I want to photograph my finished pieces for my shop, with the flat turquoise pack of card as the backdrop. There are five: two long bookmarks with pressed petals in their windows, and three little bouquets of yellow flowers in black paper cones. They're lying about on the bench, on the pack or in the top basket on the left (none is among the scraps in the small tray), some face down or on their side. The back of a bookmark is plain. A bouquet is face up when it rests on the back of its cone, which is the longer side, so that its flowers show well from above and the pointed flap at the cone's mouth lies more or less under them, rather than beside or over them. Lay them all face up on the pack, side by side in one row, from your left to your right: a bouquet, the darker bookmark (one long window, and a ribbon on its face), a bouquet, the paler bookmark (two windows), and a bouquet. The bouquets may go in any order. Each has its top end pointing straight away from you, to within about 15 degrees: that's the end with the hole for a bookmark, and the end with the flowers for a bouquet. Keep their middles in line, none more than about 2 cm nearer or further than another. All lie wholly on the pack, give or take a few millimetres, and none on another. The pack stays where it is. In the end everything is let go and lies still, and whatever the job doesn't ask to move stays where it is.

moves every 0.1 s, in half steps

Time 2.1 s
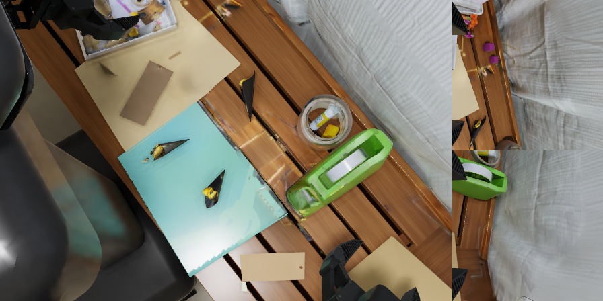C580 R558715248557557559573497432094e442672190 L460720356574558533539503408095e344652300

R479506512500492507495 L517520485495500511490
R460514526499484516495 L538538470490500522490
R456514528499484516500e525484457 L552530468490502518492e539560549
R457512531500484517493e530482453 L552528468490502518486e547562552
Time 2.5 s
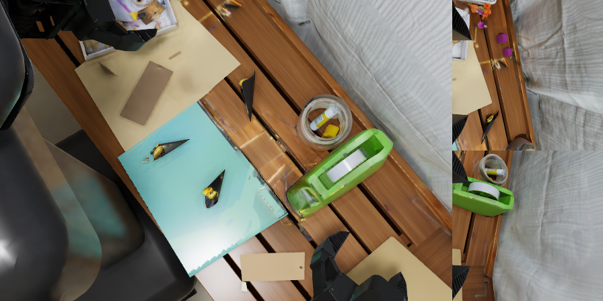C580 R551717252546562564579504439089e445670185 L465728351565570529539502408085e350660304

R449518528496480519495 L547538464491502523489
R455514530499482516500 L548530465492502519492
R457512531500484517494 L529530455490500518488
R453512533499482519495 L509536445491500520491e546530508
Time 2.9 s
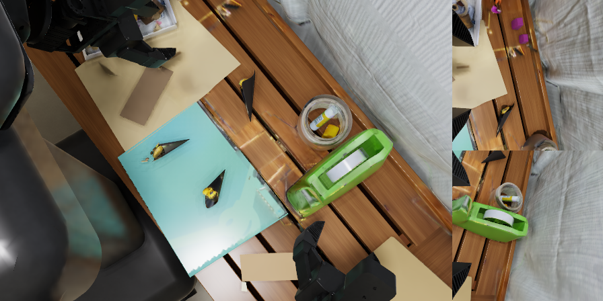C580 R542721258529568567585515449084e450669181 L470736343553581524539502408072e362671307

R459510530499482516500 L504534445490502518493e535524510
R461510529500484514493 L495532451492502519491
R458512529499484516495 L490534442491500520493
R455514530499484519500 L490536434489500519495
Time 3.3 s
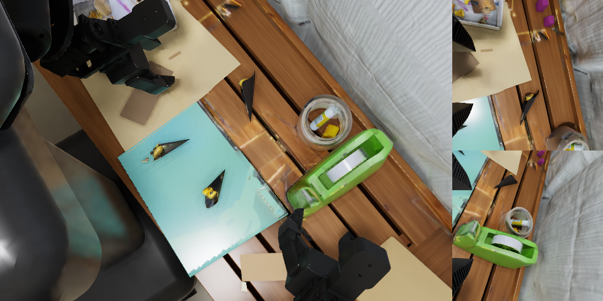C580 R533723263513571569588525459078e456668179 L468743331540590519538502408063e369674305

R475508519500490510500 L496520461493500510500e516508501
R475510519500490510494 L497522462494500513500e524512504
R461514524500484514495 L494536457494502520500
R456514528499482519500e541498497 L500542437488502524500
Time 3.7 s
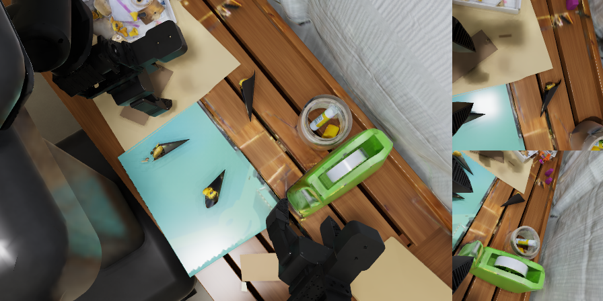C580 R526725268499572570588533467073e461669179 L466749322529595513538502407062e376677303

R456514528497484518494 L501540435488500524493
R456514528499484516495 L501540440490500522493
R455514530500482517500 L494544445490500522494
R456516528499482519493 L496544443490500522494
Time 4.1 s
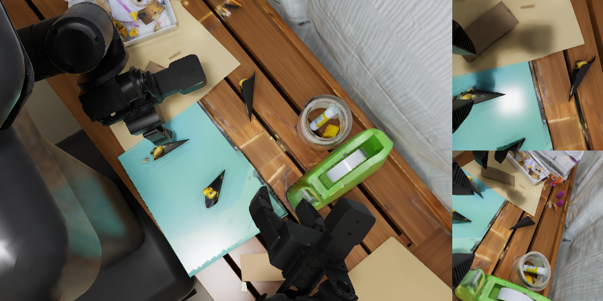C580 R517728274482571568587544477068e469669180 L465757309513599506538500408055e386680305

R456514528497482518494 L497544442490502525500
R456514528497484518500 L497542442490502525500
R452516530499482519494 L501526467494500513500
R453516528499482519495 L501510491
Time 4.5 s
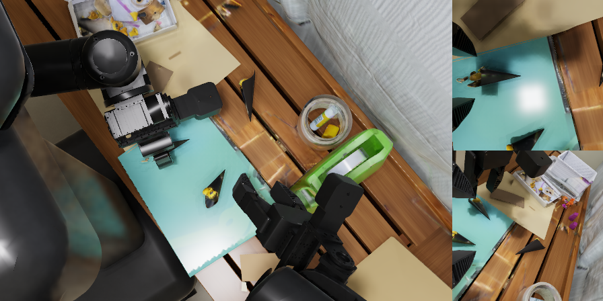C580 R507731279465568564583555487061e476670184 L465764300500600500538500407052e393682310

R461514524499484516500 Le498504535
R478508514499492509500 Le498504542
R480506511500492507494 L499502504
R479506512499492509495
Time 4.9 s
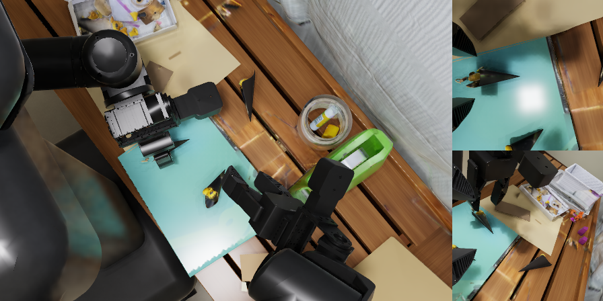C580 R502733283455566561579561493056e480671187 L465764300501600500538500407052e393682314

R479508512499492509500 Le500502534
R483506510500494507500 Le499502548
R485504511501494506500 L498502506
R486504510501494506500
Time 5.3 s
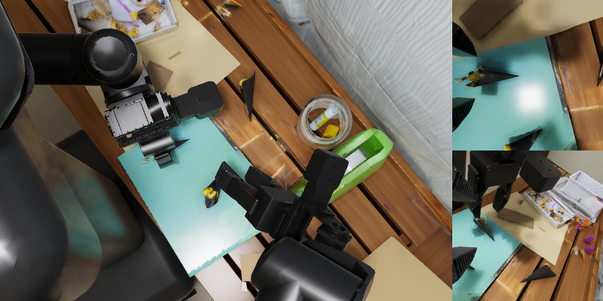C580 R499734284450564558577564496054e483671190 L465764300501600500538500407052e393682318

R486504510499494504500
R486504510498496506500 Le501500540
R490502508 Le501500544
R495502504 L497502505
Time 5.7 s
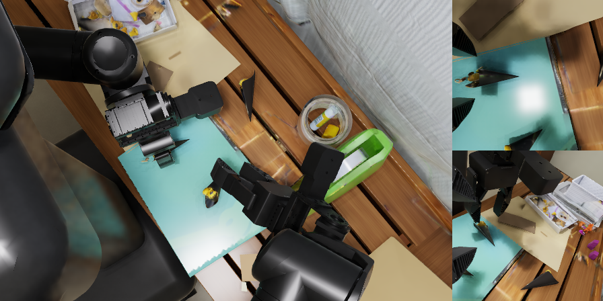C580 R497734286447563557575566497054e484672191 L465764300501600500538500407052e393682322

hold
hold
hold
hold
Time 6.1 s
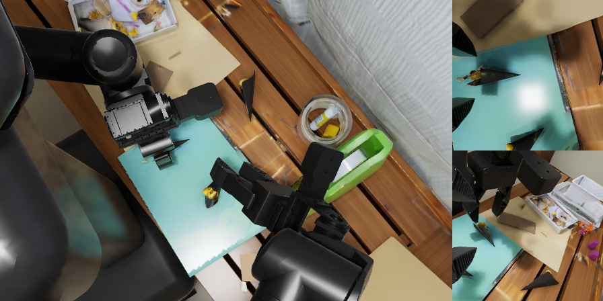C580 R497734286446563557575566497054e484672191 L465764300501600500538499407052e393682323

hold
hold
hold
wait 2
L502522501
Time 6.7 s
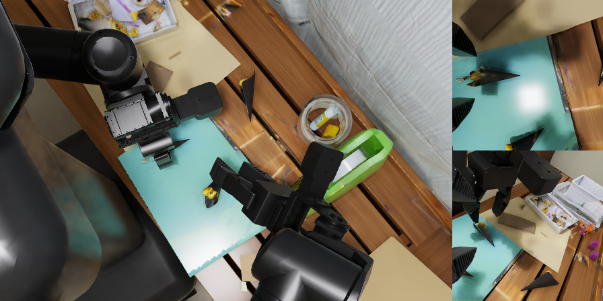C580 R497734286446562557575566497054e484672192 L465764300501600500538499408052e393682324

L502544501
L498550503
L496546502
L497534500e516500523
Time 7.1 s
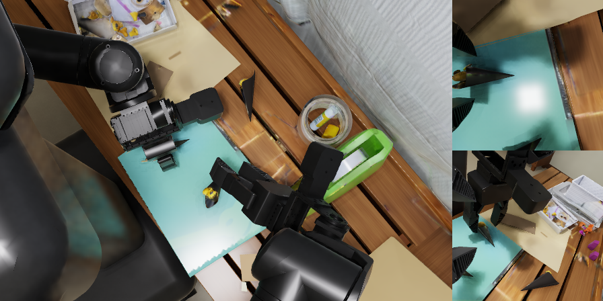C580 R497734286446562557575566497054e484672192 L465773300501600500538499408052e395682325

L497522500e514498525
L500516503
L501514498
L498510499502502501460
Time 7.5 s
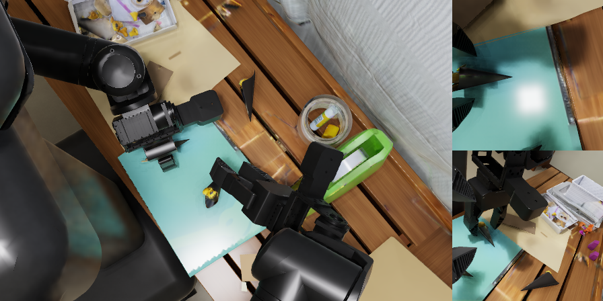C580 R497734286446562557575566498054e484672192 L465777300500600500538500407048e397682328

L500504497500500500460
L502500497500500500460
L501500498500500500470
L501500498500500500470
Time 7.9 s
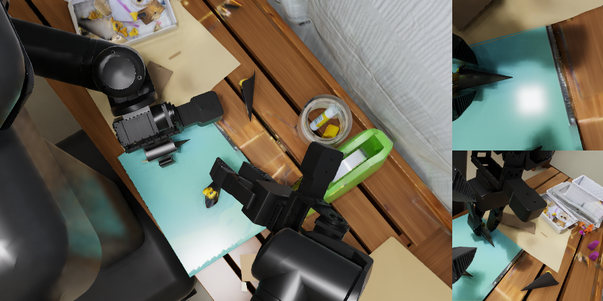C580 R497734286446562557575566498054e484672192 L465777300500600501538500407031e397682328

L501500498500500500470
L500470497
L498440499
L501456498e489498512
L500488503e497498515
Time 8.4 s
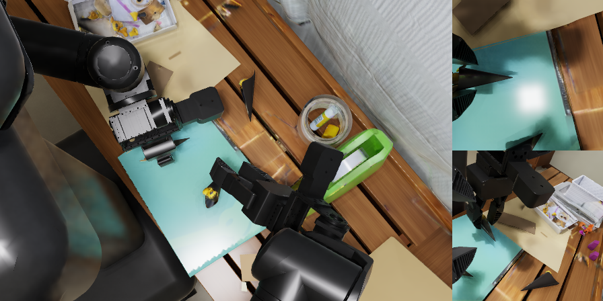C580 R497734286446562557575566498054e484672192 L465769300500600500538500407031e395682329

L498500503
hold
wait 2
L503492502501514496490
L508486503501528491490
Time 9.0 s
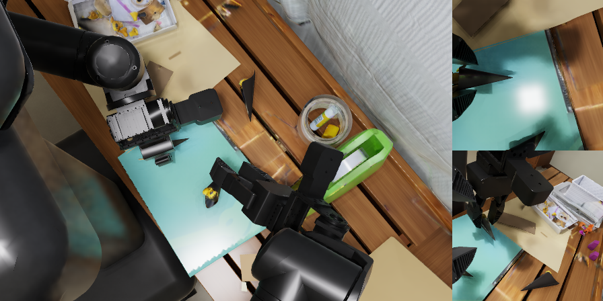C580 R497734286446562557575566498054e484672192 L465768300502600500532500405031e395682331

L513484506502536487490
L515484506502536487490
L513484506504536488490
L514484505504538488490
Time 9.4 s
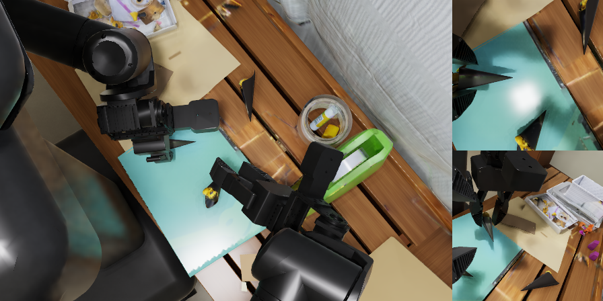C580 R497734286446562557575566498054e484672192 L467765301511599500506499400031e397680339

L512486504504538488490
L514486505505536486490
L514484505504536488490
L512484504504538488490
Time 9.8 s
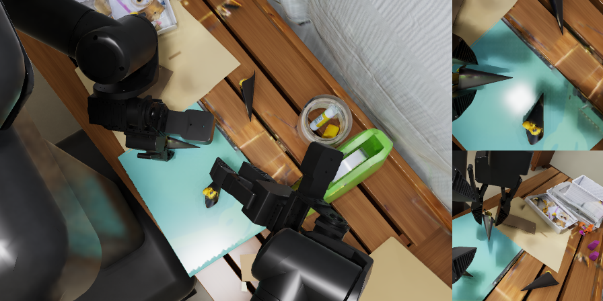C580 R497734286446562557575566498054e484672192 L470763301520598498480502402031e400678347

L514484507504538488490
L511484505504538488490
L513484506505538486490
L510484502502538487490
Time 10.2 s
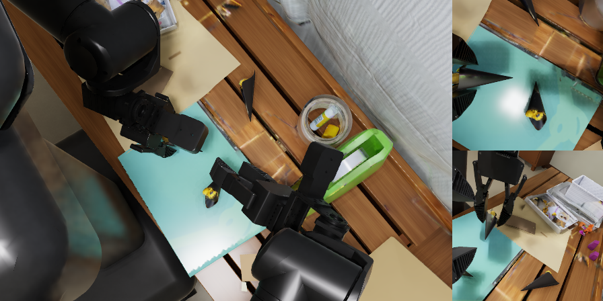C580 R497734286446562557575566498054e484672192 L472760302527596493455507411031e404673356

L512484504502536487490
L513484506504536488490
L512484504504538488490
L512484504504536488490
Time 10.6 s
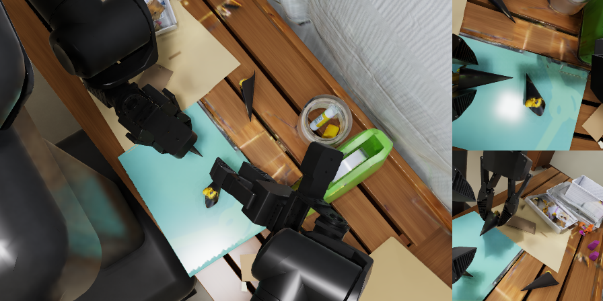C580 R497734286446562557575566498054e484672192 L474757302533593487435513425031e409666365

R485500526502498504500 L508488506504532488490
R469500552505496506500 L507490505502528490490
R462500561507496507500 L505490503503524492490
R480502535 L509486504504528491490
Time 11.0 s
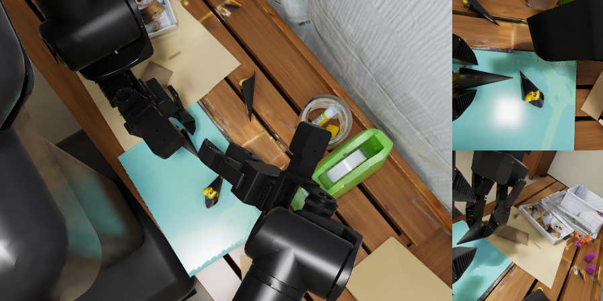C580 R491734295442558558571570501054e483674197 L476755303537591481422519440031e412660372

R498502510 L511486505506534487490
R506502499 L511486508510534485490
R504502498 L508486506511532484490
R503502500 L509486504513530482490
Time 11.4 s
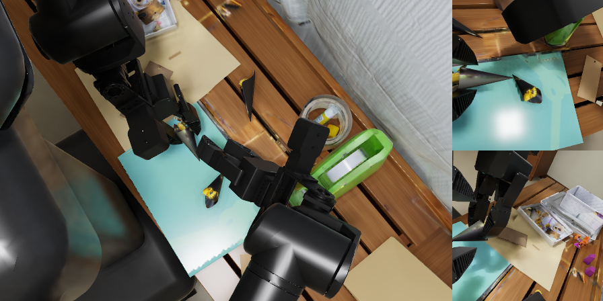C580 R491734296442558558571570502054e483675198 L479752303543588478414532461031e417655376

L507488505515528481490
L508486503515530481490
L507486500515530481490
L509486504515530481490e517484507
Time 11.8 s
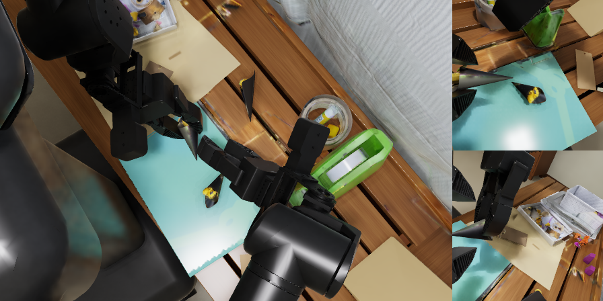C580 R491734296442558558572570501054e483675198 L481749304550584478414548484031e421650378

L509486501515530481490e515484506
L508488503515528481490
L508488503515528481490
L509486501515530481490
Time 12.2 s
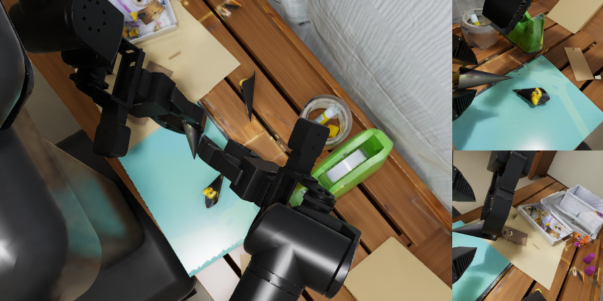C580 R491734296442558558572570501054e483675198 L483746305557579476420560507031e425646379

L509486501516530480490
L510486502516530480490
L508488506517528483490
Re509496494 L511488508518528481490
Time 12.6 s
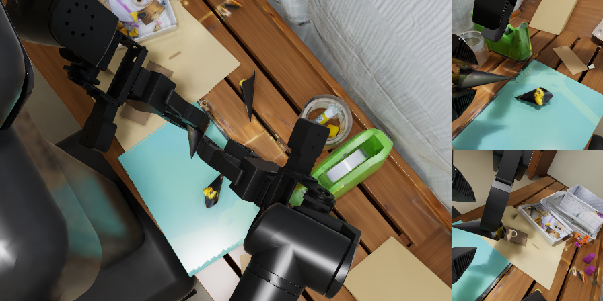C580 R491734296443558558572570501054e483675198 L485743305562573472433568530030e431642379

Re509496494 L511488508516530480490
L511488508516530480490
L513488509516528480490
L511488508516528480490
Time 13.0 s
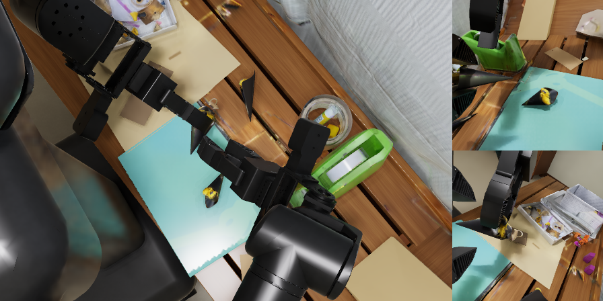C580 R491734296443558558572570501054e484674198 L487740305566567466453572550030e438637378

L511488508518528481490
L511488508518528481490
L514486507516528480490
R490512508 L509494508511516488490
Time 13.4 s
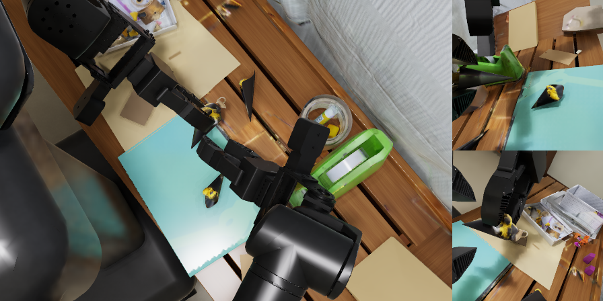C580 R491735296443558558572570501054e484674198 L489738306567562460473571565030e444633377

R478524514 L505498506505506496490e494498505
R478518511 Le486504510
R482516509 L502500504
R485516511
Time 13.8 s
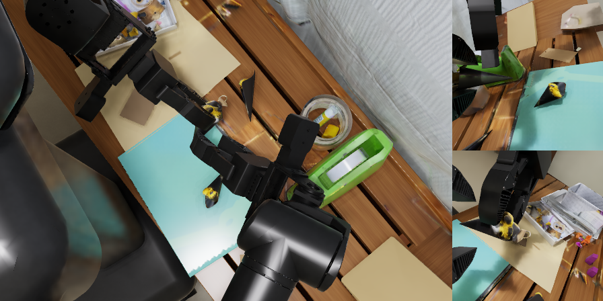C580 R487738299443558558572570501054e482676200 L489738307567562460475570566030e443632377

R482516512
R488510506
R489510505
R490510508
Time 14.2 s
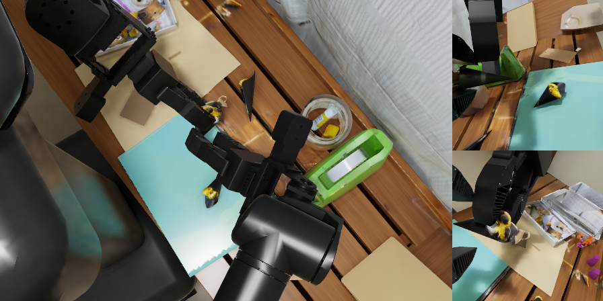C580 R485740300443558558572570501054e481676201 L489738306567562460475570566030e443633377

R487510508 Le488506506
R489510509 Le485506507
R490510508
R492506504
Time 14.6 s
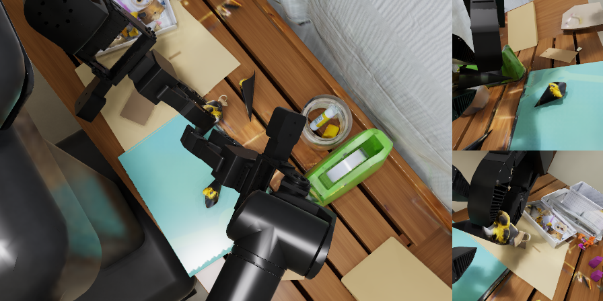C580 R484742302442558558572570501054e480677203 L489738307567562460475570566030e441633378

R496502502500500500460
R499502502500500500460
R498502499500500500460
R498500499500500500472
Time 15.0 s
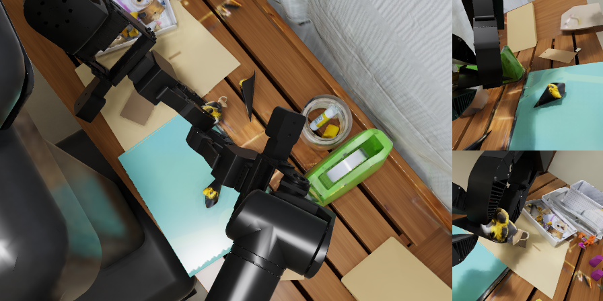C580 R484742302443558558572569501023e480677203 L489738306567562460475570566030e441633378

R497498500500500503477
R497498500502500501477
R497498500500500500477
hold
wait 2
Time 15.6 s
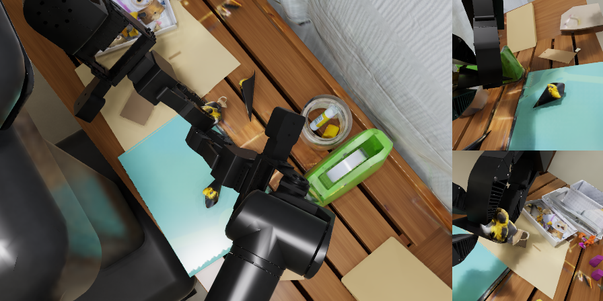C580 R484742302443558558572569501023e480677203 L489738306567562459475571566030e441633378

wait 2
L502500501500498500529
L502500501500498500529
L500500503500500500525
R504504498 L496500495499502502511
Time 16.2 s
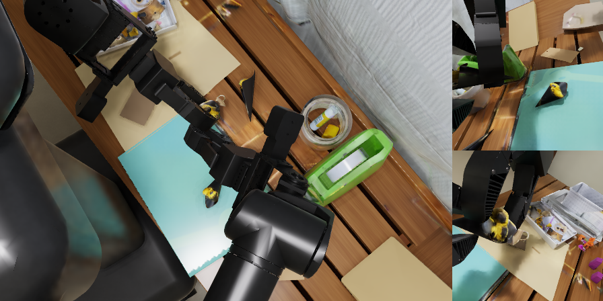C580 R483742302442558558572570502023e480677203 L490738307568562460474570566055e441633378

R504504498 L498500496
R504504498
R504502498
hold
L480482511
L461464521
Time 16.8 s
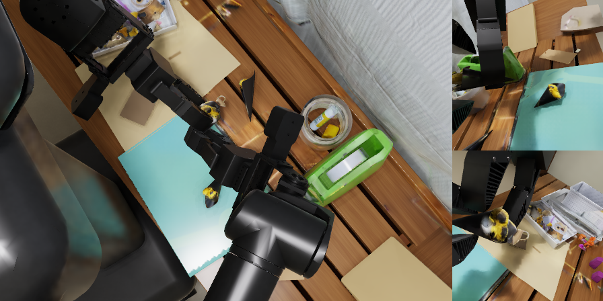C580 R483742302442558558572570501023e479677202 L487735308567562460475571566057e440632380

R505518475488510496490 L454478531503496507500
R509534448477518491490 L458494532504492512500e466482525
R502520462483512496490 L476500520501494508500e469492520
R500518466486512495490 L478520521504490515500
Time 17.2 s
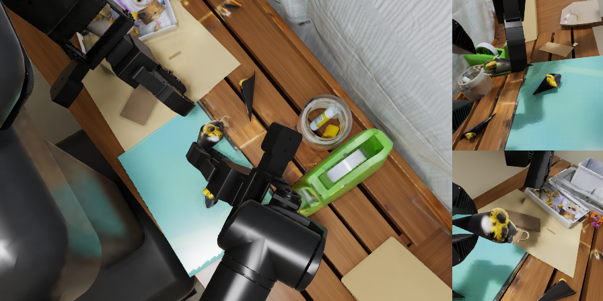C580 R484747294450568555574566486023e475677200 L480735313564568464466567566057e434628384

R508528454478518490490 L476540524507486525500
R500522461483514496490 L483526515505490518500
R501518467485514497490 L484526513505490518505
R507528451477518491490 L474542523506484526505e485510504
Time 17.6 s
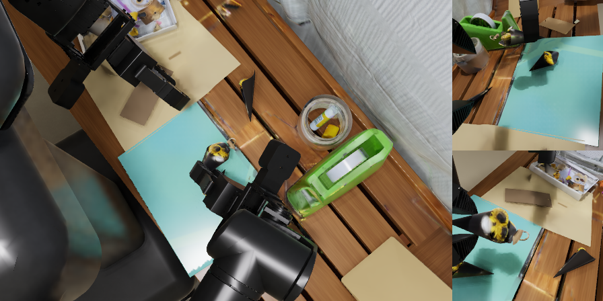C580 R486753285460578549575558468023e469678198 L475742318555579473451557566059e434628384

R501520464485512494490 L484530513505490518500e482510505
R501518467486512495490 L485532519505490518500
R508530450477518491490 L476542524506486526500
R501520464483514496490 L485530519505488518500
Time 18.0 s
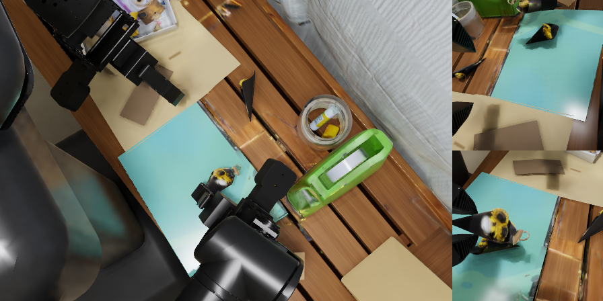C580 R487759276469586541574548453023e462678198 L471749322544588481437546563061e433630384

R500520466485514497490e478500500 L487530515505488518500
R508530450477518491490e471500504 L474544523508486527500
R502522462483512496490 L487530515505492518500
R501520467485514494490 L487530515505490518505
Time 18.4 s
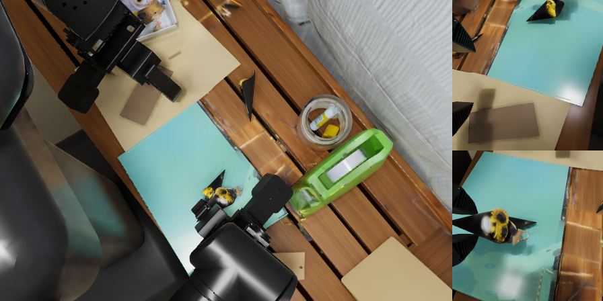C580 R488764267477592531571538440023e457678199 L467755326532594487426533559062e434631383

R508530450477518491490 L476544524508484527505
R496522463485514497490 L485530514505490518500
R500518468487512498490 L489526512504492515500
R502522465483514496490 L481532516506490519500
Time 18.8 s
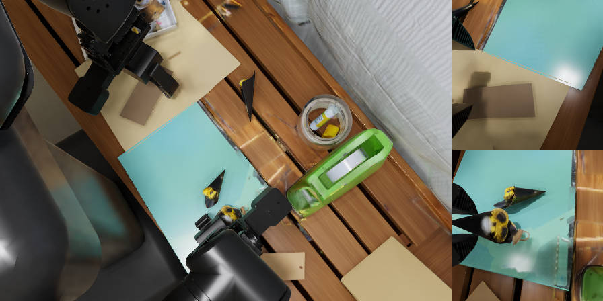C580 R490768259485596521566526430023e452678201 L463762330518598494417518553066e435634381

R500522461483512496490 L487530515506490516500
R500514476490508498490 L490520508502494511500
R499506492 L490518508502494511500
R497502500 L492518509502494511500
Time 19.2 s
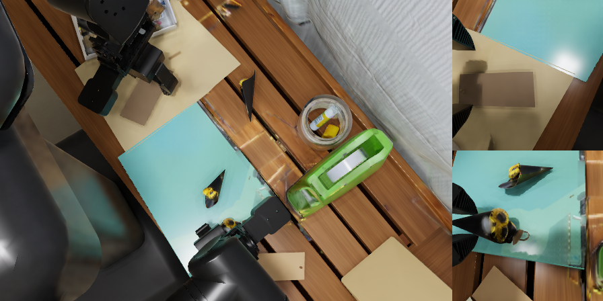C580 R490771255488598516563520425023e451678201 L460766332509600497413509549066e437636380

Re511498488 L493516507503496509500
Re515498486 L493514507503496507500
R505500493 L492514504503496507500
R503498502 L491514506501496508500
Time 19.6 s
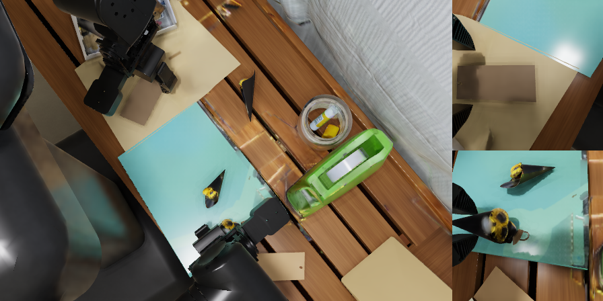C580 R490771255487598516563520425023e452678199 L459769334503600499412503547066e437637379

L495512504501496508500
L497510505503496507500
Re515498486 L497506500
Re515498486 L498504499
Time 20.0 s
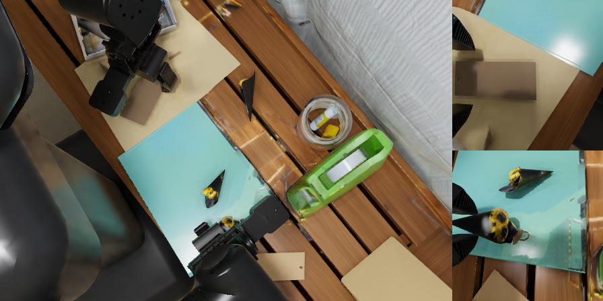C580 R490771255487598516563520425023e453678199 L458771335500600500411500545066e438638378

R502502494
hold
R498500503
hold
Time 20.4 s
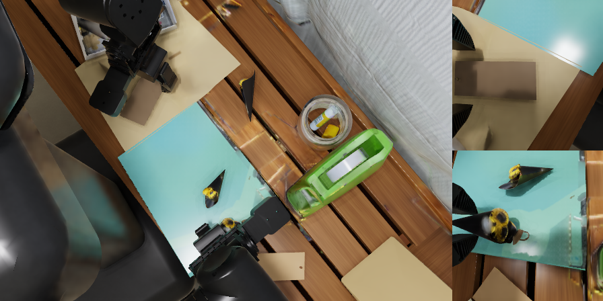C580 R490771255487598516563520425023e453678198 L458771335500600500411500545066e438638378

hold
hold
hold
hold
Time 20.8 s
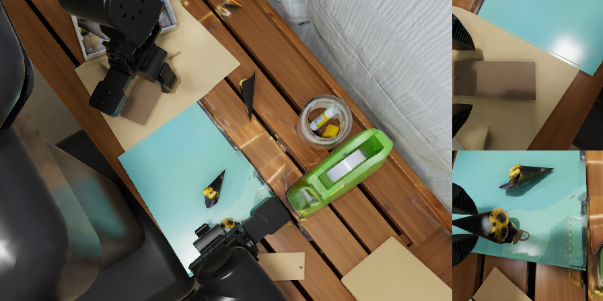C580 R490771255487598516563520425023e454678198 L458771335500600500411500545066e438639377

hold
R500516500
R502532501
R500530500
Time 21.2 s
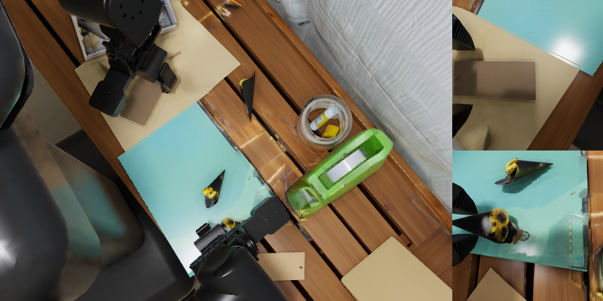C580 R490775255487598516563520425023e455678197 L458771335500600500411500545066e438639377

R500520500
R500514500e525496486
R500514497e528496481
R503510492497500500520
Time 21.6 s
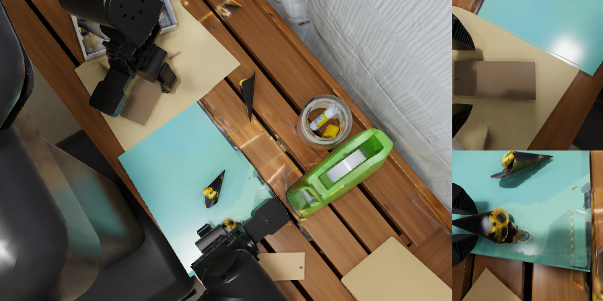C580 R490778255487598516563520425023e459677196 L458771335500600500411500545066e438639377

R498504499499500502520
R499500502500500500517
R499500502500500500508
hold
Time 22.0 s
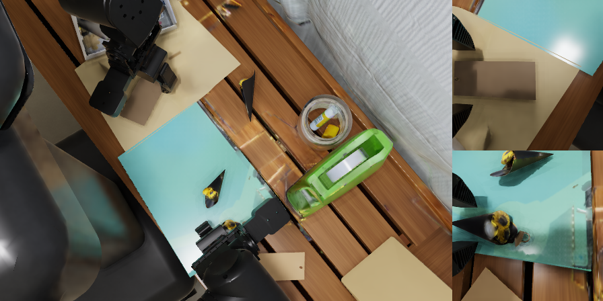C580 R490778255487598515563520425041e459677196 L458771335500600500411500545066e438639377

hold
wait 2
R501480496
R505460493
R509452494
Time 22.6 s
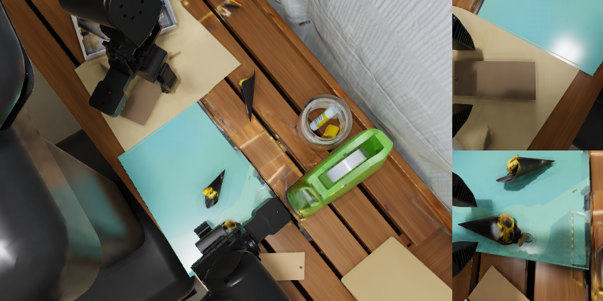C580 R490773254487598515563520425042e458677195 L458771335500600500411500545066e438639377

R509452494e504492481
R506470495e508494481
R510492490
hold
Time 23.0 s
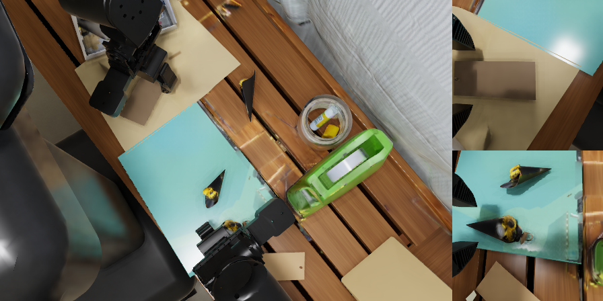C580 R491768254487598516563520425042e459676193 L458771335500600500411500545066e438639377

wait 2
L498516499
L497530498
L496532499498498499500
L497518500
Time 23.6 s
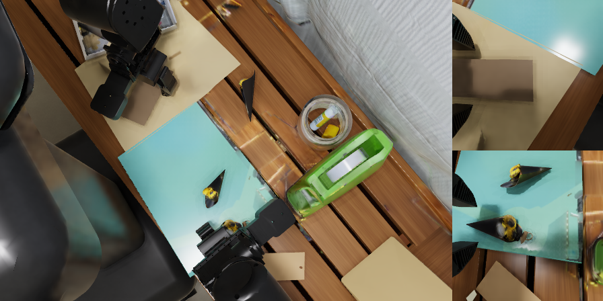C580 R491768254487598516563520425042e459676193 L457776334500600500410500545066e438642376

L499514502
L500516500
L500516500
L500514500
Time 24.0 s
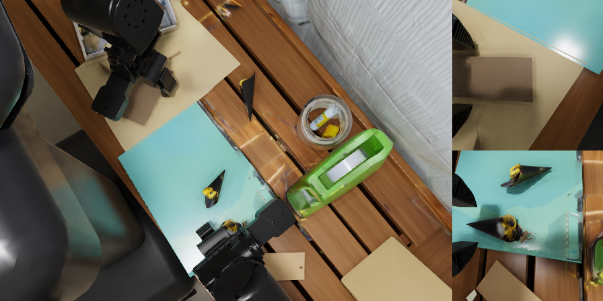C580 R491768254487598516563520425042e459676193 L457778335500600499410500544066e438644375

L500514500
L500516500
L501512498
L501506498500500500492
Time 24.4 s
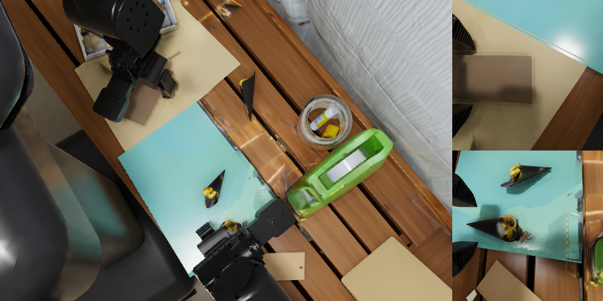C580 R491768254487598515563520425042e459676193 L457781335500600500410500544065e438646373

L501502498500500500492
L502500501500500500493
hold
hold
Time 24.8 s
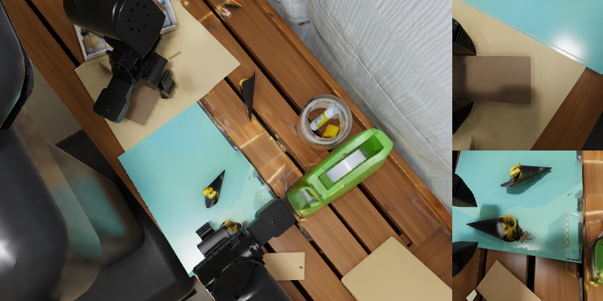C580 R491768254487598515563520425042e459676193 L457781334500600499410500544058e438646373

hold
hold
L502500501500498500489
L500500500500498500489
L500500500501500498491
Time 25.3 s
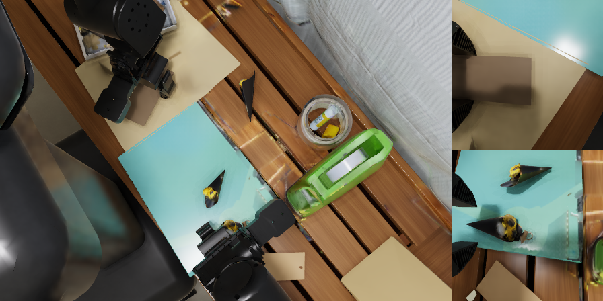C580 R491768254487598515563520425042e459676193 L458781334500600499410500544053e438646373

L499500502501500498494
L497500500500500500494
L497502500500500500494
L498502499500500500504
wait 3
L498502499
L498506499
L500506500
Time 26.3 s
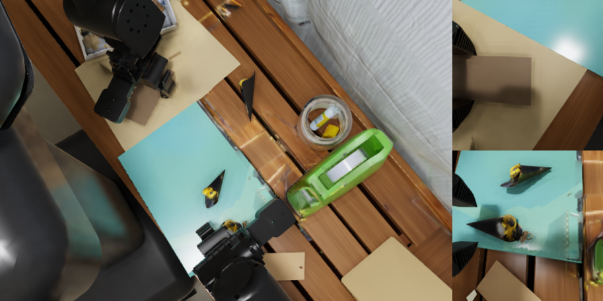C580 R491768254487598515563520425042e459676193 L458781334500600500410500544053e438646373

L500504500
L499504502
L499504502
L498504499
L498504499
L500504500
L499504502
L499504502
L500504500
L500504500
L499504502
L499504502
R497488515513502509500 L500478500
R497476529525502517500 L501450498498502499500
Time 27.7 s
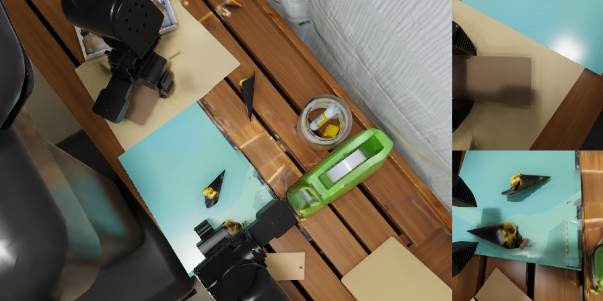C580 R490766256482596522561528426042e461675191 L457779334500600499410500544053e437645374

R504472532528502519507 L514444490489506488500
R504472537528504519507e557480464 L529456486483508479500
R504474537528504519509e560476463 L525466481477508477500
R500478532527502521505 L530466477477510474500
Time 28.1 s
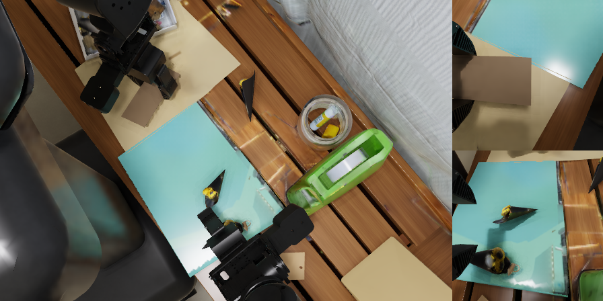C580 R490760264469585542553552433050e470672185 L462770330515598486414520548053e433638380

R497476537530502521507 L528468481477510474500
R499476536530502521505 L528468478477510474500
R499476533527502521507 L529470483477508474500
R500476534528504519505 L530472485477510474500
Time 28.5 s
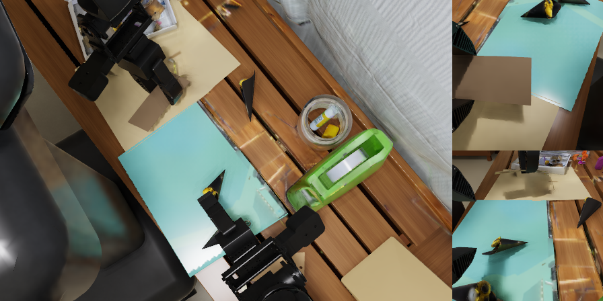C580 R489754272458568560542573447056e477670184 L467764324531589466424545548053e427636384

R499476536530504521506e534494504 L530472485477510474500
R498478535528502522505e532498510 L530470485477510474500e475504507
R499476536528502522507 L529472483479508474500e478510504
R499476536528502519505 L530472482477508474500
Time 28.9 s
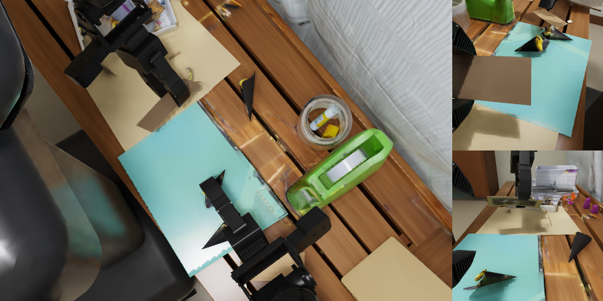C580 R489748279450545574528589464063e483670186 L473758320544574449439566543053e424637385

R499478536528502519507 L530470477477510474500
R498476538528504522505 L531474483479510474500
R498476538528504522507 L530472477477510474500
R498478538530502521505 L530472477477510474500
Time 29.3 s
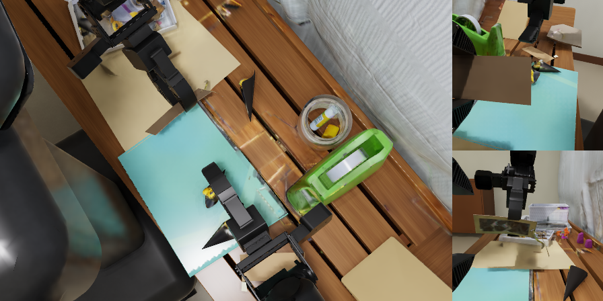C580 R488742287447519582513598485070e485672193 L479752315552554434456583534053e425640383

R500476539530502521506 L532472478477510474500
R500476539528504522505 L530472477477510474500
R498490523515502513500 L529474479478510472500
R500502507 L529474476478510472500
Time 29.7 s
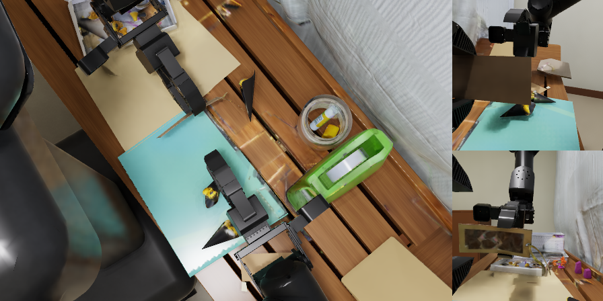C580 R488738293447500585501600500075e487674201 L485745310556531423476595520053e428646378

L526476479478510475500
L524480483482508480500
L521486488487506484500e507530473
L511492491493504493500e500518486
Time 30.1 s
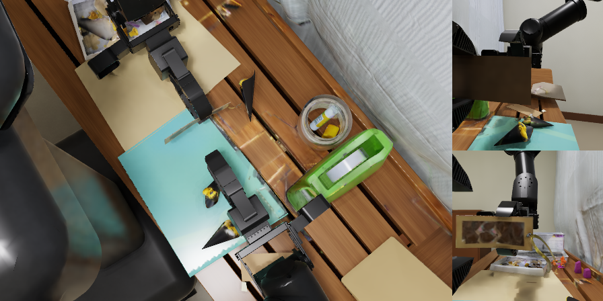C580 R488738293447500585501600500075e487674201 L488742307554514417490599510053e431653372

L512492494493502493500
L513488492492502490500
L514490490492502490500
L512490494491504492500
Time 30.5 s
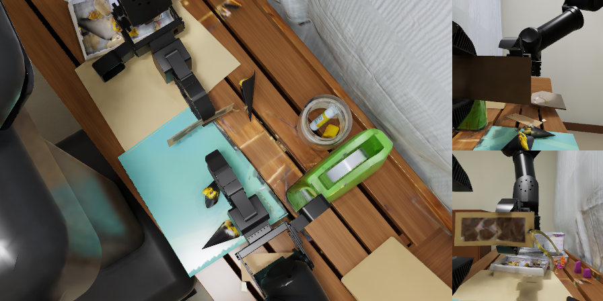C580 R488738293447500585501600500075e487674201 L490740305553506416496600504053e432656369

L513490492491504492500
L513490492494504491500
L506494495496502495500
L506496499
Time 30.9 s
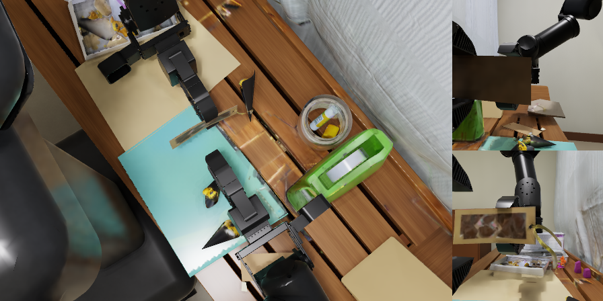C580 R488738293447500585501600500075e487674201 L491738304552500414500600500053e433658365

hold
L503498500
L503498500
L504496501
L503496500
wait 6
R489500516498502496500
R478500531496502495500
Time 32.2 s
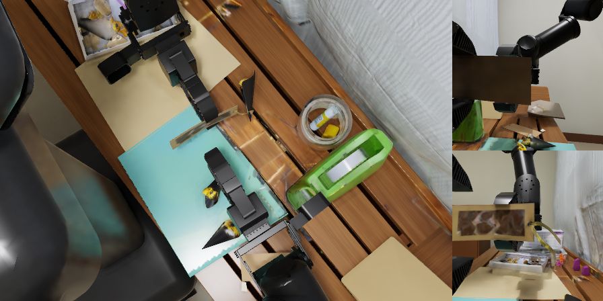C580 R487739295448503585503600498075e487674201 L491738304552500414500600500053e433658365

R480496525
R485496521498500499500
R487500522
R484496523
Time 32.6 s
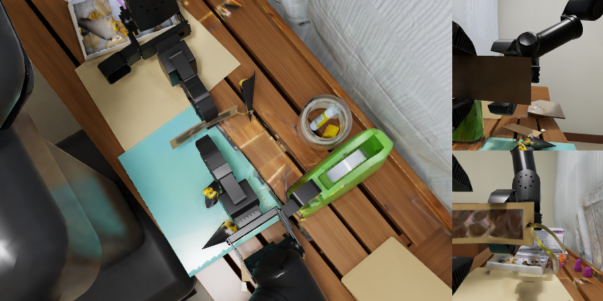C580 R484738299448504585504600497075e485676202 L491738304552500414500600500053e433658365

R489498512
R492498509
R491500513
R490498515
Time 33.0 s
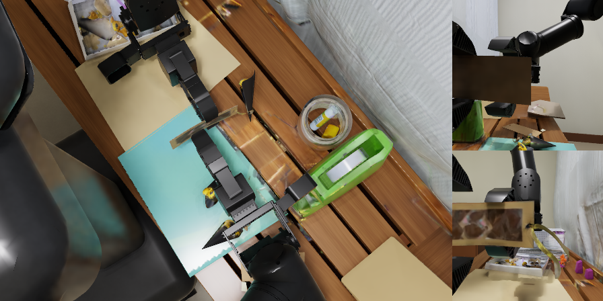C580 R483738302448504585504600498075e484676203 L491738304552500414500600500053e433658365

R491500513
R491500513
R493500510
R497500505500502500471
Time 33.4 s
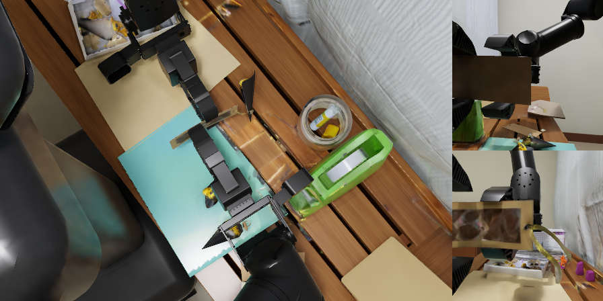C580 R481738304448504585504600498073e483677204 L491738304552500414500600500053e433658365

R499500502500502500471
R497498500500500500477
R499498502500500500491
R499498502500500500493
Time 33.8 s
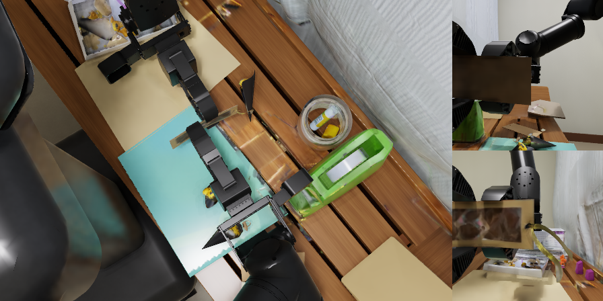C580 R481738304448505585504600497054e483677204 L491738304552500414501600500053e433658365

R499500502500500500493
R499500502500500500494
R500500500500500500504
R500500500500500500490
hold
R500500500500500500504
L500502500500500500521
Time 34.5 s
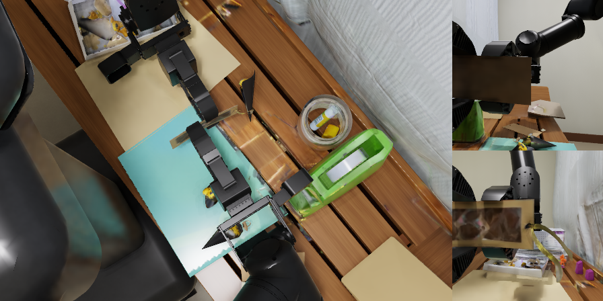C580 R481738304448504585504600497053e483677204 L491738304552500414501600500055e433658365

L501500498500500500521
L501500498500500500517
L500500500500500500507
hold
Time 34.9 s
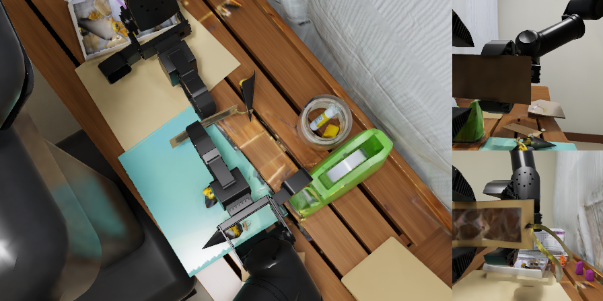C580 R481738304448504585504600497053e482677204 L492738304552500414501600500073e433658366

hold
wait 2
L487500522
L472500547
R493512495489500492500 L459496562500500503500
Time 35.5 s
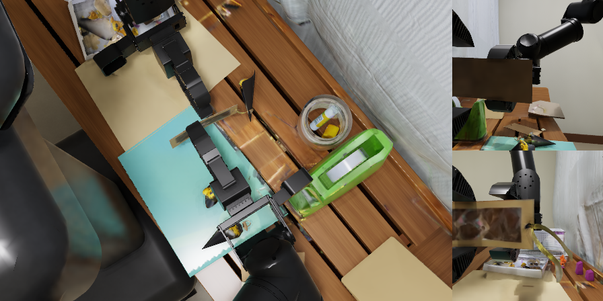C580 R481739304448507585506600495053e482677203 L488738310552499414501600500073e432657367

R489526492474500485500 L455486561498500506500
R492512494482500490500 L472488537
R495506497487500491500 L471480531497500508500
R495516494482500487500 L460468533495500511500e460470543
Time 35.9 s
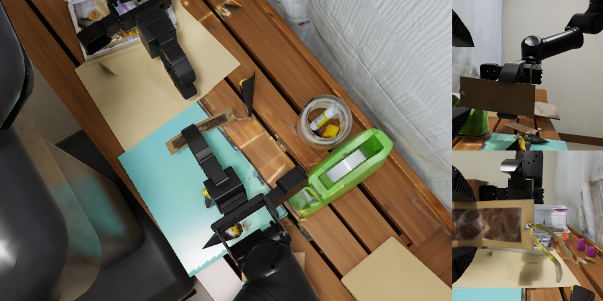C580 R480744302450524583514597480053e479676199 L481734318551500414496600497073e427653373

R490516493482500487500 L454466546495500511500e452468545
R492516494480500486500 L459468545492498511500
R492516494479500488500 L458470544491498513500
R491512496481500489500 L452476545492500511500
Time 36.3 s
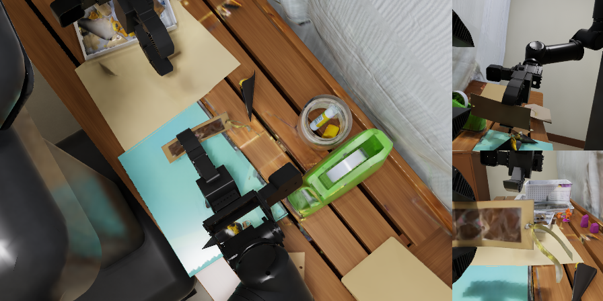C580 R478748300453542577523591465053e475677197 L472728327552500415487599492073e420647380

R491514496482502487500 L448488547492500511500
R490516498480502486500 L446496550493500514500
R490516498479500488500 L447502551494500515500e469502505
R491516496476500486500 L469504530496500509500e473506503
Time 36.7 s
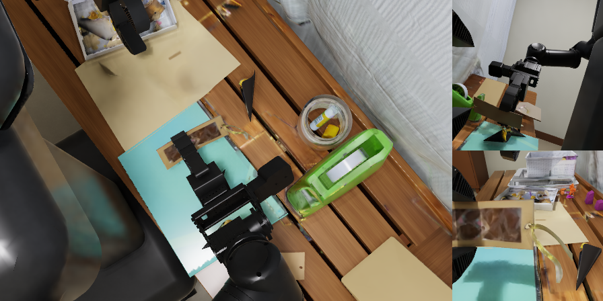C580 R476753298458559569532581451053e469678198 L462727336552500414478597487073e416646382

R490522493473500483500 L495502511
R485522494471500482500
R486524495471500482500
R486522495471500482500e480504511
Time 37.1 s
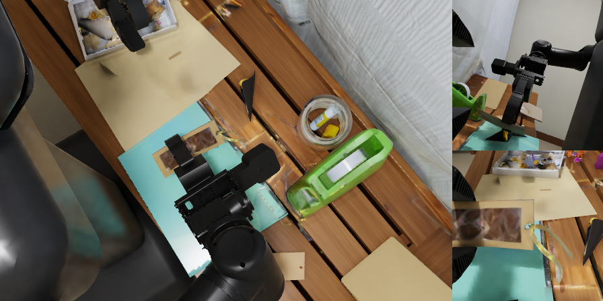C580 R474759296468578553542562434053e461679202 L462727336552500415478597486073e414647382

R486524493469502481500e487502508
R482528490469500481500
R481524496471498482500 Le484502501
R483526496469498481500 Le483502500
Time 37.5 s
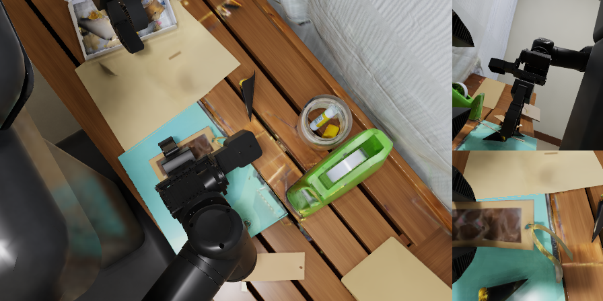C580 R473764293481592533549538422053e457680206 L461727336552499414478596486073e414647382

R482526495469500481500e491504523 L502500504
R484516499484500491500e513502502
R488514496486498493500
R497518493480500486500
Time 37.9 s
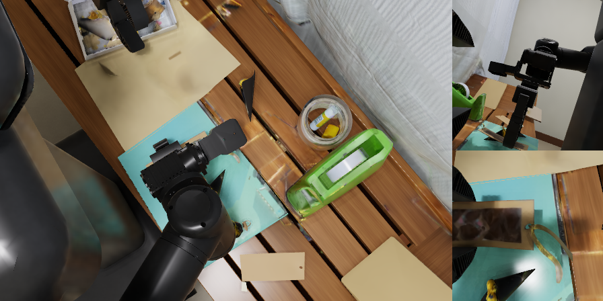C580 R471769291490598518552521417053e457681209 L462727336552499415478597486073e413648382

R486516502481500489500e506504519
R490510500489500495500e523502502
R497510498492498494500
R498510496489498492500 Le484502501
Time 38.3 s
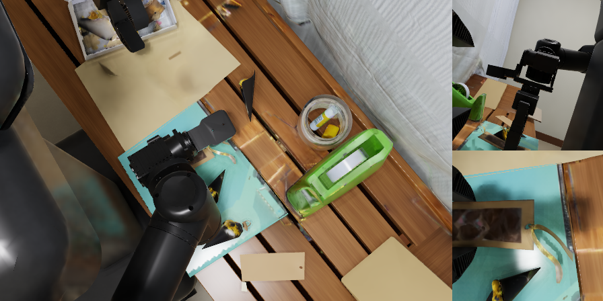C580 R469771290495600508552510415053e458681212 L461727336552500414478596486073e412648382

R494512498487498491500 Le484502501
R494512498487500491500e517502517 L503498502
R494510498487500494500e526502511
R498506499493498495500
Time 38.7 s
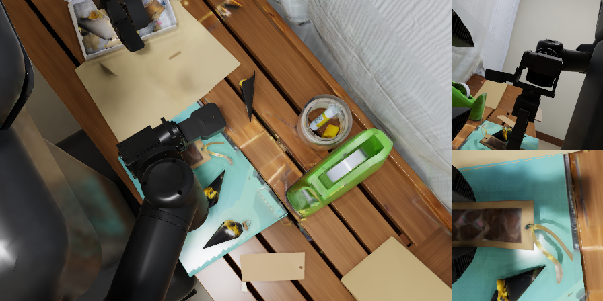C580 R468773290500600500553500415053e459682215 L461727336552500415478596486073e411648382

hold
hold
hold
hold
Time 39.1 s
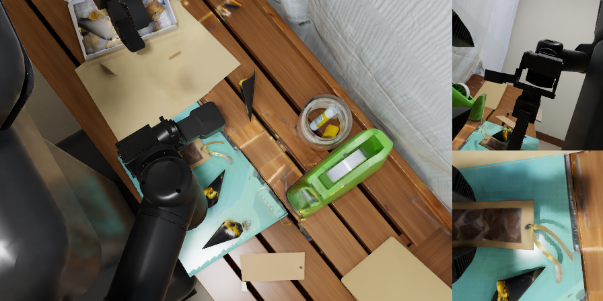C580 R468773290500600500553499415053e460682215 L462727336552500415478597486073e411648382

hold
hold
R502518501
R500536500497500498500
R500532497
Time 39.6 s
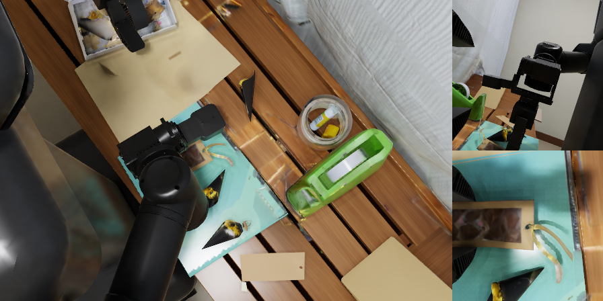C580 R468777289502600498553498415053e461682216 L462727336552500415478597486073e411648382

R496518502e525500505
R499514502e532500500
R503514500
R497506500500498500514
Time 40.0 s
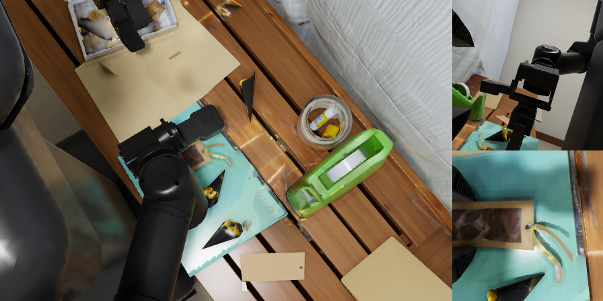C580 R468780290502600498553498415054e465682217 L462727336552500415478596486073e411648382

R500502500500500500513
R500500500500500500510
hold
hold
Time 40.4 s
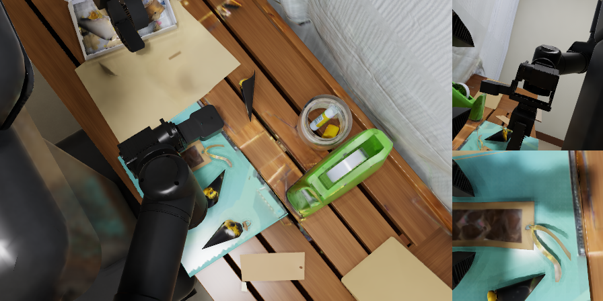C580 R468780290502600498553498415065e465682217 L462727336552500415478596486073e411648382

hold
hold
R500484500
R499470502
R498462503
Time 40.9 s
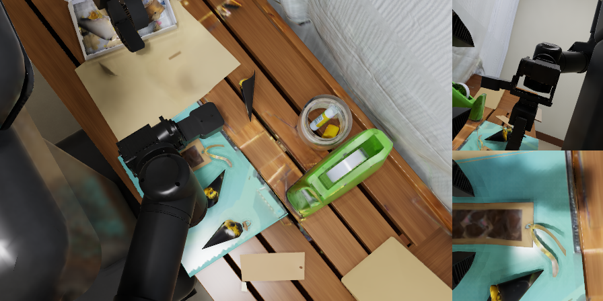C580 R468777290502600498553497415065e465682216 L462727336552500415478596486073e411648382

R496462502e515498481
R497478500e516498487
R500492503
hold
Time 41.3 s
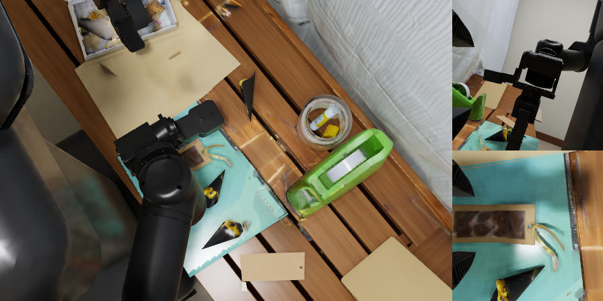C580 R468773290502600498553497415065e467681214 L462727336552500415478596486073e411648382

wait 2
R521478495502488501494
R544458489502476501494
R568458489501472498488
R568468494501472498491
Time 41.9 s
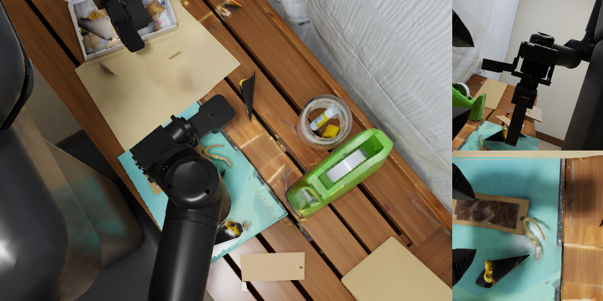C580 R476766287501600498567498425057e475680212 L462727336552500415478596486073e411648382

R545482495501484498494
R539488496503486500491e548488497
R535492492502482501493e552486499
R546492490501480498495
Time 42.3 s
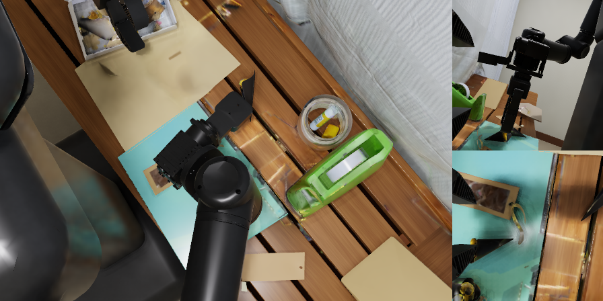C580 R485764286501600500575499434048e484678212 L462727336552500415478596486073e411648382

R522496496500488500500
R518502495499492502500
R515504496499492502500
R521504495500492500500
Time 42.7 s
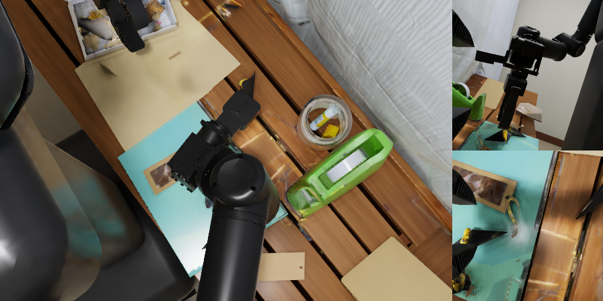C580 R488764285501600500580500440047e489676213 L462727336552500415478596486073e411648382

R516504494500492500500
R516504494500492500500
R515504496500492500500
R516504494498494499500
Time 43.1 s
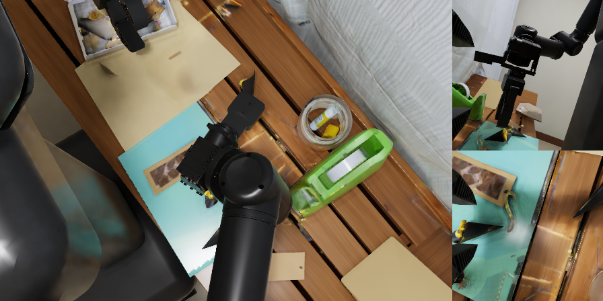C580 R491764285501600500583500444047e492675213 L462727336552500415478596486073e411648382

R513502495500496500500
R507502497
hold
hold
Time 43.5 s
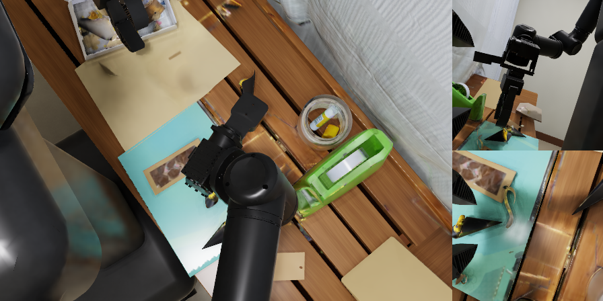C580 R493765284501600500584500445047e493675213 L462727336552500415478596486073e411648382

hold
R498522499
R500546497
R498550496
R498546496
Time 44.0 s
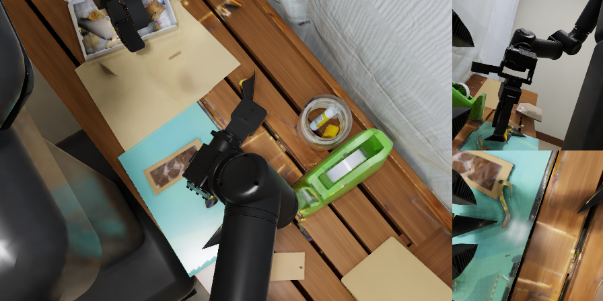C580 R493773284501600501584500445047e492675215 L462727336552500415478596486073e411648382

R498532499
R498522499
R500516503
R500514500
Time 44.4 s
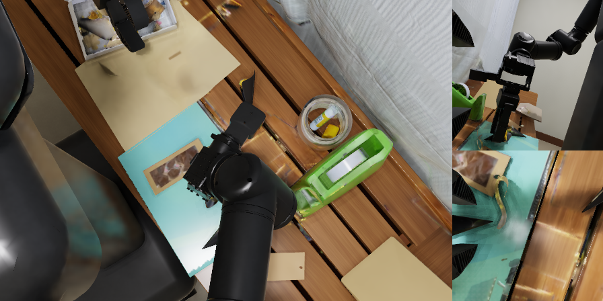C580 R493777283501600500584500445047e492675216 L462727336552500415478596486073e411648382

R500508500498500499460
R500502500500500500460
R499500502500500500462
R502500501500500500481
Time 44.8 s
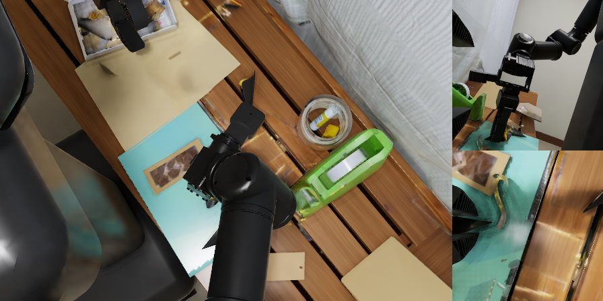C580 R493778283501600500584500445019e492675217 L462727336552500415478596486073e411648382

R502500501500500500482
R500500500500500500482
R498470499
R498440499
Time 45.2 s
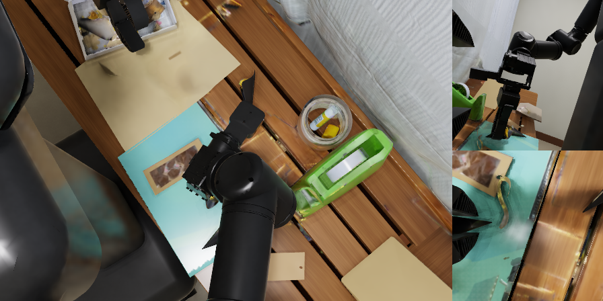C580 R493774283501600499584499446019e492675216 L462727336552500415478596486073e411648382

R500458503
R500488503
hold
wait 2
R495498504500486500490
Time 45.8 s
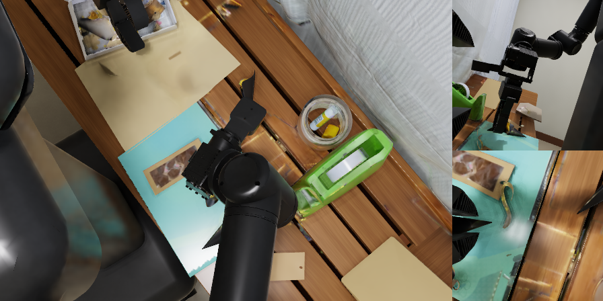C580 R492771283501600500585499447019e493675215 L462727336552500415478596486073e411648382

R489496509500470500490
R488494514500462500490
R487496515501462498490
R487498515501462498490
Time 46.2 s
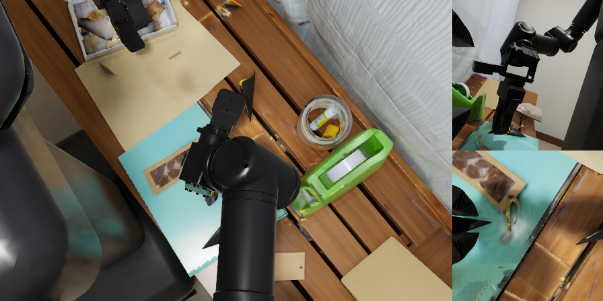C580 R490770285501600500595499470019e497673219 L462727336552500415478596486073e411648382

R484498513500460500490
R488498514501460498490
R488498514501460498490
R485498514501460498490e538474536
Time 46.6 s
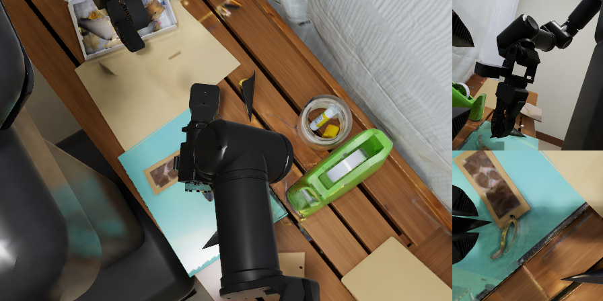C580 R486770287500600501600500497019e502670225 L462727336552500415478596486073e411648382

R485498514501462498490e539472539
R489498512501460498490
R489498512501460498490
R488498514501460498490
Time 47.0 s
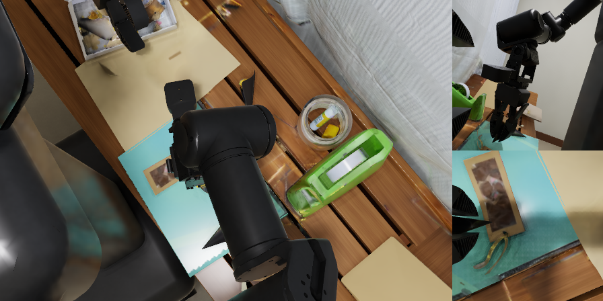C580 R483770289500600501597499525019e508665232 L462727336552500415478596486073e411648382

R486498512501460498490
R486498512501460498490
R488500511501462498490
R488500511501462498490
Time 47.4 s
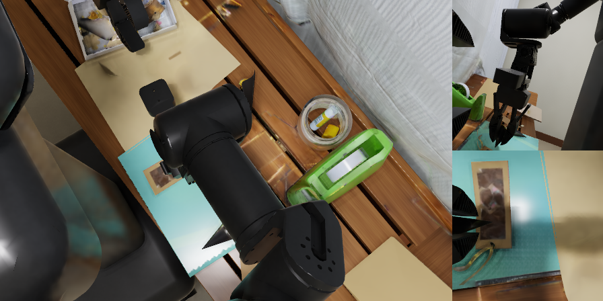C580 R480770292500600502587499550019e511661240 L462727336552500415478596486073e411648382

R489500509501460498490
R488498511501460498490
R489498509500460497490
R488500511500460497490
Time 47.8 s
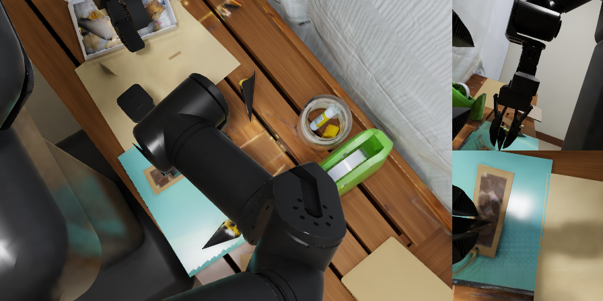C580 R477770294500600502569498572019e513656248 L462727336552500415478596486073e411648382

R489500509501460498490
R490500508501460498490e501486523
R492500509500462497490e497490518
R483500507498462499490
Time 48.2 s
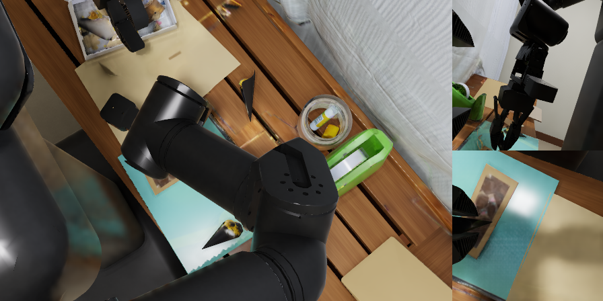C580 R474770296500600502547498588019e513652253 L462727336552500415478596486073e411648382

R483498510501460498490
R492500509501462498490
R490500508500462497490e498494510
R492500509500460497490e497498505
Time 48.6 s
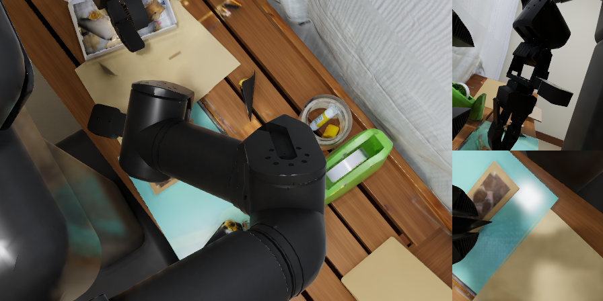C580 R472770299501600503520496598019e512649259 L462727336552500415478596486073e411648382

R483502503500462500490
R487502505500462500490
R489500509500462497490
R489502509500462497490
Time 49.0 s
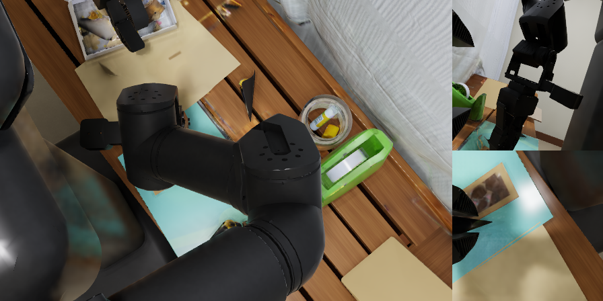C580 R468770301500600504492496600019e512649259 L462727336552500415478596486073e411648382

R484504506500464500490
R487502505500464500490
R488502506500462497490
R487502508500462497490e497512491
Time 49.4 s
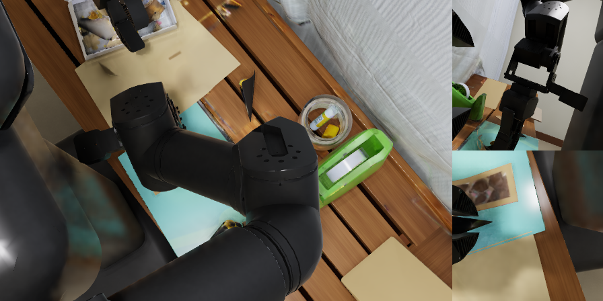C580 R465770302500600504464496593019e511650259 L462727336552500415478596486073e411648382

R485504507500464500490
R494520505500480500490
R505536503500494497490e481534482
R501536498e482538473
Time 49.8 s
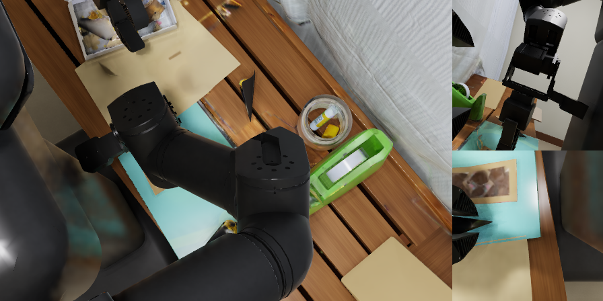C580 R464774303500600504453496588019e509654257 L462727336552500415478596486073e411648382

R500526497
R500516500
R502512501e492522477
R499508502502500501520e493518478
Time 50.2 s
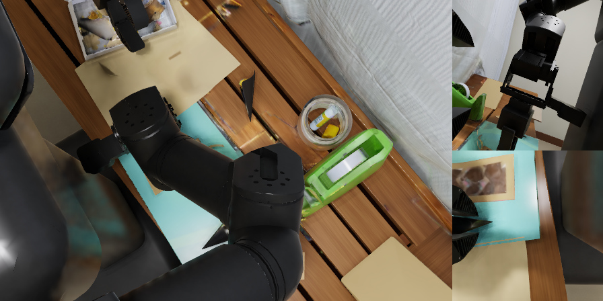C580 R463777303500600504453496588020e507658254 L462727336552500415478596486073e411648382

R500506497499502502520
R502500501500500500517
R502500501500500500507
hold
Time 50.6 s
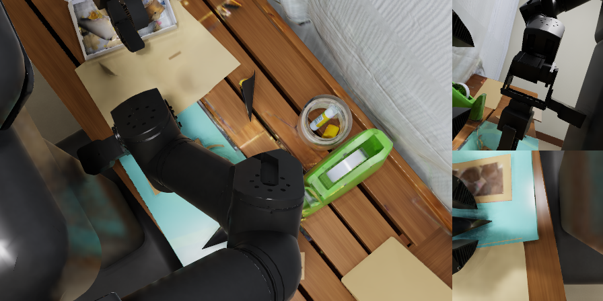C580 R463778303500600504453496588037e507659253 L462727336552500415478596486073e411648382

hold
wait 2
R502480501
R500460500
R500448500e523496470
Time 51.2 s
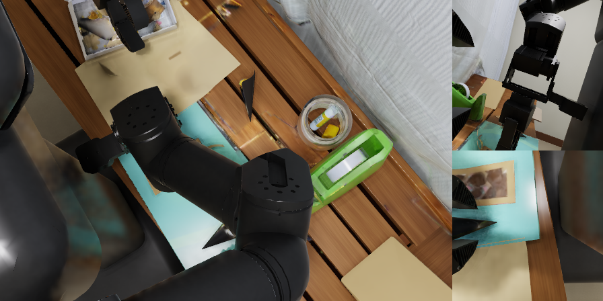C580 R464773303500600504453497588037e509657252 L462727336552500415478596486073e411648382

R497448500e521500463
R494472498
R489490502
hold
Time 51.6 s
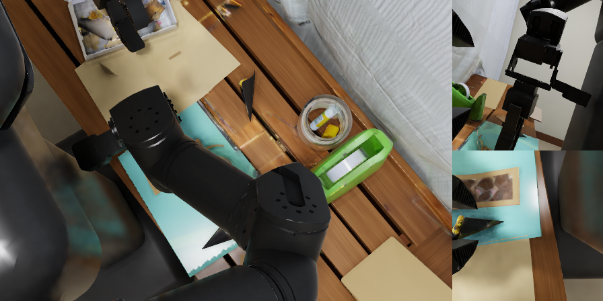C580 R464768303500600504453496588037e512657247 L462727336552500415478596486073e411649382

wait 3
R518492478500504500506 L514504476
R540484457500508500506 L529508452
R548484455498510499505 L533504445
R545488456497510500507e527492441 L533504445
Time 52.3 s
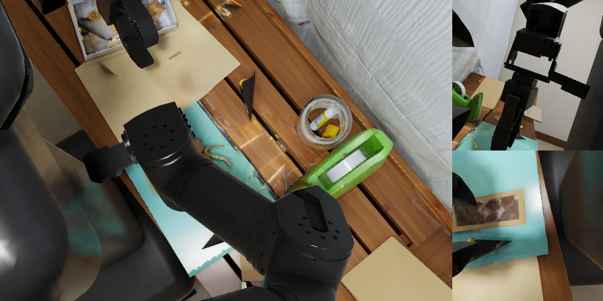C580 R471765296500600504458497591043e517655240 L466728328552500415477596486073e412650380

R548490453499510502506e525492432 L535506446
R549494451500512500500 L534504444
R544496455500510500506 L533506445e505518486
R550500452500510500505 L533506445e504520483
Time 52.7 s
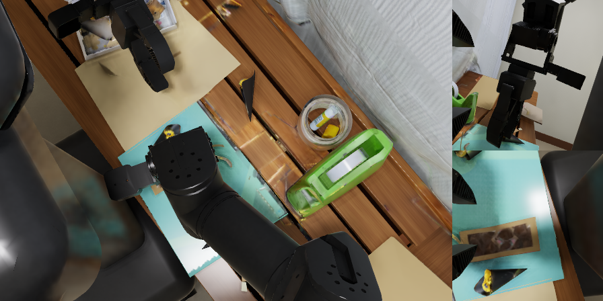C580 R481764286500600503466497594049e521653228 L473730318552501415477597487073e415653378

R551502451500510500500 L532506447
R548502448499510502506 L522518464
R548502448497510500505 L513534482
R550502449498510499500 L507542493
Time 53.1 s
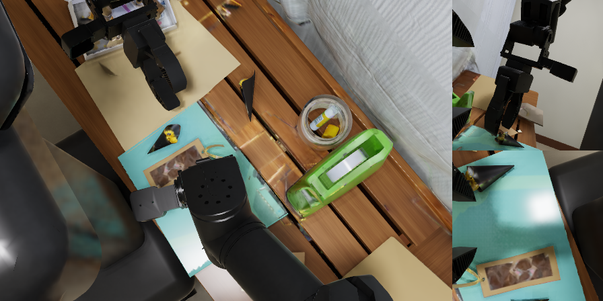C580 R491765276500600502473498596055e524649217 L477734312552499415478597486073e418658373

R549502451500510500506 L502526494
R551502448499512502505 L498510496
R550502449497512500500e500484447
R551502451498510499506e499484448
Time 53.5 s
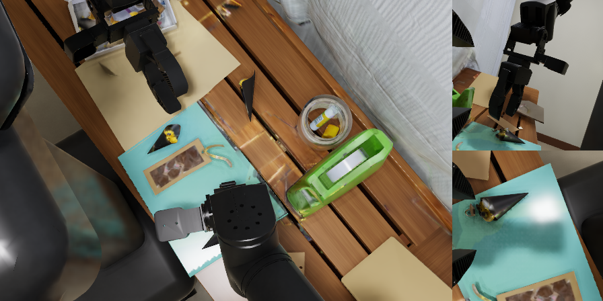C580 R501765266500600502480498598060e525644207 L477736311552499415478597486073e419660371

R553504449500512500505
R551504451500512500500
R556506451498510499500
R553508452498510499500
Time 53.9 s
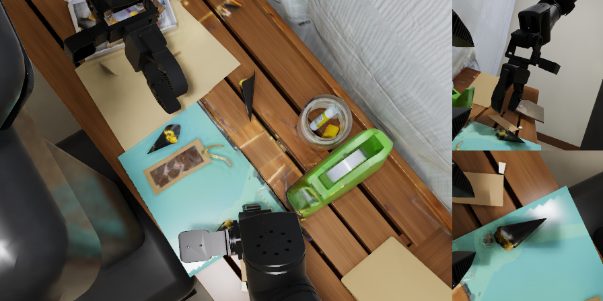C580 R510766256500600501488498599064e525641200 L477737311552500415478597486073e419660371

R551510455498510499500
R532506471498508499500
R526508477498506499500
R525508478500506500500
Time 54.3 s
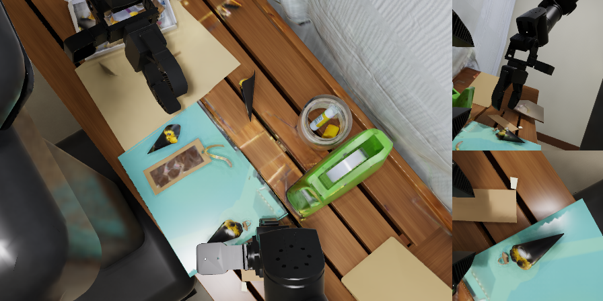C580 R517768250500600501493499600064e525639197 L477737311552500415478597486073e419660371

R527510475
R522508479500504500500
R517506483
R515504486
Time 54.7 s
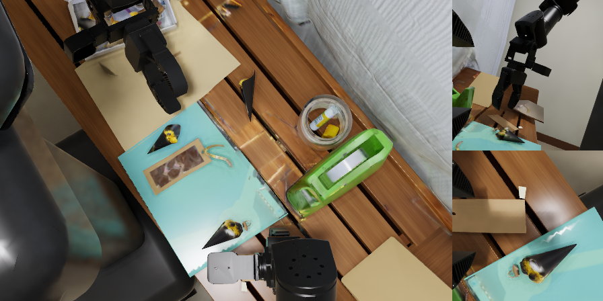C580 R520770246500600501495499600064e525639195 L477737311552500415478597486073e419660371

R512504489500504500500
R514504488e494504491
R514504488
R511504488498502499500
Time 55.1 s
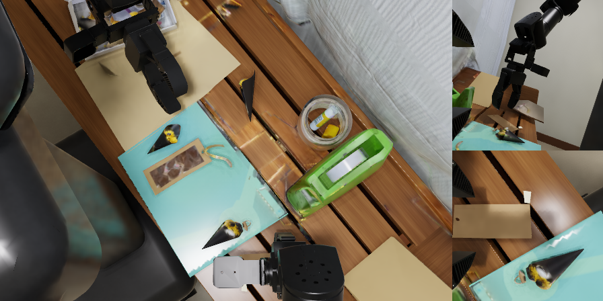C580 R523770244500600501496499600064e524639194 L477737311552500415478597486073e419660371

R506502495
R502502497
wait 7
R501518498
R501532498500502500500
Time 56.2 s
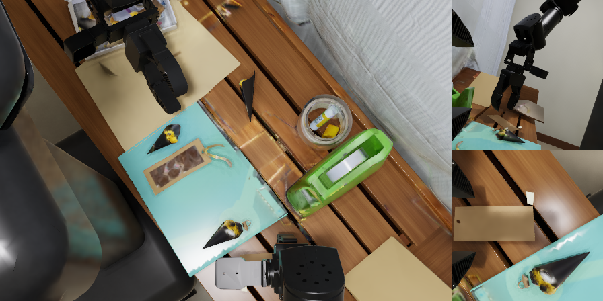C580 R524773244501600501497500600064e524640195 L477737311552500415478597486073e419660371

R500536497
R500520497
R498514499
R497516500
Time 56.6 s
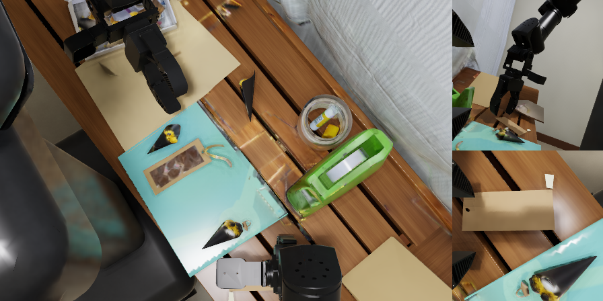C580 R524777243501600500498500600064e523643197 L477737311552500415478597486073e419660371

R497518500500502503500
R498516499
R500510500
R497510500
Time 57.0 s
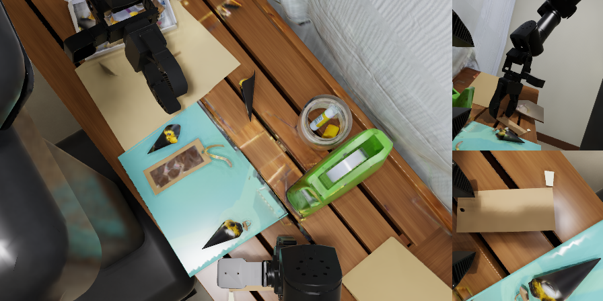C580 R524780243500600500499500600064e523644199 L477737311552500415478597486073e419660371

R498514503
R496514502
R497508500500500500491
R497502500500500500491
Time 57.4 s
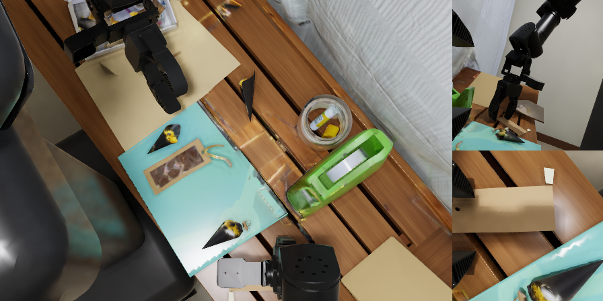C580 R524782243500600500499500600061e522646200 L477737311552500415478597486073e419660371

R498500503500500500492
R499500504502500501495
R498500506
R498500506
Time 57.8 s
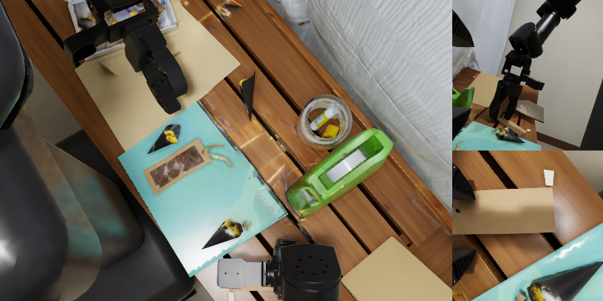C580 R524782242500600500499500600058e522646200 L477737311552500415478597486073e419660371

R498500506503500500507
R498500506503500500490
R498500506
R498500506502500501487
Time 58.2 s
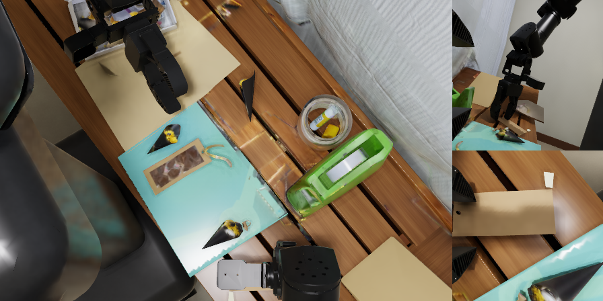C580 R524781242500600500499500600053e522645199 L477737311552500415478597486073e419660371

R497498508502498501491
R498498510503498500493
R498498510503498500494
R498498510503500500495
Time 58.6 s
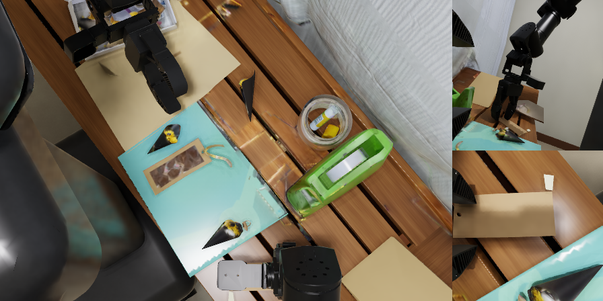C580 R524781241500600499499501600049e523645199 L477737311552500415478597486073e419660371

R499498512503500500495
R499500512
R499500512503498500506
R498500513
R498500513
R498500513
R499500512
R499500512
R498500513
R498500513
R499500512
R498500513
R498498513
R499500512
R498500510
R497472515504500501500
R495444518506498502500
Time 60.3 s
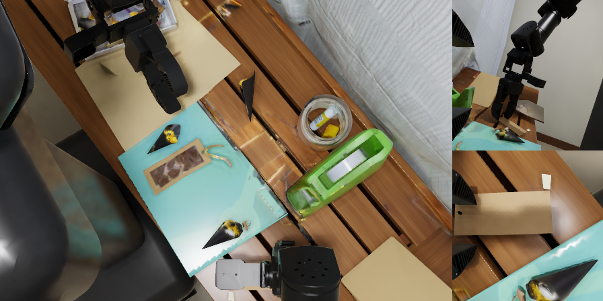C580 R523778242500600500499500600046e523644197 L477737311552500415478597486073e419660371

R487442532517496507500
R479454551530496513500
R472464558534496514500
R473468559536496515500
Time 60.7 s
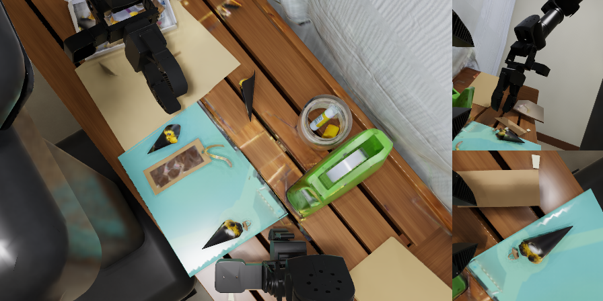C580 R518769252491597521497479598045e523638192 L477737311552500415478597486073e419660371

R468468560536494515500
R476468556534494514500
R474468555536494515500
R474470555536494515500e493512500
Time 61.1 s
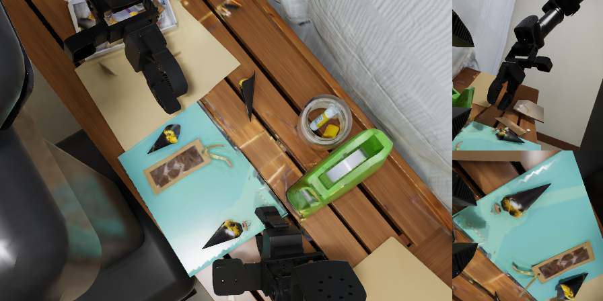C580 R512762265479587545496453588045e523638191 L477737311552500415478597486073e419660371

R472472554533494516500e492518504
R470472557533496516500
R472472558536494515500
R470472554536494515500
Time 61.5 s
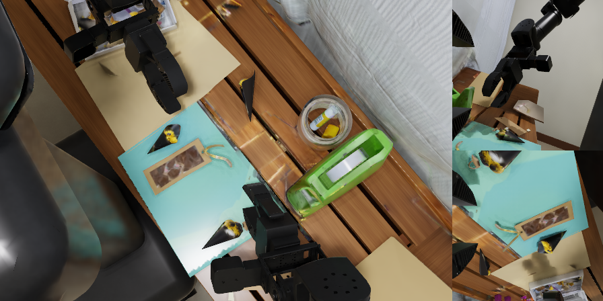C580 R506756277468569565500432573045e522642194 L477737311552500415478597486073e419660371

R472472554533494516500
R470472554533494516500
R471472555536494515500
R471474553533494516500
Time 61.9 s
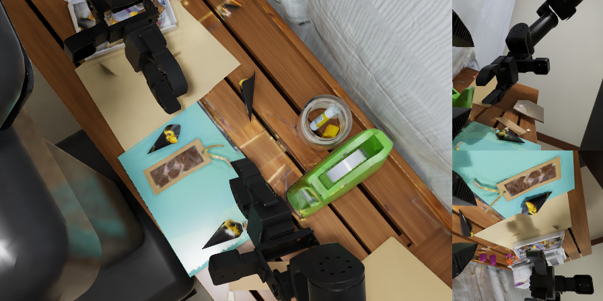C580 R500749288458546578506415553045e521648202 L477737311552500415478597486073e419660371

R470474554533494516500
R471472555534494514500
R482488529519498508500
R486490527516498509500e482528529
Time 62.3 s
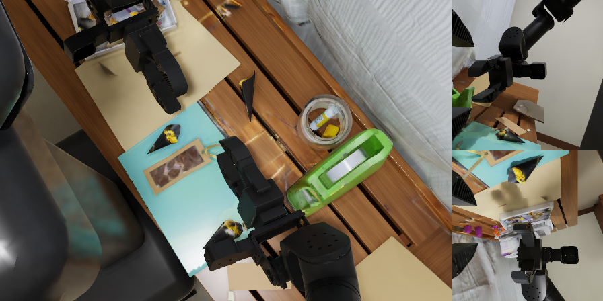C580 R495744297452526584512407536045e519655212 L477737311552500415478597486073e419660371

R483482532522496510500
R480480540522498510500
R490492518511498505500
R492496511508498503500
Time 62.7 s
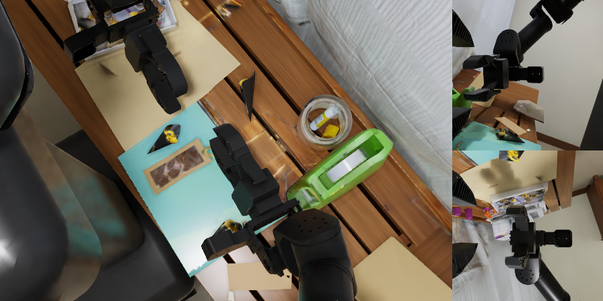C580 R492741303450513586517404524045e515660218 L477737311552500415478597486073e419660371

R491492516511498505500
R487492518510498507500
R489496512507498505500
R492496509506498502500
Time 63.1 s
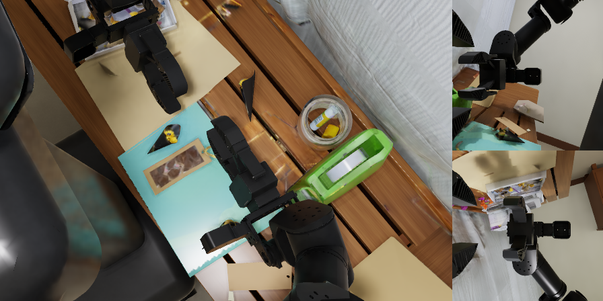C580 R491739306449505586520404518045e513662224 L477737311552500415478597486073e419660371

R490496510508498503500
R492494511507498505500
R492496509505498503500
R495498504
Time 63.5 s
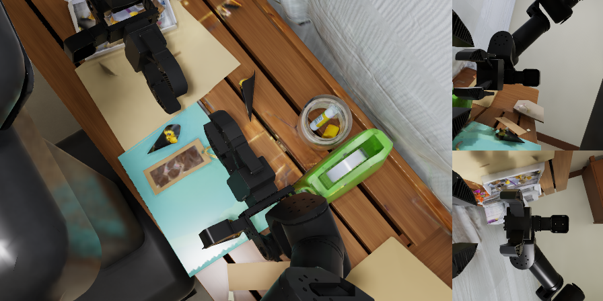C580 R490738308448500585521403513045e511664227 L477737311552500415478597486073e419660371

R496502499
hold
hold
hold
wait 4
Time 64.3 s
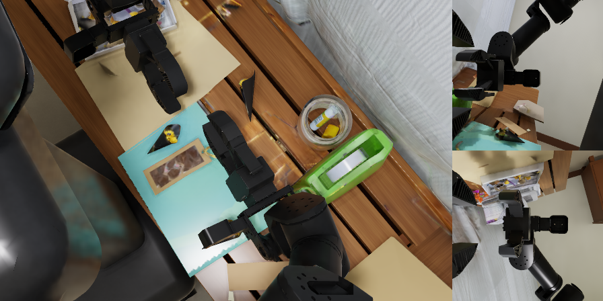C580 R489738308448500585521403513045e511663226 L477737311552500415478596486073e419660371

R510512475485502494514
R519524452470504487500
R531518441469506486500
R525512449469506486496
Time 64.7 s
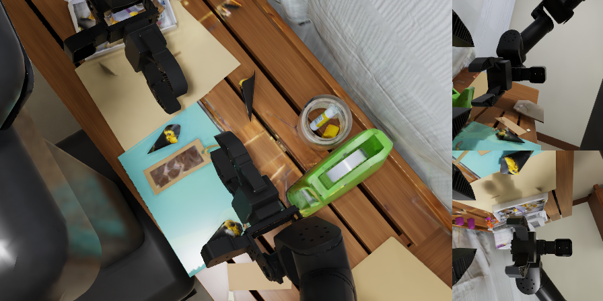C580 R493745298451523584513407534057e517657213 L477737311552500415478596486073e419660371

R524516448467506484500
R525516447469506486500
R527516448469504486504
R527518448467504484505
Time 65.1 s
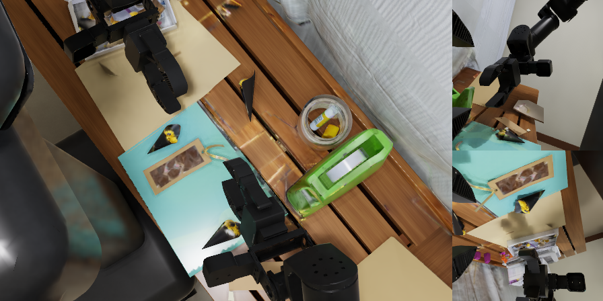C580 R498750286458549576504417556053e520649199 L477737311552500415478596486073e419660371

R527518448467506484508
R522518444467506484505e495470448
R523518443467506484506e492474453
R523518446469506486500
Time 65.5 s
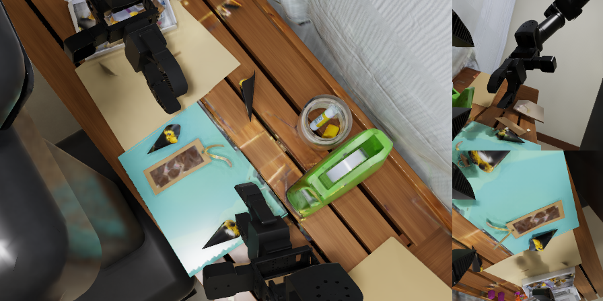C580 R503756273468572562498434575060e520642189 L477737311552500415478596486073e419660371

R523520446469506486500
R523520446467506484500
R523520446467506484500
R523520446466504486500
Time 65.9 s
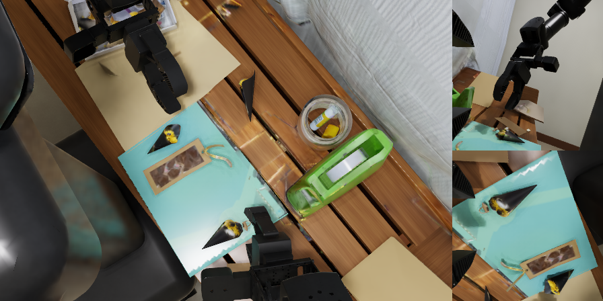C580 R508761260480588542495456590062e519639185 L477737311552500415478596486073e419660371

R524522444466504486500
R526520445467506484500
R513510468480504491500
R508510474484502491500
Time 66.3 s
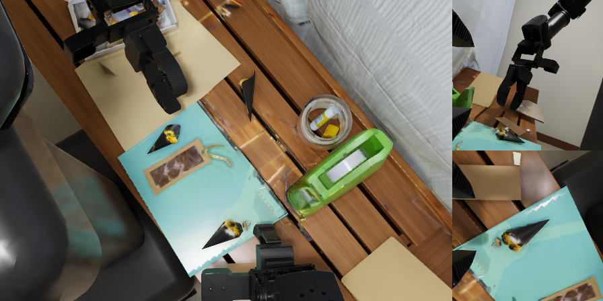C580 R513765251489596524494475597062e519639184 L477737311552500415478596486073e419660371

R513514463480502491500
R510514465479504492500
R505508482489502495500e492510497
R502506487492500497505e491510496
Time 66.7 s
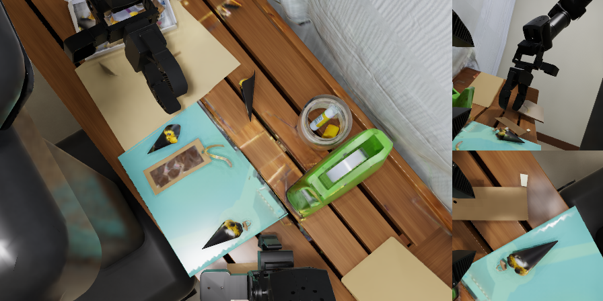C580 R515768245494599513495487599062e518640184 L477737311552500415478596486073e419660371

R505506482489502495505
R510506482489502495500
R505506489492502497500
R505506489492502497500
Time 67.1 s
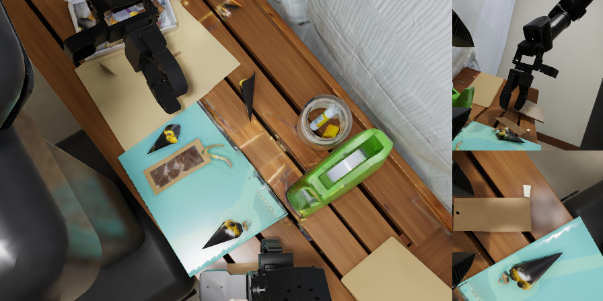C580 R516769242498600506496494600066e517641184 L477737311552500415478596486073e419660371

R506506487491502496500
R505504486492500497500
R505504486492500497500
R504504491
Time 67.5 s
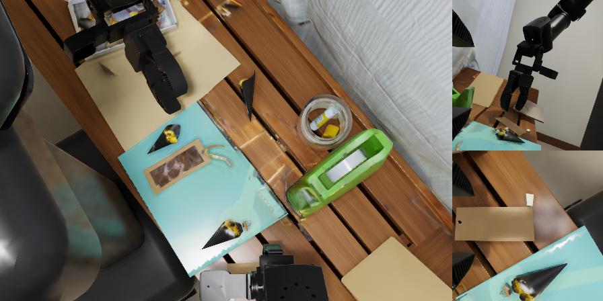C580 R517770239500600501496499600066e517642185 L477737311552500415478596486073e419660371

hold
hold
hold
R501518498500502500500
R501532498
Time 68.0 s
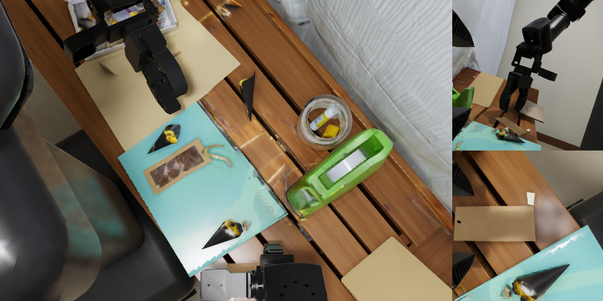C580 R517773239500600500497500600066e517643186 L477737311552500415478596486073e419660371

R500536497500504500500
R501530496
R500524497
R500518497
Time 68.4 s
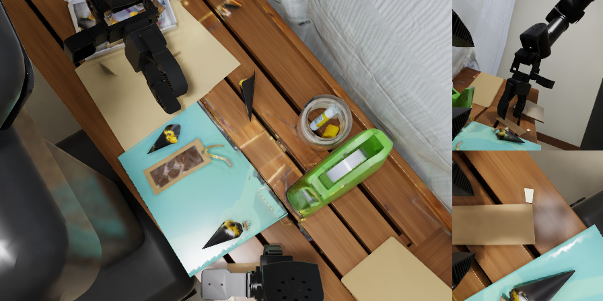C580 R518778239501600500498500600066e517646189 L477737311552500415478596486073e419660371

R498514499
R498510499
R497512500
R497514500
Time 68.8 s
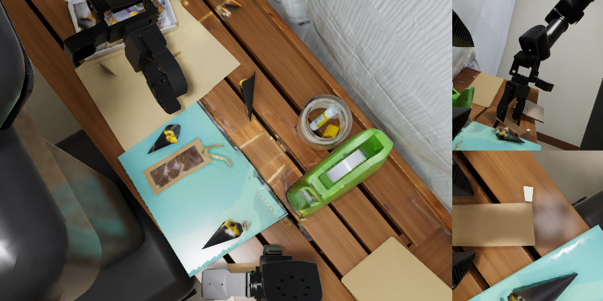C580 R518781239501600500498500600066e516648190 L477737311552500415478596486073e419660371

R497514500
R498506499500502500488
R498502499500502500488
R499500502502500501491
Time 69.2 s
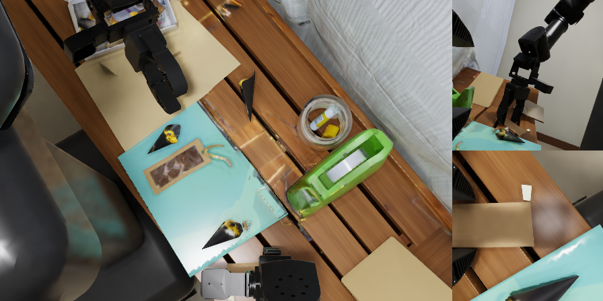C580 R518782239501600501499500600058e516649191 L477737311552500415478596486073e419660371

hold
hold
hold
hold
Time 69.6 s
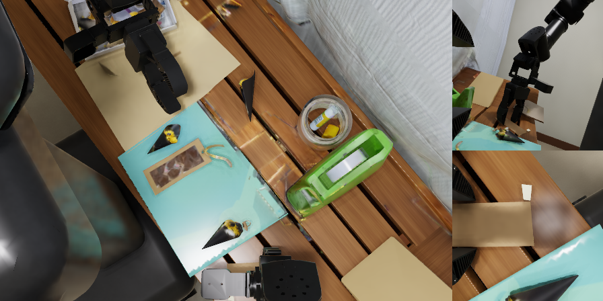C580 R518782239501600501498499600057e516649191 L477737311552500415478596486073e419660371

R500500500500500500487
R500500500500500500487
R498500499500500500489
R498500499500500500493
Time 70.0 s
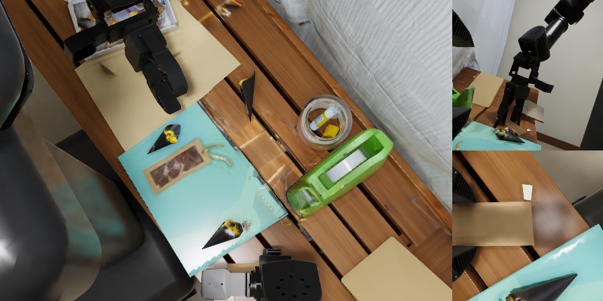C580 R518781239500600501498499600051e516648190 L477737311552500415478596486073e419660371

R500498497500500500494
R498496499500500500494
R500496500500500500504
hold
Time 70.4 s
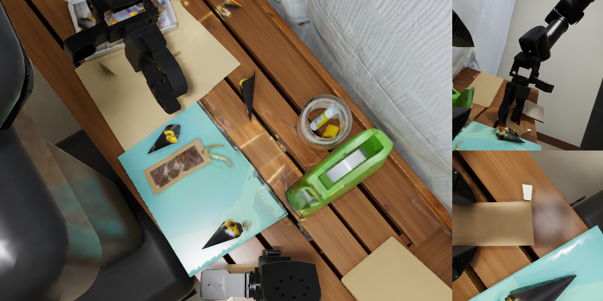C580 R517781238500600501498499600050e516648190 L477737311552500415478596486073e419660371

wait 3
R499472504502500501500
R497444508503500502500
R493444531517498507500
R484456555529496511500
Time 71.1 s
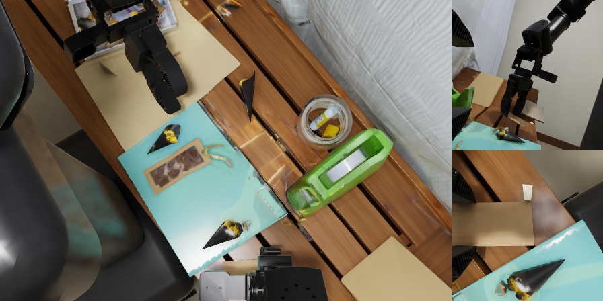C580 R515773242497600508497492600050e517643185 L477737311552500415478596486073e419660371

R481464562534496514500
R480468564536496515500
R483468563536496515500
R483470559534496514500
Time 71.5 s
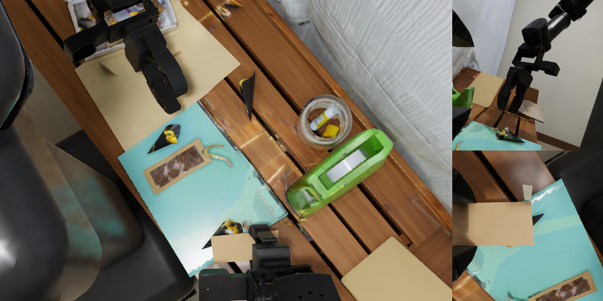C580 R510766255484593533496466594050e517641184 L477737311552500415478596486073e419660371

R485470560534496514500
R484470562536494515500
R483470563536494515500
R484472562534496514500e495522514
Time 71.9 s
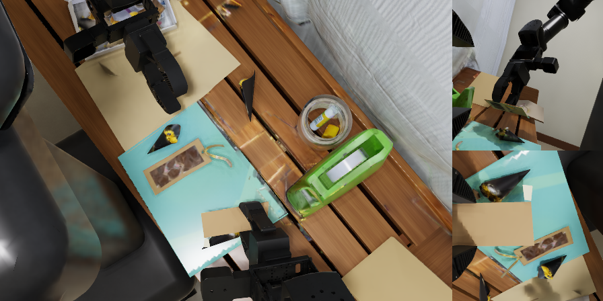C580 R505759268473579555497442582050e518642186 L477737311552500415478596486073e419660371

R482472561534496514500e495528518
R479472561536496515500
R479472561536496515500
R481474560533496516500
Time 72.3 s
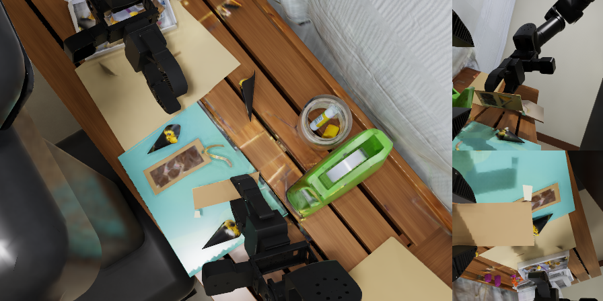C580 R500752281463558572503423564050e517648192 L477737311552500415478596486073e419660371

R479474558533494516500
R481474560534494514500
R481474560534496514500
R479474558533496516500
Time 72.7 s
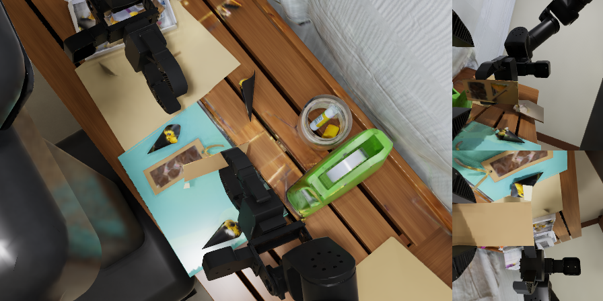C580 R495745293454533582510410542050e516655203 L477737311552500415478596486073e419660371

R487488532519498508500
R491492528517498507500
R487486532520496509500
R483484539520496509500
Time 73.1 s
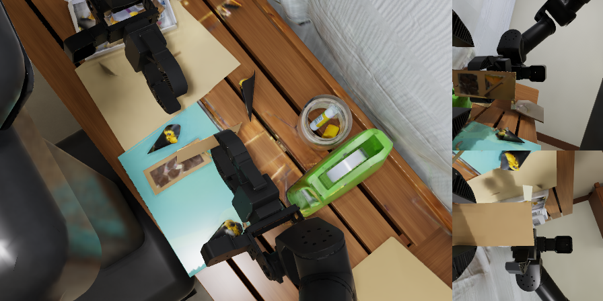C580 R492742301450517585515405528050e514660212 L477737311552500415478596486073e419660371

R494494520511498505500
R495496514507500505500
R494492515509500504500
R490492518511498505500
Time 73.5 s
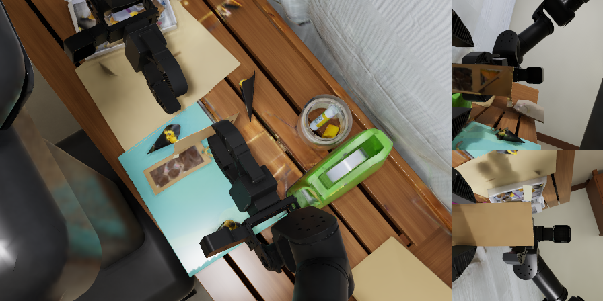C580 R491740304449509586518404520050e512663218 L477737311552500415478596486073e419660371

R493496514509498504500
R494498513508498503500
R495496511507500505500
R495496511507500505500
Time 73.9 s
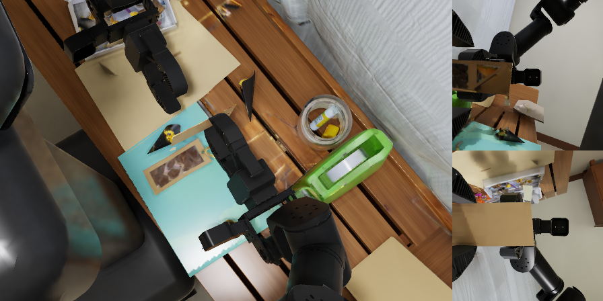C580 R490738307448502586521403515050e510665224 L477737311552500415478596486073e419660371

R495496511505498503500
R495498507
hold
hold
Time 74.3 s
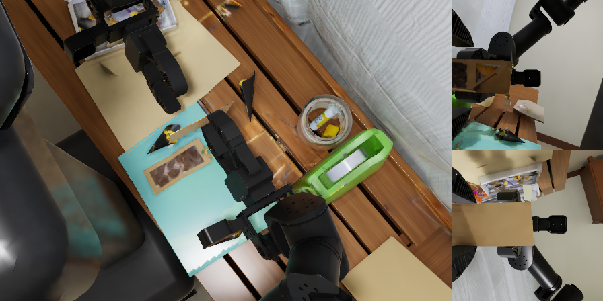C580 R489738308447500585522403514050e509665226 L477737311552500415478596486073e419660370

hold
L507498483
L513498470500498500500
L511494474
L510496478
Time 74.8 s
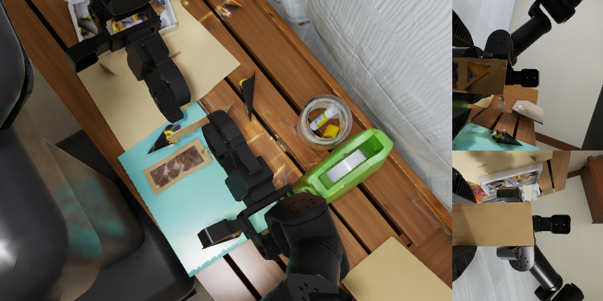C580 R489738308447500585522403514050e509665226 L479736307553500415478596486073e419660370

L514498480
L514498480
L509498487
L507498490
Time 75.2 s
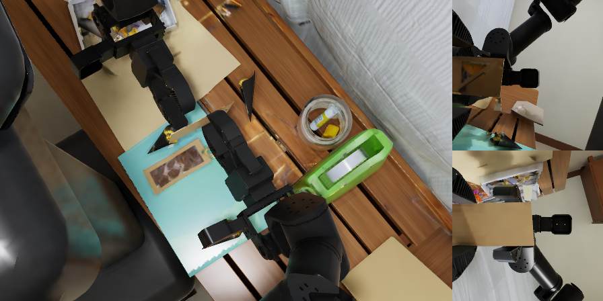C580 R489738308447500585522403514050e509665226 L481736304553500415478596486073e420661369

L508498489
L509498487
L510498485
L509500487
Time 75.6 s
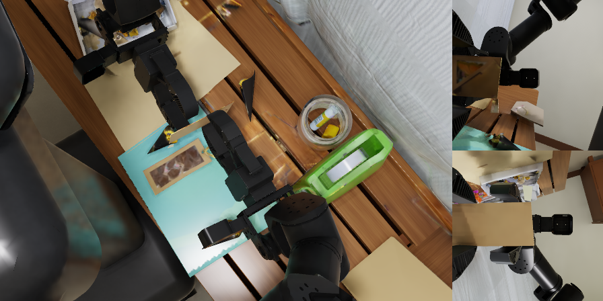C580 R489738308447500585522403514050e509665226 L482736301553500415478596486073e421661369

L506498492499500502472
L503500500499500502472
L502500501500500500477
L502500501501498498491
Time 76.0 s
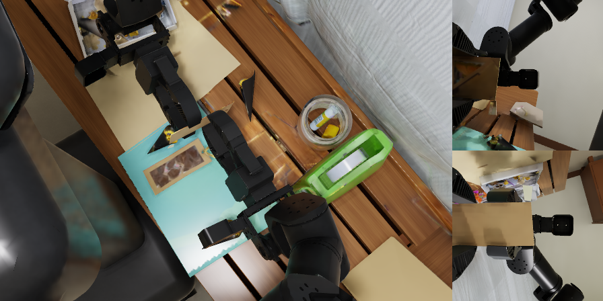C580 R489738308447500585522403514050e509665226 L483736300553500415477596485051e421661368

L502500501500500500494
L500500500500500500494
L502500501500500500495
L500500500500500500505
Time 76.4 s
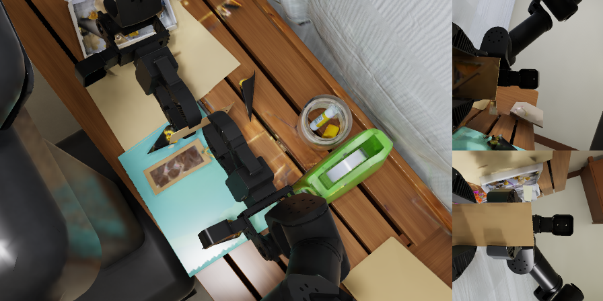C580 R489738308447500585522403514050e509665226 L483736300553500415477596485051e421661368

hold
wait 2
R500500500502500501521
R500500500500500500521
R500502500500500500517
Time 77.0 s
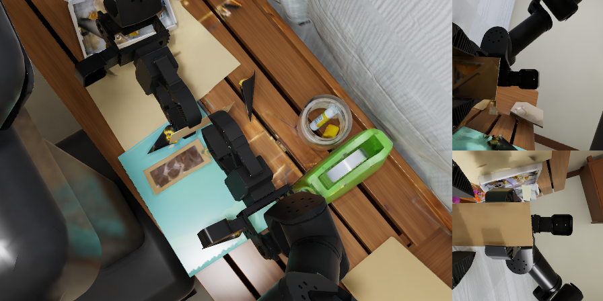C580 R489738308447500585522403513066e509665227 L483736300553500415477596485051e421661368

R504500498500502500507
hold
hold
hold
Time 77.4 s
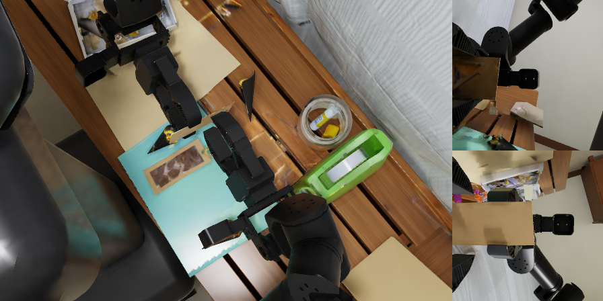C580 R489738308448500585522403513070e509665225 L483736300553500415477596485051e421661368

hold
R514500476
R529500452
R532500437499504492500 L502514487515502506500
R528492442498508486500 L501528474529504511500
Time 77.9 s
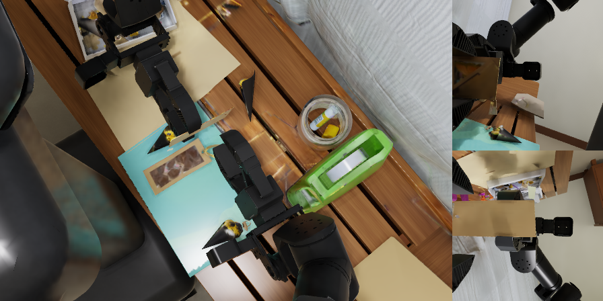C580 R494738299450502586518403513070e511662217 L482740298551509415473596494051e420660370

R518476449497516481500 L504524469531504512500
R506470453497520473500 L506524467531504512500
R499462453499520473500 L506522467531504512500
R496460456499520473500 L507524469531504512500
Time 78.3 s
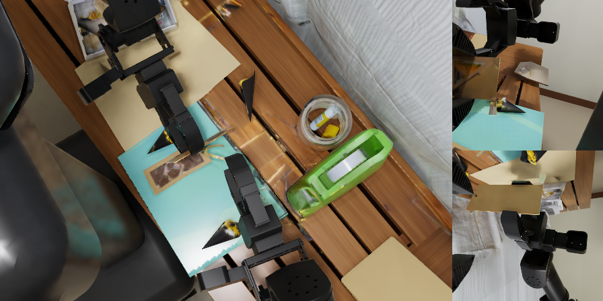C580 R498733289465514592500401515070e513652192 L482747292546534418464591518051e418657374

R498462454498522472500 L506524467532504510500
R497464452497522473500 L506524467532506510500
R496466453497522473500 L505522465531506512500
R499466453496522471500 L506524463531504512500
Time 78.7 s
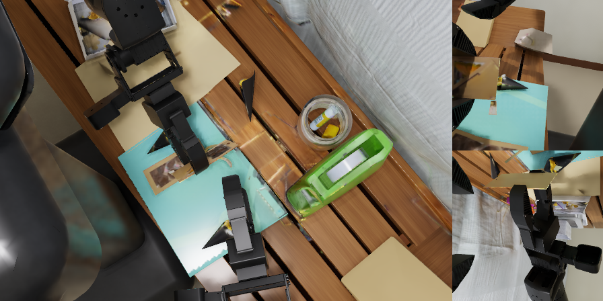C580 R499727279485522596481404519070e509642175 L483754286539558428457580541051e421656373

R497468452495522472496 L503524461531504512500e515514481
R497468452497522473500 L501528464532506513500
R495470451497522473495 L503526461530506513500
R497472449495522472500 L504526459530506513500
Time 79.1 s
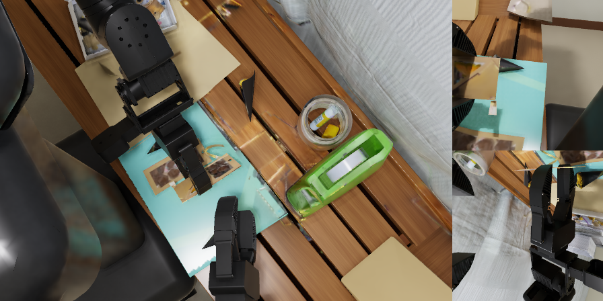C580 R501720270506525597463411526066e504635166 L484760280530577444452563561051e426659368

R497472449495522472500 L502528462532504513500
R497474452496520475500 L499526463529504511500
R495486469495512487500 L497516473517504507500
R495498487 L498518482517504507500
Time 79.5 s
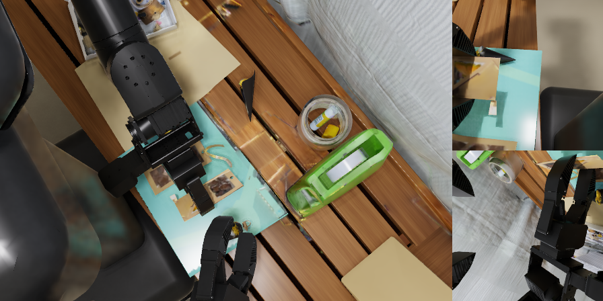C580 R501716262521526594454418533065e501632163 L484765274522588458450547572051e433662360

L499526487523502509500
L501520474519502508500e518520454
L498514486511502505500e502516472
L499510492509500504500
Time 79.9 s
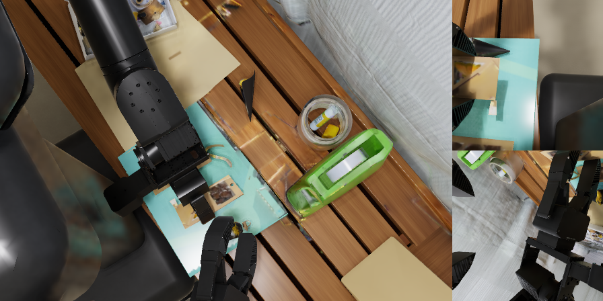C580 R501716262521526594454418533065e501632163 L484768271517593469449536578051e437665353

L500510493511500505500
L501510484509502504500
L500512490509502504500
L499512492511500505500
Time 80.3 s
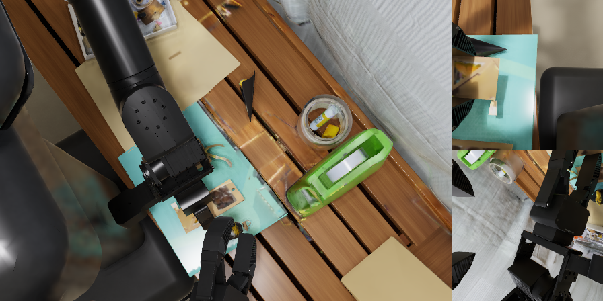C580 R501716262521526594454418533065e501632162 L484770269514596476449528581051e439666348

L499512492511500505500e500514468
L499508492506500502500e492514480
L496504495
hold
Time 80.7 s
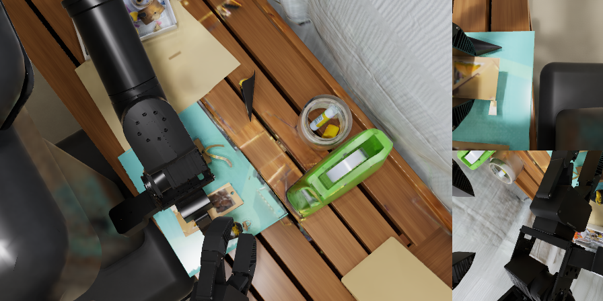C580 R501716262521526594454418533065e501632162 L484772268513597479449524583051e439668344

hold
hold
L500518500499500502500
L499536502498498503500
L496534502
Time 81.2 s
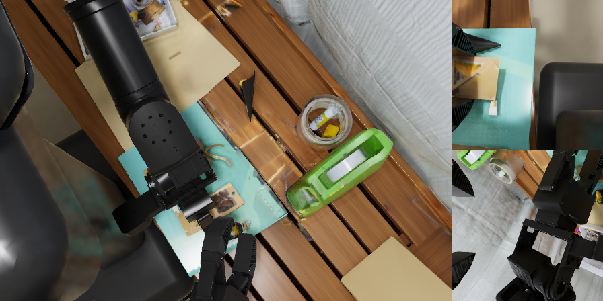C580 R501716262521526594454418533065e501632162 L485775268512597478448525582051e439669343

L494524501
L497516498
L497514498e486512488
L496508499499502502514e486512493
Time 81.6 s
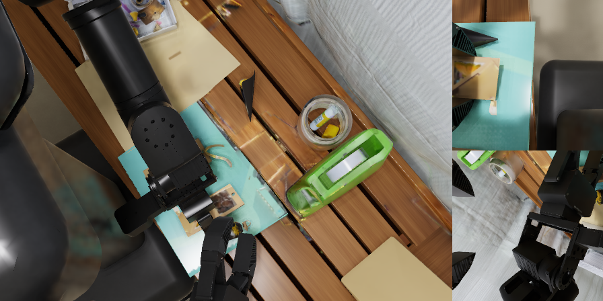C580 R501716262521526594454418533065e501632162 L484778268512597478449525582051e438670340

L496504499499500502513
L499502504500498500511
hold
hold
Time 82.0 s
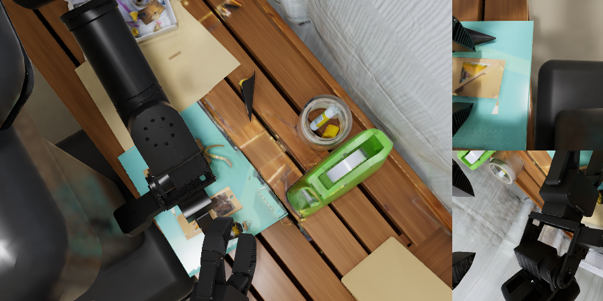C580 R501716262521526594454418533065e501632162 L484779268511597478448525582063e437671340

hold
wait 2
L498486503
L497472508
L500464507
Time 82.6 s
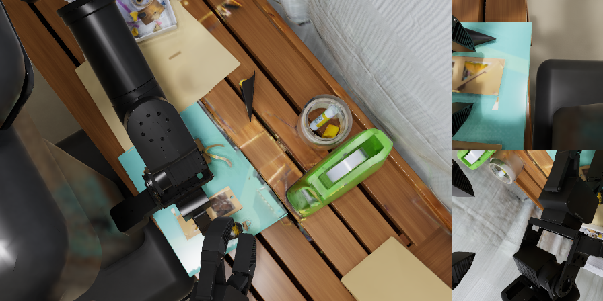C580 R501716262521526594454418533065e501632162 L483776269511597478448524582063e436670343

L501462508
L502476504
L505490503
L506498502
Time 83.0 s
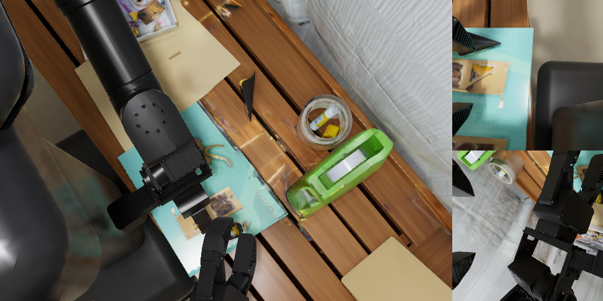C580 R501716262521526594454418533065e501632162 L483772269511597478448525582063e436669346

L503498502
hold
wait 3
Le527482504
Le551466504
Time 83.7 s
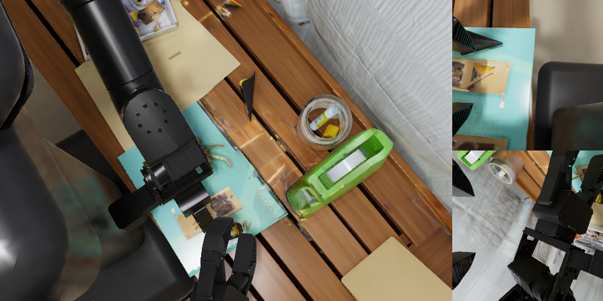C580 R501716262521526594454418533065e501632162 L483772269511597477447525581063e439667346

Le563458500
Le564454496
L500504507e567448491
L500506514e572444484
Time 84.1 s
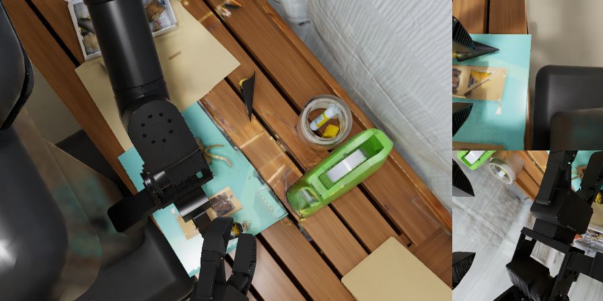C580 R501716262521526594454418533065e501632162 L483771267511596476448526581063e448661346

L501508520e563446483
L503508524506500499500
L502506521
L501504513
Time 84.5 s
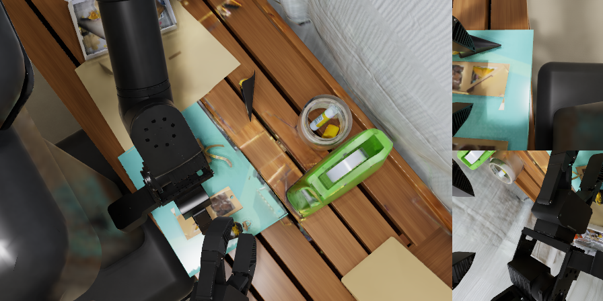C580 R501716262521526594454418533065e501632162 L483771269511597477449525582063e454656344

L500502507
L501502506
L499502504
hold
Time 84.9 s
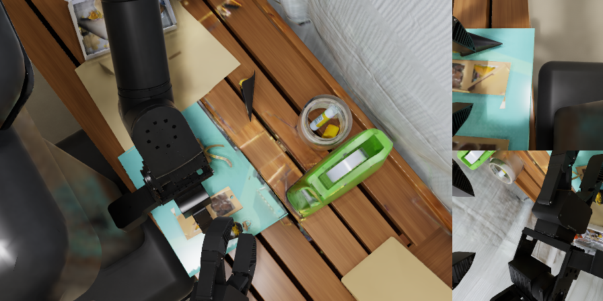C580 R501716262521526594454418533065e501632162 L483772269512597478448525582063e455655344

hold
hold
hold
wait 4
L512488525502486504493
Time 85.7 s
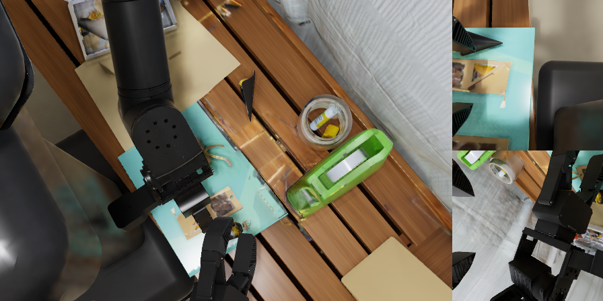C580 R501716262521526594454418533065e501632162 L483771270511597478447524581062e455655345

L523476550504470508493
L524478543502476504494e471508538
L524478539502478504491e465514536
L518476547501468508492
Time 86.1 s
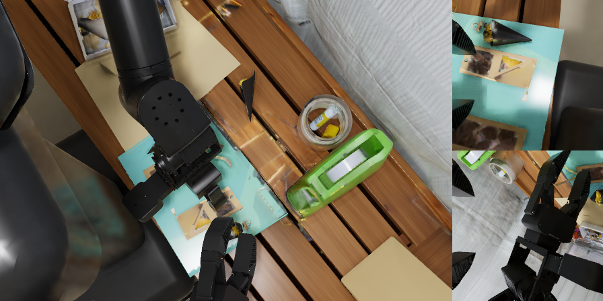C580 R501716262521526594454418533065e501632162 L487767280511598483432519570053e451655351

L519480535500476503494
L520486538502476504495
L524486553504468508500
L522490542502476504500e476510517
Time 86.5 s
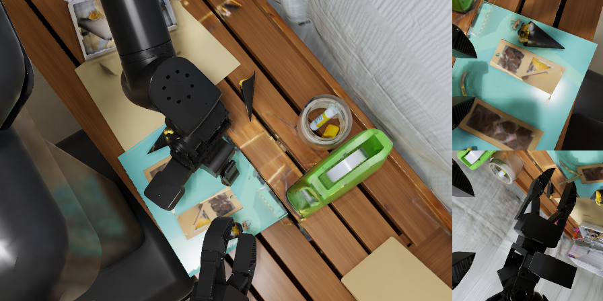C580 R501716262521526594454418533065e501632162 L492764289510599488419515556048e448655356

L521494539502478504500e475512514
L519498550501468508500
L532496569504460508500
L531498571505460506500
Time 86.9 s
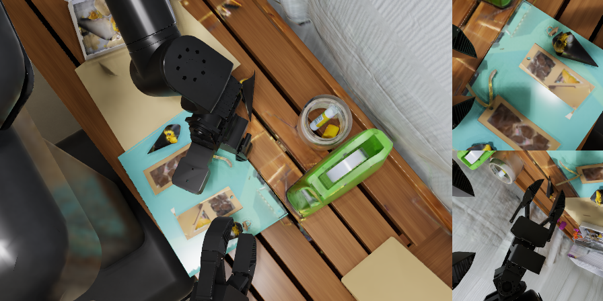C580 R501716262521526594454418533065e501632162 L497763300508599492408510537047e445656358

L529502567504462508500
L528506568504462508500
L529508567504464508500
L523508555503470507500
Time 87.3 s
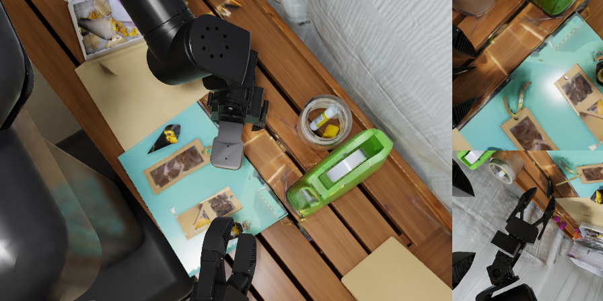C580 R501716262521526594454418533065e501632162 L503764313504600496401505513047e444656358

L518508544504476505500
L510506521502486504500
L506506516500488503500
L506506519500488503500e493512493
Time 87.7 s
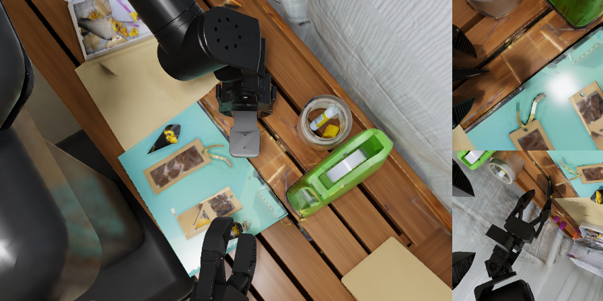C580 R501716262521526594454418533065e501632162 L505764318502600498400503502047e444657357

L507506522500488503500
L503506517500488503500
L504504515500490503500
L505504513500492503500
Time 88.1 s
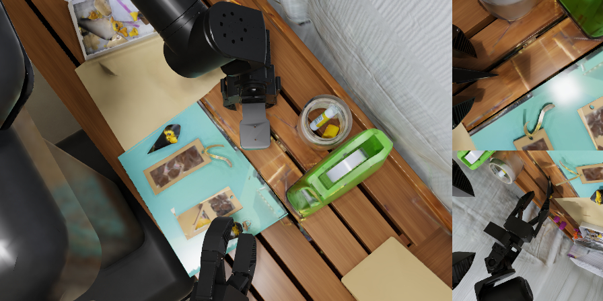C580 R501716262521526594454418533065e501632162 L507765321501600499400501495047e444658356

L505504513500492503500
L504504512500492503500
L501504508
L498504503
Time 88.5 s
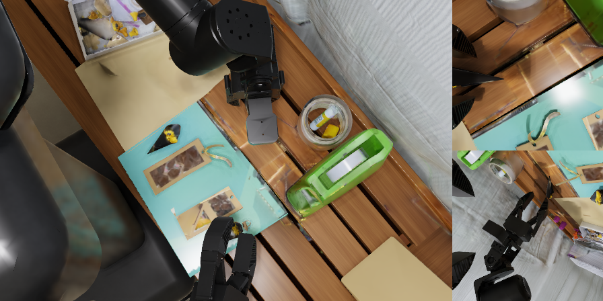C580 R501716262521526594454418533065e501632162 L508766324500600500400500491047e445658355

hold
hold
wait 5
L499522504
L499546509500502500500
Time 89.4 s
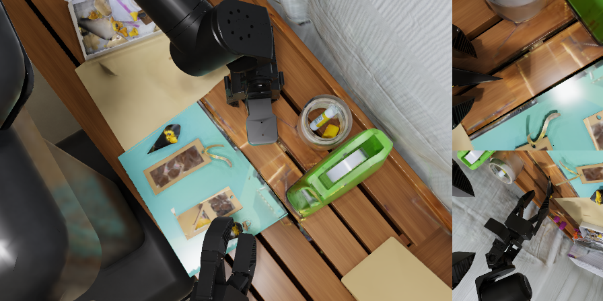C580 R501716262521526594454418533065e501632162 L508769324500600499400500491047e445659354

L496554509
L495552507
L496538502
L494528501
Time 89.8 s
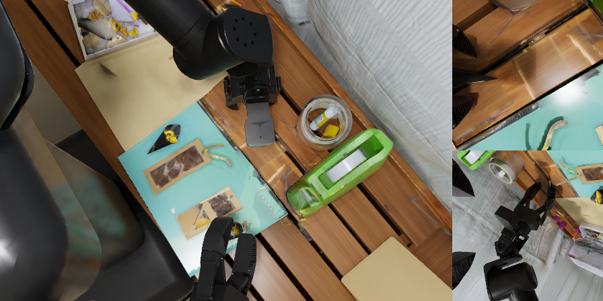C580 R501716262521526594454418533065e501632162 L508777325500600499400500492047e445662348

L499520502
L498516499
L499510502500500500460
L497504500500500500460
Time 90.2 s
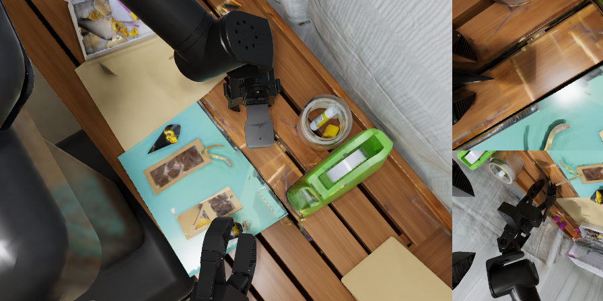C580 R501716262521526594454418533065e501632162 L507780324500600499400500492030e446663346

L499502502501502498462
L500500500501502498479
L498502503500500500479
L498502503500500500479
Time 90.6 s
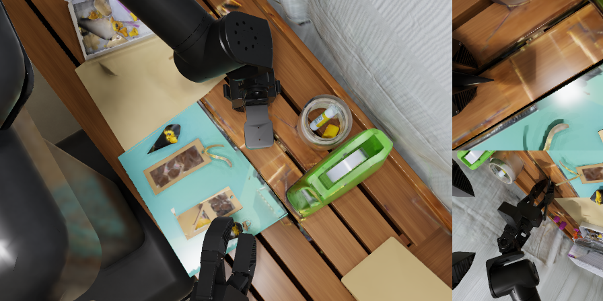C580 R501716262521526594454418533065e501632162 L507780324500600499400500492022e445663346

L498472503
L500440500
L507452500
L509480497
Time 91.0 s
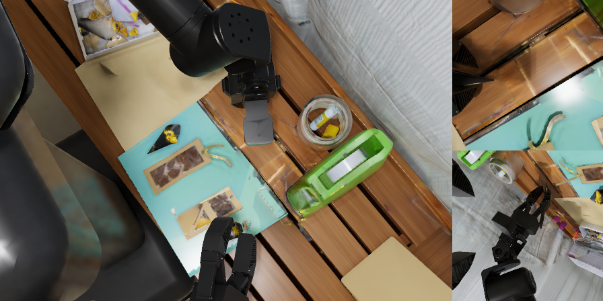C580 R501716262521526594454418533065e501632162 L507773324500600499400500492022e444661352

L503496500
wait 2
L503498502
L503498502
hold
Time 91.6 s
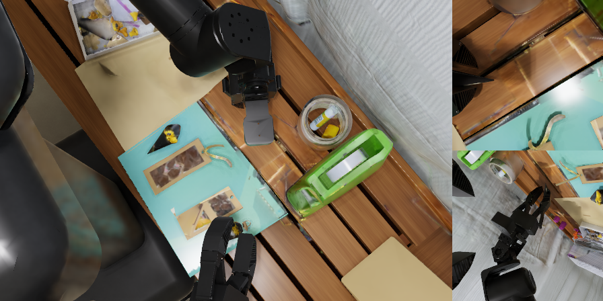C580 R501716262521526594454418533065e501632163 L507772324500600499400500492022e444661353

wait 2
R499506509503502517500 L500490497493490493490
R496512519504504532500 L497480493483480486490
R502508528505504535500 L491478489477474484490
R504508529505504535500 L491478484478474482490
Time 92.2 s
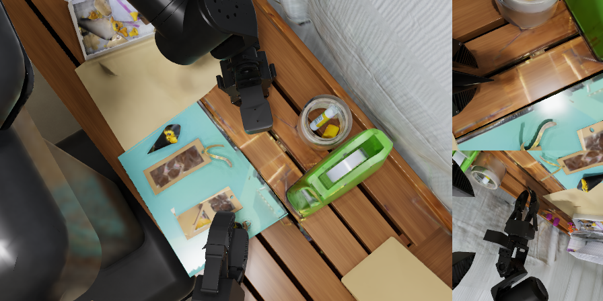C580 R500720265517530594475409533065e502632163 L507769324511599490403509478022e436662359

R504508529505504535500 L493478483477476481490
R501508530506504536500 L491478482475476483490
R502506528506502536500 L490478486475474483490
R505510528505502535500 L493478483477474481490
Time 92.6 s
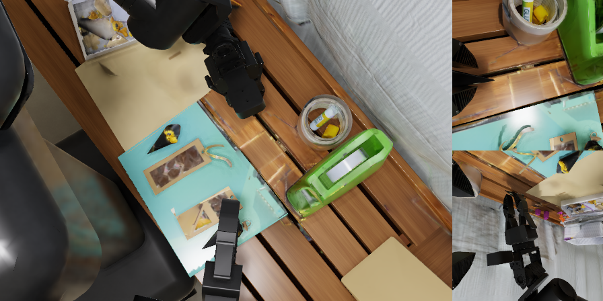C580 R499722270511531594502405531065e504633165 L507764322528593478410516459022e422664364

R508510527503504534500 L490480486478474482490
R505510528505504535500 L490478483477476481490
R506512526505504535500 L491478484477476481490
R506512526505504535500 L489480488477474484490
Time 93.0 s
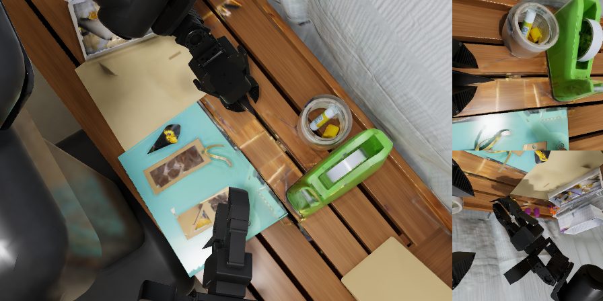C580 R499725275506531595529409528065e506636168 L506759320545584470422520440022e409666365

R506512526505504535500 L492478487477474484490
R506514526504504537500 L491478489477474481490
R507514525502504536500 L491480489477474481490
R506514523503504534500 L488482489477474484490
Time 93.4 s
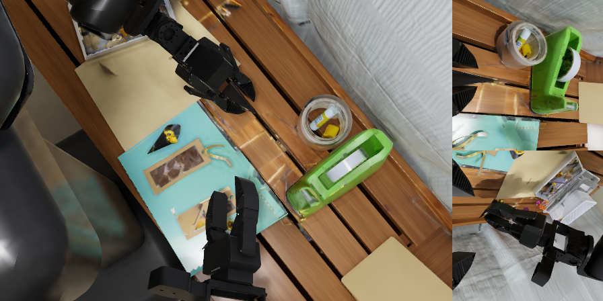C580 R499728279500530596554420525065e507641172 L505754318561572467438519424022e397668364

R504514525505504535500e495534521 L490480490478474482490
R504516525504504537500e494536523 L490480490478476482490
R507516522504506537500 L488482489477476484490
R504516522502504536500 L487484494477474484490
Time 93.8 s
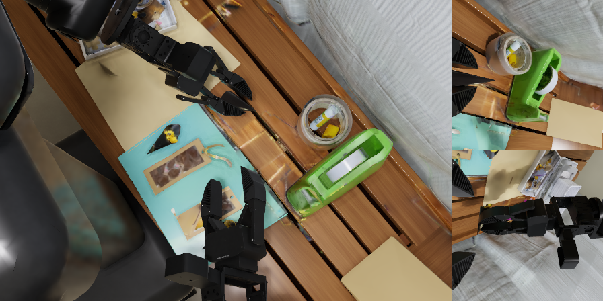C580 R498730284495526596575437521065e506648178 L504749316576557469454513412022e388669360

R504516522502504536500 L487484494478472482490
R503516524504504537500 L489484492478474482490
R501518523504504537500 L489482488477474484490
R504518522502504536500 L489484492477474484490
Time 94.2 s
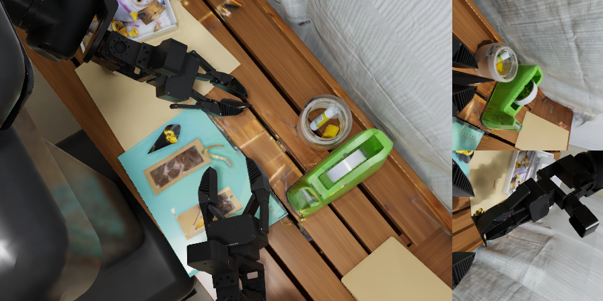C580 R498733289491522597590460517065e505656185 L503744315588542477473503404022e382672353

R502518521502504536500 L490484490477474484490
R501518523504504537500 L490486493477474484490
R500518522504504537500 L490484490478474482490
R498520520502504536500 L489484492478474482490
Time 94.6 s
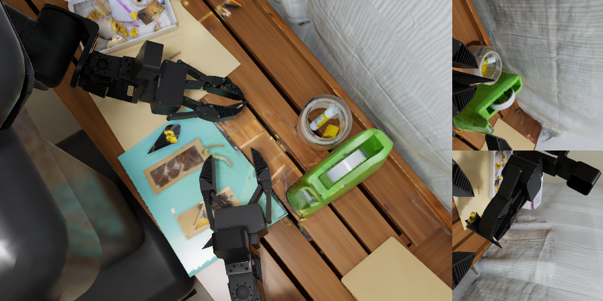C580 R499736294489516598598485514065e502663192 L502739313596526488490490401022e379675343

R496518519502504536500 L489486492477474484490
R495518521502502536500 L491484496477472484490
R495518521503502538500 L490484493477474484490
R497516522503504538500e464528521 L490484493477474484490
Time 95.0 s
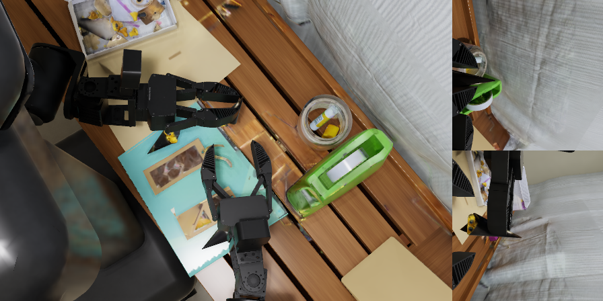C580 R498739298487511598598513512065e497669199 L501734312599512503506474404022e379678332

R493514531501502520500e471522521 L492496497487484491490
R498510538 L494504498496494499490
R502502528 L497504505
R503502524
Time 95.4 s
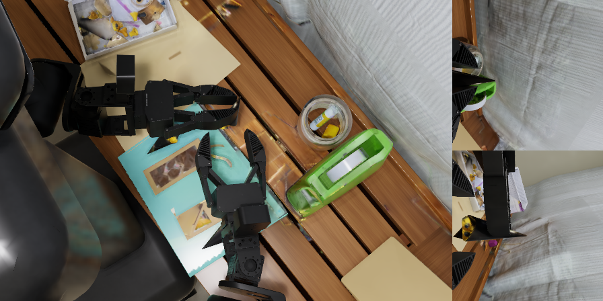C580 R497741304487510599598518511065e494672202 L500734311599510507509471405022e380679328

R504502525
R502500528
R503500517
R505500513
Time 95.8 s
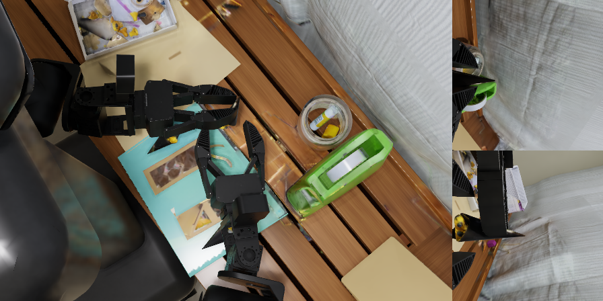C580 R496742308487510599598518511065e493673205 L500734312599510507510470405022e380679328

R504502515
R503500519 Le506500509
R503500517 Le508500510
R506500516 L501498496
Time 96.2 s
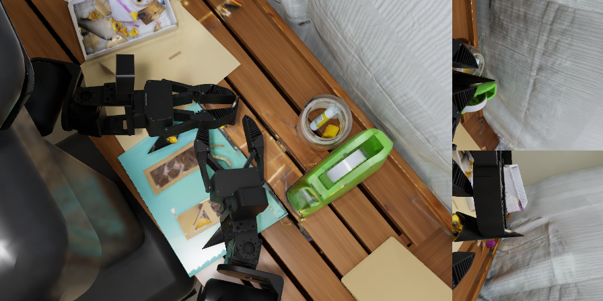C580 R496742310487510599598518511065e493673206 L500734312599511507510470405022e380679329

R505500511501502498460 L501500498
R505498506501502498460
R505498503500500500460
R503498502500500500461
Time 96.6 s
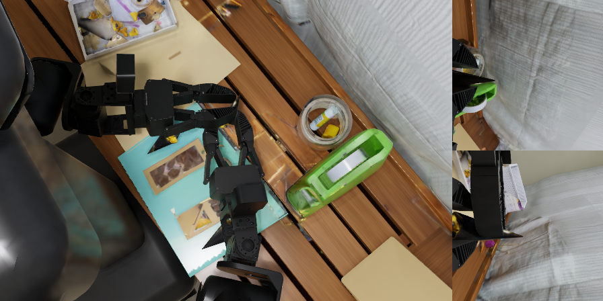C580 R496742311487510599598518511032e493674207 L500734312599511508510470405022e381679329

R504498501500502500469
R506498502500502500469
R504500501500500500469
R503500502
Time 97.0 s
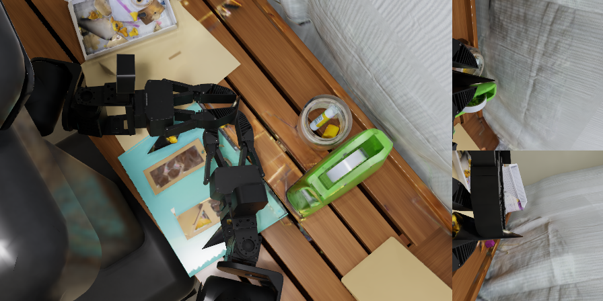C580 R496742311487510599598518511032e493674207 L500734312599511508510470405022e381679329

R503500502
R503500502
hold
L500500497500500500529
L500500497500500500529
L500500497500502500525
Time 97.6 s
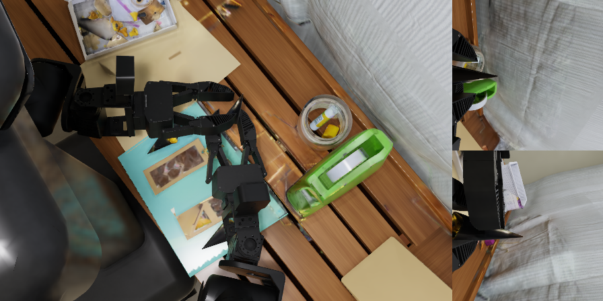C580 R497742312488510599598518510032e493674208 L500734311599510507509470405043e381679329

R494500498 L501500506500500500511
R494500498 L500500507
R496500499 L501500506
R497500498 L501500506
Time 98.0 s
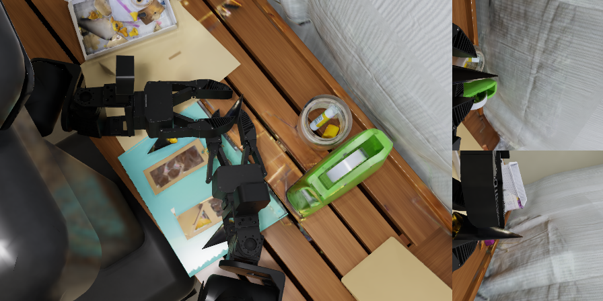C580 R497742312487510599598518511032e493674208 L500734311599510506509470405050e380679329

L499500504
L474498502
L448496498
R495506494495488489490 L434498508
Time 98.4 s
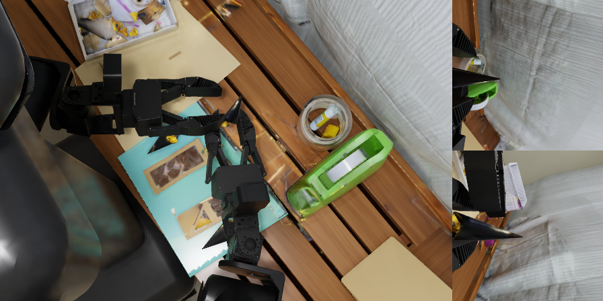C580 R496742311485511598598517513032e494673207 L494733312599510507510471405050e377678331

R492512487490476479490 L436498519
R502512487490476479490 L445498540
R501510491491478482490 L453498553
R496508492491482484490 L465498551
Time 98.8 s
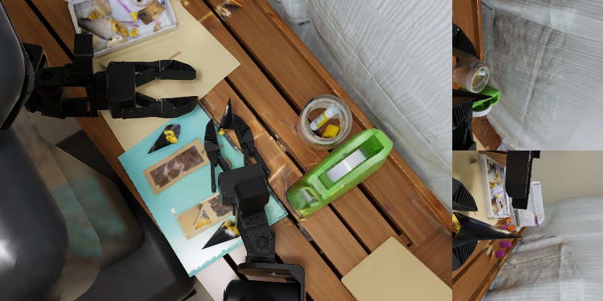C580 R494745309472521594596505528032e500670207 L484733321599510507510470405050e370674336

R500506493494484484490 L464500548
R497508491493480483490 L463500553
R499510492491482484490 L463500557
R501506491491482484490 L463500557
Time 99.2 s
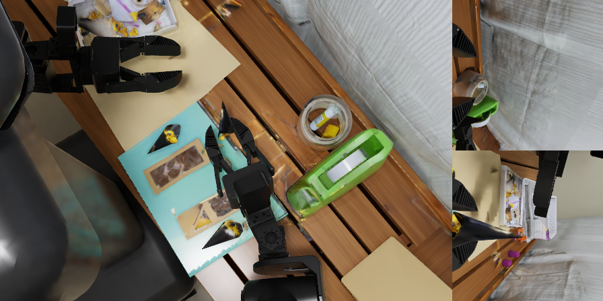C580 R493747306463530588591496540032e505666207 L477733332599510507510470405050e366670342

R496508492493480483490 L460502557
R500506493494482484490 L461502556
R500510490491478482490 L477502530
R496512485489474478490 L493502507
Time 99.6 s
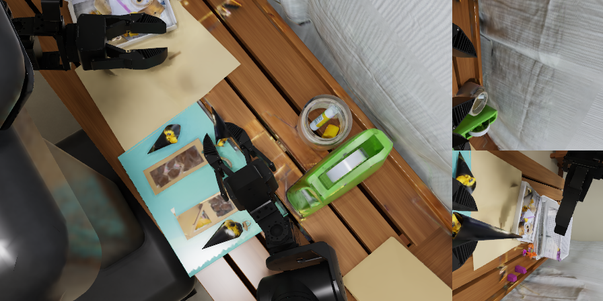C580 R492750304454541579583487555032e510663207 L471733341599510507510471405050e364667346

R496510488490472476490e524478497 L498502496
R494510488490472476490e523480499 L500500497
R499508492490474476490
R500508490490472476490
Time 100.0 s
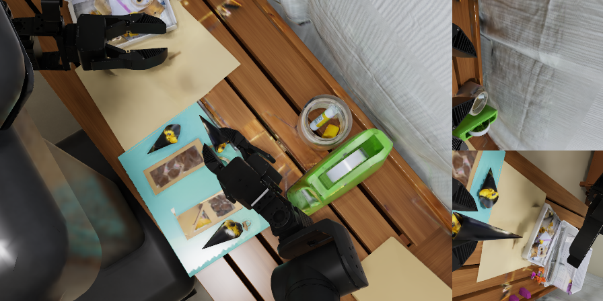C580 R491753301448556565567479572032e515658207 L471733341599510507510471405050e364667346

R495510487490470476490
R495512487488470475490
R496510488487472476490
R495510487489472478490
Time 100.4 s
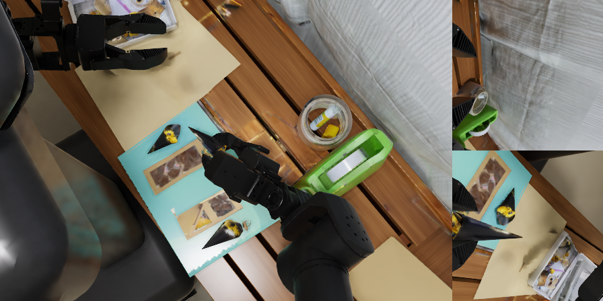C580 R490756297447570548546477586032e519654210 L471733340599510507510471405050e364667346

R495512487490472476490
R492510487490472476490
R491508489490470476490
R491510489489470478490e506498516
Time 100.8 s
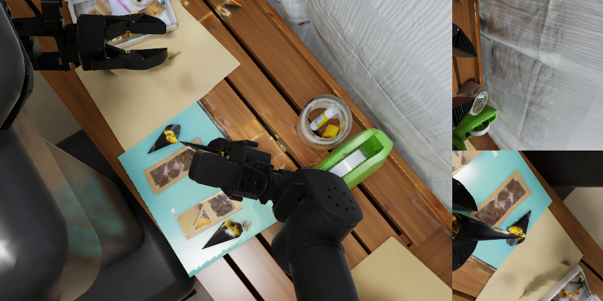C580 R489760293452583530523478595032e522651213 L471733340599510507510471405050e364667346

R492512490489472478490e502500518
R493510493492474477490
R491510489490472476490
R492510487489470478490
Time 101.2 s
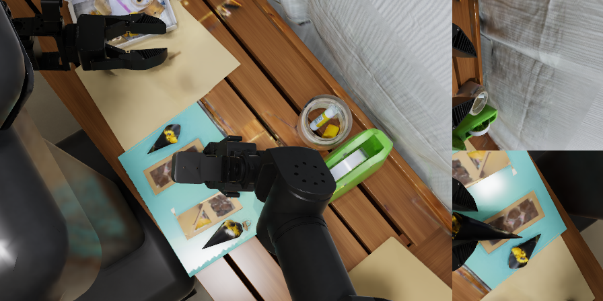C580 R488763290463592514500485599032e523651217 L471733340599510507510471405050e364667346

R491510489489470478490
R494512488488472475490
R490512486489472478490
R490512486489470478490
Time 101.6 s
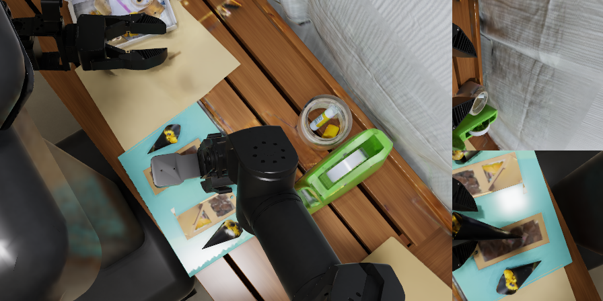C580 R486766287478598500477495597031e522651225 L471733340599510507510471405050e364667346

R496514485490470476490
R492512487489470478490
R493512485489474478490
R495510489491478482490e485514526
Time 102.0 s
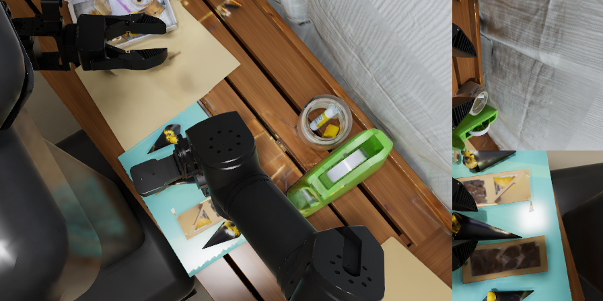C580 R486768284496599489459508591031e521653232 L471733340599510507510471405050e364667346

R495508489493482485490e486512517
R494510491493484485490
R495510489491482484490
R494510488491480484490
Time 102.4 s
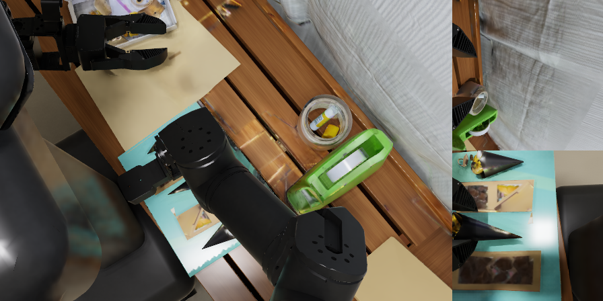C580 R485770282509598484449518584031e518655237 L471733340599510507510471405050e364667346

R497506493496488492490
R498504496
R502502497
hold
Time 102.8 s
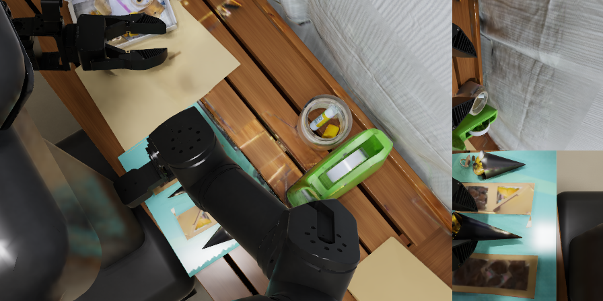C580 R484771282511598483446520582031e517655239 L471733340599510507510471405050e364667346

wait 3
R502518497500490497490
R506534495498480496490
R505532493498484496490
R505522496498494496490
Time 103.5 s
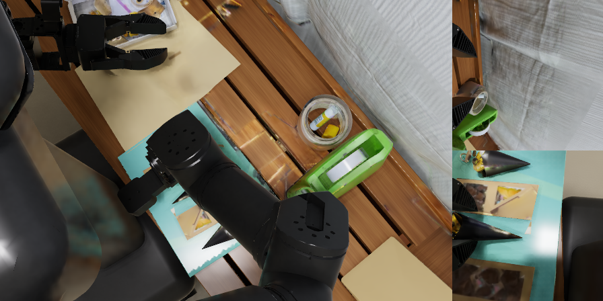C580 R486776281515597483439522576031e515657241 L471733340599510507510471405050e364667346

R501516498e486518493
R497514500e486518488
R498508499500502500520
R499504502502500501520
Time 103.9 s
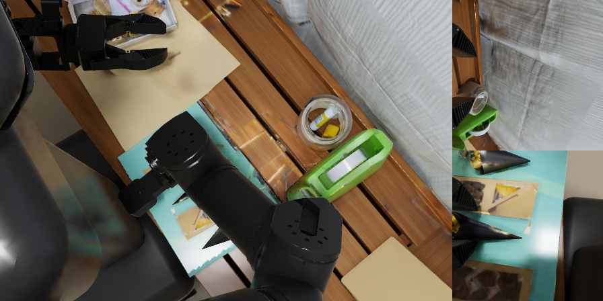C580 R485778281516597483439523576037e513659240 L471733340599510507510471405050e364667346

R497502500502500501517
R500500500500500500508
hold
hold
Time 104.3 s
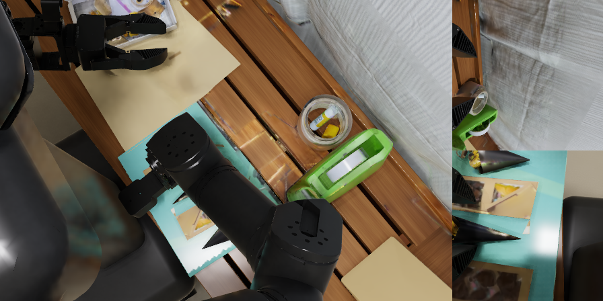C580 R485778281515597484439523576050e513659240 L471733340599510507510471405050e364667346

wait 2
R498480503
R493462507
R494452513
R494450513
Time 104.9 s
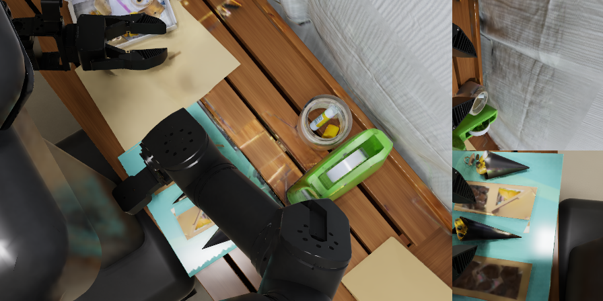C580 R484771281516597483439523576050e515657239 L471733340599510507510471405050e364667346

R497470508e507496486
R498488506e501504488
R498500499
hold
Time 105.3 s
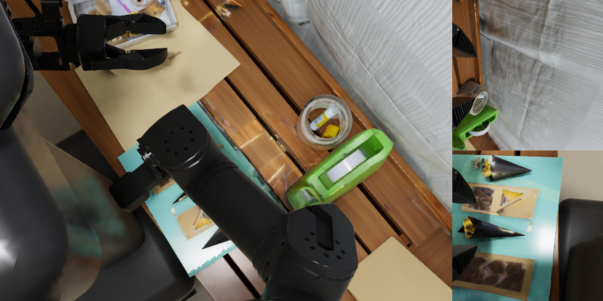C580 R484768282515597483439523576050e517656237 L471733340599510507510471405050e364667346

R505478493
R509456487
R524464468
R536480452
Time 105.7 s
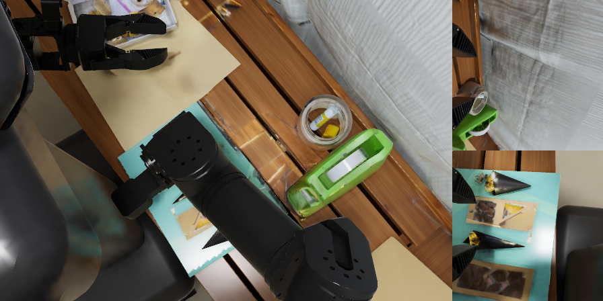C580 R487763277515597483439522576050e520653232 L471733340599510507510471405050e364667346

R535492446
R532492447
R536492442
R536492442
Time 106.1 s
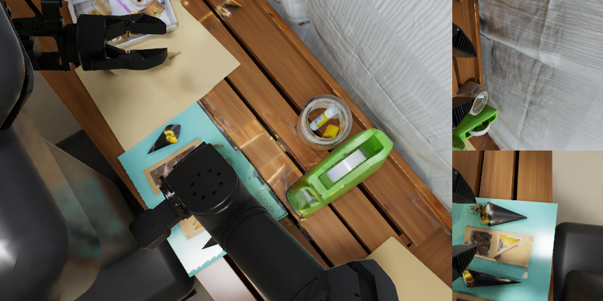C580 R494761266515597483439523576050e525648221 L471733340599510507510471405050e364667346

R534492444e509480441
R536492442e507478437
R533492445
R532490447
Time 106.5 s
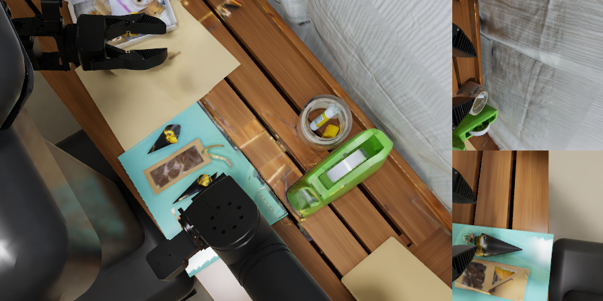C580 R501760254515597483439522576050e526644210 L471733340599510507510471405050e364667346

R536492445
R532494447
R520494468
R515494474
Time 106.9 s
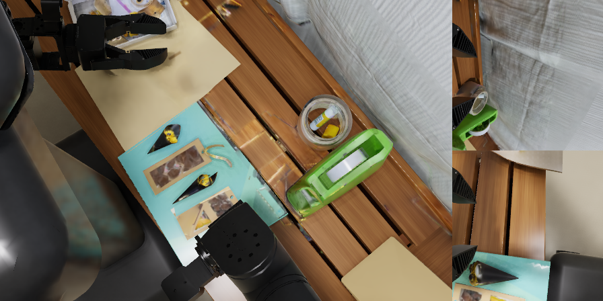C580 R506759245515597483439523576050e527639202 L471733340599510507510471405050e364667346

R517496475
R518496471
R512496479
R509498484
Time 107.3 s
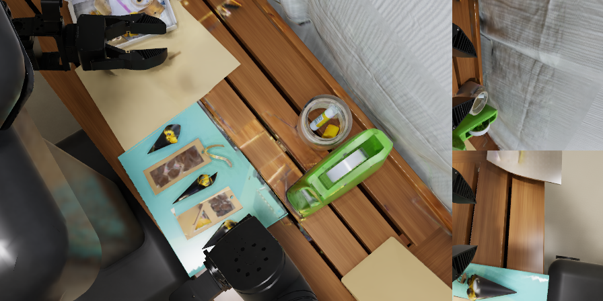C580 R509758241515597483439523576050e527636198 L471733340599510507510471405050e364667346

R509498487
R509498487
R508498489
R506498487
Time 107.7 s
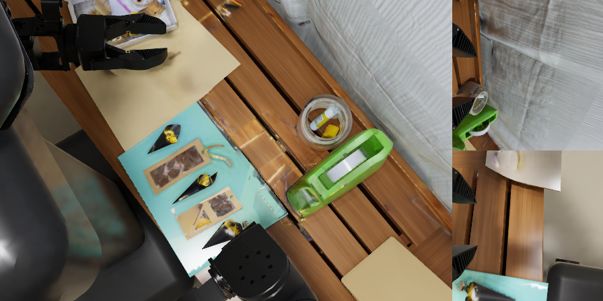C580 R511758238515597483439523576050e527635196 L471733340599510507510471405050e364667346

R507498490
R503498495
hold
hold
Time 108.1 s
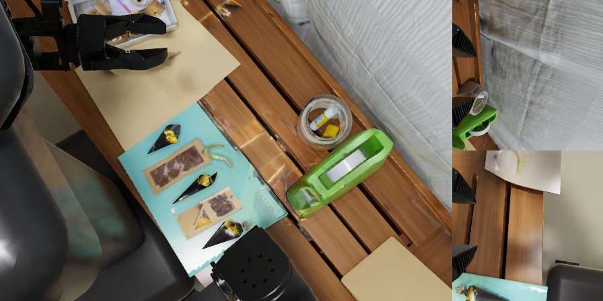C580 R512758237515597483439523576050e527634195 L471733340599510507510471405050e364667346

hold
hold
hold
hold
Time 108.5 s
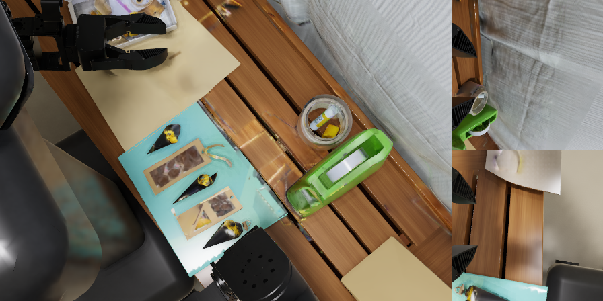C580 R512758237515597483439523576050e527634195 L471733340599510507510471405050e364667346

hold
hold
hold
hold
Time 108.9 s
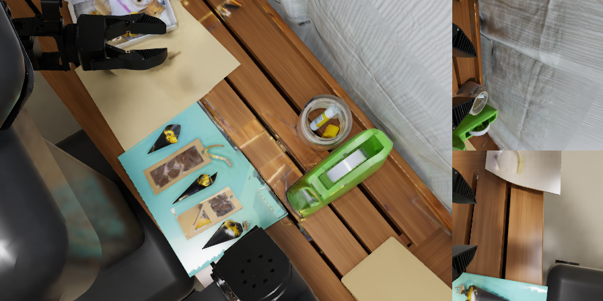C580 R512758237515597483439523576050e527634195 L471733340599510507509471405050e364667346

hold
hold
hold
hold
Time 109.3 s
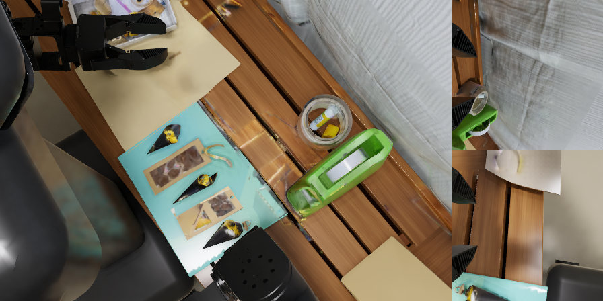C580 R512758237515597483439523576050e527634195 L471733340599510507510471405050e364667346

done
